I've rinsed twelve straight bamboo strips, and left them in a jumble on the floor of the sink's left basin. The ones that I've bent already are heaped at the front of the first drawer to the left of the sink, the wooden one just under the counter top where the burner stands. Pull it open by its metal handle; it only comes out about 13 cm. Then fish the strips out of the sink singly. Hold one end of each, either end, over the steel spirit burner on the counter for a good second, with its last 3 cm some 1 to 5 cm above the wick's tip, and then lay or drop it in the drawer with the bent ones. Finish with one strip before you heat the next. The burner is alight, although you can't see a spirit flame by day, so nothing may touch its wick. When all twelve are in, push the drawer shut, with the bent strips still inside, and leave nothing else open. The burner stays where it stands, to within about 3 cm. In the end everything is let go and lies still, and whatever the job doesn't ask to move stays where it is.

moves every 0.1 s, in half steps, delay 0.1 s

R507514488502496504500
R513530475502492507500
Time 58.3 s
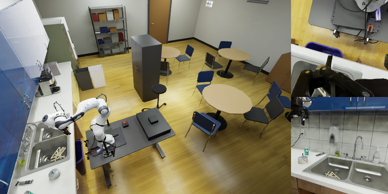C541 R288821480517594528563512423087e380758517

R522548458503486513495
R528562448504482517495
R535568443505482519494
R537568443503482521500
R538568445502482523495
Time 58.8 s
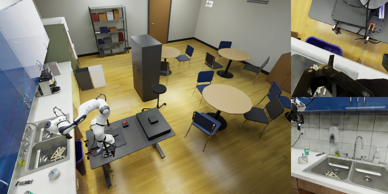C541 R291830471509594534570518431080e381759518

R536568447501482524500
R536568447501482524495
R536568447502482523500
R533566447502482523500
R533566447501482521500
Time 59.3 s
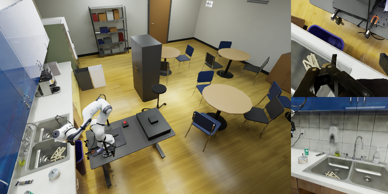C541 R297843460494593537576529442073e384760520

R532566446501482521495
R530566445501482521495
R530568445502482520494
R529568443502482520500
R527570442505482519495
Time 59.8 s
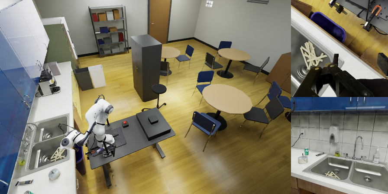C541 R304855450478590537579538453067e385760519

R526570441505482519500
R524570440505482519495
R526570438505482519500
R526570438505482519495
R527572436505480519500
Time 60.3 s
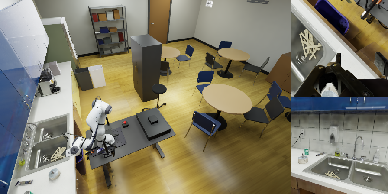C541 R309868440464586537579549464060e381758512

R528572435504480517495
R527572434504482517500
R523572431503482515495
R522572427504484514500
R521574424503484513495
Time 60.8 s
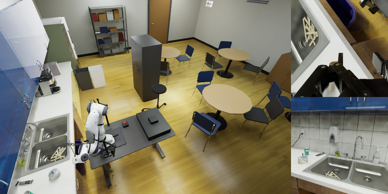C541 R315880431447578534576561478052e372755500

R523578423502484510500
R523582423502484510495
R522584427505486509500
R519586427505488509495
R519590427505488509500
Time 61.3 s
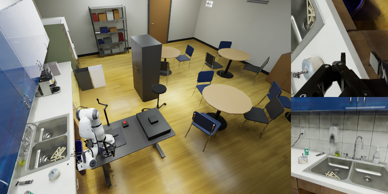C541 R318893420434570527571570491045e352757481

R518592429505488512495
R515592432506486515500
R510592435507486516495
R506590437506484518500
R500588438506484518500
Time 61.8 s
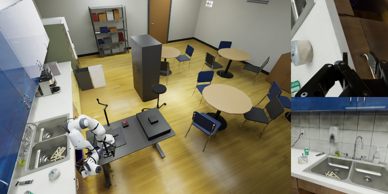C541 R320908409426564521566575502038e333770459

R497588438506484521500
R493586440506484521495
R492584441505484519495
R493562455503490515500
R489554460501492514500
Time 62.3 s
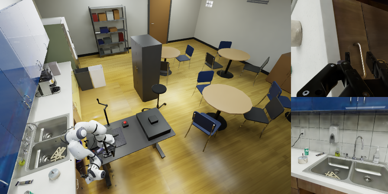C541 R320924400418556514557581513032e330786442

R487544463501492514500
R487538463501492514500
R488534467500492513500
R490528471500494513495
R492522475499494510495
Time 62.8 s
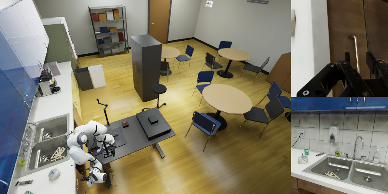C541 R319932395415551510552584518031e331796435

R491518477499496510500
R491516480499496510500
R491514480499496510500
R491514480499494510500
R493510481498496509500
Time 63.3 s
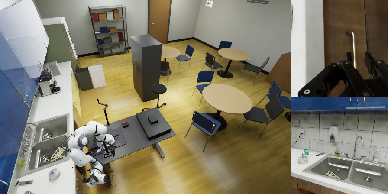C541 R318936393413549508549585520027e332801432

R493506484499498507500
R495500488498498506500
R495498488498498506500
R493496489498498506500
R495496491498498506500
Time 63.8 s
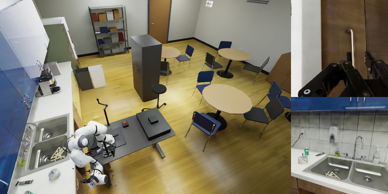C541 R317938392412548507548585520027e333803431

R496496492
R499498494
hold
hold
hold
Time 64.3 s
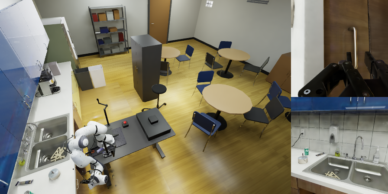C541 R317937391411545506546587520027e334803431

hold
hold
R483512502
R470526501
R452538504
R442548504
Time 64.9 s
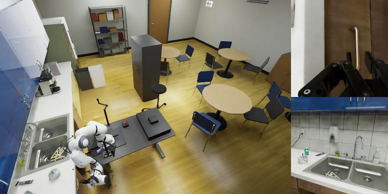C541 R314938391410544506544588520027e333804431

R441550505499502494500
R442550504501502493500
R456540505499502492500
R469532503501502490500
R480526502501502490500
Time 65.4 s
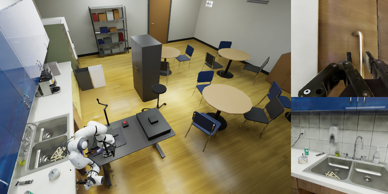C541 R303944392409542506542588520027e330808430

R487522500499502492500
R493518499499500492500
R497516500501500490500
R502516501501500490500
R502514501501502490500
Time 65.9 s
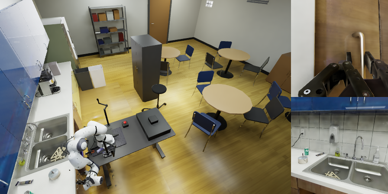C541 R300946392410542506543588520027e329809430

R502512501501502493473
R500514503501502493473
R500512503501502493476
R499504502501500496486
R496498502501500498492
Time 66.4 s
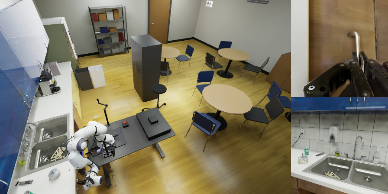C541 R301948392411545506545587520008e329810430

R496498502501500498492
R518498510501500498492
R540496520
R565496531
R593496541
R614496551
R627494556
R630494556
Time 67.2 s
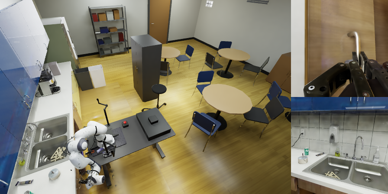C541 R308948395411545506545587520008e331810429

R624494554
R611494548
R598494542
R583494535
R573492532
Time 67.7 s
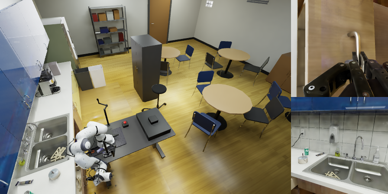C541 R327948403411545506546587520008e339810427

R565492528
R562492526
R552492522
R543492517
R537492515
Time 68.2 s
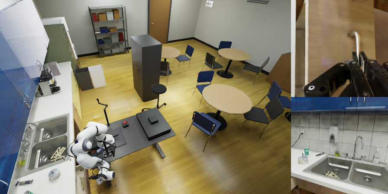C541 R332948406411545506546587520008e342811426

R529492511
R524492509
R518492507
R512492505
R507492501
R503492500
R501492498
R501492498
R501492498
R501492498
R501492498
R501492498
R501492498
R501492498
R501492498
R501492498
R501492498
R501492498
R501492498
R503494500
R501494498
R501492498
R503496500500500500519
R503498500500500500519
R502498501500500500518
R499504504502498501509
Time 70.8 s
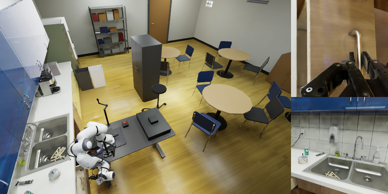C541 R333946404411546507546587519022e342810427

R518498510
R538488514
R537448515505494488500
R527408515505492478500
R499374520504490467500
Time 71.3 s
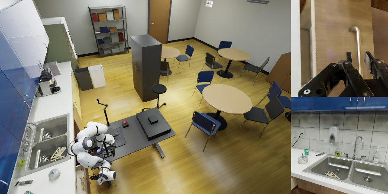C541 R340940403413550506550585519027e341801432

R475356526505488457500
R443350534504486454500
R424352541504486454500
R405362543503484456500
R393372541503484459500
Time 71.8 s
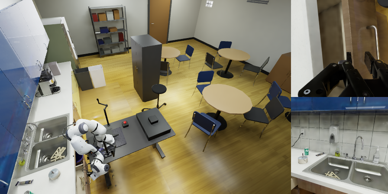C541 R335914402434575504574564523027e337772456

R390392539503484466500
R389406533500486474500
R399420528498488480500
R411434525500488482500
R415442521500488482500
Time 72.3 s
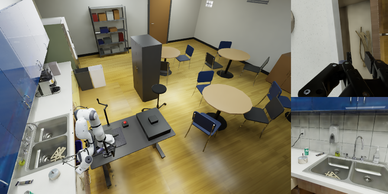C541 R319898405452588502585546527027e351755483

R417450519501490480500
R421456517502490476500
R426460517503490474500
R432464516505490473500
R433464512505490473500
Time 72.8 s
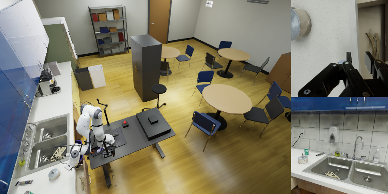C541 R303886406465594499589534530027e361754492

R433466509506490471500
R433468512509490471500
R434470513510490469500
R434472513511490468500
R434474510513492466500
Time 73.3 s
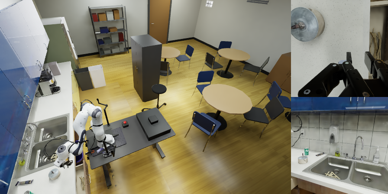C541 R287873407480598495592520535027e358753496

R433478509513492466500
R439490504513492466500
R445500504513492469500
R461518504512494476500
R475530505513498482500
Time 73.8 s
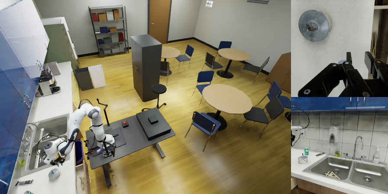C541 R278864407493600495592509538027e353753495

R487536510512498486500
R493538512510500488500
R493536515512500489500
R492534516512500489500
R490532512509500492500
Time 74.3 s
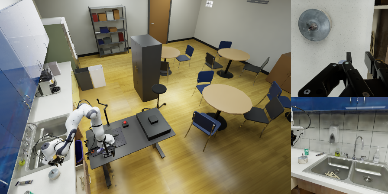C541 R277865407497600497592504539027e350753494

R490526509507500495500
R492516506
R496506505
R497498503
R500494503
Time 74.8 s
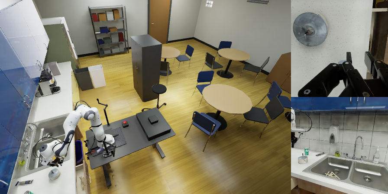C541 R276869408501600500592499539027e346754491

R500494503
R503496503
R505496504
R505496504
R505496504
R505498504
R505498504
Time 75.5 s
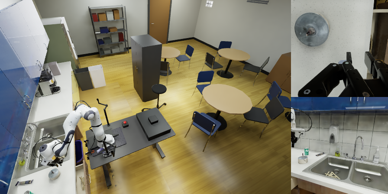C541 R275868408500600500592500540027e346754491

R505500504
R505502504
R506504502
R504504501
hold
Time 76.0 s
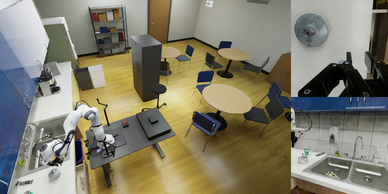C541 R276868408500600500592500539027e346754491

hold
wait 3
R494500498500502500500e496500499
R483502502498510499500e491502498
R469506506498520499500e482502493
R449510512497534497500e472504490
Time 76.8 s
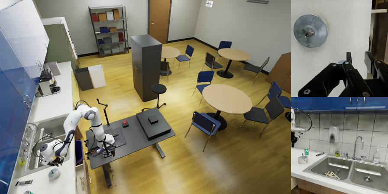C541 R275868409500600501593500537027e346754492

R428516515497548497500e457508485
R407524519495560496500e443512478
R387532523494570495500e428516474
R372540529495580493500e415520471
R360546537495588493500e406526469
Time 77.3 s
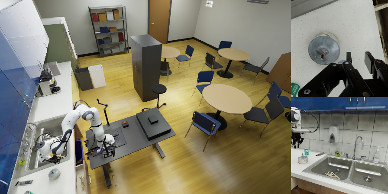C541 R264870415500600499600500503027e342755491

R352552546495594493500e399530471
R348556558498600493500e395534476
R346560570498604493500e394538480
R347564581499606494500e393542484
R349568591499606494500e395544488
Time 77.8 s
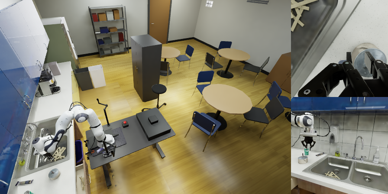C541 R238878431502600497578497438027e328759489

R354570600501604496500e397548492
R362572606503602497500e402550496
R372572610503598497500e406552500
R382570610504592498500e411552504
R393568606503584500500e418550505
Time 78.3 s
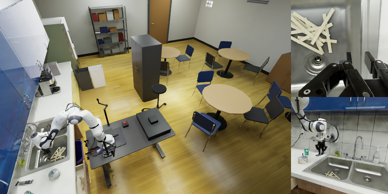C541 R218887451501600497530497405027e315764490

R406564601503576500500e424548507
R419558591503566500500e432546506
R430552577503556500500e441542505
R443544559503544500500e449538505
R457536539501530498500e459532502
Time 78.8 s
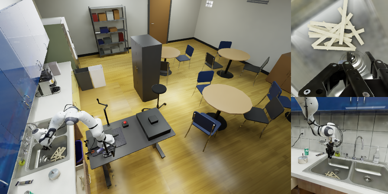C541 R205895470500600500485500401027e307769491

R468528520500516500500e469526500
R474522510500508500500
R479520503
R481518505
R482520503
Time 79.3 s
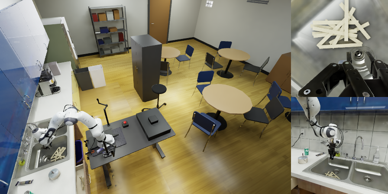C541 R203896473500600500476500403027e304771492

R482520503
R483520504
R486514504
R492508504
hold
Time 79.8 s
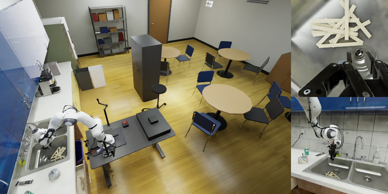C541 R201899474500600501475501403027e302773492

hold
R503494497
R504496498
R505496497
R507496498
R507498498
R507498498
R507498498
R507498498
R513518497
R518540497
R525566498
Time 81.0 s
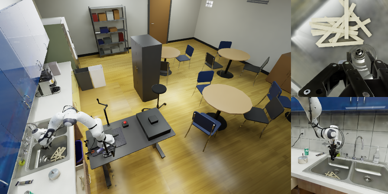C541 R200900473500600500475500403027e301774491

R525584498
R525596498
R524600496
R522600495
R521598497
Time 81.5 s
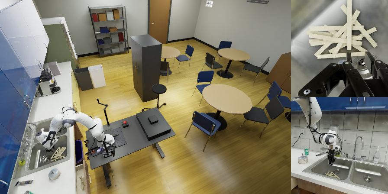C541 R206913473501600500475500403027e298777490

R518598497
R515596497
R508572496
R504566495
R498560496
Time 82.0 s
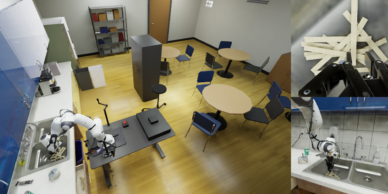C541 R210929473501600500475500403027e292783489

R497558495
R494548495
R491544495
R488540495
R487532494
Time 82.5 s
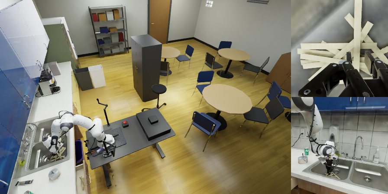C541 R211937473501600500475501403027e289787488

R487530494
R487528494
R487530494
R487530494
R487532494
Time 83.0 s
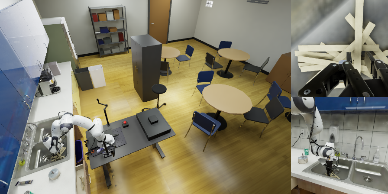C541 R211940473501600500475501403027e288789488

R488532495
R488528495
R487522497
R485516496
R485514496
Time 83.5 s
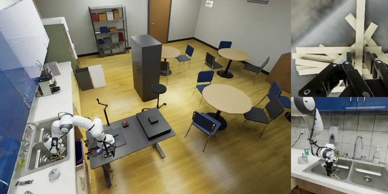C541 R211942473501600500475501403027e287791487

R488514495
R490514497
R493514496
R494510498
R496506499
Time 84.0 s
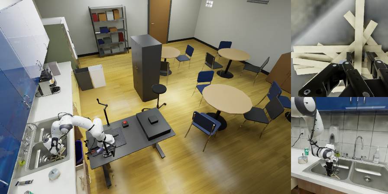C541 R210944473500600500475500403027e286792487

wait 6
R503496500
hold
hold
hold
R503498500500500500473
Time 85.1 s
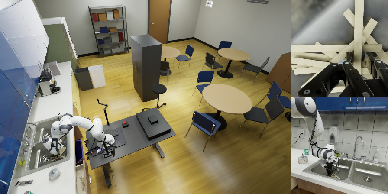C541 R209944473500600500475500403027e285793487

R503498500500500500473
R503498500500500500477
R503498500500500500486
R503498500500500500489
R503498500500500500489
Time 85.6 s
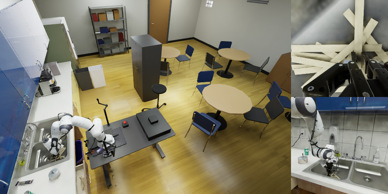C541 R209944473500600500475500403012e286793487

R503484500500500500489
R503470500
R504452501
R507438501
R513416503
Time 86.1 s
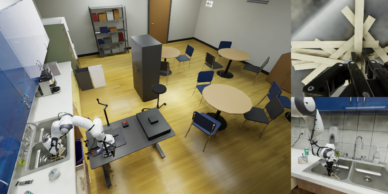C541 R208941472498600500475499403012e287791487

R517400504
R519406505502500494490
R522416508502500494490
R522448508502500494490
R522474511502500494490
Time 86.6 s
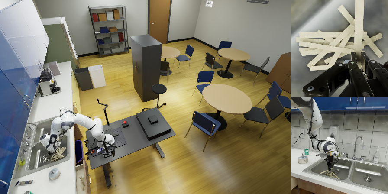C541 R207926471498600499475498403012e293783489

R519492511504500495490
R518500510504500495490
R514500509
R511498509
R509496508
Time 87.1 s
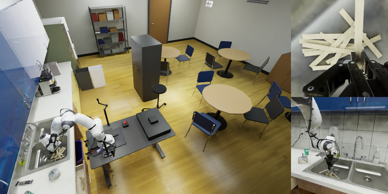C541 R209924472499600499475499403012e294780489

R505496507
R503496505
R502496504
R502498501
hold
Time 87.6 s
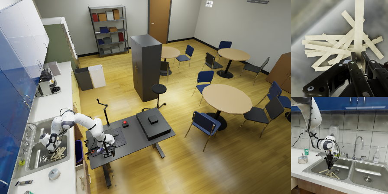C541 R209924473500600500475500403012e295780489

hold
hold
hold
hold
R506484487498510499490
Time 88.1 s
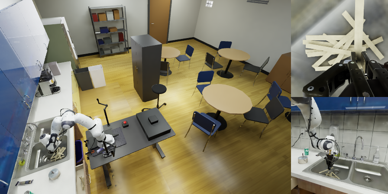C541 R210924473500600500475500403012e295779489

R513468475498516499490
R527436449497528497490
R539412431497538497490
R549394419497546497490
R556386414494550498490
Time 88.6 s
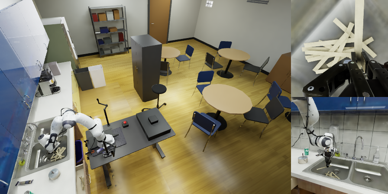C541 R212916466501600501462501408012e300775487

R559384414493552496490
R559388416493552496490
R557398420493550496490
R554408420493548496490
R550426424493544496490
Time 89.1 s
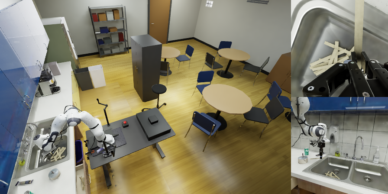C541 R222895450502600499435501424012e314765486

R546442429493540496490
R543456429493538496490
R542466431493536496490
R530480445493526496490
R528486448493524496490
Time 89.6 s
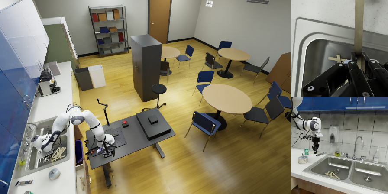C541 R230884437502600497419500442012e322761486

R524492452493522496490
R524494452493520496490
R523494454493516496490
R520496457494514498490
R516496462494512498490
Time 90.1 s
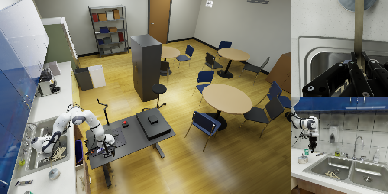C541 R234883431502600496412500452012e324761485

R514498467494512498490
R513498469494510498490
R513498469494510498490
R511498468494510498490
R510498472494508498490
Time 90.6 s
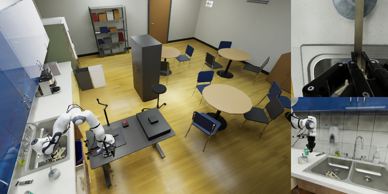C541 R236882427502600496410501457012e325761484

R506498477494504498490
R503498481494502498490
R501498483494502498490
R501498483494502498490
R501498483494502498490
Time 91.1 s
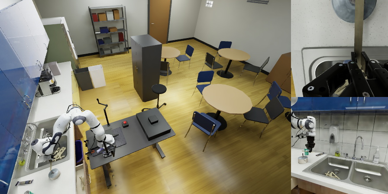C541 R237882426503600496409501459012e325761484

R502498486494500498490
R498498490
R494498495
R493498499
R492498501
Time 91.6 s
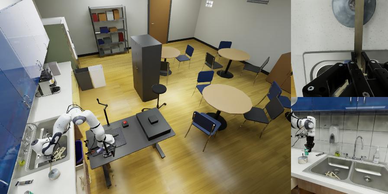C541 R238882424504600494408501460012e325761484

R493500499
R496500499
hold
hold
hold
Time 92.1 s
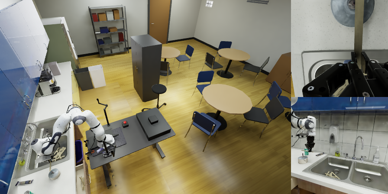C541 R237882424504600493409501459012e325761484

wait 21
R519508495
R540514489
R565522481
R586526478
R596526476
R602522478498504506490
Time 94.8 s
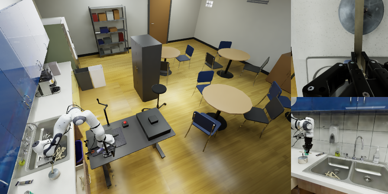C541 R244886421506600494409503458012e326761483

R603518482498506506490
R605516486498506506490
R605514486498504506490
R604514488498504506490
R602514486498504506490
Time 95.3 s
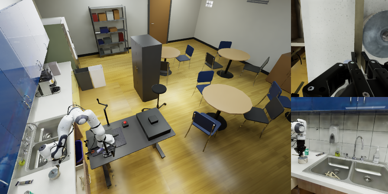C541 R260892415506600494409503459012e331759483

R601516488498504506490
R601516488498504506490
R601516488496504505490
R600516489496504505490
R598516488496504505490
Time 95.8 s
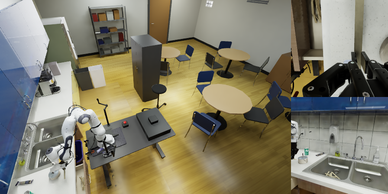C541 R277897410506600494409503459012e335758483

R598516488498504506490
R598516488498504506490
R597514487498502506490
R596514488496502505490
R593518489496502505490
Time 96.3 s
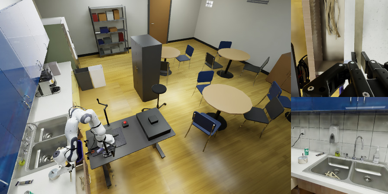C541 R294902406506600495409503459012e338758481

R590524489496504505490
R580540491496504505490
R572554492496504505490
R554574495
R540588499
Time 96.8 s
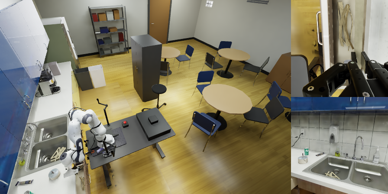C541 R309908402505600493408502460012e339759477

R523590501
R513586503
R506562502499500504516
R501538498499500504516
R498496496501500506515
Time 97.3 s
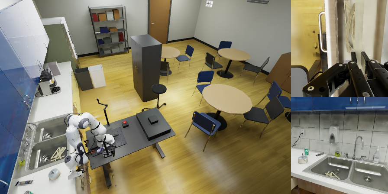C541 R313923403505600494408502461016e334764468

R497462495504498508506
R494428511506498508500
R493402528511498509500
R491398539511500509500
R490406544508500509500
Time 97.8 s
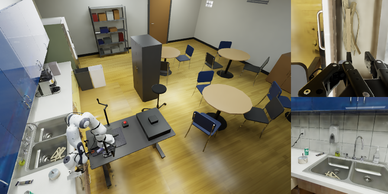C541 R311918403504600497408502460027e335763470

R498434540506500508500
R506462536505500507500
R510480532
R511490525
R509492523
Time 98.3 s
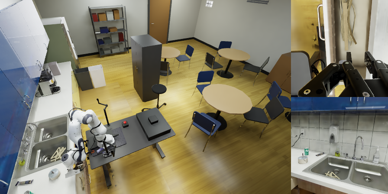C541 R309909406502600499408501461027e341758478

R509490520
R507488516
R505488512
R502492507
R500496503
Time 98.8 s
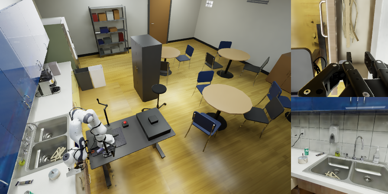C541 R310908408500600500408500460027e342757479

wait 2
R500504497
R500504497
R500504497
R500504497
R500504497
R500504497
R500504497
R480504509500502500500
R459504521500506500500
R437504536498508499500
R420504546498510499500
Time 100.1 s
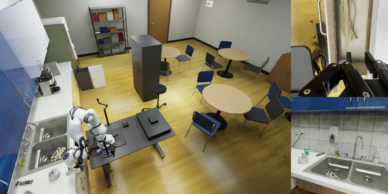C541 R308907410500600500407500463027e342757481

R412504552498510499500
R414504553498510499500
R417504553498510499500
R418506552498510499500
R417506550498510499500
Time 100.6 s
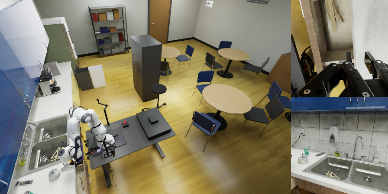C541 R292907420499600501405500470027e339757483

R415504546498510499500
R412504544497510497500
R410504542497510497500
R410506542497510497500
R410506542498510499500
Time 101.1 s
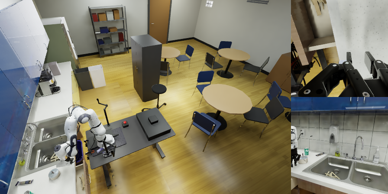C541 R277907430499600501402499478027e335757484

R410506542500510497500
R410506542498510496500
R409506541498510496500
R409506541497512497500
R409508541497512497500
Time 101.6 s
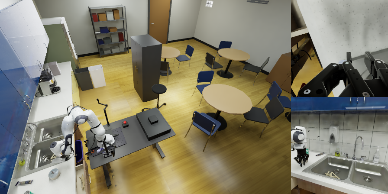C541 R261908440499600501401499486027e329759485

R410508542497510497500
R410512542497510497500
R409516544497510497500
R410526542498512496500
R409532541498512496500
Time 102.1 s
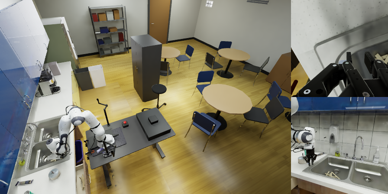C541 R246908449499600501400499494027e323762484

R410538540497510497500
R410542540497510497500
R410544540497510497500
R409546541497510497500
R407546540497510497500
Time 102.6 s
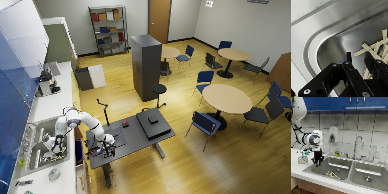C541 R232913458499600501400499502027e313767482

R407546540497510497500
R407544540497512497500
R407544540497512497500
R409546541496510499500
R407546540494510498500
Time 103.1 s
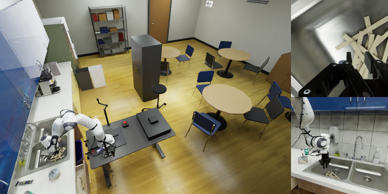C541 R217920467499600502401499511027e302775481

R409548541494510498500
R407548540494510498500
R408550538494512498500
R410554537494512498500
R424568528496508499500
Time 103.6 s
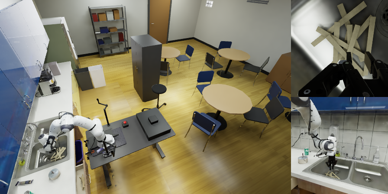C541 R202926477500600502402499519027e293785483

R442574517496504499500
R460572508496502499500
R472568500493500499500
R478556495493500499500
R481548495492500501500
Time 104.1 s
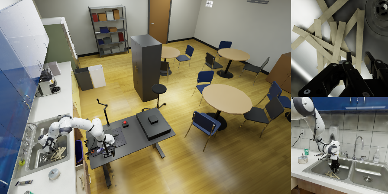C541 R196937481501600503402500522027e285796483

R482534493493500502500
R482528493492500504500
R482526493492500504500
R485526493492500504500
R485530493492500504500
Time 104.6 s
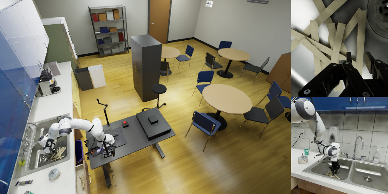C541 R195941481502600504402501522027e284799482

R485532493492500504500
R484532494492500504500
R484528494491500505500
R482522493491500505500
R484516494491500505500
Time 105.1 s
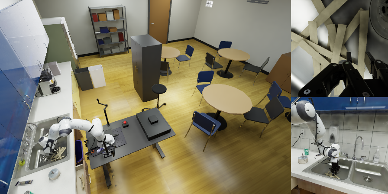C541 R195944481502600504403501522027e283801482

R485512493491500505500
R485512493491500505500
R485512493492500504500
R488510495493498502500
R491508498
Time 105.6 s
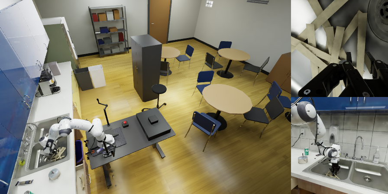C541 R194945480501600501403501522027e282802483

R494506498
hold
hold
hold
hold
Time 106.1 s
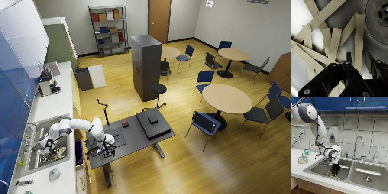C541 R193946480501600499402501522027e281803484

hold
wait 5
R502498501502502501473
R502498501502502501473
R502498501502502501476
R502498501502502501486
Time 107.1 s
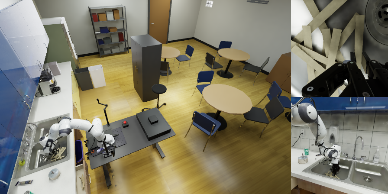C541 R193946480500600499402501521013e281803484

R502498501502502501489
R503498503502502501489
R503484503500502500489
R504470501
R506448502
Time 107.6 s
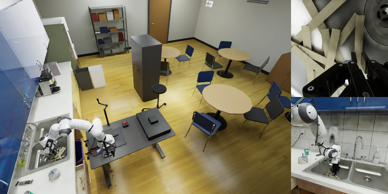C541 R192946480500600500402500522012e281803483

R507430501
R513404500
R520386498
R526390500501500493490
R528402500501500493490
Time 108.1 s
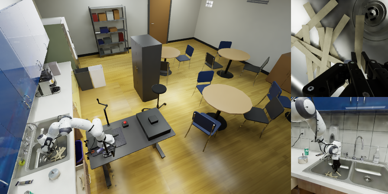C541 R189932479497600499403497522012e285796484

R530436504501500493490
R529466506501500493490
R528486507504498493490
R525494508504498493490
R522492508504498493490
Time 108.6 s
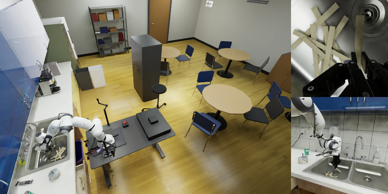C541 R191925479497600499403498523012e288790484

R518490507502498494490
R515488507
R509488505
R506492502
R503496503
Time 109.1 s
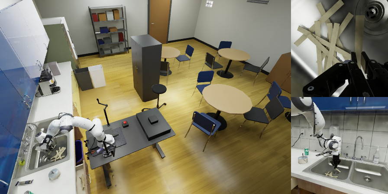C541 R193924480500600500402500522012e289789484

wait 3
R497502500
R496502499
R496502499
R496502499
R497502497
R497502497
R497502497
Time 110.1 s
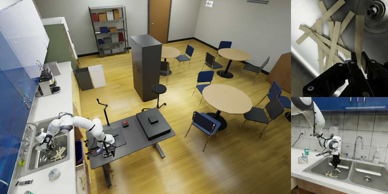C541 R194924480500600500402500522012e290788484

R504492477e507494495
R526464425498500499490e527472486
R563424352497502497490e559438473
R615378286495500496490e598404467
R609394328e590414473
R651374319e616398482
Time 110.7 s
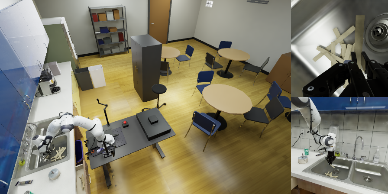C541 R202912453501600497402502521012e297781481

R689366326503500497490e636392496
R655400379e608418504
R681392380504500498490e623416514
R688398402507500501490e626422527
R686406418507500504490e622432534
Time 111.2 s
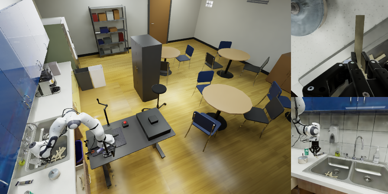C541 R228894425502600498402502520012e315768479

R650426445506500502490e601446532
R593454481e566466527
R543480507
R512498517
R504504514
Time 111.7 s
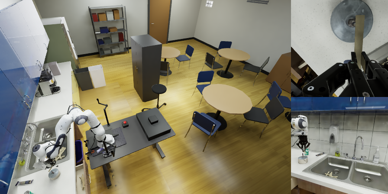C541 R249882415500600501402500518012e329760483

R501504508
hold
hold
R503498497
R504498495
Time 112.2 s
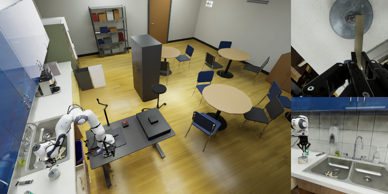C541 R249883417501600501402501519012e329759483

R504498495
R503498497
hold
hold
hold
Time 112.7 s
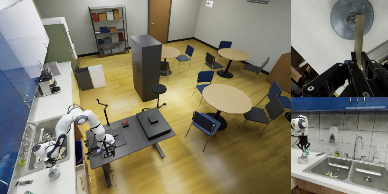C541 R249883416501600501402501520012e329759483

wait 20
R519508493500494500490
R540514486500488500490
R562522479499482502490
R574526473499480502490
R577528470497478503490
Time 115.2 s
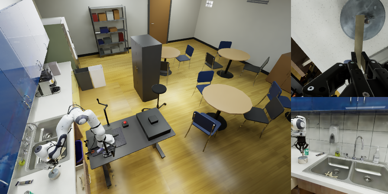C541 R256885415502600502401502515012e331759483

R577528470496478505490
R574528470496478505490
R573528472495476506490
R573528472495476506490
R573528472498476506490
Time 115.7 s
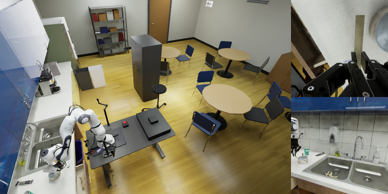C541 R272890409503600502400503501012e335758482

R574528470498476506490
R572528469498476506490
R571528471496476507490
R570528469496476507490
R570528469496476507490
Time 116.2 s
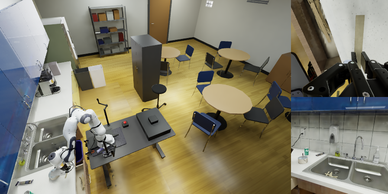C541 R289896404503600503401503487012e338758481

R570528469496476507490
R569530467496476505490
R571530465496476505490
R569538464496476505490
R566546461496474505490
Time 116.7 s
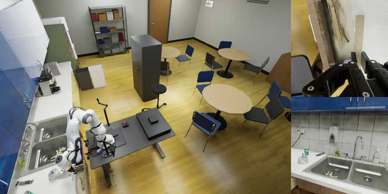C541 R304900400502600503404503473012e340758479

R559562463496476505490
R551574464496480505490
R536590470497488503490
R524600471497494503490
R510600475
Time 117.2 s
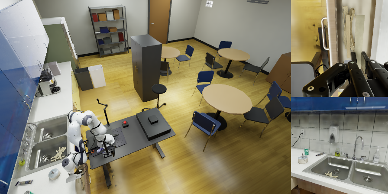C541 R316910397501600503408502461012e339760473

R502596476
R495570475496500502516
R492548472496500502516
R490508471496500502515
R490476474495500503506
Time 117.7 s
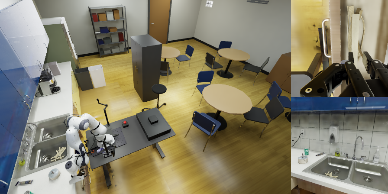C541 R317922398501600503408502460024e335765465

R486444488493500502500
R483416504
R483414520
R484420531
R490446528
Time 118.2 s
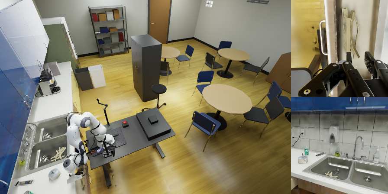C541 R315913397501600501408501461027e337762470

R496470520
R499488510
R502496504
hold
hold
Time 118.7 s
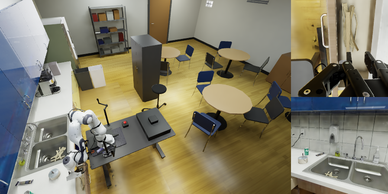C541 R314908400500600500408500461027e340759476

R497498497
hold
hold
hold
hold
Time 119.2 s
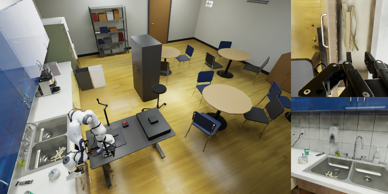C541 R314908400500600500408500460027e340759476

hold
R484500513500504500500
R470500527500508500500
R449500546500512500500
R436500561500514500500
R430500572500516500500
R429500573499516502500
R433500572499516502500
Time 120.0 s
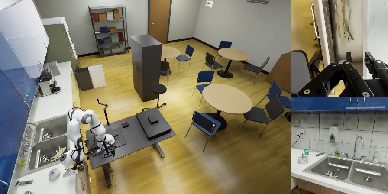C541 R302908409501600501405501469027e339758480

R434502570497516503500
R434502567497516503500
R432502566497516503500
R431502565497516503500
R429502566497516503500
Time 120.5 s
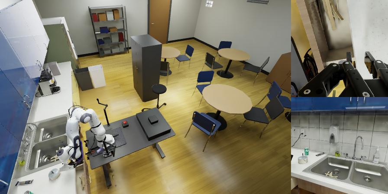C541 R291908421502600502402502478027e337757483

R429502566497516503500
R431504565496516505500
R431504565496516505500
R431504565496516505500
R431504565497516503500
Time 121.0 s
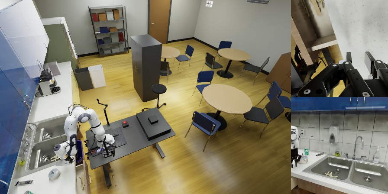C541 R278908433502600501401502489027e335757486

R429504563497516503500
R425504562497516503500
R422504560497516503500
R420506558497516503500
R419510560497516503500
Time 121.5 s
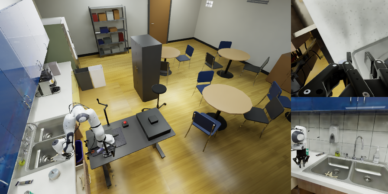C541 R266907446501600500400501500027e332757489

R419514560500516503500
R416516560502516501500
R416520560502516501500
R416520560501516498500
R416524563501516498500
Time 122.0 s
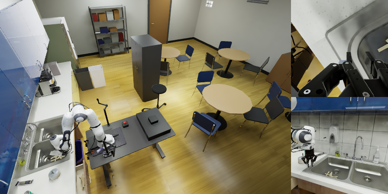C541 R253906458499600499401500510027e328758491

R416528563503516497500
R419538563504516498500
R420546561504516498500
R422556560504514498500
R422564560503514497500
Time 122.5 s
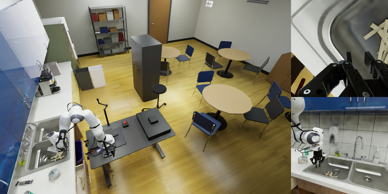C541 R240908470500600499402500521027e321761492

R420568561503516500500
R418572562503516500500
R418572562503516500500
R416572560504516501500
R415572562503516503500
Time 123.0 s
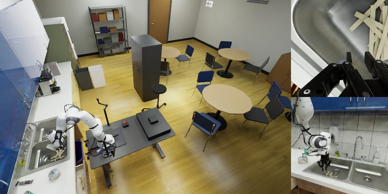C541 R229916480501600498405502531027e309767491

R416574563503516503500
R419578563503514503500
R420582561504514501500
R436592546504510501500
R450594532504506501500
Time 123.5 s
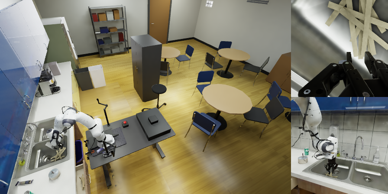C541 R218925491501600498409502541027e298776492

R463590519
R471582513
R475572508
R479560506
R481550507
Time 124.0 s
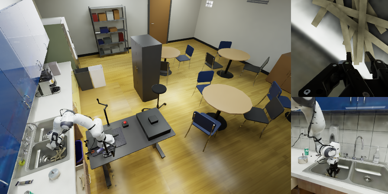C541 R215936493503600499410503543027e291784492

R484544507503500505500
R484542507503500505500
R485544508
R485544508
R485544508
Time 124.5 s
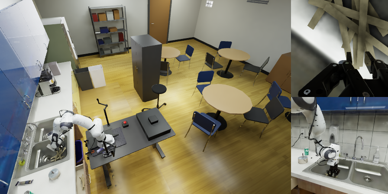C541 R214940493502600499410502543027e289787492

R486540507
R486534507
R486530507
R486526507
R488524508
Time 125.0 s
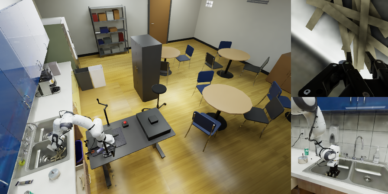C541 R214942493502600499410502543027e287789491

R491524508
R493518505
R495510503
hold
R498496499
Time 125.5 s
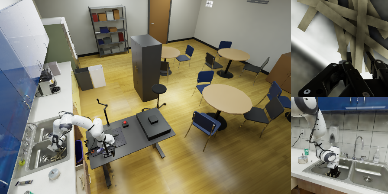C541 R213946494500600500410500543027e286792491

R500494500
R503496500
R504496501
R504496501
R504496501
R504496501
R504496501
R504496501
R504496501498500499473
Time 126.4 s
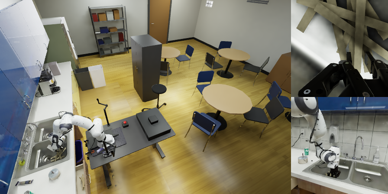C541 R212946494500600500410500543027e285792491

R503498500498500499473
R503498500498500499477
R503496500500500500487
R504496498500500500489
R504496498500500500489
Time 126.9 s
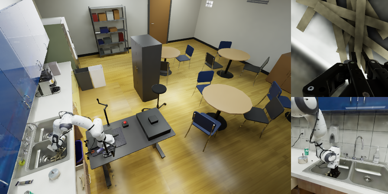C541 R212946494500600500410500543012e286791492

R504482498500500500489
R503468500
R506450499
R507436501
R510414503
R512396505
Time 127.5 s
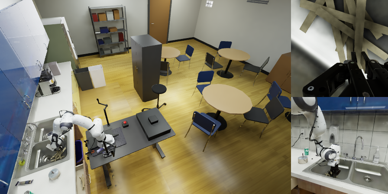C541 R211939493499600499410499543012e288788492

R513402506
R516414506
R517448504
R517476504
R515494504505502497490
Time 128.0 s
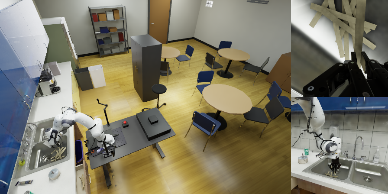C541 R211924493499600498409500542012e296778494

R512502505505502497490
R507502504505502497490
R504500501
hold
hold
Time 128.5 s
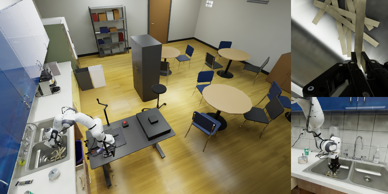C541 R213924494500600500409500542012e297777493

hold
hold
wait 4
R502488476e508494496
R516456412497494497490e531474484
R545410327495486496490e568446471
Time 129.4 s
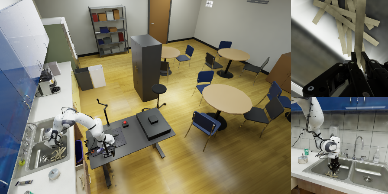C541 R213923493501600500409501542012e298776492

R588362250497478495490e610420461
R581382299498482496490e597432474
R622364297501480498490e622422484
R652358317506478499490e636424502
R622394375506484499490e606442507
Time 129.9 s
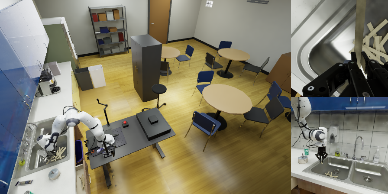C541 R226903453504600501405504531012e312767486

R638390381507482504490e612446518
R631402408509484505490e605454524
R610422433509488505490e586466525
R574450460505492504490e557478522
R536478488
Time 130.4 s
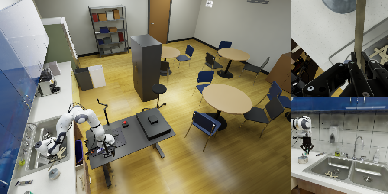C541 R249883431503600508402501520012e330758487

R510496503
R499504507
R497506503
R498504499
R500502497
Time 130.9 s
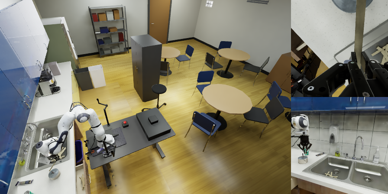C541 R252881431502600509402500520012e334757488

R499502494
R498502496
R498502496
R497502497
R497500497
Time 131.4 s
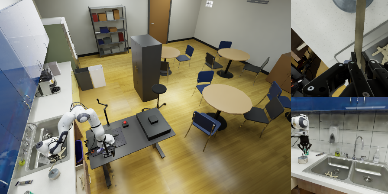C541 R252882430502600509402500519012e334757488

hold
hold
hold
hold
hold
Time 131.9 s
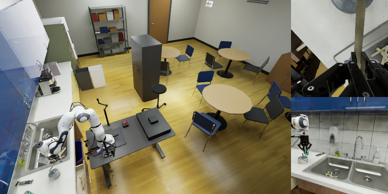C541 R252882430501600508402500519012e334757488

hold
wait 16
R519508493500494500490
R538516485500490500490
R562526476500484500490
R578530466500478500490
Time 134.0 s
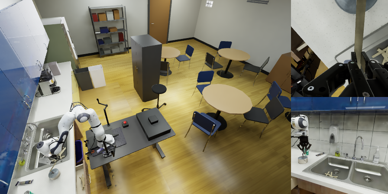C541 R254883430502600508401500516012e334757488

R586532462499476502490
R588532464499476502490
R587530468499476502490
R585530469500476503490
R584530468500474503490
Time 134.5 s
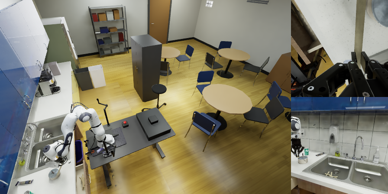C541 R270890423501600507400501502012e337756488

R582530467500474503490
R582530467502474501490
R581530468502474501490
R579530467500474503490
R578532466500474503490
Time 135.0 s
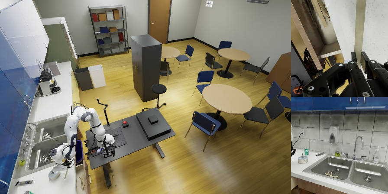C541 R286896417501600507401501487012e340756486

R578532466500472503490
R578534466502472504490
R576540465502472504490
R575548463503472503490
R565564466502476501490
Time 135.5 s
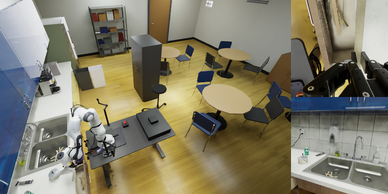C541 R301901412499600506404501470012e342756484

R558576468502480501490
R543590473502488501490
R532600477502494501490
R519600480
R510598482
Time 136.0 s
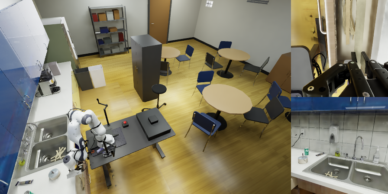C541 R310913409497600506408500460012e338759476

R503572484502500501516
R498550480502500501516
R497510479500500500515
R495478481497500500506
R489444494493500499500
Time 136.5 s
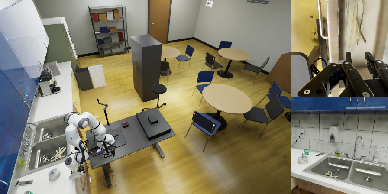C541 R311922409498600506408501460027e333763470

R485416511490500497500
R485414527491500498500
R487422541
R499448536
R506470524
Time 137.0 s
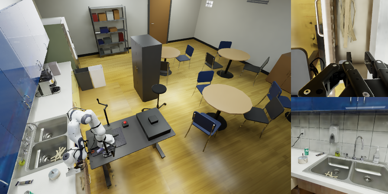C541 R307910410500600499408499462027e338758479

R510486513
R509494508
R509498505
R507498504
R504496501
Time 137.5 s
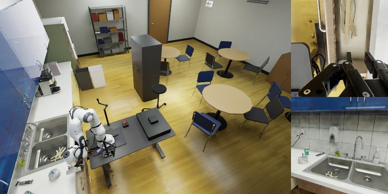C541 R308908412499600499408499461027e341757482

R501496498
R498496496
R498496496
R499498494
R498500496
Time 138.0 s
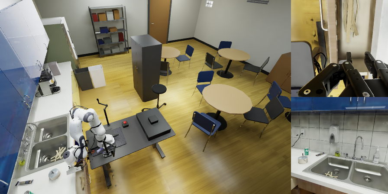C541 R309908413500600500408500461027e342756483

R498502496
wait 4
R483504514
R464504527498498499500
R443504544
R430504556
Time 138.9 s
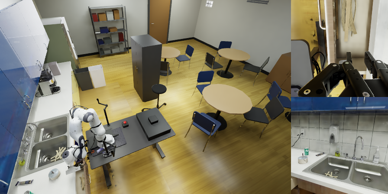C541 R306907414500600500408500460027e341756483

R426504564
R428504568500498500500
R431504567
R432504566499496502500
R432504566
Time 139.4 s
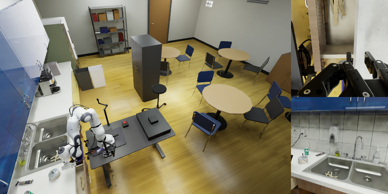C541 R291908424501600500409501459027e338756485

R432504566
R432504566
R430504562499496502500
R429504561
R426506555
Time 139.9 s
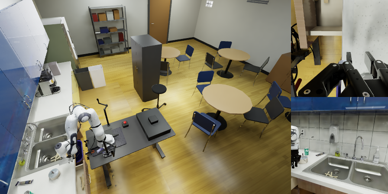C541 R277908436501600500409501458027e335756488

R424508554
R423510555
R423512555501496498500
R423512555
R421512554
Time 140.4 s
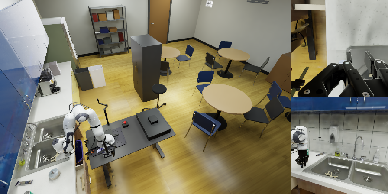C541 R263907448500600500410500457027e331757490

R420514556
R420516556501498498500
R421520557
R421522557501496498500
R423524555
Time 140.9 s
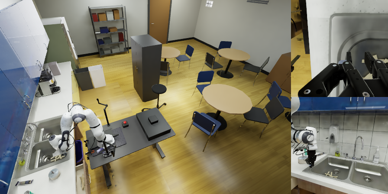C541 R249907459500600500411500455027e324759491

R420524556
R420524556
R420526556501496498500
R419526557
R419526557
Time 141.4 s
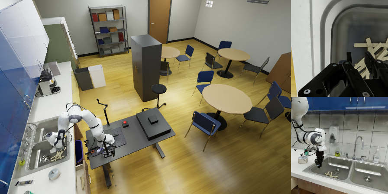C541 R235909470500600500411500454027e316763493

R419528557
R419528557501498498500
R419528557
R419528557501496498500
R420528556
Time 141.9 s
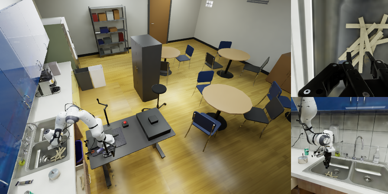C541 R221911481500600500412500453027e308768495

R438524540
R445524535
R453522528
R456520528
R461520528
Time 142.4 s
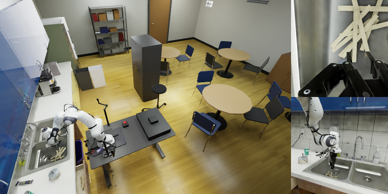C541 R211913488500600500412500452027e301773497

R471518523
R476518519
R479516516
R480516517501498498500
R480514517
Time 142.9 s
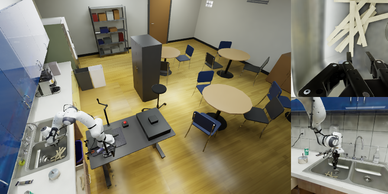C541 R206914491500600500413500451027e298775498

R480516517
R480516517
R484516513
R490514509
R494514508
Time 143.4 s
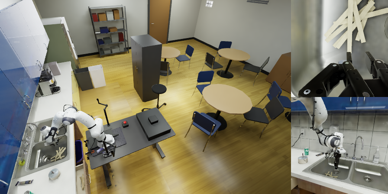C541 R203915493500600499413500451027e296777499

R495514506
R498512506
R498512506
R498512506
R497508503
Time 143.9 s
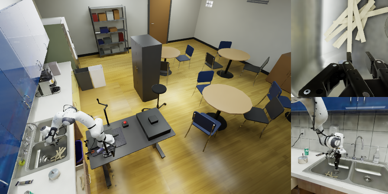C541 R203915494501600500413500451027e296777499

R497504500
hold
hold
hold
hold
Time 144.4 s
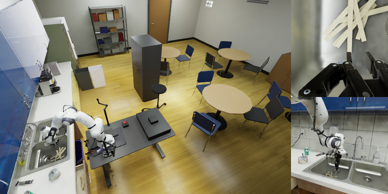C541 R202916494501600500413501451027e295778498

hold
hold
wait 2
R498520509
R494540516
R490564525
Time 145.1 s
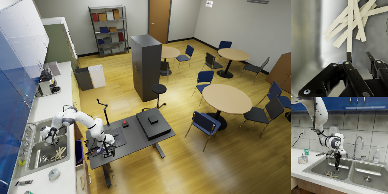C541 R203917494501600500413501451027e294779498

R482582532
R474592531
R471596528
R475572518498500506500
R477564509498500506500
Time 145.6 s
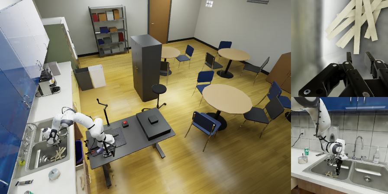C541 R202930499503600501413503451027e288786499

R480556502498500506500
R482552500496500505500
R484542500496500505500
R484538500496500505500
R486532498496500505500
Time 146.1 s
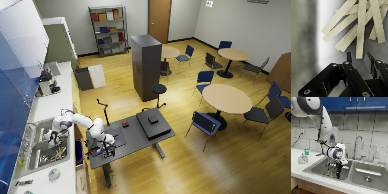C541 R202939501503600502413503451027e284793499

R486524498495500506500
R487522497496500507500
R487522497495500506500
R488522495496500505500
R488524495496500505500
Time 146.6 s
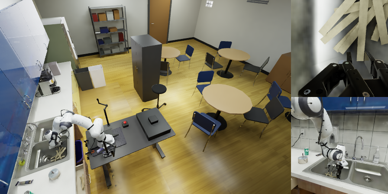C541 R201943501503600502413503452027e282795499

R488524495496500505500
R488524495496500505500
R488520495495500506500
R488514495495500506500
R488510495495500506500
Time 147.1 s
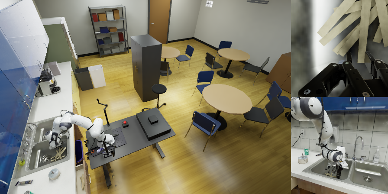C541 R201946501503600502413503452027e281797499

R489506494496500505500
R489506494496500505500
R489506494496500505500
R493506496
R496506499
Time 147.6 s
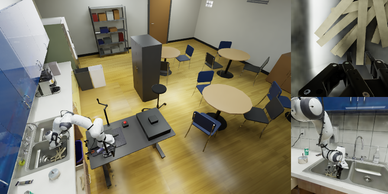C541 R200946500501600501412502452027e281798499

R497504500
hold
hold
hold
hold
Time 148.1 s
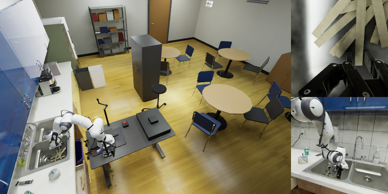C541 R200947500500600500412500452027e281799501

hold
hold
R502498501500498500473
R502500501500498500473
R502500501500500500477
R502500501500500500486
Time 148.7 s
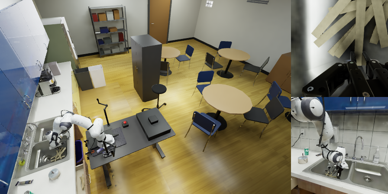C541 R200947500500600500413500451012e281798501

R502500501500500500488
R502500501500500500488
R502484501500500500488
R500468500
R500446500
R503424500
R508396499
R518376500
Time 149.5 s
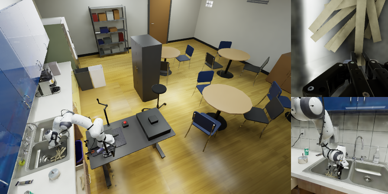C541 R197942500498600500413498451012e282796501

R527382499499502494490
R534394500501502493490
R537430499501502493490
R537460499501502493490
R534480500501502493490
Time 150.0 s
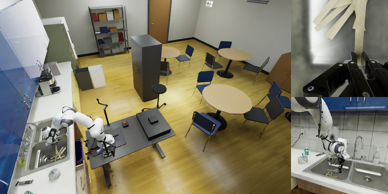C541 R195926500497600500413498450012e288786501

R531490500501502493490
R528490500499502494490
R527488499499504494490
R521486499
R516486500
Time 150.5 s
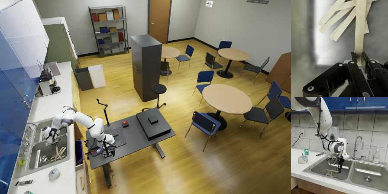C541 R198925500499600500413499450012e289785501

R508490499
R504496498
hold
hold
R497504500
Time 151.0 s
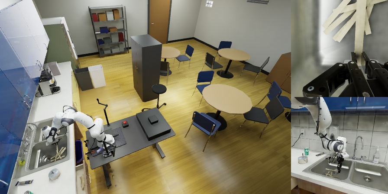C541 R200923500501600500412500452012e291783501

R496504499
R496502499
R496502499
R496502499
R496502499
R496502499
R498492480e502496491
R505466431e519480474
R523426363502504501490e545456452
R551382295503506500490e579428430
R553396333e573434444
R586374319506506499490e597420446
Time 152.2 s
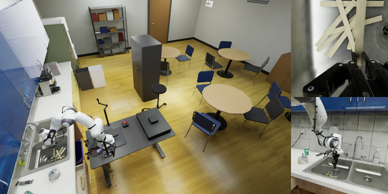C541 R201915480500600499411500454012e295779495

R615366318507508501490e617416457
R647356308507510501490e634412463
R619390363507508501490e607432477
R626398383506508502490e607438490
R615416418507508504490e595450501
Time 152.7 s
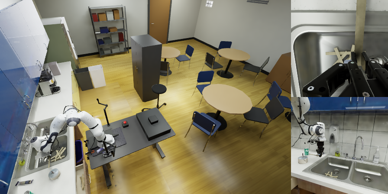C541 R220892442500600501409500458012e313766486

R593438445506506502490e576462506
R563460472506504502490e552474507
R534480497
R514492512
R504498514
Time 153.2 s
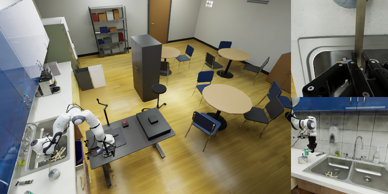C541 R233883431499600503408500461012e323761485

R503498513
R501496511
R501496508
R503496505
R503496503
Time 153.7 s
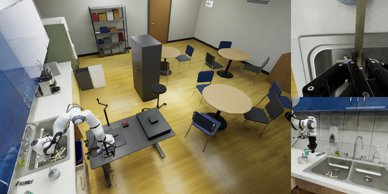C541 R233883433499600504408500461012e324761486

R503498500
hold
hold
hold
hold
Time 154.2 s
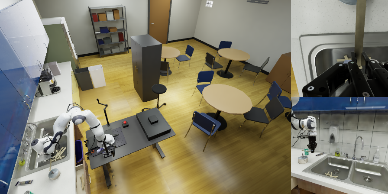C541 R234883433499600504408500461012e324760486

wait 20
R519506493
R539512488
R562520481
R579522477
R587522476
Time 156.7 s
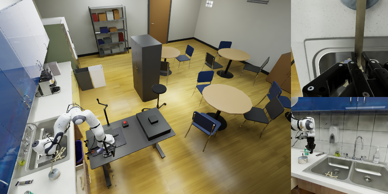C541 R239885431501600505408503461012e325760485

R592518477496498505490
R592516480495498506490
R591514482495500506490
R589514483495500506490
R589514483495500506490
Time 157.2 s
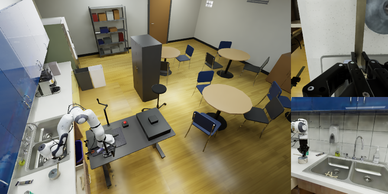C541 R255891426501600505408503460012e330759485

R588514482496500505490
R589514480496500505490
R588516479495500506490
R588516479495500506490
R586516481495500506490
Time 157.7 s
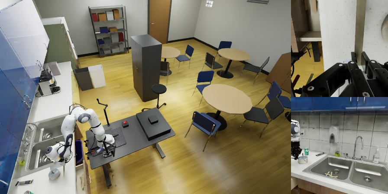C541 R272896421501600505408503460012e335757485

R586514481496502505490
R583514481496502505490
R585514479495500506490
R583516478495500506490
R585516479495500506490
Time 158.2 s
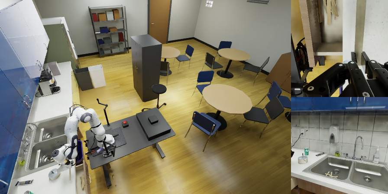C541 R288901417501600506408503460012e338757484

R582520480495500506490
R579524480495500506490
R568538481495500503490
R559552482
R542572483
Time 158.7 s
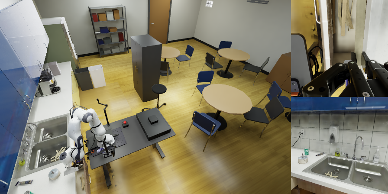C541 R304906413499600506408502460012e340757482

R530588486
R519590487
R507588488
R500564487496502499516
R496540483494502501516
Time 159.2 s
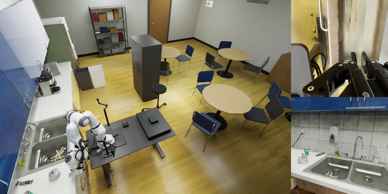C541 R309920414499600506408501460012e334761473

R494498482494502501515
R493466484492500501506
R488432495490500499500
R484404513490500499500
R483402530493498499500
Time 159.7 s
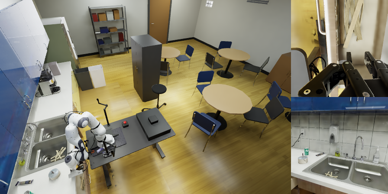C541 R309920412500600503408501461027e333762472

R483410543494498501500
R491436539
R498460530
R503478521
R504488514
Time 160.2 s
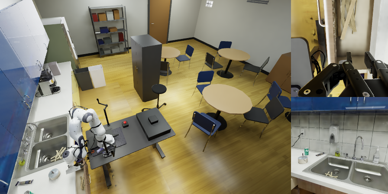C541 R306909415500600501408500461027e341757482

R502490510
R499490507
R498492506
R499494502
hold
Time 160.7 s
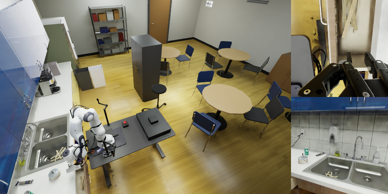C541 R306908417500600500408500461027e342756484

hold
hold
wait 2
R480502512500498500500
R461502525
R438502540500494500500
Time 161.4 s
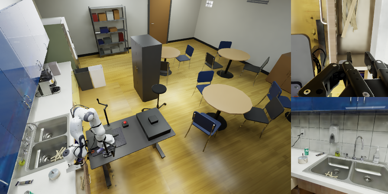C541 R306907418500600500408500460027e343756485

R423502548500492500500
R417502550500492500500
R415502552500492500500
R417504550500492500500
R416504547500490500500
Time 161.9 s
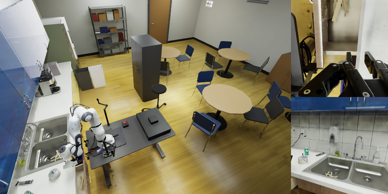C541 R292908427500600500410500456027e340756487

R416504545500490500500
R413504542500490500500
R410506542500490500500
R407510543501490498500
R407514543501490498500
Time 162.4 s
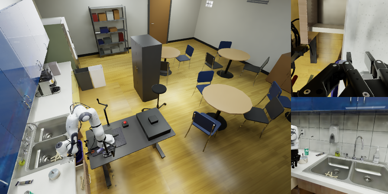C541 R278906437499600499413499451027e337756489

R407518543501490498500
R406518544501490498500
R406520544503490497500
R405520546503492497500
R403520544503492497500
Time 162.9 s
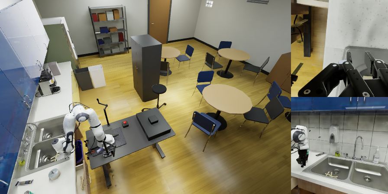C541 R263906447499600499416499446027e331757490

R403524544503490497500
R405530546503490497500
R405538546503490497500
R405546546503490497500
R405552546503490497500
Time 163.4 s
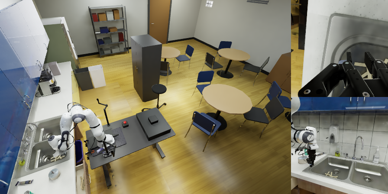C541 R248907456499600499419499442027e323760491

R406556547503492497500
R408558545503492497500
R406558547501492498500
R405558546501490498500
R405558549501490498500
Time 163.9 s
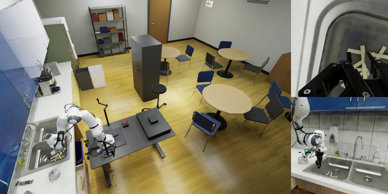C541 R233913465499600499422499438027e312765491

R405560549503490497500
R405560549503490497500
R405562549503490497500
R405562549503492497500
R407564550503492497500
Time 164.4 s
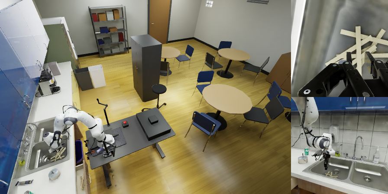C541 R219919474499600499426499433027e302773493

R405564551503490497500
R408568551503490497500
R409572550501490498500
R427586538503492500500
R444594526504494498500
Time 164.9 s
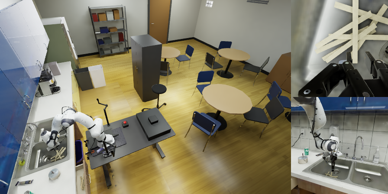C541 R204925483499600499429499430027e292782496

R462592515
R472586508
R478574508
R480566509
R482556509
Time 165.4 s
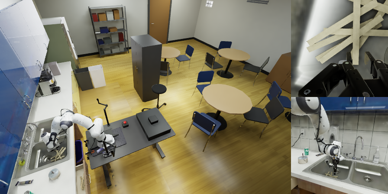C541 R200936485502600499430500429027e285791497

R482552509
R482550509
R484548510
R484550510503498505500
R484550510503498505500
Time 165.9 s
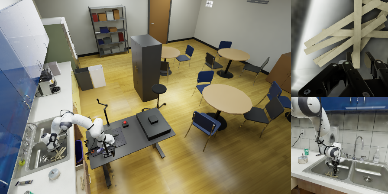C541 R200939485502600499430501429027e283794497

R485544508
R485540508
R485534508
R487532510
R487530510
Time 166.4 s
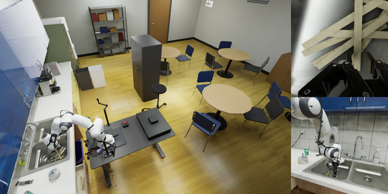C541 R200942485502600499430500429027e282796497

R487532510
R490528509
R492522509
R494512508
R495502503
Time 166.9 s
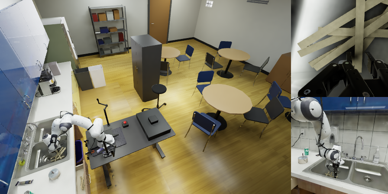C541 R199946486500600499430500428027e281798497

R497494500
R501492498
R504494498
R507496498
R506496499
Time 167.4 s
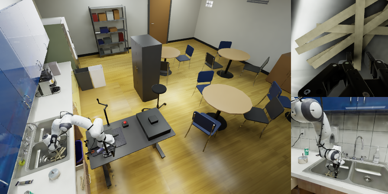C541 R198946486500600500431500428027e281799497

R506496499
R506496499
R506496499
R506496499
R506496502
R506496502
R506496502
R506496499
R506496499
R506496499
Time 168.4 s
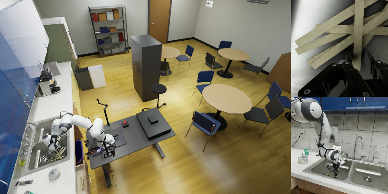C541 R198946486499600500430500428027e281799496

R506498499
R503498500
R503500500
hold
hold
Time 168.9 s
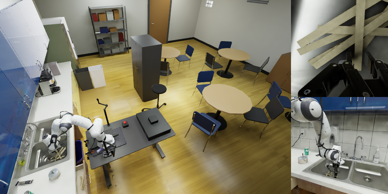C541 R198945486500600500430500428027e281798496

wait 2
R498500499500500500473
R498502499500500500473
R498502499500500500477
R498500499500500500486
R497500500500500500489
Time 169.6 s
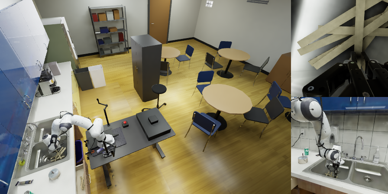C541 R198945486500600500430500428012e281798496

R497500500500500500489
R497486500500500500489
R497472500
R497452500
R500436500
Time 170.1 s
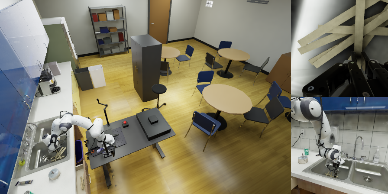C541 R198944486500600500430500428012e282797496

R503414500
R507398501
R510404501
R513418500
R514450499
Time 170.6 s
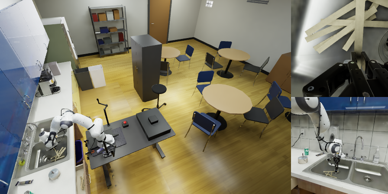C541 R196928486500600501430500428012e287789497

R513478497
R510496498
R507504498
R505504497
R503502497
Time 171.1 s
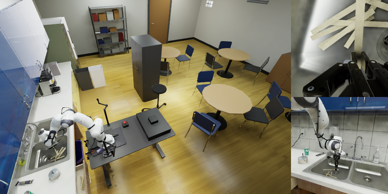C541 R198924486500600501430501428012e289785497

hold
hold
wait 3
R500496497e500498503
R503490487499504502490e506492499
R510478469499510502490e514484493
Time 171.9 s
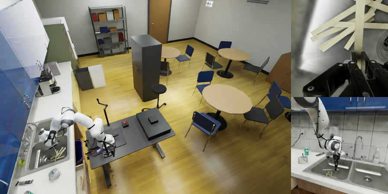C541 R198924486501600500430501428012e290784497

R520466451499518502490e524474484
R531452435500524500490e535462477
R544440419500530500490e547454469
R558430408501536498490e558446465
R572424401501542498490e569440464
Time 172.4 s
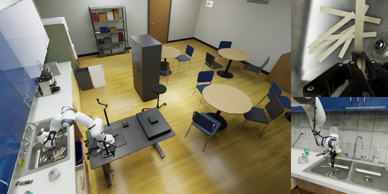C541 R201917475499600499421499439012e294780494

R586418400501546496490e577436467
R596416400501548496490e585436472
R605416402501550496490e592436477
R611416407501552496490e595438483
R617420413501552496490e597442490
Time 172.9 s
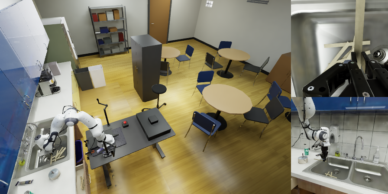C541 R215903454499600500407499464012e307769489

R619424419500552497490e599446497
R620428428500550497490e598450504
R616434438500548497490e593456510
R612440447498546496490e587462515
R601448457498542496490e578468518
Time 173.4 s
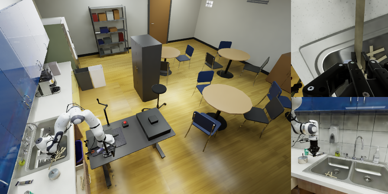C541 R236890439499600501400499495012e323761488

R590454463497538497490e570474519
R577462470497532497490e557480519
R563470477498526496490e544486516
R543478486497518495490e531490513
R523484491497512495490e516494508
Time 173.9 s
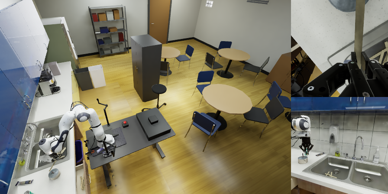C541 R250884433498600501401498515012e334756490

R512490492497508495490
R508492491497504495490
R506494489497504495490
R506494489
R503492490
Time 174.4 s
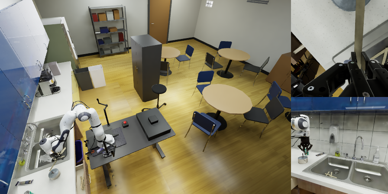C541 R252883433499600501402499519012e336756491

R499492492
R497494495
R493496496
R494500498
R496502499
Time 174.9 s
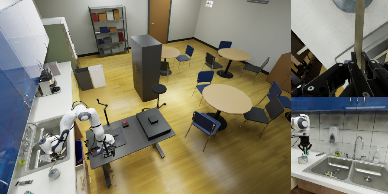C541 R253882432500600500402500520012e337756491

R497504497
R498504499
R498504499
R498504499
R498504499
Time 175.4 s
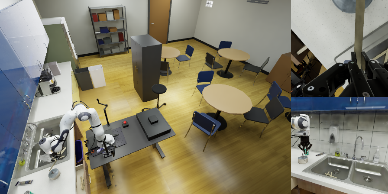C541 R253882432500600500402500520012e337756491

R498504499
R498504499
R498502499
R498502499
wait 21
R518508491500494500490
R537516484499488502490
R559526476499482502490
R576534472499478502490
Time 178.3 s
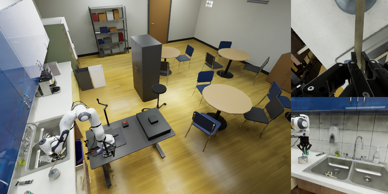C541 R255883430501600500401501517012e336756491

R585536472500476503490
R588534472499476504490
R589530475497474503490
R586528478497474503490
R586526481497474503490
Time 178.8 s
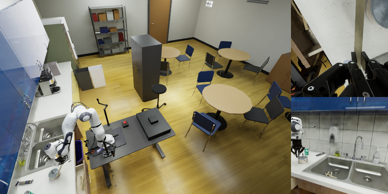C541 R269890423502600501400502502012e338756489

R585526479496476505490
R585526479496476505490
R586526481496474505490
R586526481497474503490
R585526479497474503490
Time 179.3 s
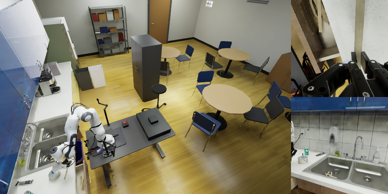C541 R284897417502600501401502486012e340756487

R584526477497474503490
R583528475497474503490
R580536476497474503490
R577546476497474503490
R568560481497476503490
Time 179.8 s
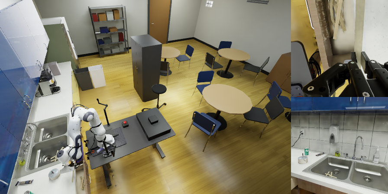C541 R300901411502600500404502471012e342756484

R558572483499478504490
R540586489499484504490
R529594493500492503490
R518594497
R510588498
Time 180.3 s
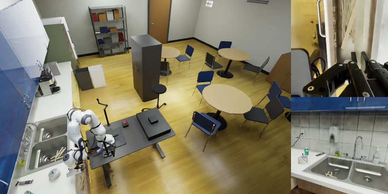C541 R309914409501600500408501460012e337759476

R502564494499500502516
R499540492499500502516
R498500490497500503515
R495468493497500503507
R491434508
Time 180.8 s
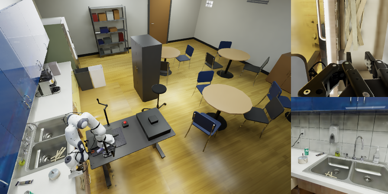C541 R310923409502600501408502461028e332764470

R490406525
R488404539
R489412551
R497440547
R505464541
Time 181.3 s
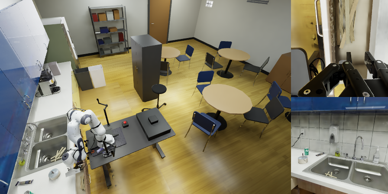C541 R307911409501600499408501461027e337759478

R507482532
R508490525
R505492522
R505492519
R504492517
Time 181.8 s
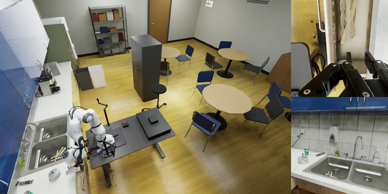C541 R307909413501600500408501461027e341757482

R503492513
R502494507
R500496503
hold
hold
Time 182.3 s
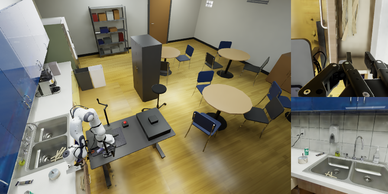C541 R308907414500600500408500460027e342756484

R500504497
R500504497
R500504497
R500504497
R500504497
R500504497
R500504497
R481504510500502500500
R464504522500506500500
R442504538500508500500
R428504549500510500500
R421504554500510500500
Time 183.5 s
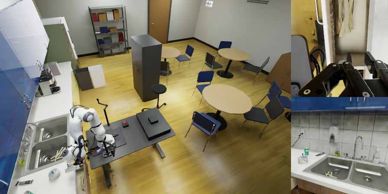C541 R303907417500600500407500463027e342756484

R421504554500512500500
R424504554500512500500
R425504552500512500500
R424504551500510500500
R422506550500510500500
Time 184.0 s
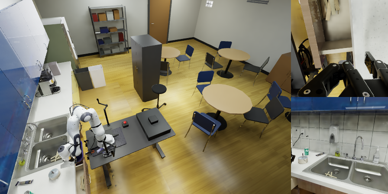C541 R287907429500600500404500471027e338756487

R419506547500510500500
R416506545500510500500
R415506543500510500500
R415506543500510500500
R415506546500512500500
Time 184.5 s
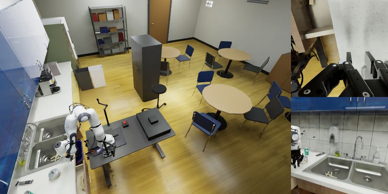C541 R274907439500600500403500477027e334757488

R415508546501512498500
R415508546501510498500
R415508546500510497500
R415508546500510497500
R414510548501512498500
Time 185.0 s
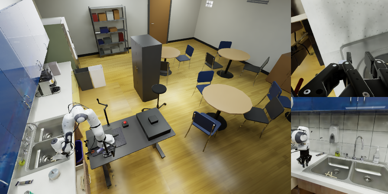C541 R260908449499600499401499485027e329758489

R414516548501512498500
R414524548501512498500
R415532546501510498500
R416540545501510498500
R416546545501510498500
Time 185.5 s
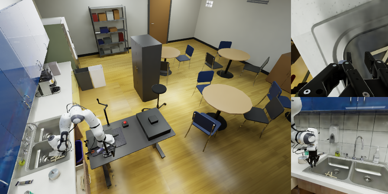C541 R245910459499600499400499493027e321761490

R415548543501512498500
R413550545501512498500
R413550545501510498500
R412550546501510498500
R412550546501510498500
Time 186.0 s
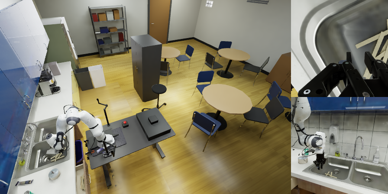C541 R232916468500600499400500500027e310767489

R412550546501512498500
R414550548501512498500
R415550546501510498500
R414550548503510500500
R418554546503510500500
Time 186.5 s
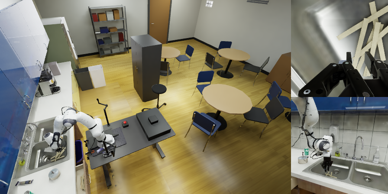C541 R219923477500600499400500508027e299775491

R419560544501510498500
R436570533501508498500
R452574523
R467574512
R476554504
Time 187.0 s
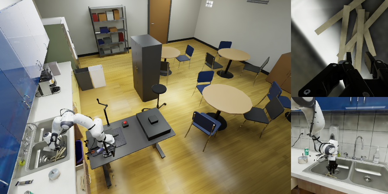C541 R209933484501600499401501514027e291784492

R477544499
R480538499
R480532499
R483530499
R483530499
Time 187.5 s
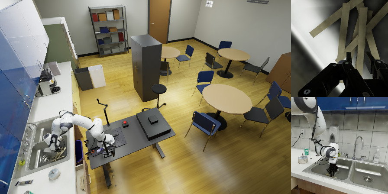C541 R208940484502600500401502514027e287790491

R483528499
R483530499
R483530499
R483530499
R483524499
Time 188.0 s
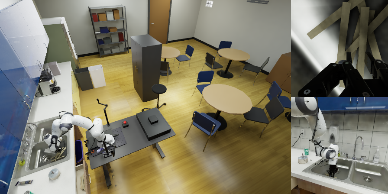C541 R208943484502600500401502514027e285792491

R483518499
R483514499
R486510498
R488510498
R493508499
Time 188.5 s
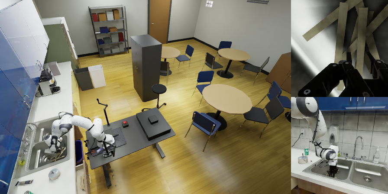C541 R207945484501600500401501514027e284794491

R496504499
hold
hold
hold
hold
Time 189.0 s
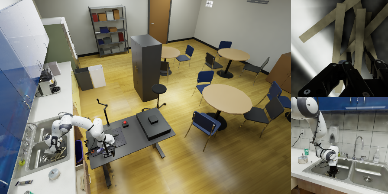C541 R206946484500600500401500514027e284795491

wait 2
R502498501500500500473
R502498501500500500473
R502498501500500500476
R502498501500500500486
R500498500500500500489
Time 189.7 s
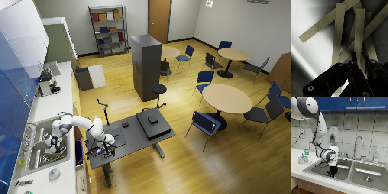C541 R206946484500600500401500514012e284795491

R500498500500500500489
R500484500500500500489
R500468500
R501448498
R504430501
R512406502
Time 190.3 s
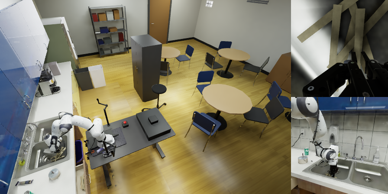C541 R204943484498600499401498514012e285793491

R520386504
R526392506502500494490
R531404510502500494490
R532436511504500493490
R534466513505500494490
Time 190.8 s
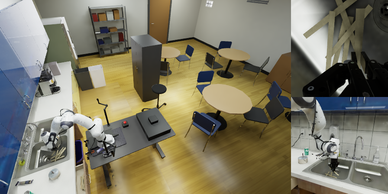C541 R202927482497600498401498514012e290784492

R531486513505500494490
R528494513505500494490
R524494512505500494490
R521492512504500495490
R518490510
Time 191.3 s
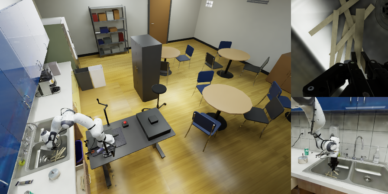C541 R204925483499600498401499514012e292782493

R513490506
R509492502
R503496500
hold
hold
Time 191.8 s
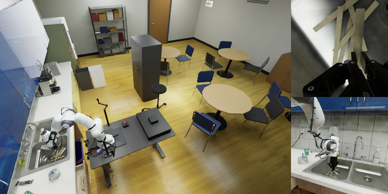C541 R206923484500600499401500513012e294780493

R497504500
R497504500
R497504500
R497504500
R497504500
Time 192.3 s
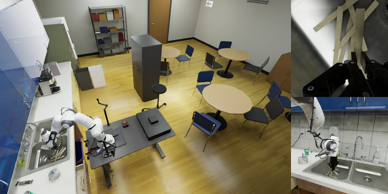C541 R206923484500600499401500514012e294780492

R497504500
R497504500
R500496484e502498494
R509476448e516488484
R527446395501502498490e536470470
R552412340e563448459
R582378298501502496490e590430455
R616354279501504496490e614418460
R598386348e590434479
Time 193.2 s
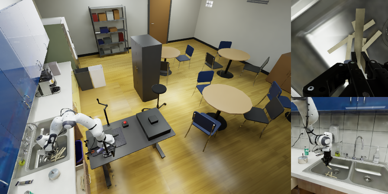C541 R212913460502600501401501515012e301775486

R615386362501504498490e599434491
R629390376504506498490e602438502
R649386371506506499490e610440506
R652386377506504502490e610444511
R637400404505504504490e598452519
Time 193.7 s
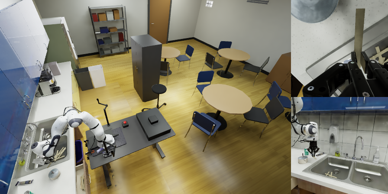C541 R235892428503600504402502518012e318765481

R600428445505504504490e573466522
R555460484e543478520
R522482502
R505496509
R501498506
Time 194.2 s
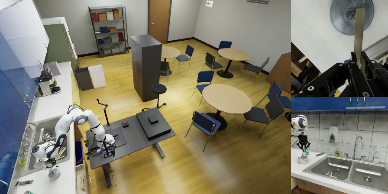C541 R250882418501600507402500519012e329760483

R499496504
R497496503
R499496502
R500496500
R503496497
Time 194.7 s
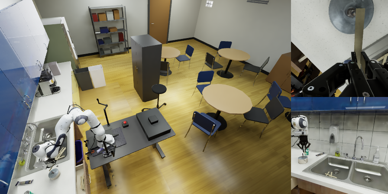C541 R250882419501600507402500520012e329759483

R503496497
R504498498
hold
hold
hold
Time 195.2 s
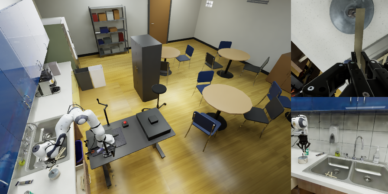C541 R250881419501600507402500520012e329759483

hold
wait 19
R519508493498494499490
R538516485498490499490
R562524479500484500490
R577526473500480500490
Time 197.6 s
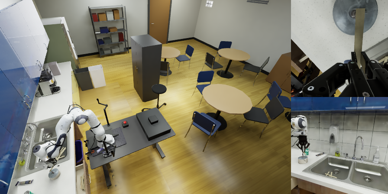C541 R252883418501600506401500517012e330759483

R585526472500478500490
R589524475500478503490
R587524476500478503490
R586524478500476503490
R585522479500476503490
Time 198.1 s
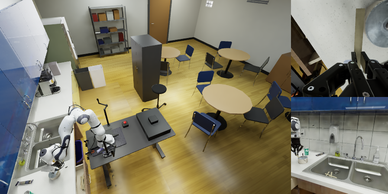C541 R268889412502600505400501504012e333758482

R583522478500476503490
R582522480502476504490
R582524480502476504490
R580524478502476504490
R579524477502476504490
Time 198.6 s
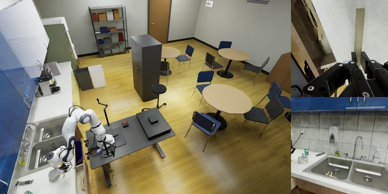C541 R284895406501600505401502490012e336758481

R579524477502476504490
R577526476502476504490
R577528476502476504490
R577530473502476504490
R576536472502476504490
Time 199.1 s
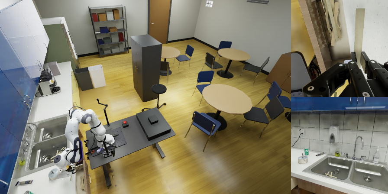C541 R299900402500600505403502475012e339758479

R574544470502476504490
R566560471502480504490
R559572473503482503490
R542586478503490503490
R528596482
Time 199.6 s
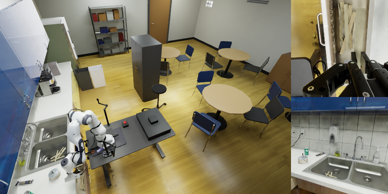C541 R313907398499600504408500462012e339760474

R514596486
R505592488
R499568486502500501516
R494544482503500503516
R491504482500500503515
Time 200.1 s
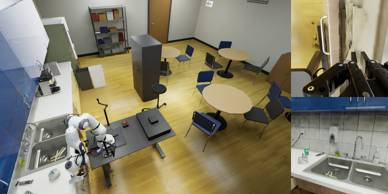C541 R316921399500600505408502460016e333765466

R490474484497500503507e519490508
R488440498494500501500e532468542
R486414514492500501500
R486412530494498501500
R487418544497498500500
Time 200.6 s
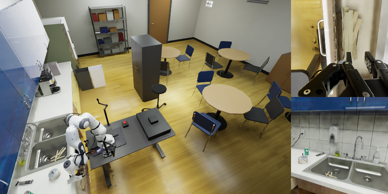C541 R314916396500600501408501461027e335764468

R495444540
R501466530
R507484519
R510492513
R508496509
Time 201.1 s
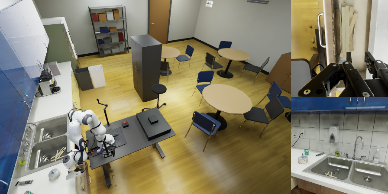C541 R312908401500600498408499461027e340759477

R506494508
R503494505
R502494501
R498494499
hold
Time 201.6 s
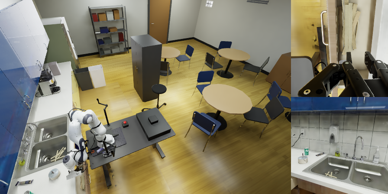C541 R313908402500600500408500460027e340758477

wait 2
R500502497
R500502497
R500502497
R500502497
R500502497
hold
R483504512500504500500
R465504523500506500500
R444504539500510500500
R430504553500512500500
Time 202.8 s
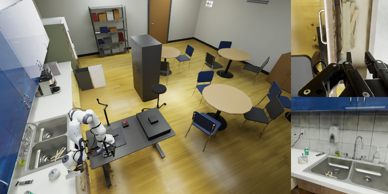C541 R310907403500600500408500462027e340758478

R423504561500514500500
R424504567500514500500
R427502566499514502500
R427502566500514503500
R429500566500514503500
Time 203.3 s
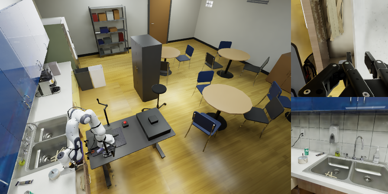C541 R295908412501600500404501470027e336758480

R428500565497514503500
R429500566499514502500
R428500565499514502500
R428500562497514503500
R427500559497514503500
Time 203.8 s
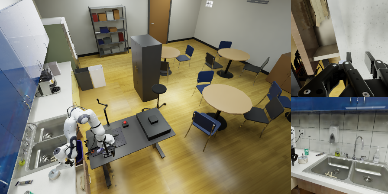C541 R281908424501600501402502480027e333758483

R424500557497514503500
R421500554499514504500
R420502553500514503500
R420506553499512502500
R420510553500512500500
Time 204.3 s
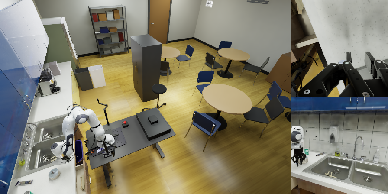C541 R267907435500600500401500489027e330758485

R418512554501514498500
R418514554503514500500
R418514554503514500500
R418514554501514498500
R418514554501514498500
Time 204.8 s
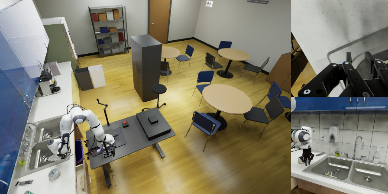C541 R253907445500600499400500498027e325760487

R416520555501514498500
R417526553503514500500
R421540551503514500500
R422552550501514498500
R426564548501514498500
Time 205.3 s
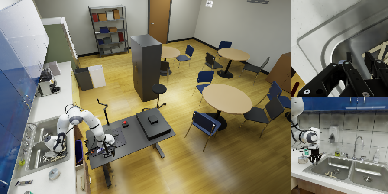C541 R239909455500600499400500507027e318763487

R425570547503514500500
R423574548502514501500
R420574546502514501500
R419574547502514504500
R418574546502514504500
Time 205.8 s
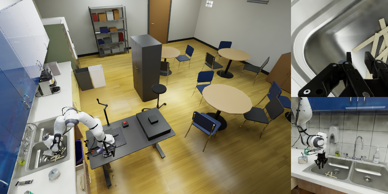C541 R227918464502600499401502517027e306771486

R420578546502514504500
R423582543503512505500
R438588534503510505500
R451588524503506505500
R464582515502502507500
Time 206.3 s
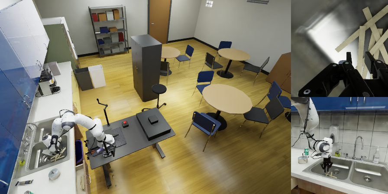C541 R217930471503600499403503525027e296780486

R472572508502500507500
R479562506
R482550503
R485540503
R485534503
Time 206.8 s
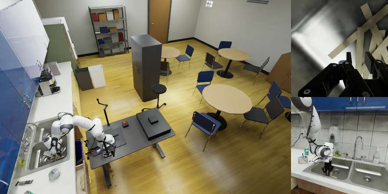C541 R215940473502600500403502526027e290788484

R487532503
R489532504
R489532504
R489534504
R489528504
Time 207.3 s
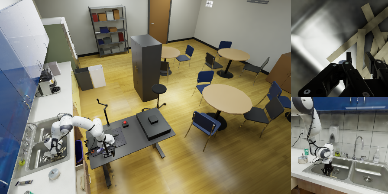C541 R214943472502600500403502526027e288790484

R489522504
R489518504
R489514504
R489514504
R493514502
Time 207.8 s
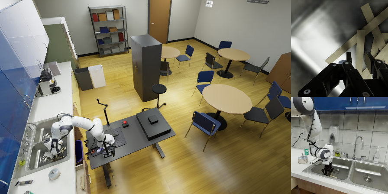C541 R214945473501600500403501526027e287792484

R496510502
R497506500
hold
hold
hold
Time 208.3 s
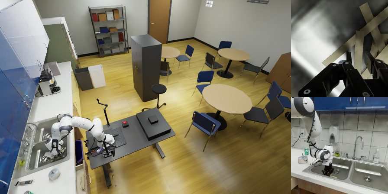C541 R213947473500600500403500526027e286793484

hold
hold
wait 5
R502498501498500499473
R502498501498500499473
R502498501500500500476
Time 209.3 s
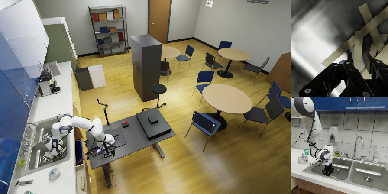C541 R213946473500600500403500526019e286793484

R502498501501500498486
R503498500501500498489
R501498498501500498489
R501484498501500498489
R501468498
R503446500
R504428501
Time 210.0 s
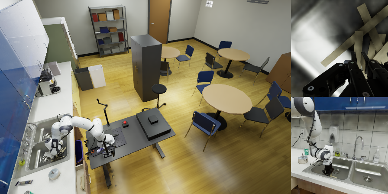C541 R212945473499600499403500526012e287792484

R509404502
R515386507
R521394509
R524406512
R527440512
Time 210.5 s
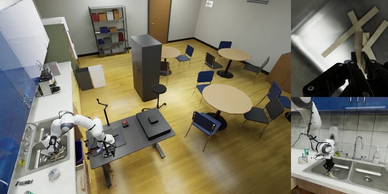C541 R210930471499600498403500525012e292784486

R527468512
R525488510
R521498509
R515498507
R507494504
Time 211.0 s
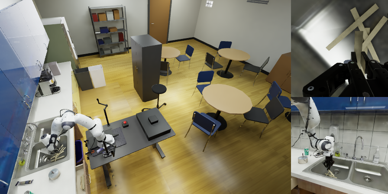C541 R212925473500600499403500525012e296779487

R502492501
R500494500
hold
hold
hold
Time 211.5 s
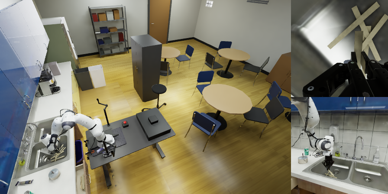C541 R213924473500600500403500526012e298778486

hold
R510486485500496500490
R523470470500492500490
R546442442500486500490
R564418420500482500490
R580400407499478502490
R585392404499478502490
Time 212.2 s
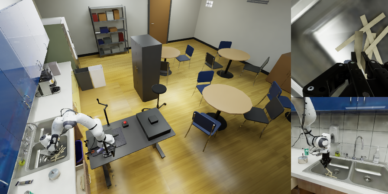C541 R218917465500600501402500518012e303773485

R588390407499476502490
R588392410500476500490
R584398414500478500490
R579402417499480502490
R569418427499482502490
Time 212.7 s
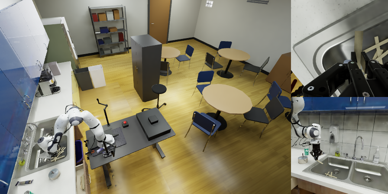C541 R234897446500600502400500503012e320763486

R561430436499484502490
R555444440499486502490
R551452438499486502490
R552458434499484502490
R553464430500484500490
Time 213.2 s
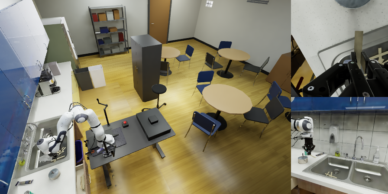C541 R245885433500600502400500493012e331758488

R556472427500484500490
R555480424499482502490
R549488419499482502490
R546494416499482502490
R533498410500482500490
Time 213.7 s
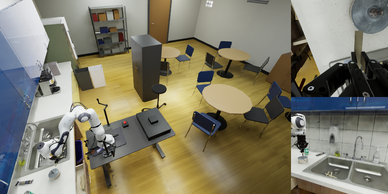C541 R257881420500600502402500482012e335757487

R521500403500482500490
R502502395498484499490
R490506387498484499490
R475512383498486499490
R469516384500486497490
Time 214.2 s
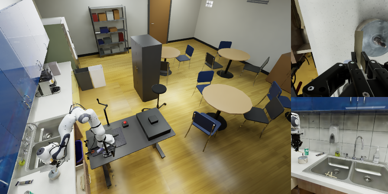C541 R263879406498600502404499471012e335758483

R471516406500490497490
R469516412500492497490
R470514420500492497490
R473512423500492497490
R474512429500492497490
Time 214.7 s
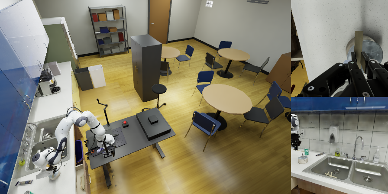C541 R260880393498600503406499466012e329762476

R477512434500494497490
R479512441498494499490
R481512448498494499490
R483512452497494497490
R484512453498496496490
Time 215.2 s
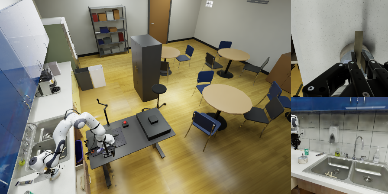C541 R258880387498600503407499463012e326765472

R484510453498494496490
R485510456498494496490
R486512460
R488512467
R489512470
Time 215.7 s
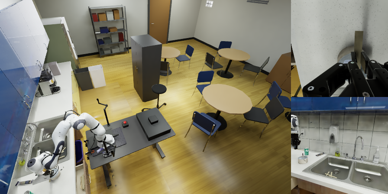C541 R258880384498600503407500462012e324766470

R490510474
R490510474
R491510477
R493508484
R495504491
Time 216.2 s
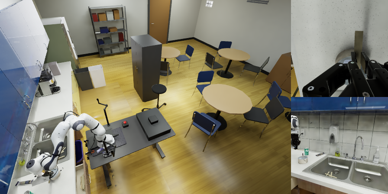C541 R257881381499600503408500460012e323768468

hold
hold
R502496504
R505496504
R505498504
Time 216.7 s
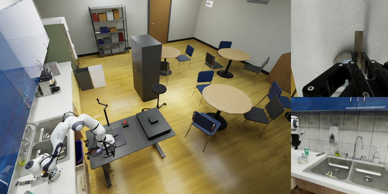C541 R256882380499600503408500460012e321769467

R505498504
R505498504
R505498504
R505498504
R505498504
R505498504
R505498504
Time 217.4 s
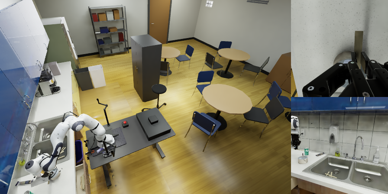C541 R256882380500600502408501460012e321769468

R503498505
R503498505
R502498504
hold
hold
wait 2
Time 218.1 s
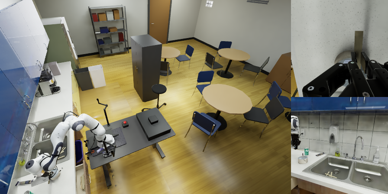C541 R256882380500600502408501460012e322768468

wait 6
R520510501
R540518505
R565526507
R580530507
R589530506499504504490
R592530509498504506490
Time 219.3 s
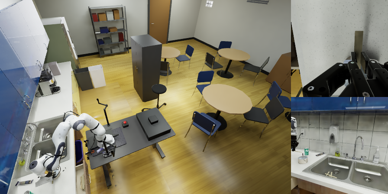C541 R265886382502600503409503459012e324767469

R590528510498504506490
R588528513498504506490
R585528513498504506490
R586528512498504506490
R586528512498504506490
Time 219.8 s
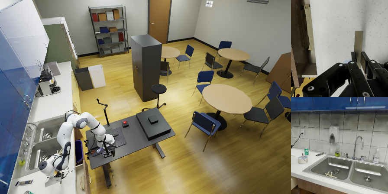C541 R282893384502600503409503459012e329764470

R585528511498504506490
R585526511498504506490
R583526509498502506490
R585526508498502506490
R583526507496502507490
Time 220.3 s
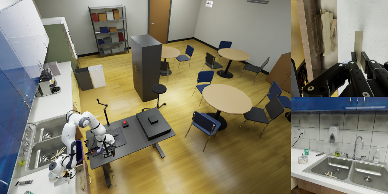C541 R298899386502600504409503460012e334762471

R580530507496502507490
R577534507496502507490
R567546504496502507490
R558558502496502507490
R542572496496502505490
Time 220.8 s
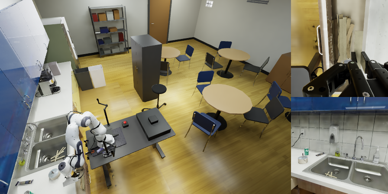C541 R314906389501600504408503460012e337762470

R530588492
R516592487
R506592484
R500570482497500503516
R497546479497500503516
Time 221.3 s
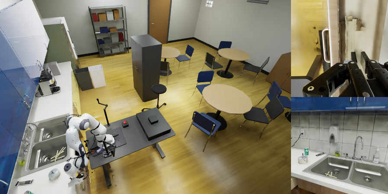C541 R319921392501600503408503460012e334766464

R495506475496500505515
R492472475496500505507e520490507
R487440487493500505500e532470537
R486412504495500503500
R486410520
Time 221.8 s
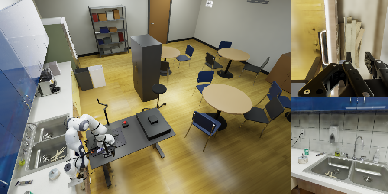C541 R318918390501600501408502461027e335766464

R487418531
R493444528
R499468520
R501484511
R503494505
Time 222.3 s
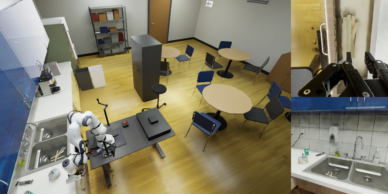C541 R316908394500600500408500461027e340760472

R503496500
R503496497
R501496496
R498496496
R498498496
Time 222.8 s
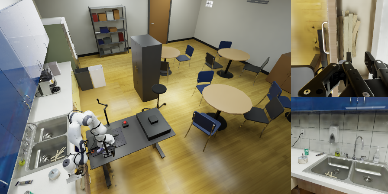C541 R316908395500600501408500460027e340760473

R498498496
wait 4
R480500509498492499500
R464502522498486499500
R441502537498478499500
R429502548499472502500
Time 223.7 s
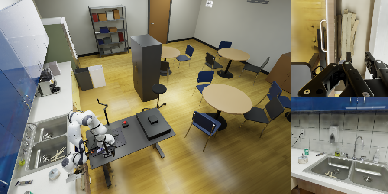C541 R313907395501600500410501456027e339760474

R424502557499470502500
R426502561499468502500
R426502561499466502500
R426502561499466502500
R426502561497466503500
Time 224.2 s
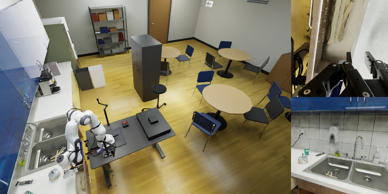C541 R298908404501600501420501439027e336760477

R426502561497468503500
R427502559497468503500
R427504559496466502500
R427504556496466502500
R426504558497466503500
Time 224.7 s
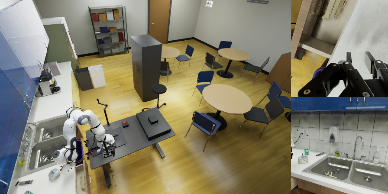C541 R284908415501600501435502424027e332759480

R424504554497466503500
R422504553497466503500
R419504550497466503500
R416506547499468502500
R416508547499468502500
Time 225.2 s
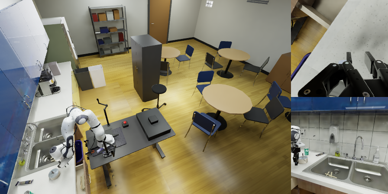C541 R270907426501600500453501412027e329759483

R418512546500468500500
R418518546500466500500
R418520546501466498500
R415520546501466498500
R414520548501466498500
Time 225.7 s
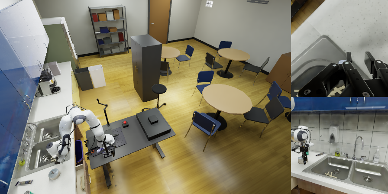C541 R255906436500600499473499404027e325760486

R414520548501466498500
R414522548501466498500
R414522548501466498500
R414524548501466498500
R415534546501466498500
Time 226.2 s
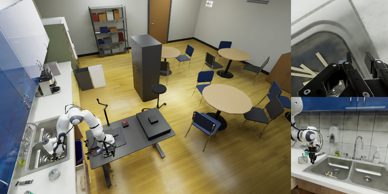C541 R240906446500600499494499400027e318763488

R415544546503466500500
R420562543503466500500
R426576540503464500500
R428588539503464500500
R428594536504464501500
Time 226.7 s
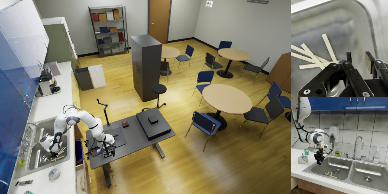C541 R228911454501600499515499401027e308768489

R427596535503464503500
R423596533502464504500
R426600530501464506500
R430602528501464506500
R443604518501474506500
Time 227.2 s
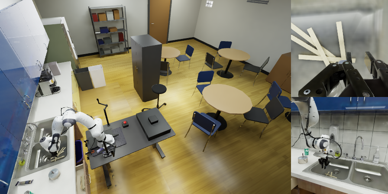C541 R218924462502600500536499407027e297778491

R457602508501482506500
R467594502501490506500
R477582496501492506500
R480570496501494506500
R483558499502496507500
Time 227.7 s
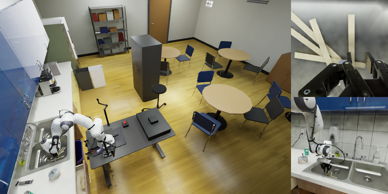C541 R213937464503600499543498410027e288788492

R484548500502496507500
R486544501502496507500
R487542503503496505500
R487544503503496505500
R487544503503498505500
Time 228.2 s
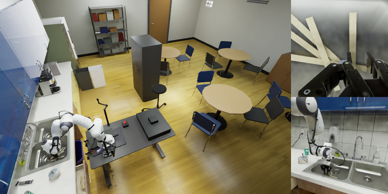C541 R213941463503600499544498410027e286791491

R487546503502498507500
R489540504502498507500
R489536504502498507500
R491530505503498505500
R491528505503498505500
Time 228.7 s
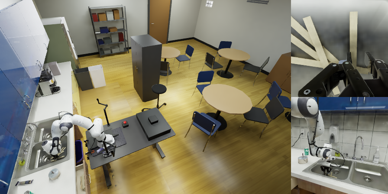C541 R213944463503600499544497410027e284793491

R491526505503498505500
R491526505503498505500
R491524505503498505500
R495518503
R496510502
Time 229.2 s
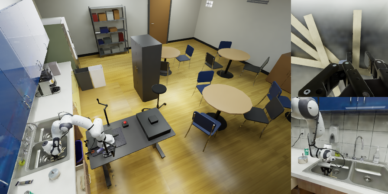C541 R212946464501600499545499411027e284795491

hold
R498496499
R500496497
R501496498
R503498500
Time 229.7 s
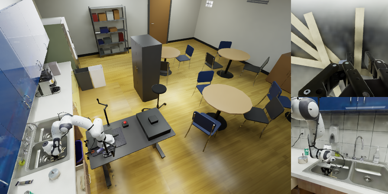C541 R211947464500600500545500411027e283796490

R503498503
R503498503
R503498503
R503498500
R503498500
R503496500500500500473
R503496500500500500473
R503496500500500500477
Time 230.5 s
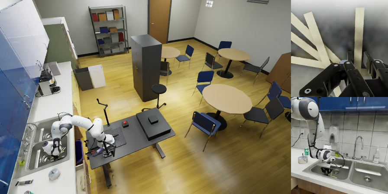C541 R211947464500600500545500411019e283796490

R503496500500500500486
R503496500500500500489
R503496500500500500489
R503482500500500500489
R503466500
R503444500
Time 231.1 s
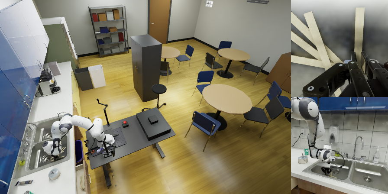C541 R211947464500600500545500411012e284795490

R507428501
R513404503
R519386503
R522392502499502494490
R523406504498502493490
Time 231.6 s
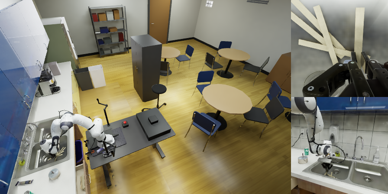C541 R208931463497600501545502411012e289787491

R525440505498502493490
R525470505498502493490
R523492504498502493490
R520500501495502493490
R517500501495502493490
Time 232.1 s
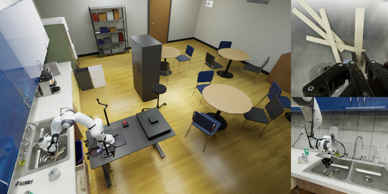C541 R209924464498600502545503411012e293781492

R513498500497502495490
R510496501
R506496499
R504496498
R503496500
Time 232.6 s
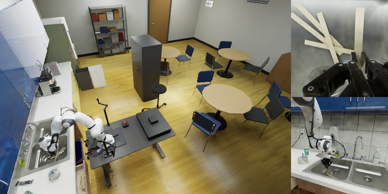C541 R211924464500600501544501410012e293781493

hold
hold
hold
hold
hold
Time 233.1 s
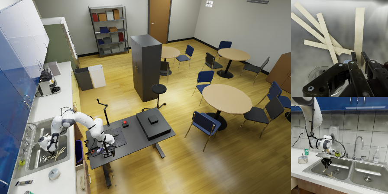C541 R211924464500600500545500411012e294780493

hold
R506488484500494500490e508494494
R526456444502482501490e532472474
R561408386503466500490e569444451
R605362330506448499490e615416434
R592380361506458499490e600428445
R625362356504452501490e627420457
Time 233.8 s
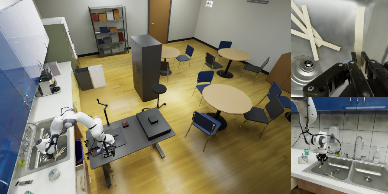C541 R219913447501600501560500420012e301774488

R650358367504446501490e643420476
R673356370502442501490e653422492
R674366385500446500490e644432508
R636398424499460502490e611450520
R576442472499476502490e567472519
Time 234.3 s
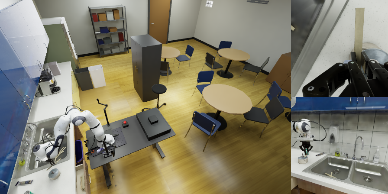C541 R249887418502600502584499445012e324761482

R524478502499490502490
R495500512
R488508508
R488506498
R491502492
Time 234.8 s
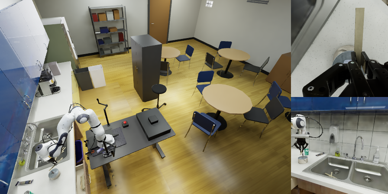C541 R256882417502600502587499451012e332758485

R491502490
R491502490
R491502490
R489502491
R491502492
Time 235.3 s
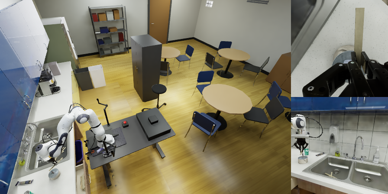C541 R256882417502600502588499452012e332758485

R492502494
R494504495
R497502497
hold
hold
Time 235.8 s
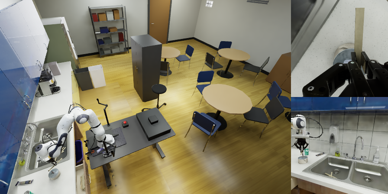C541 R255882416501600502588500452012e332758485

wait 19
R521508494502490501490
R541516488502482501490
R566526480502472501490
R580532478502464501490
R586534478500460503490
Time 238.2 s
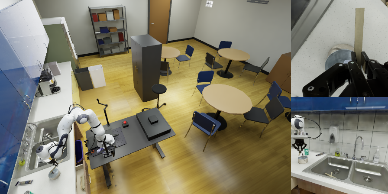C541 R260884413502600502590499457012e332758484

R586532481500458503490
R585530482499458504490
R584530484499458504490
R582530485499456504490
R582530485499456504490
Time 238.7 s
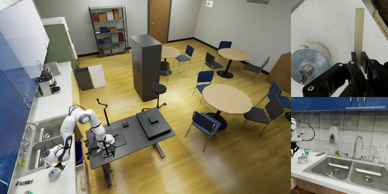C541 R277891407503600502598498479012e335758482

R582530485499456504490
R582530485499456504490
R582530482501456506490
R581530481501456506490
R582532480499456504490
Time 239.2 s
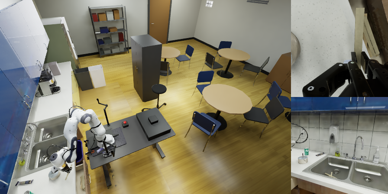C541 R293897402502600503600498502012e338758481

R580534478499458504490
R578542479497456503490
R576548477499456502490
R568564478499458502490
R559576479499462502490
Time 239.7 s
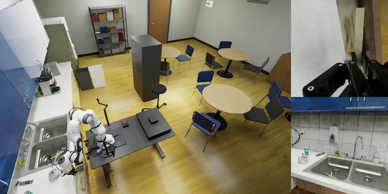C541 R309902398500600502597499526012e340758477

R544590482499472502490
R531600487500482500490
R516598490500490500490
R506594492
R501570490500496500516
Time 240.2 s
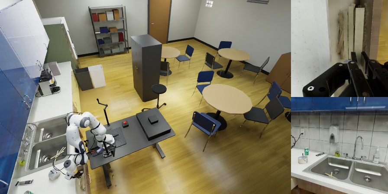C541 R316916397500600502592500538012e335763469

R497546487499496502516
R496506486499496502515
R495474488497498503506
R490440502
R486412520497498500500
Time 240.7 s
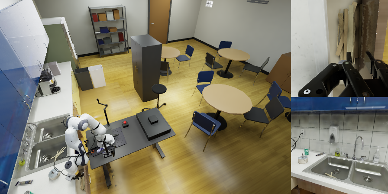C541 R316921396500600501592500538027e332766465

R486410535
R486418548
R494446545502494501500
R502470535502494501500
R507486526503494500500
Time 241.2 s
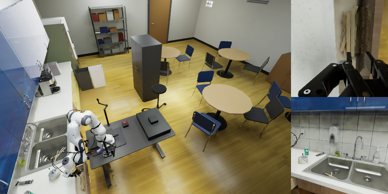C541 R313909398499600499593501537027e338760474

R507494519503494500500
R506496515503494497500
R504496514
R503494513
R501494508
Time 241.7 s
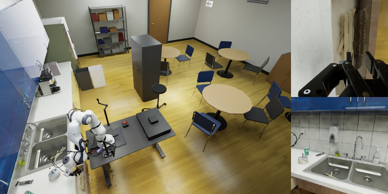C541 R314908400500600500592500539027e339759476

R501496506
R502498501
hold
hold
hold
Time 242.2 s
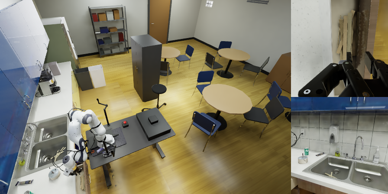C541 R314908401500600500592500540027e339759477

hold
R480502509500506500500
R461502519500512500500
R439502533500518500500
R423502540499522502500
R416500545500522503500
R415500546499522502500
R416500545499522502500
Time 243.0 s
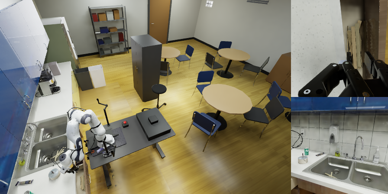C541 R302908408501600501596499529027e337758479

R416500545499524502500
R416500545499524502500
R416500542499524502500
R416500539499524502500
R412500536499524502500
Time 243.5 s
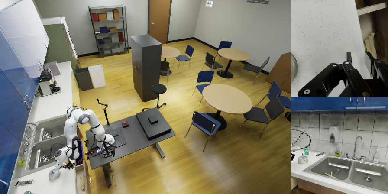C541 R287908417501600501599499513027e334758481

R409502534499522502500
R408504533500522500500
R407508534500524500500
R407512534501524498500
R405516533501524498500
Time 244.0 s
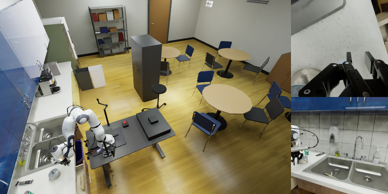C541 R272906426499600500600501498027e331759484

R405518533501524498500
R403518532501524498500
R404520534501524498500
R401520535501524498500
R402520536501524498500
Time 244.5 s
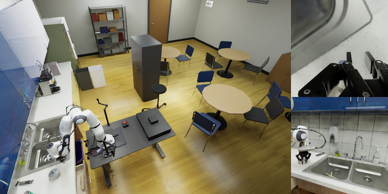C541 R255906435499600499598501481027e325761485

R400522536503524497500
R400522536503524497500
R400522536503524497500
R398522538501524498500
R398526538503524500500
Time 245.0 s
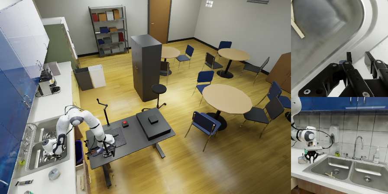C541 R241906443500600499595500468027e319763485

R398528538503524500500
R401538537504526498500
R401548537503528497500
R405562536504528498500
R405572536504528498500
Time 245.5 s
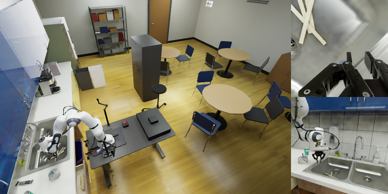C541 R226907451499600498589500454027e311768485

R409580534504528498500
R409582534504528498500
R408582535504528498500
R408582535504528498500
R407582537504528498500
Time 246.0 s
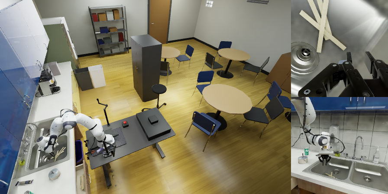C541 R213917458500600498581499441027e300777484

R407582537506528499500
R411586535506528499500
R415592533506528499500
R431598526506520499500
R448600519506514499500
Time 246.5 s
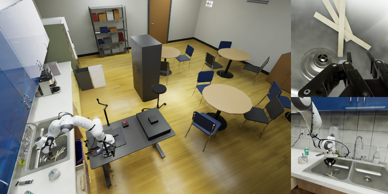C541 R200927465500600498570499429027e290788483

R461594512506508499500
R471584507504506501500
R476572504503504503500
R477560502503504503500
R477554502502504504500
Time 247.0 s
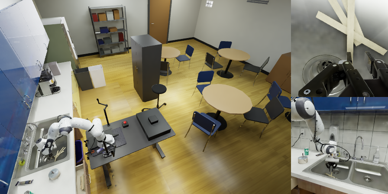C541 R197938466502600499568498427027e284797483

R477550502503504505500
R480548502503504505500
R480548502503502505500
R483550502503502505500
R483550502503502505500
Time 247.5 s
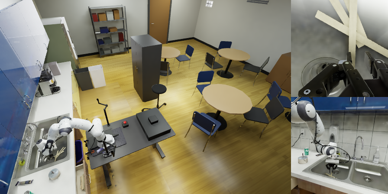C541 R196941466502600499568498427027e283800482

R483544502
R483540502
R483534502
R483532502
R483530502
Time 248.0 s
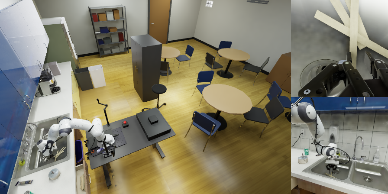C541 R196944466502600499568498427027e282802482

R483532502
R486530501
R490522502
R493512502
R496500502
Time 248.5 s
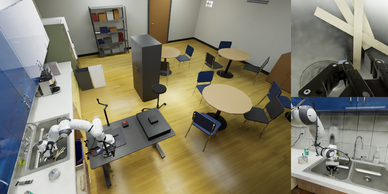C541 R194948466500600499567499426027e281805482

R500500500500500500500
hold
hold
hold
hold
R503500503501500498473
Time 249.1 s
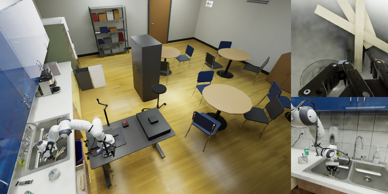C541 R194948466500600499567500426027e281806482

R503500503501500498473
R503500503501500498477
R505500504501500498486
R503500503501500498488
R503500503501500498488
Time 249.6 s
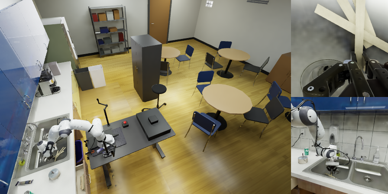C541 R193948466500600499567500425012e281805482

R503484503501500498488
R503468503
R505444504
R505420504
R507386504
R513362503
R520368504
R526382506
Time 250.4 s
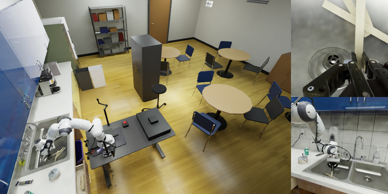C541 R190934466499600499566500425012e283799483

R530420507
R532452506
R530474507
R528482507
R523482506
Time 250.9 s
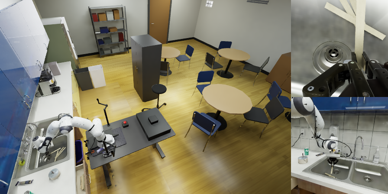C541 R191926466500600498566499425012e287793483

R519478505
R516478503
R514480502
R510488501
R506496502
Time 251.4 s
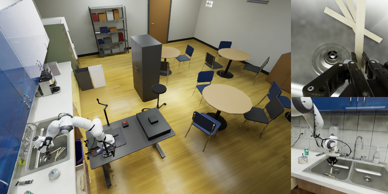C541 R194924466500600500567500425012e288790483

hold
R497506500
R496504499
R494504498
R494504498
R494504498
R494504498
R494504498
R494504498
R495496478e499504492
R498474421e508500475
R509442339498498499490e521494453
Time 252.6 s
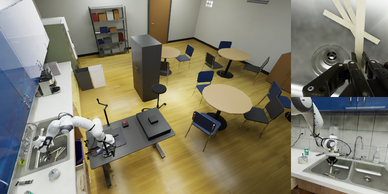C541 R195923465501600500567500425012e290789482

R530404254e538488430
R530416298e533488444
R555392275500500497490e544482438
R582376264501500496490e551480438
R564402327e539486457
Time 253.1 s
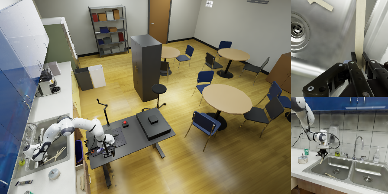C541 R201909426501600500568499427012e296787471

R588388310503502497490e547484453
R601388319e548484454
R609390328504504498490e549486457
R590410370e540488468
R553446430e523492482
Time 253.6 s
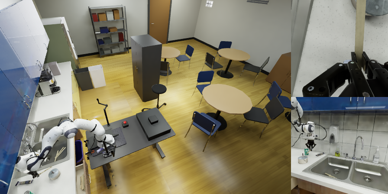C541 R220889388502600501568499426012e305785462

R517476480
R495494506
R491498511
R494498508
hold
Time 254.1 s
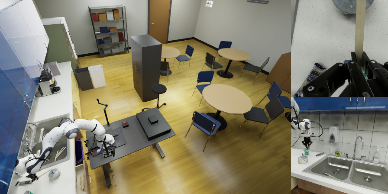C541 R224884382502600502567500425012e308784459

hold
R502498494
R502500494
R502502494
R501502496
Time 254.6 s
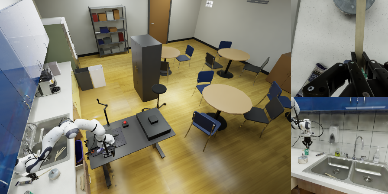C541 R224883382502600502566500425012e307784460

hold
hold
hold
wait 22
R525500505500514500490
R548500508500526500490
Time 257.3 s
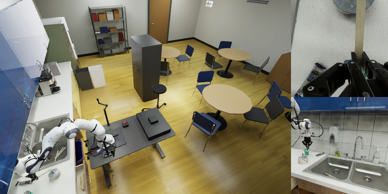C541 R224884382503600502567500425012e308784460

R574500515502542501490
R594496521500550503490
R603492526501554506490
R607492534501558506490
R606494541501558506490
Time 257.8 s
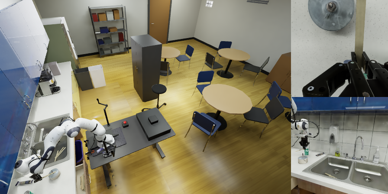C541 R236885381505600502547499412012e312779461

R604498544499560507490
R601504548499560507490
R600508549498560506490
R598512551498560506490
R598514551498560506490
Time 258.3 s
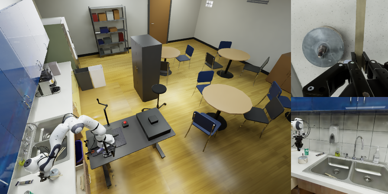C541 R253887385505600502513501401012e322770465

R597518552498560506490
R597520552498558506490
R596522554498558506490
R594522552496558505490
R594522552495560506490
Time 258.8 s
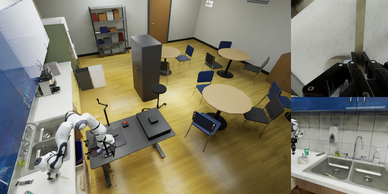C541 R269892391505600502478503402012e329764469

R593522551495560506490
R593520551495560506490
R594520550496558505490
R594520550496558505490
R592520548496558505490
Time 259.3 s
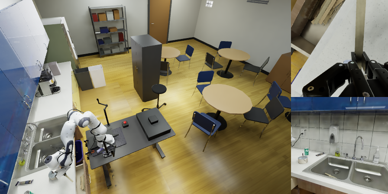C541 R284898397504600501445503416012e335761474

R592520548495558506490
R592518548495558506490
R587522546493558505490
R582526545493558505490
R572536539495552503490
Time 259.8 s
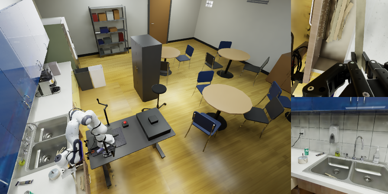C541 R299904403503600500420503441012e340759476

R564544535495544503490
R551560527495530503490
R540576520495518503490
R525584513497510503490
R516584508497506503490
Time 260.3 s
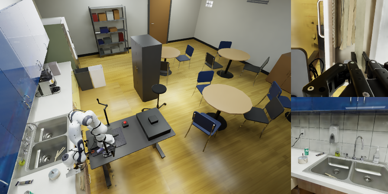C541 R308914408503600499409502458012e341760474

R507562504497506503515
R506540499497504503515
R500498497497502503515
R497464497496502505506
R492430509
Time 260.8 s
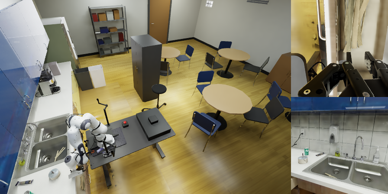C541 R310923409502600500409502460027e338764466

R490402528499502504500
R492400540
R499408548
R507436545
R513462537
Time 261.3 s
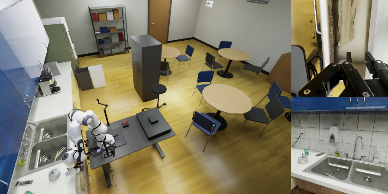C541 R306911410501600499408501460027e341759476

R517480530
R514490524
R513492521
R510490516
R508490509
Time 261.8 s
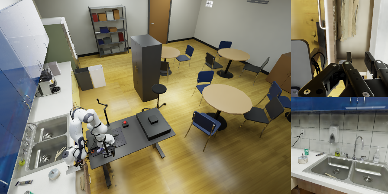C541 R307909414501600500408501460027e343757481

R503492503
R500496500
hold
R497502497
R497504497
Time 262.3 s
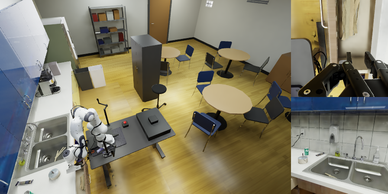C541 R308907415500600499408500461027e344756484

R497504497
R497504497
R497504497
R497504497
R497504497
R497504497
R478504508502500501500
R459504518
R435504532502502501500
R418504539501502498500
R409504544500502500500
R406504541500502500500
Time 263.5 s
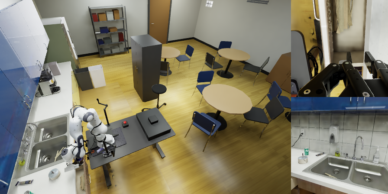C541 R300907420500600500407500463027e342756484

R407504540
R410504537501502498500
R411504538
R411506538501502498500
R413506539501504496500
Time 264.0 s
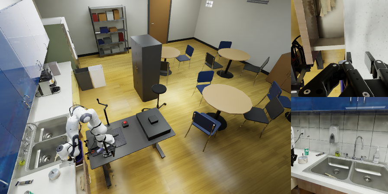C541 R283907429499600500406498465027e338757485

R413506539
R413506539501504496500
R411506538
R414506538
R414506538499502494500
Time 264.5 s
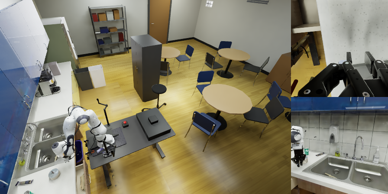C541 R267908437498600500405498468027e333758483

R414506538499504494500
R412508536499504494500
R412510536
R412512536499502494500
R412520536499502494500
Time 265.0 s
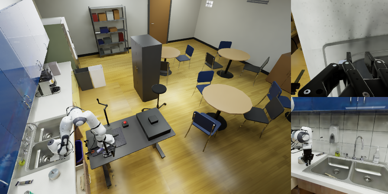C541 R251908446498600500405498470027e327761481

R414528535498504496500
R415540533
R419548532
R419552529499502494500
R419556526499502494500
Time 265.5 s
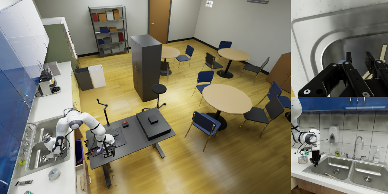C541 R236912455498600501404498473027e318766478

R420556524497504495500
R418558523497504495500
R420556524495502493500
R418556523495502493500
R418556523494502495500
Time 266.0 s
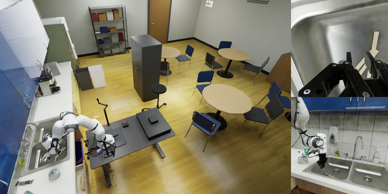C541 R220920463498600503403499476027e306775475

R417558522494504495500
R421562520494504495500
R422566519494502495500
R438576509494502495500
R456580500491500495500
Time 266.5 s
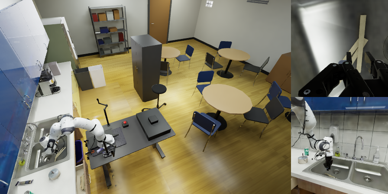C541 R208928470498600503402499478027e296785474

R472578493491500495500
R483570486493500496500
R487558484491500498500
R488546483493500499500
R487538484492500501500
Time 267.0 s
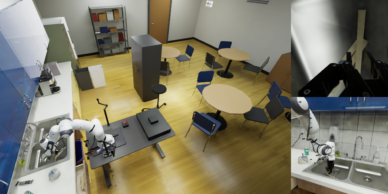C541 R204939472500600504402501479027e290794474

R487532487492500501500
R489530488492500501500
R489530488492500501500
R492532488492500501500
R492532488492500501500
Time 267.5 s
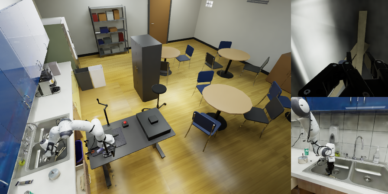C541 R204943471501600504402502479027e288797473

R492528488492500501500
R492522488492500501500
R490516487490500502500
R490514487490500502500
R492512488492500501500
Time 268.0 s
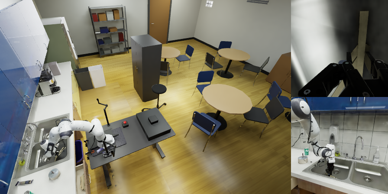C541 R204945471501600503402502479027e287799473

R494510492494500501500
R495508496
R498506496
R500502497
hold
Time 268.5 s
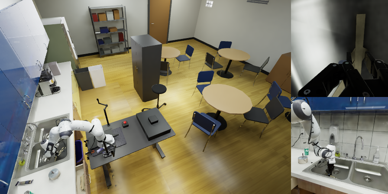C541 R203947470501600500402501479027e286800474

hold
hold
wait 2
R502498501500500500473
R500498500500500500473
R500498500500500500476
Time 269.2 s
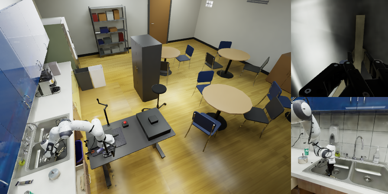C541 R203947470500600500402500479019e286800474

R500498500500500500486
R500498500500500500489
R500498500500500500489
R500484500500500500489
R500468500
R502446501
R504428501
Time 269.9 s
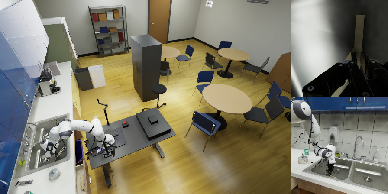C541 R201945469499600499402499479012e287798474

R510402503
R522382505
R530388504502498494490
R536402507504498493490
R539436509504500493490
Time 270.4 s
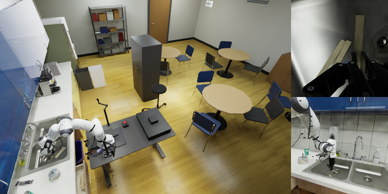C541 R198930468497600498402497479012e291791475

R538466511505500494490
R537486512506500492490
R534494513506500492490
R529492511507500495490
R525490510507500495490
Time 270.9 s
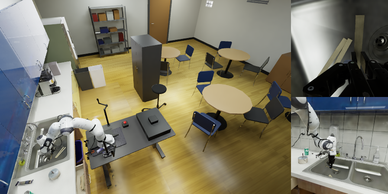C541 R200925469498600498402498478012e294787476

R522490508504502495490
R516490503
R509492502
R503496503
hold
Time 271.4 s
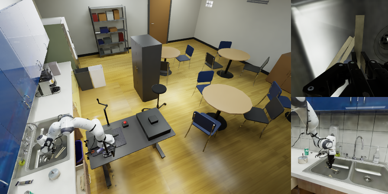C541 R203924470500600500402500479012e295785476

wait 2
R497502497
R497502497
R497502497
R497502497
R497502497
R497502497
R498500496e501502496
R502492486502504501490e508496491
R508478468503508500490e518488484
R515462450504512501490e530478476
R526442431506516502490e546468470
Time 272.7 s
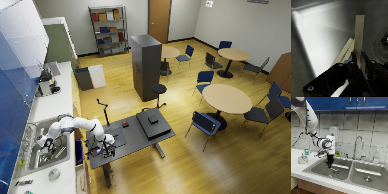C541 R204923467500600500402500481012e297784474

R539426418506522502490e561458467
R554416410504526501490e574448470
R569410404504530501490e583442475
R581406403503534503490e589440483
R592406405503536503490e593438491
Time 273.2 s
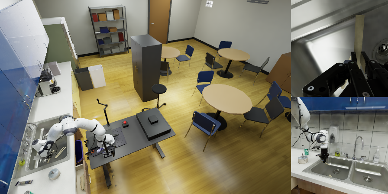C541 R210910449499600504400499496012e307778468

R601408407502538501490e595438501
R610410412500538500490e595440511
R613416417500540500490e590442520
R617422425498538499490e585446529
R615430434498538499490e576450537
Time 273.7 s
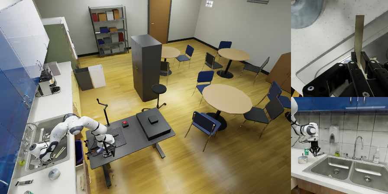C541 R227894429499600507402497520012e323769466

R611438444497536497490e566454542
R605446455497532497490e557460544
R595454464497528497490e547464547
R581462474497524497490e537470543
R564470483495518496490e525476539
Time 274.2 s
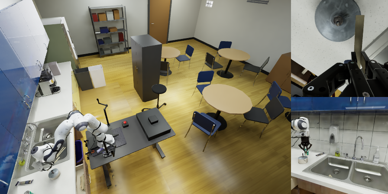C541 R247885417501600507409498541012e334763470

R545478490495512496490e516482531
R525484498497508497490e508488525
R512488502
R504490501
R503490500
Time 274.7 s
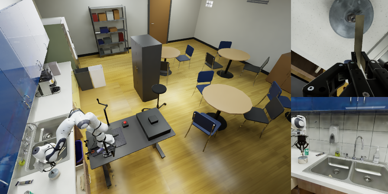C541 R253882415503600507412499547012e337761473

R503490500
R503490500
R503490500
R503492500
R503496500
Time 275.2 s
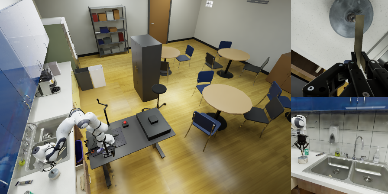C541 R253882415503600506412500548012e337760474

hold
hold
hold
hold
R496502499
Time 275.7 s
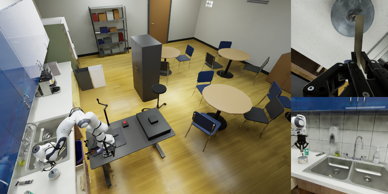C541 R254881415503600506412500547012e337760475

R496502499
R496502499
R496502499
R496502499
R496502499
R496502499
R496502499
R496502499
R496502499
R497502497
R497502497
R497502497
R497502497
R497500497
R497500497
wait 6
R519508493500492500490
R541516485500482500490
R566526480500472500490
R583534478498466499490
R595538480498462499490
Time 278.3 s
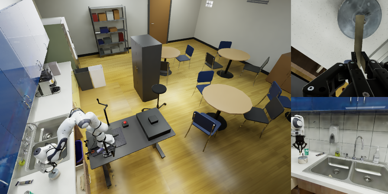C541 R258883412502600507409499541012e338760474

R599536481497462497490
R602530483495460496490
R602526483495460496490
R602524486494460498490
R602524486494460498490
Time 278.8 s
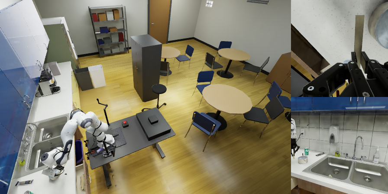C541 R275892405499600509401498517012e342760472

R602524486494460495490
R602524486494460495490
R600524487495462496490
R600524487495462496490
R600526487495460496490
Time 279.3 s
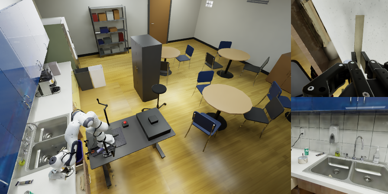C541 R292898400498600508400499494012e345760472

R597526487497460497490
R593530489498460496490
R590536489498460496490
R579550490498462499490
R570566491498466499490
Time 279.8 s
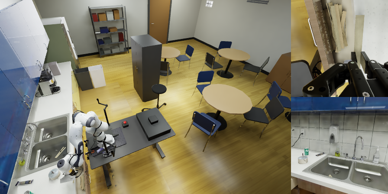C541 R307903395497600507404499472012e349760470

R552582497500476497490
R538594501500486497490
R520594504500494497490
R508590506
R501564506500498497516
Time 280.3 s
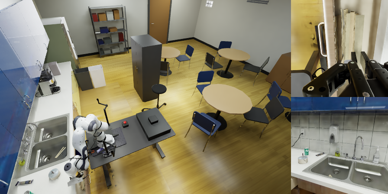C541 R317919394496600506408499461012e352765460

R496538502500498497516
R496496499497500495515
R498464499492500494507
R495430512491500492500
R493404528489498491500
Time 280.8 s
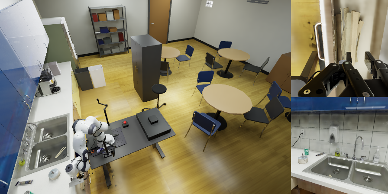C541 R315922393496600506408498461027e352768456

R494402545491498490500
R501412558493498489500
R512438554496496489500
R518462547499496492500
R519478537501496493500
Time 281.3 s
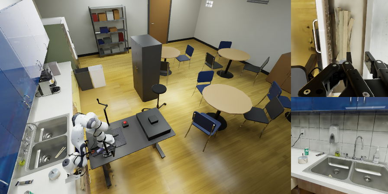C541 R312910395497600499408497462027e349761468

R517488530502496494500
R514490527502498494500
R514490524502498494500
R512488520
R507488514
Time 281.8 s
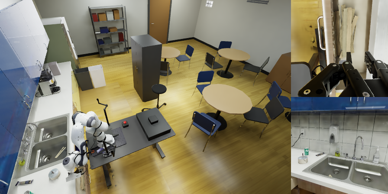C541 R313909398499600500408499461027e349760471

R501492508
R497496503
R496500502
R496504499
R498504499
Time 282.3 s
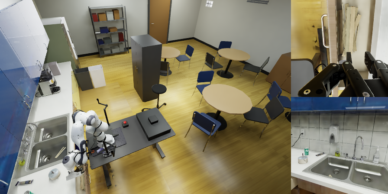C541 R314907400501600500408501461027e348759474

R500504497
R500504497
R500504497
R500504497
R500504497
R500504497
R481504513502502501500
R464504527502506501500
R445504548502510501500
R432504560499512502500
R427500566499512502500
R428496565497512500500
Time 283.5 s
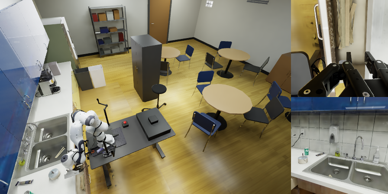C541 R306909406500600502406501465027e346759474

R430492562494512501500
R433490562493512502500
R433490562492512501500
R433490562492512501500
R433490562492512501500
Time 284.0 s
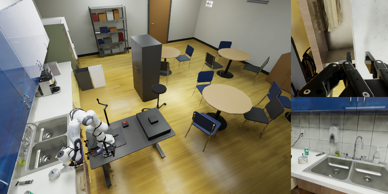C541 R292909419501600503404501473027e342758477

R435490560493514502500
R433490559493514502500
R433492559493514502500
R431492557493512502500
R431494557493514502500
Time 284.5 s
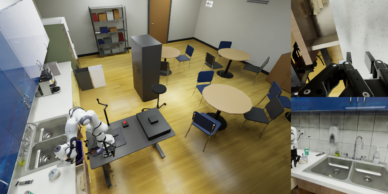C541 R279909432501600503402501481027e339758480

R430494556493514502500
R427496556493514502500
R423496555493514502500
R418498554495514503500
R416500555496514505500
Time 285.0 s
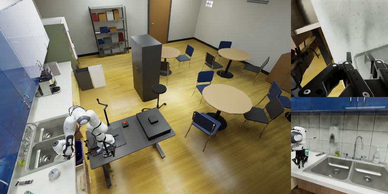C541 R267908445502600501401502490027e335758482

R414502556497516503500
R414502556500516503500
R413504558500514503500
R413506558502514501500
R415508559500514500500
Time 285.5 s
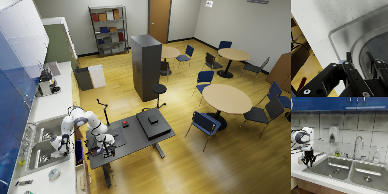C541 R252908458500600500400500499027e330760481

R415512559500514500500
R414516556500514500500
R416518555500514500500
R415520552500514500500
R415520552500514500500
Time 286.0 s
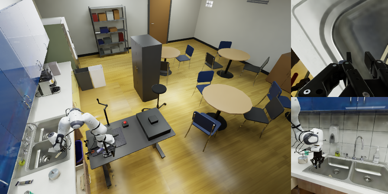C541 R240910470500600500400500508027e324763477

R414520553500514500500
R414520553500514500500
R412520552498514499500
R412522552498514499500
R415522549497512500500
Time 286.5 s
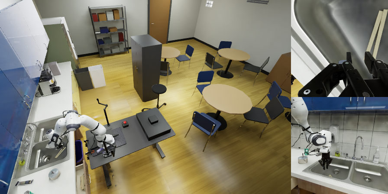C541 R227912482500600501401500517027e315769475

R432520532497508500500
R440518525497508500500
R445516519497508500500
R448514516499508502500
R450514516499506502500
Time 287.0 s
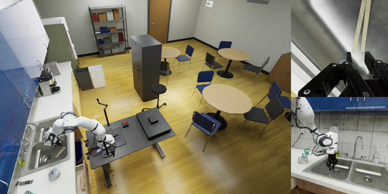C541 R218914491501600501403500522027e307774475

R461512506
R466512503496504502500
R469510500496504502500
R470508501494504501500
R469508503
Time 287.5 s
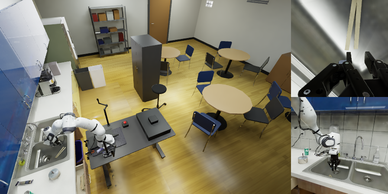C541 R213915494500600502403500525027e304777474

R469508503
R469508503496504502500
R473508501
R478508495
R482506490
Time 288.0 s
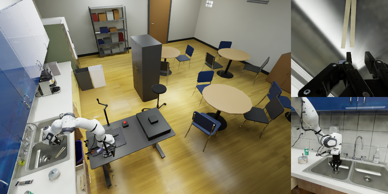C541 R211915497501600502404500526027e302778475

R483506489
R485506490
R488504493
R491504498
R496502499
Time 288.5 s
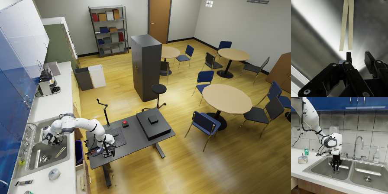C541 R209916496500600500404500527027e301780475

hold
hold
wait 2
R504518508
R504540517
R505562528
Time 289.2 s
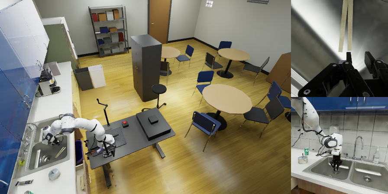C541 R209917496500600499404501527027e300781475

R502578538
R496588539
R493590536505500504500
R490566525505500504500
R489558517506500505500
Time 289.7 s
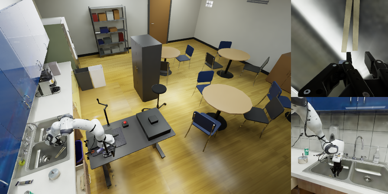C541 R211931501503600498404503527027e294787476

R487550510505500507500
R486548507505500507500
R488538508503500505500
R487532510503500505500
R487528510503500505500
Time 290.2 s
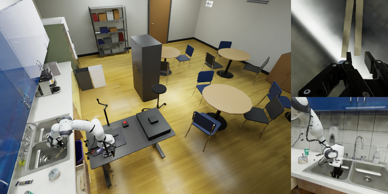C541 R211940502503600498404503528027e289793476

R488520508505498507500
R488518508505498507500
R491516508505500507500
R491516508503500505500
R491518508505500504500
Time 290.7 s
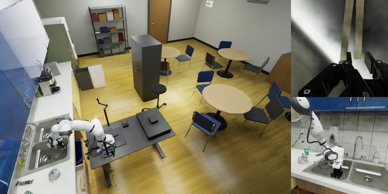C541 R211944501502600498404503528027e287796476

R491518511505500504500
R490520509506500505500
R491514508505500507500
R491510508505500507500
R491504508503500505500
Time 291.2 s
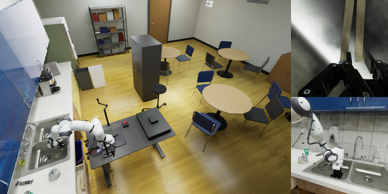C541 R211947502503600498404503528027e286798476

R492502509503500505500
R492500509503500505500
R492500509503498505500
R495500506
R499502504
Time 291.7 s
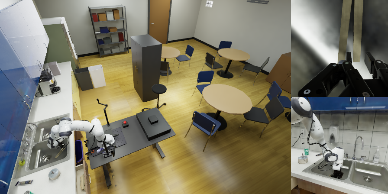C541 R210947502501600499404501527027e286799476

hold
hold
R504498501
R504498501
R504498501
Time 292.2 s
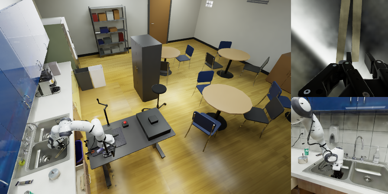C541 R209947503500600500404500527027e286799476

R504498501
R503498500
R503496500
R503496500
R503496500
R501496498500502500473
R501496498500502500473
R501496498500500500476
R503498497500500497486
R503498497500500497489
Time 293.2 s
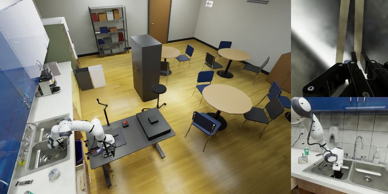C541 R209947503500600500404500527012e286799476

R503498497500500497489
R503482497500500497489
R503466497
R504444498
R506426499
R508402499
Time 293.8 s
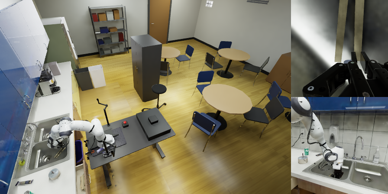C541 R208944503499600499404499527012e287796476

R510384498
R513392497
R514406496
R514440499
R514468502
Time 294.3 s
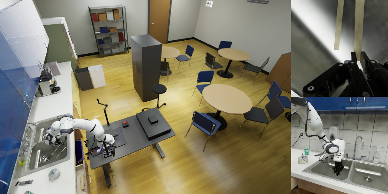C541 R208927502499600499404499526012e294786477

R512488502
R509496505
R505496504
R502494504
R500494503
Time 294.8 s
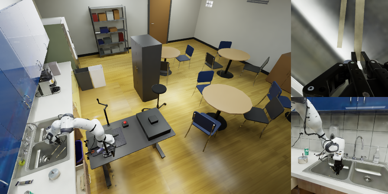C541 R209924502500600499404500527012e296784477

R499494502
R497496500
hold
hold
R496498499
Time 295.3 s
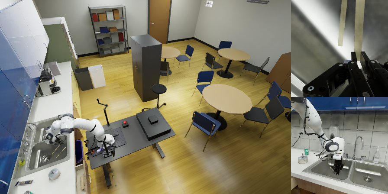C541 R210924503501600500404501527012e296783476

R496500499
R496500499
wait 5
R503500490e502496501
R514492462496502499490e512484505
R528480419491502495490e526468509
R548460371488502493490e545448514
R571438330488500490490e566428524
R596414307488498490490e585412532
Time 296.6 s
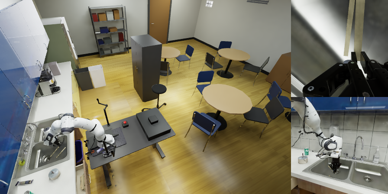C541 R212922491504600497404504527012e299780477

R618394299489496491490e605402540
R636378309492494494490e618400549
R646370327498494496490e627404556
R650370354503492503490e632412560
R644376383506492508490e631424562
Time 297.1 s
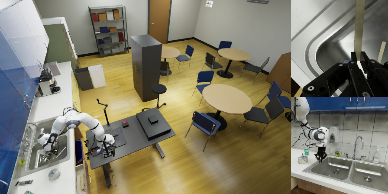C541 R229902453509599495403510523012e315766482

R634390411509494510490e625438560
R618408439510496513490e610452555
R596430460510496513490e591466547
R569458479505498509490e566478537
R546482491502498507490e540488523
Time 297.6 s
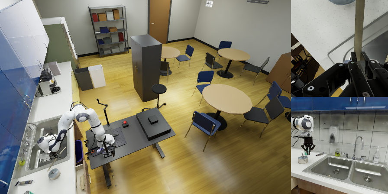C541 R249882437502600502402502519012e334757490

R528498500
R519506503
R514508499
R511508496
R511506496
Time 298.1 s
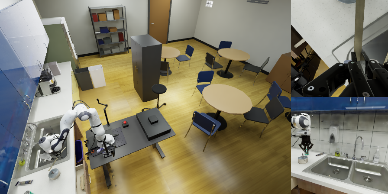C541 R252880437501600503402500519012e338755493

R509506495
R506504492
R504502493
R501500496
hold
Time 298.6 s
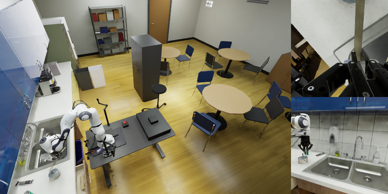C541 R253881436500600503402500519012e338755493

hold
hold
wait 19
R518508491500494500490
R535518483500490500490
R557528475500482500490
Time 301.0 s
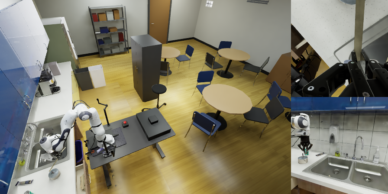C541 R254881436500600502402500518012e339755493

R571532471500478500490
R578534469500474500490
R580532470500472500490
R580530473499472502490
R579528474499472502490
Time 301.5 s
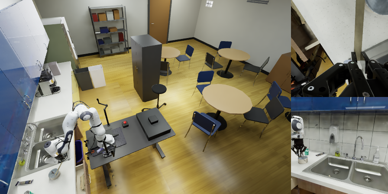C541 R267888429501600503400501506012e340755491

R580526476499472502490
R580526476499472502490
R579526474499472502490
R579526474499472502490
R579526474499472502490
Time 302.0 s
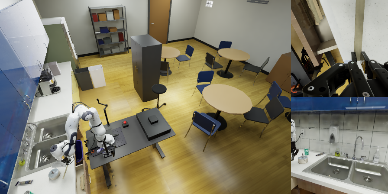C541 R282895423501600503400501490012e342755490

R578528471499472502490
R578530471499470502490
R577534470499470502490
R573542472499470502490
R570548472500470500490
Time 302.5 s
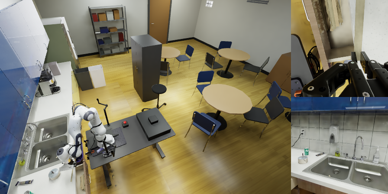C541 R297900417500600502403500475012e343755487

R559562476500472500490
R550572477500476500490
R534586484500482500490
R523594488502488501490
R512592492502494501490
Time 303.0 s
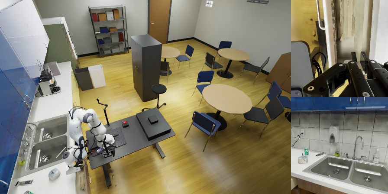C541 R307911413500600501407500463012e341758480

R506588492
R499564492502496501516
R496542489502496501516
R495502488500498500515
R493470489500498500507
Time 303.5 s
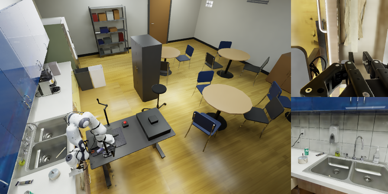C541 R309923414500600502408500461024e335762471

R487436503497498500500
R486408520
R485406534
R489414545
R497440541
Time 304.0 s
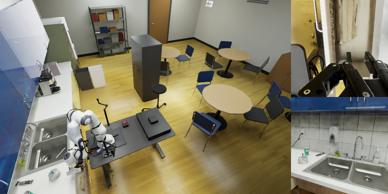C541 R306914413500600499407499462027e338759477

R504464532
R506482524
R507490516503496497500
R506492515
R504492514
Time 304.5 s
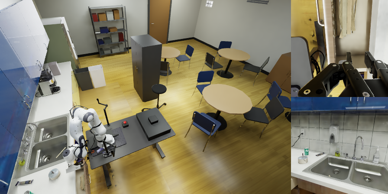C541 R306909416499600499407499462027e342756483

R502492510
R502492507
R502494504
hold
hold
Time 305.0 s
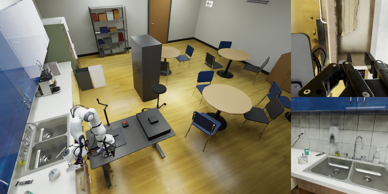C541 R306907418500600500408500461027e343756485

hold
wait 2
R481502510500488500500
R462502523500474500500
R441504540500462500500
R425504550500456500500
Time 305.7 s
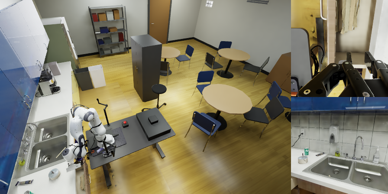C541 R304907420500600500412500453027e343756486

R420504556500452500500
R418504554500448500500
R421504554500448500500
R421504551500446500500
R421504548500446500500
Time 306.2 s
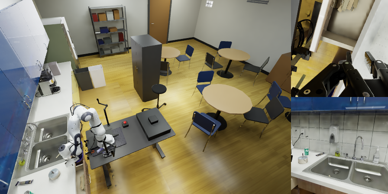C541 R289908431501600500431500428027e340756488

R418504546500446500500
R415506546500446500500
R413508545500448500500
R412512546501448498500
R410514545501448498500
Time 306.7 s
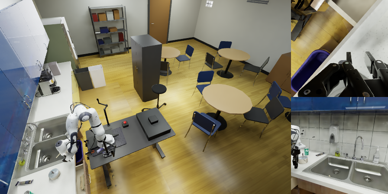C541 R276906441500600499459499409027e337756490

R408516545503446500500
R408518545503446500500
R406518547504446498500
R408520548504446498500
R405524549503446497500
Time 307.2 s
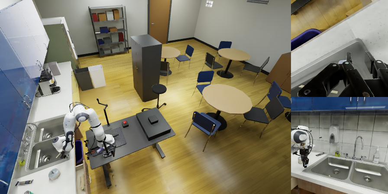C541 R262906451499600499493499400027e332757491

R405530549503446497500
R408540548503446497500
R409548547503446500500
R410558545503446500500
R410562542503446500500
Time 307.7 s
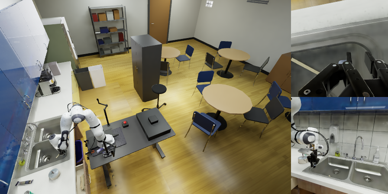C541 R248909461500600499528499404027e323760491

R409566541503446500500
R406568539502446501500
R404568540502446501500
R403570542502446501500
R405570543500444503500
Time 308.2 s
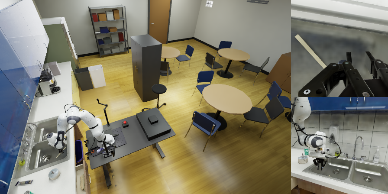C541 R235916470501600499558499418027e311766492

R403570544502444504500
R405570546503444503500
R403570544503444503500
R409576541502444501500
R414580541502446501500
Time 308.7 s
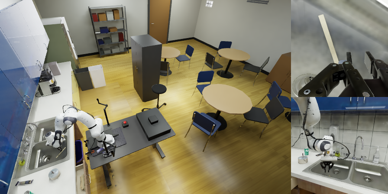C541 R221924480501600499582499443027e299774496

R433590530502460501500
R449594520503474500500
R462590508503484500500
R470582498502490501500
R474572497502494504500
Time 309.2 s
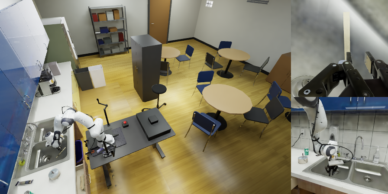C541 R214934485502600499592498460027e290784500

R477562499502496504500
R479554501503496505500
R479548503503496505500
R479546503503496505500
R480546502503498505500
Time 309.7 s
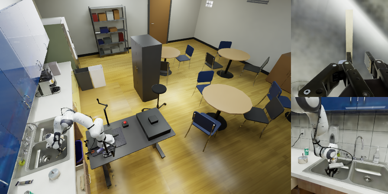C541 R213940484503600499592497461027e287788500

R482548503502498507500
R482550503502498507500
R483544504503498505500
R483538504503498505500
R482532506503498505500
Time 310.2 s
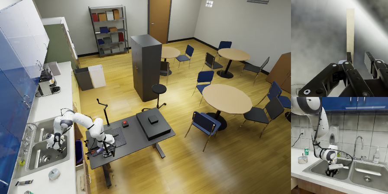C541 R213943484503600499592497461027e285791499

R482530506503498505500
R482530506503498505500
R485530506503498505500
R488528505
R492520504
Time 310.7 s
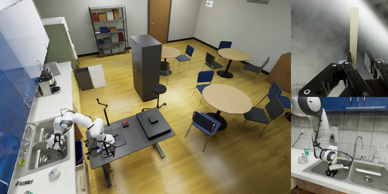C541 R212945484501600499593499463027e284792500

R493510502
R494500501
hold
hold
hold
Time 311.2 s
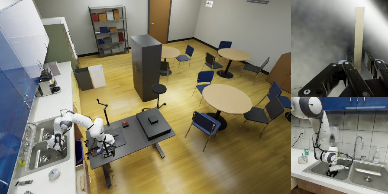C541 R210947485500600500593500462027e283794500

R503498500
R503498500
R503498500
R503498500
R504498498
R504498498
R503498500
R503498500
R503498500
R503498500500500500473
R503498500500500500473
R503498500500500500476
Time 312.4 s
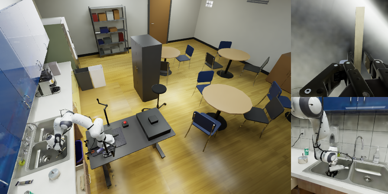C541 R210947485500600500593500462019e283794499

R502498501500500500486
R503498503500500500489
R503498503500500500489
R503480503500500500489
R503460503
R503426503
R504396501
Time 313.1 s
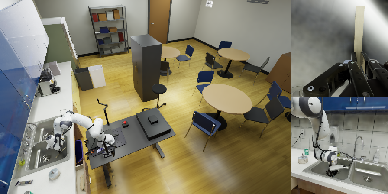C541 R210946484499600500593501462012e284793499

R510362501
R517338498
R530328486499498494490
R542326478497494495490
R560338456497482495490
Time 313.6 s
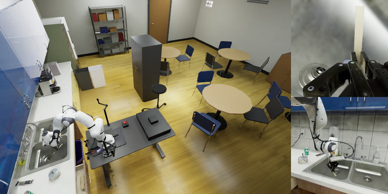C541 R208923484498600502593503463012e294779500

R575350441497470495490
R587364427497460495490
R593374419497456495490
R593378419497454495490
R591382419498454496490
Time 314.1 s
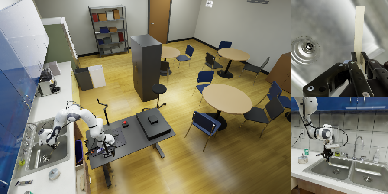C541 R218897471498600501598502481012e312765499

R578398435498462496490
R565416447498468496490
R546446470498478496490
R530470486495486496490
R518486494495492496490
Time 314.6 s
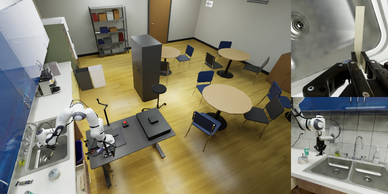C541 R229882460498600502600502500012e326758496

R514494496497494495490
R509494495495496496490
R507492495495496496490
R505490497
R504490498
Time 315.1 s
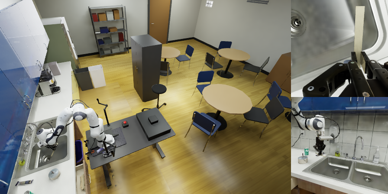C541 R230882459499600501600501503012e327758496

R502492501
R500494500
hold
hold
hold
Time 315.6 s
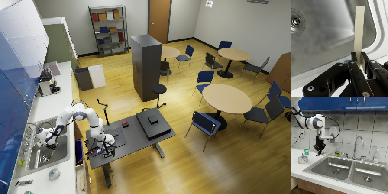C541 R231880459500600500600500503012e328757496

hold
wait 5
R509504448500498500490e491504492
R543508336497492500490e481510473
R589508231494488501490e472516456
R575508269496490499490e469516462
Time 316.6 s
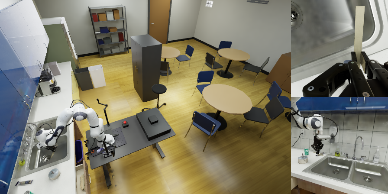C541 R235880448500600499600500506012e328757495

R570508306497492500490e468516466
R525508404e471514481
R495510459
R481512489
R480512496
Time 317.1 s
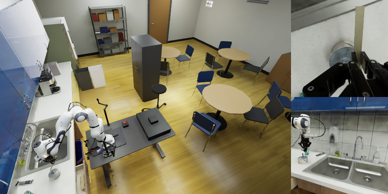C541 R248880419501600496599499511012e327759490

R483510499
R483508499
R487506497
R493504496
R498504496
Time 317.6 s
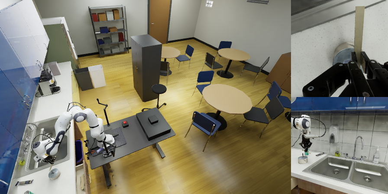C541 R245881419501600497599500510012e325759490

R501500496
hold
hold
hold
hold
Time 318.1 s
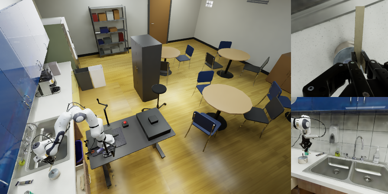C541 R245881418500600497599500510012e324760490

hold
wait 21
R521508494500496500490
R541516488500494500490
R565524478499492502490
R580526470496490502490
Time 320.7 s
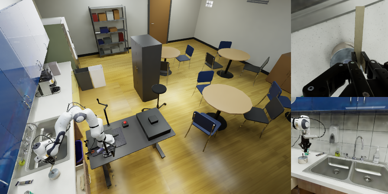C541 R248883418501600498599499512012e325759489

R585528467495490503490
R588528466495492503490
R586528465495492503490
R586526465495494503490
R585526464495494503490
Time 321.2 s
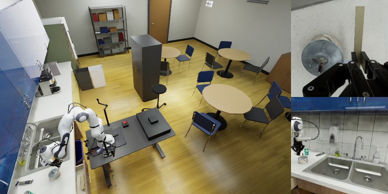C541 R265888413502600499598498521012e330758488

R585526464493494502490
R585526464493494502490
R585526464493494502490
R586526462493494502490
R584526461493494502490
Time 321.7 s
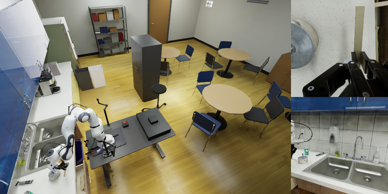C541 R281894408502600499596498528012e333757486

R584526461495494503490
R583526460495494503490
R583526460495492503490
R583528457495492503490
R583534457493492502490
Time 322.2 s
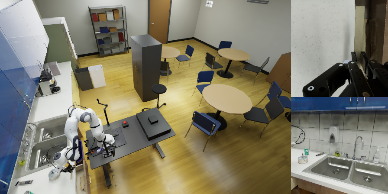C541 R298899404502600500594499533012e336757483

R582540454493492499490
R577556455493492499490
R571568455493492496490
R554584459493496496490
R541598464492500494490
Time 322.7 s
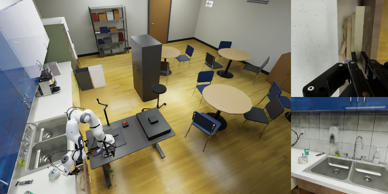C541 R313908400498600500591502540012e332760478

R526598469492502494490
R516596469494502492490
R510570466495502493516
R504548464494504495516
R508502465495504496516
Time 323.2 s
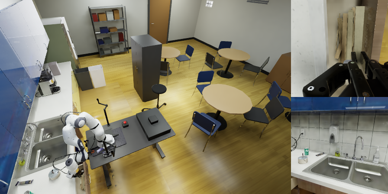C541 R316922400500600500591500541020e324765472

R511464471497502497507
R525444479500502500500
R534434494
R524448499
R513466506
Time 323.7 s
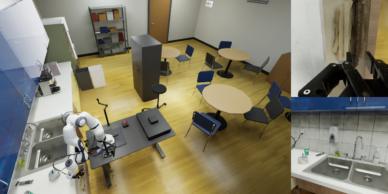C541 R319916397501600500592499539028e326765472

R504482508
R501492506
R502494501
R503494497
R504494495
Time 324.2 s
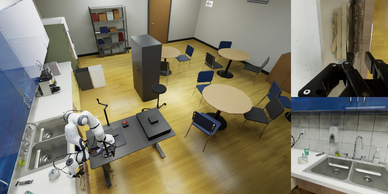C541 R320914398500600500592500539028e329762474

R503496497
hold
hold
hold
hold
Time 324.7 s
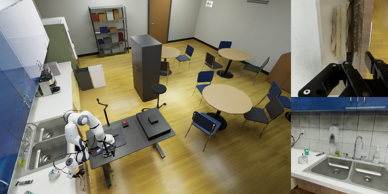C541 R321913398500600500592500540028e330762475

R518500507500502513500
R537500512500504526500
R557500519498508540500
R573498522497510547500
R573500522495512550500
R563502521493512552500
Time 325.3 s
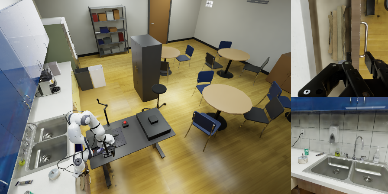C541 R329914401483599501591515538028e337761473

R550510515491512552500
R541522510491512552500
R530538504490512549500
R528554497492510548500
R521576487493510546500
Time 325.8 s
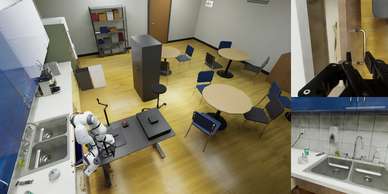C541 R338915407450587501583547531028e346762468

R519594480494510545500
R514610477494512545500
R509618476495510543500
R506604477496508530500
R504600477495506527500
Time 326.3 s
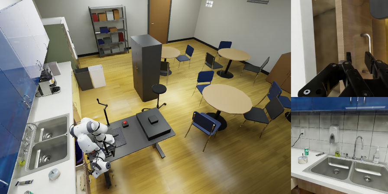C541 R340924408427568503567570525028e349774450

R501588477495506527500
R499580479495504527500
R504574480495502525500
R504570483495500519500
R500564484494500516500
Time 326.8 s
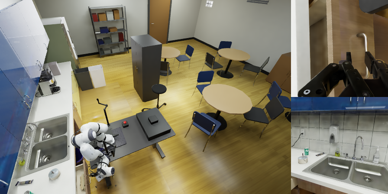C541 R340933407417556507556580522028e353788437

R499558486494500516500
R496554486494500516500
R497554487494500516500
R499554489496500515500
R499550492495498512500
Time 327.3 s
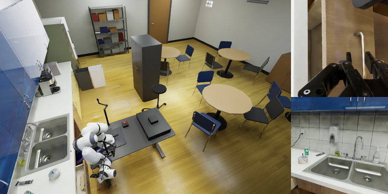C541 R340937406413549508550584521028e357795432

R501544493496498507500
R499538494496498505500
R498532493496498505500
R497530495496498505500
R497530495496498505500
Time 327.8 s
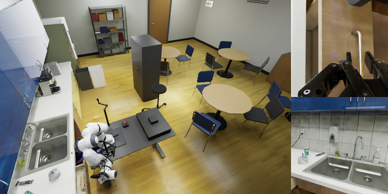C541 R340939405412547508548585521028e358799430

R498528496
R499522494
R499512494
R499504494
R498496496
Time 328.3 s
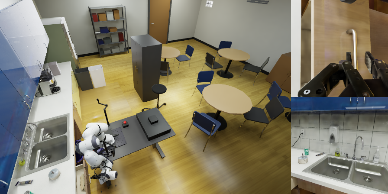C541 R340944405411545507546587520028e360803429

R498494499
R499494502
R499494502
R499494502
R499494502
R499494502
R499494502
R499494502
R481504505
R461516506
R455520507
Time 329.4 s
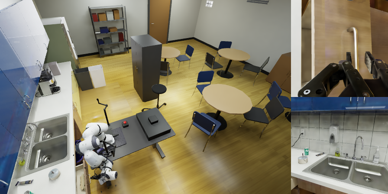C541 R339943404411545506545587520028e360803428

R458526510
R470530508
R475530508
R481528507
R485524508
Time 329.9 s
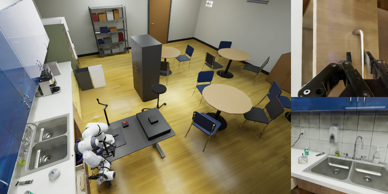C541 R333944404410544506544587520028e358803428

R491522508
R494520508
R496520507498502496472
R496520507498502496472
R495518506500502497476
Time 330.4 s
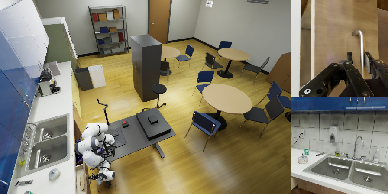C541 R332946405411545506545587520020e357804428

R491508505500502500485
R489500504502502501492
R490500502502502501492
R468500494502502501492
R446500484
R421500473
R404500465
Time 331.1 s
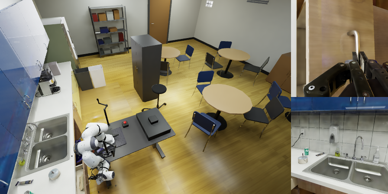C541 R330947404411546505546587520008e356804428

R397498461
R397498461
R399498462
R403498463
R416498469
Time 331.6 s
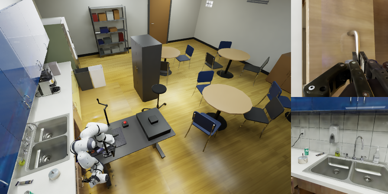C541 R313947396411545505545587519008e349804428

R430498475
R441498480
R449498483
R450498485
R450498485
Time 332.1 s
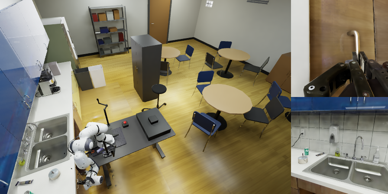C541 R302947392411546505546587520008e344805428

R450498485
R450498485
R450498485
R459498487
R466498490
R471498494
R477498496
R481498497
R487498500
R493498502
R493498502
R493498502
R493498502
R493498502
R493498502
R493498502
R493498502
R493498502
R493498502
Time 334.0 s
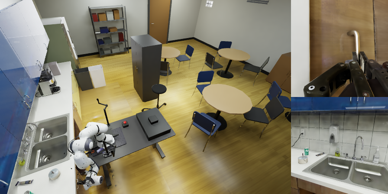C541 R302947392411546505546587520008e344805428

R493498502
R493498502
R493498502
R493498502
R497498500499500502519
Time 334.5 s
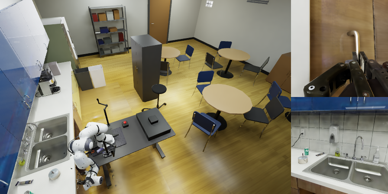C541 R302947392412546506546586520008e344805428

R501498498499500502519
R501498498499500502519
R515502494498498499509
R545490490
R567478488
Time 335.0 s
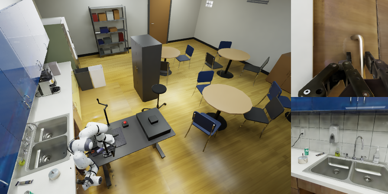C541 R300947393411545508546587520027e343804428

R591464485498496499515
R612450481498494499515
R619438479497494497538
R619432482496492499529
R607434487496492499540
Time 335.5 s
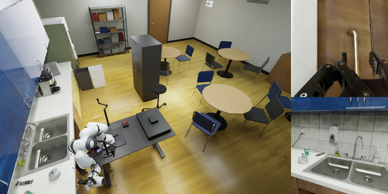C541 R311942392411545510546587520046e347802429

R597436492497492500538
R571454499498494499529
R551468501498494499520
R536478504497494497511
R530484504497492497500
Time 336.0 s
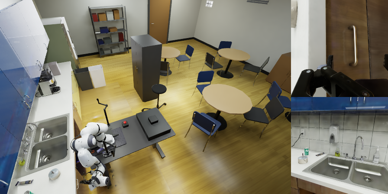C541 R321935390411545510546587520086e351798431

R530486504497492497500
R530486504496492499500
R528486500496494499500
R520490498496494499500
R513494497
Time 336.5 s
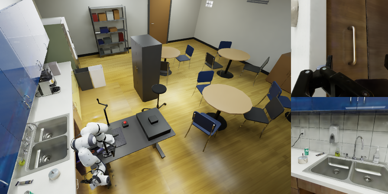C541 R324933390411545507546586521087e352796432

hold
R498504499
R497506497
R498508496
R497506495
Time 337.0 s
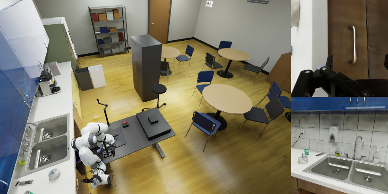C541 R325932391411545506546587520087e353795432

R497506495
R498506496
R497506497
R497506497
R498506499
R498504499
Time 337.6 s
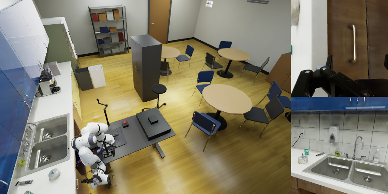C541 R325932390411546506546587520087e353795432

R500504500
R500504500
hold
hold
hold
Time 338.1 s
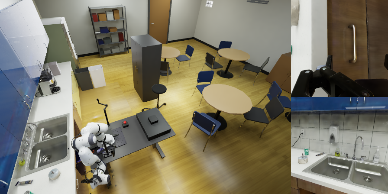C541 R325932390411546506546587520087e353795432

hold
hold
hold
hold
hold
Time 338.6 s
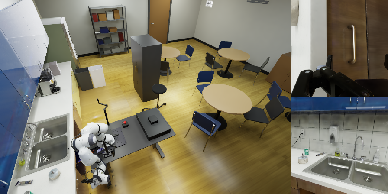C541 R324933391411546506546587520087e353795432

hold
hold
hold
hold
hold
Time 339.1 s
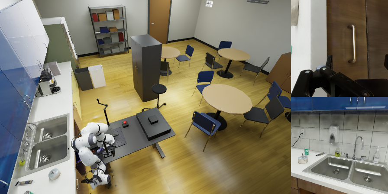C541 R324933390411546506546587520087e353795432

done
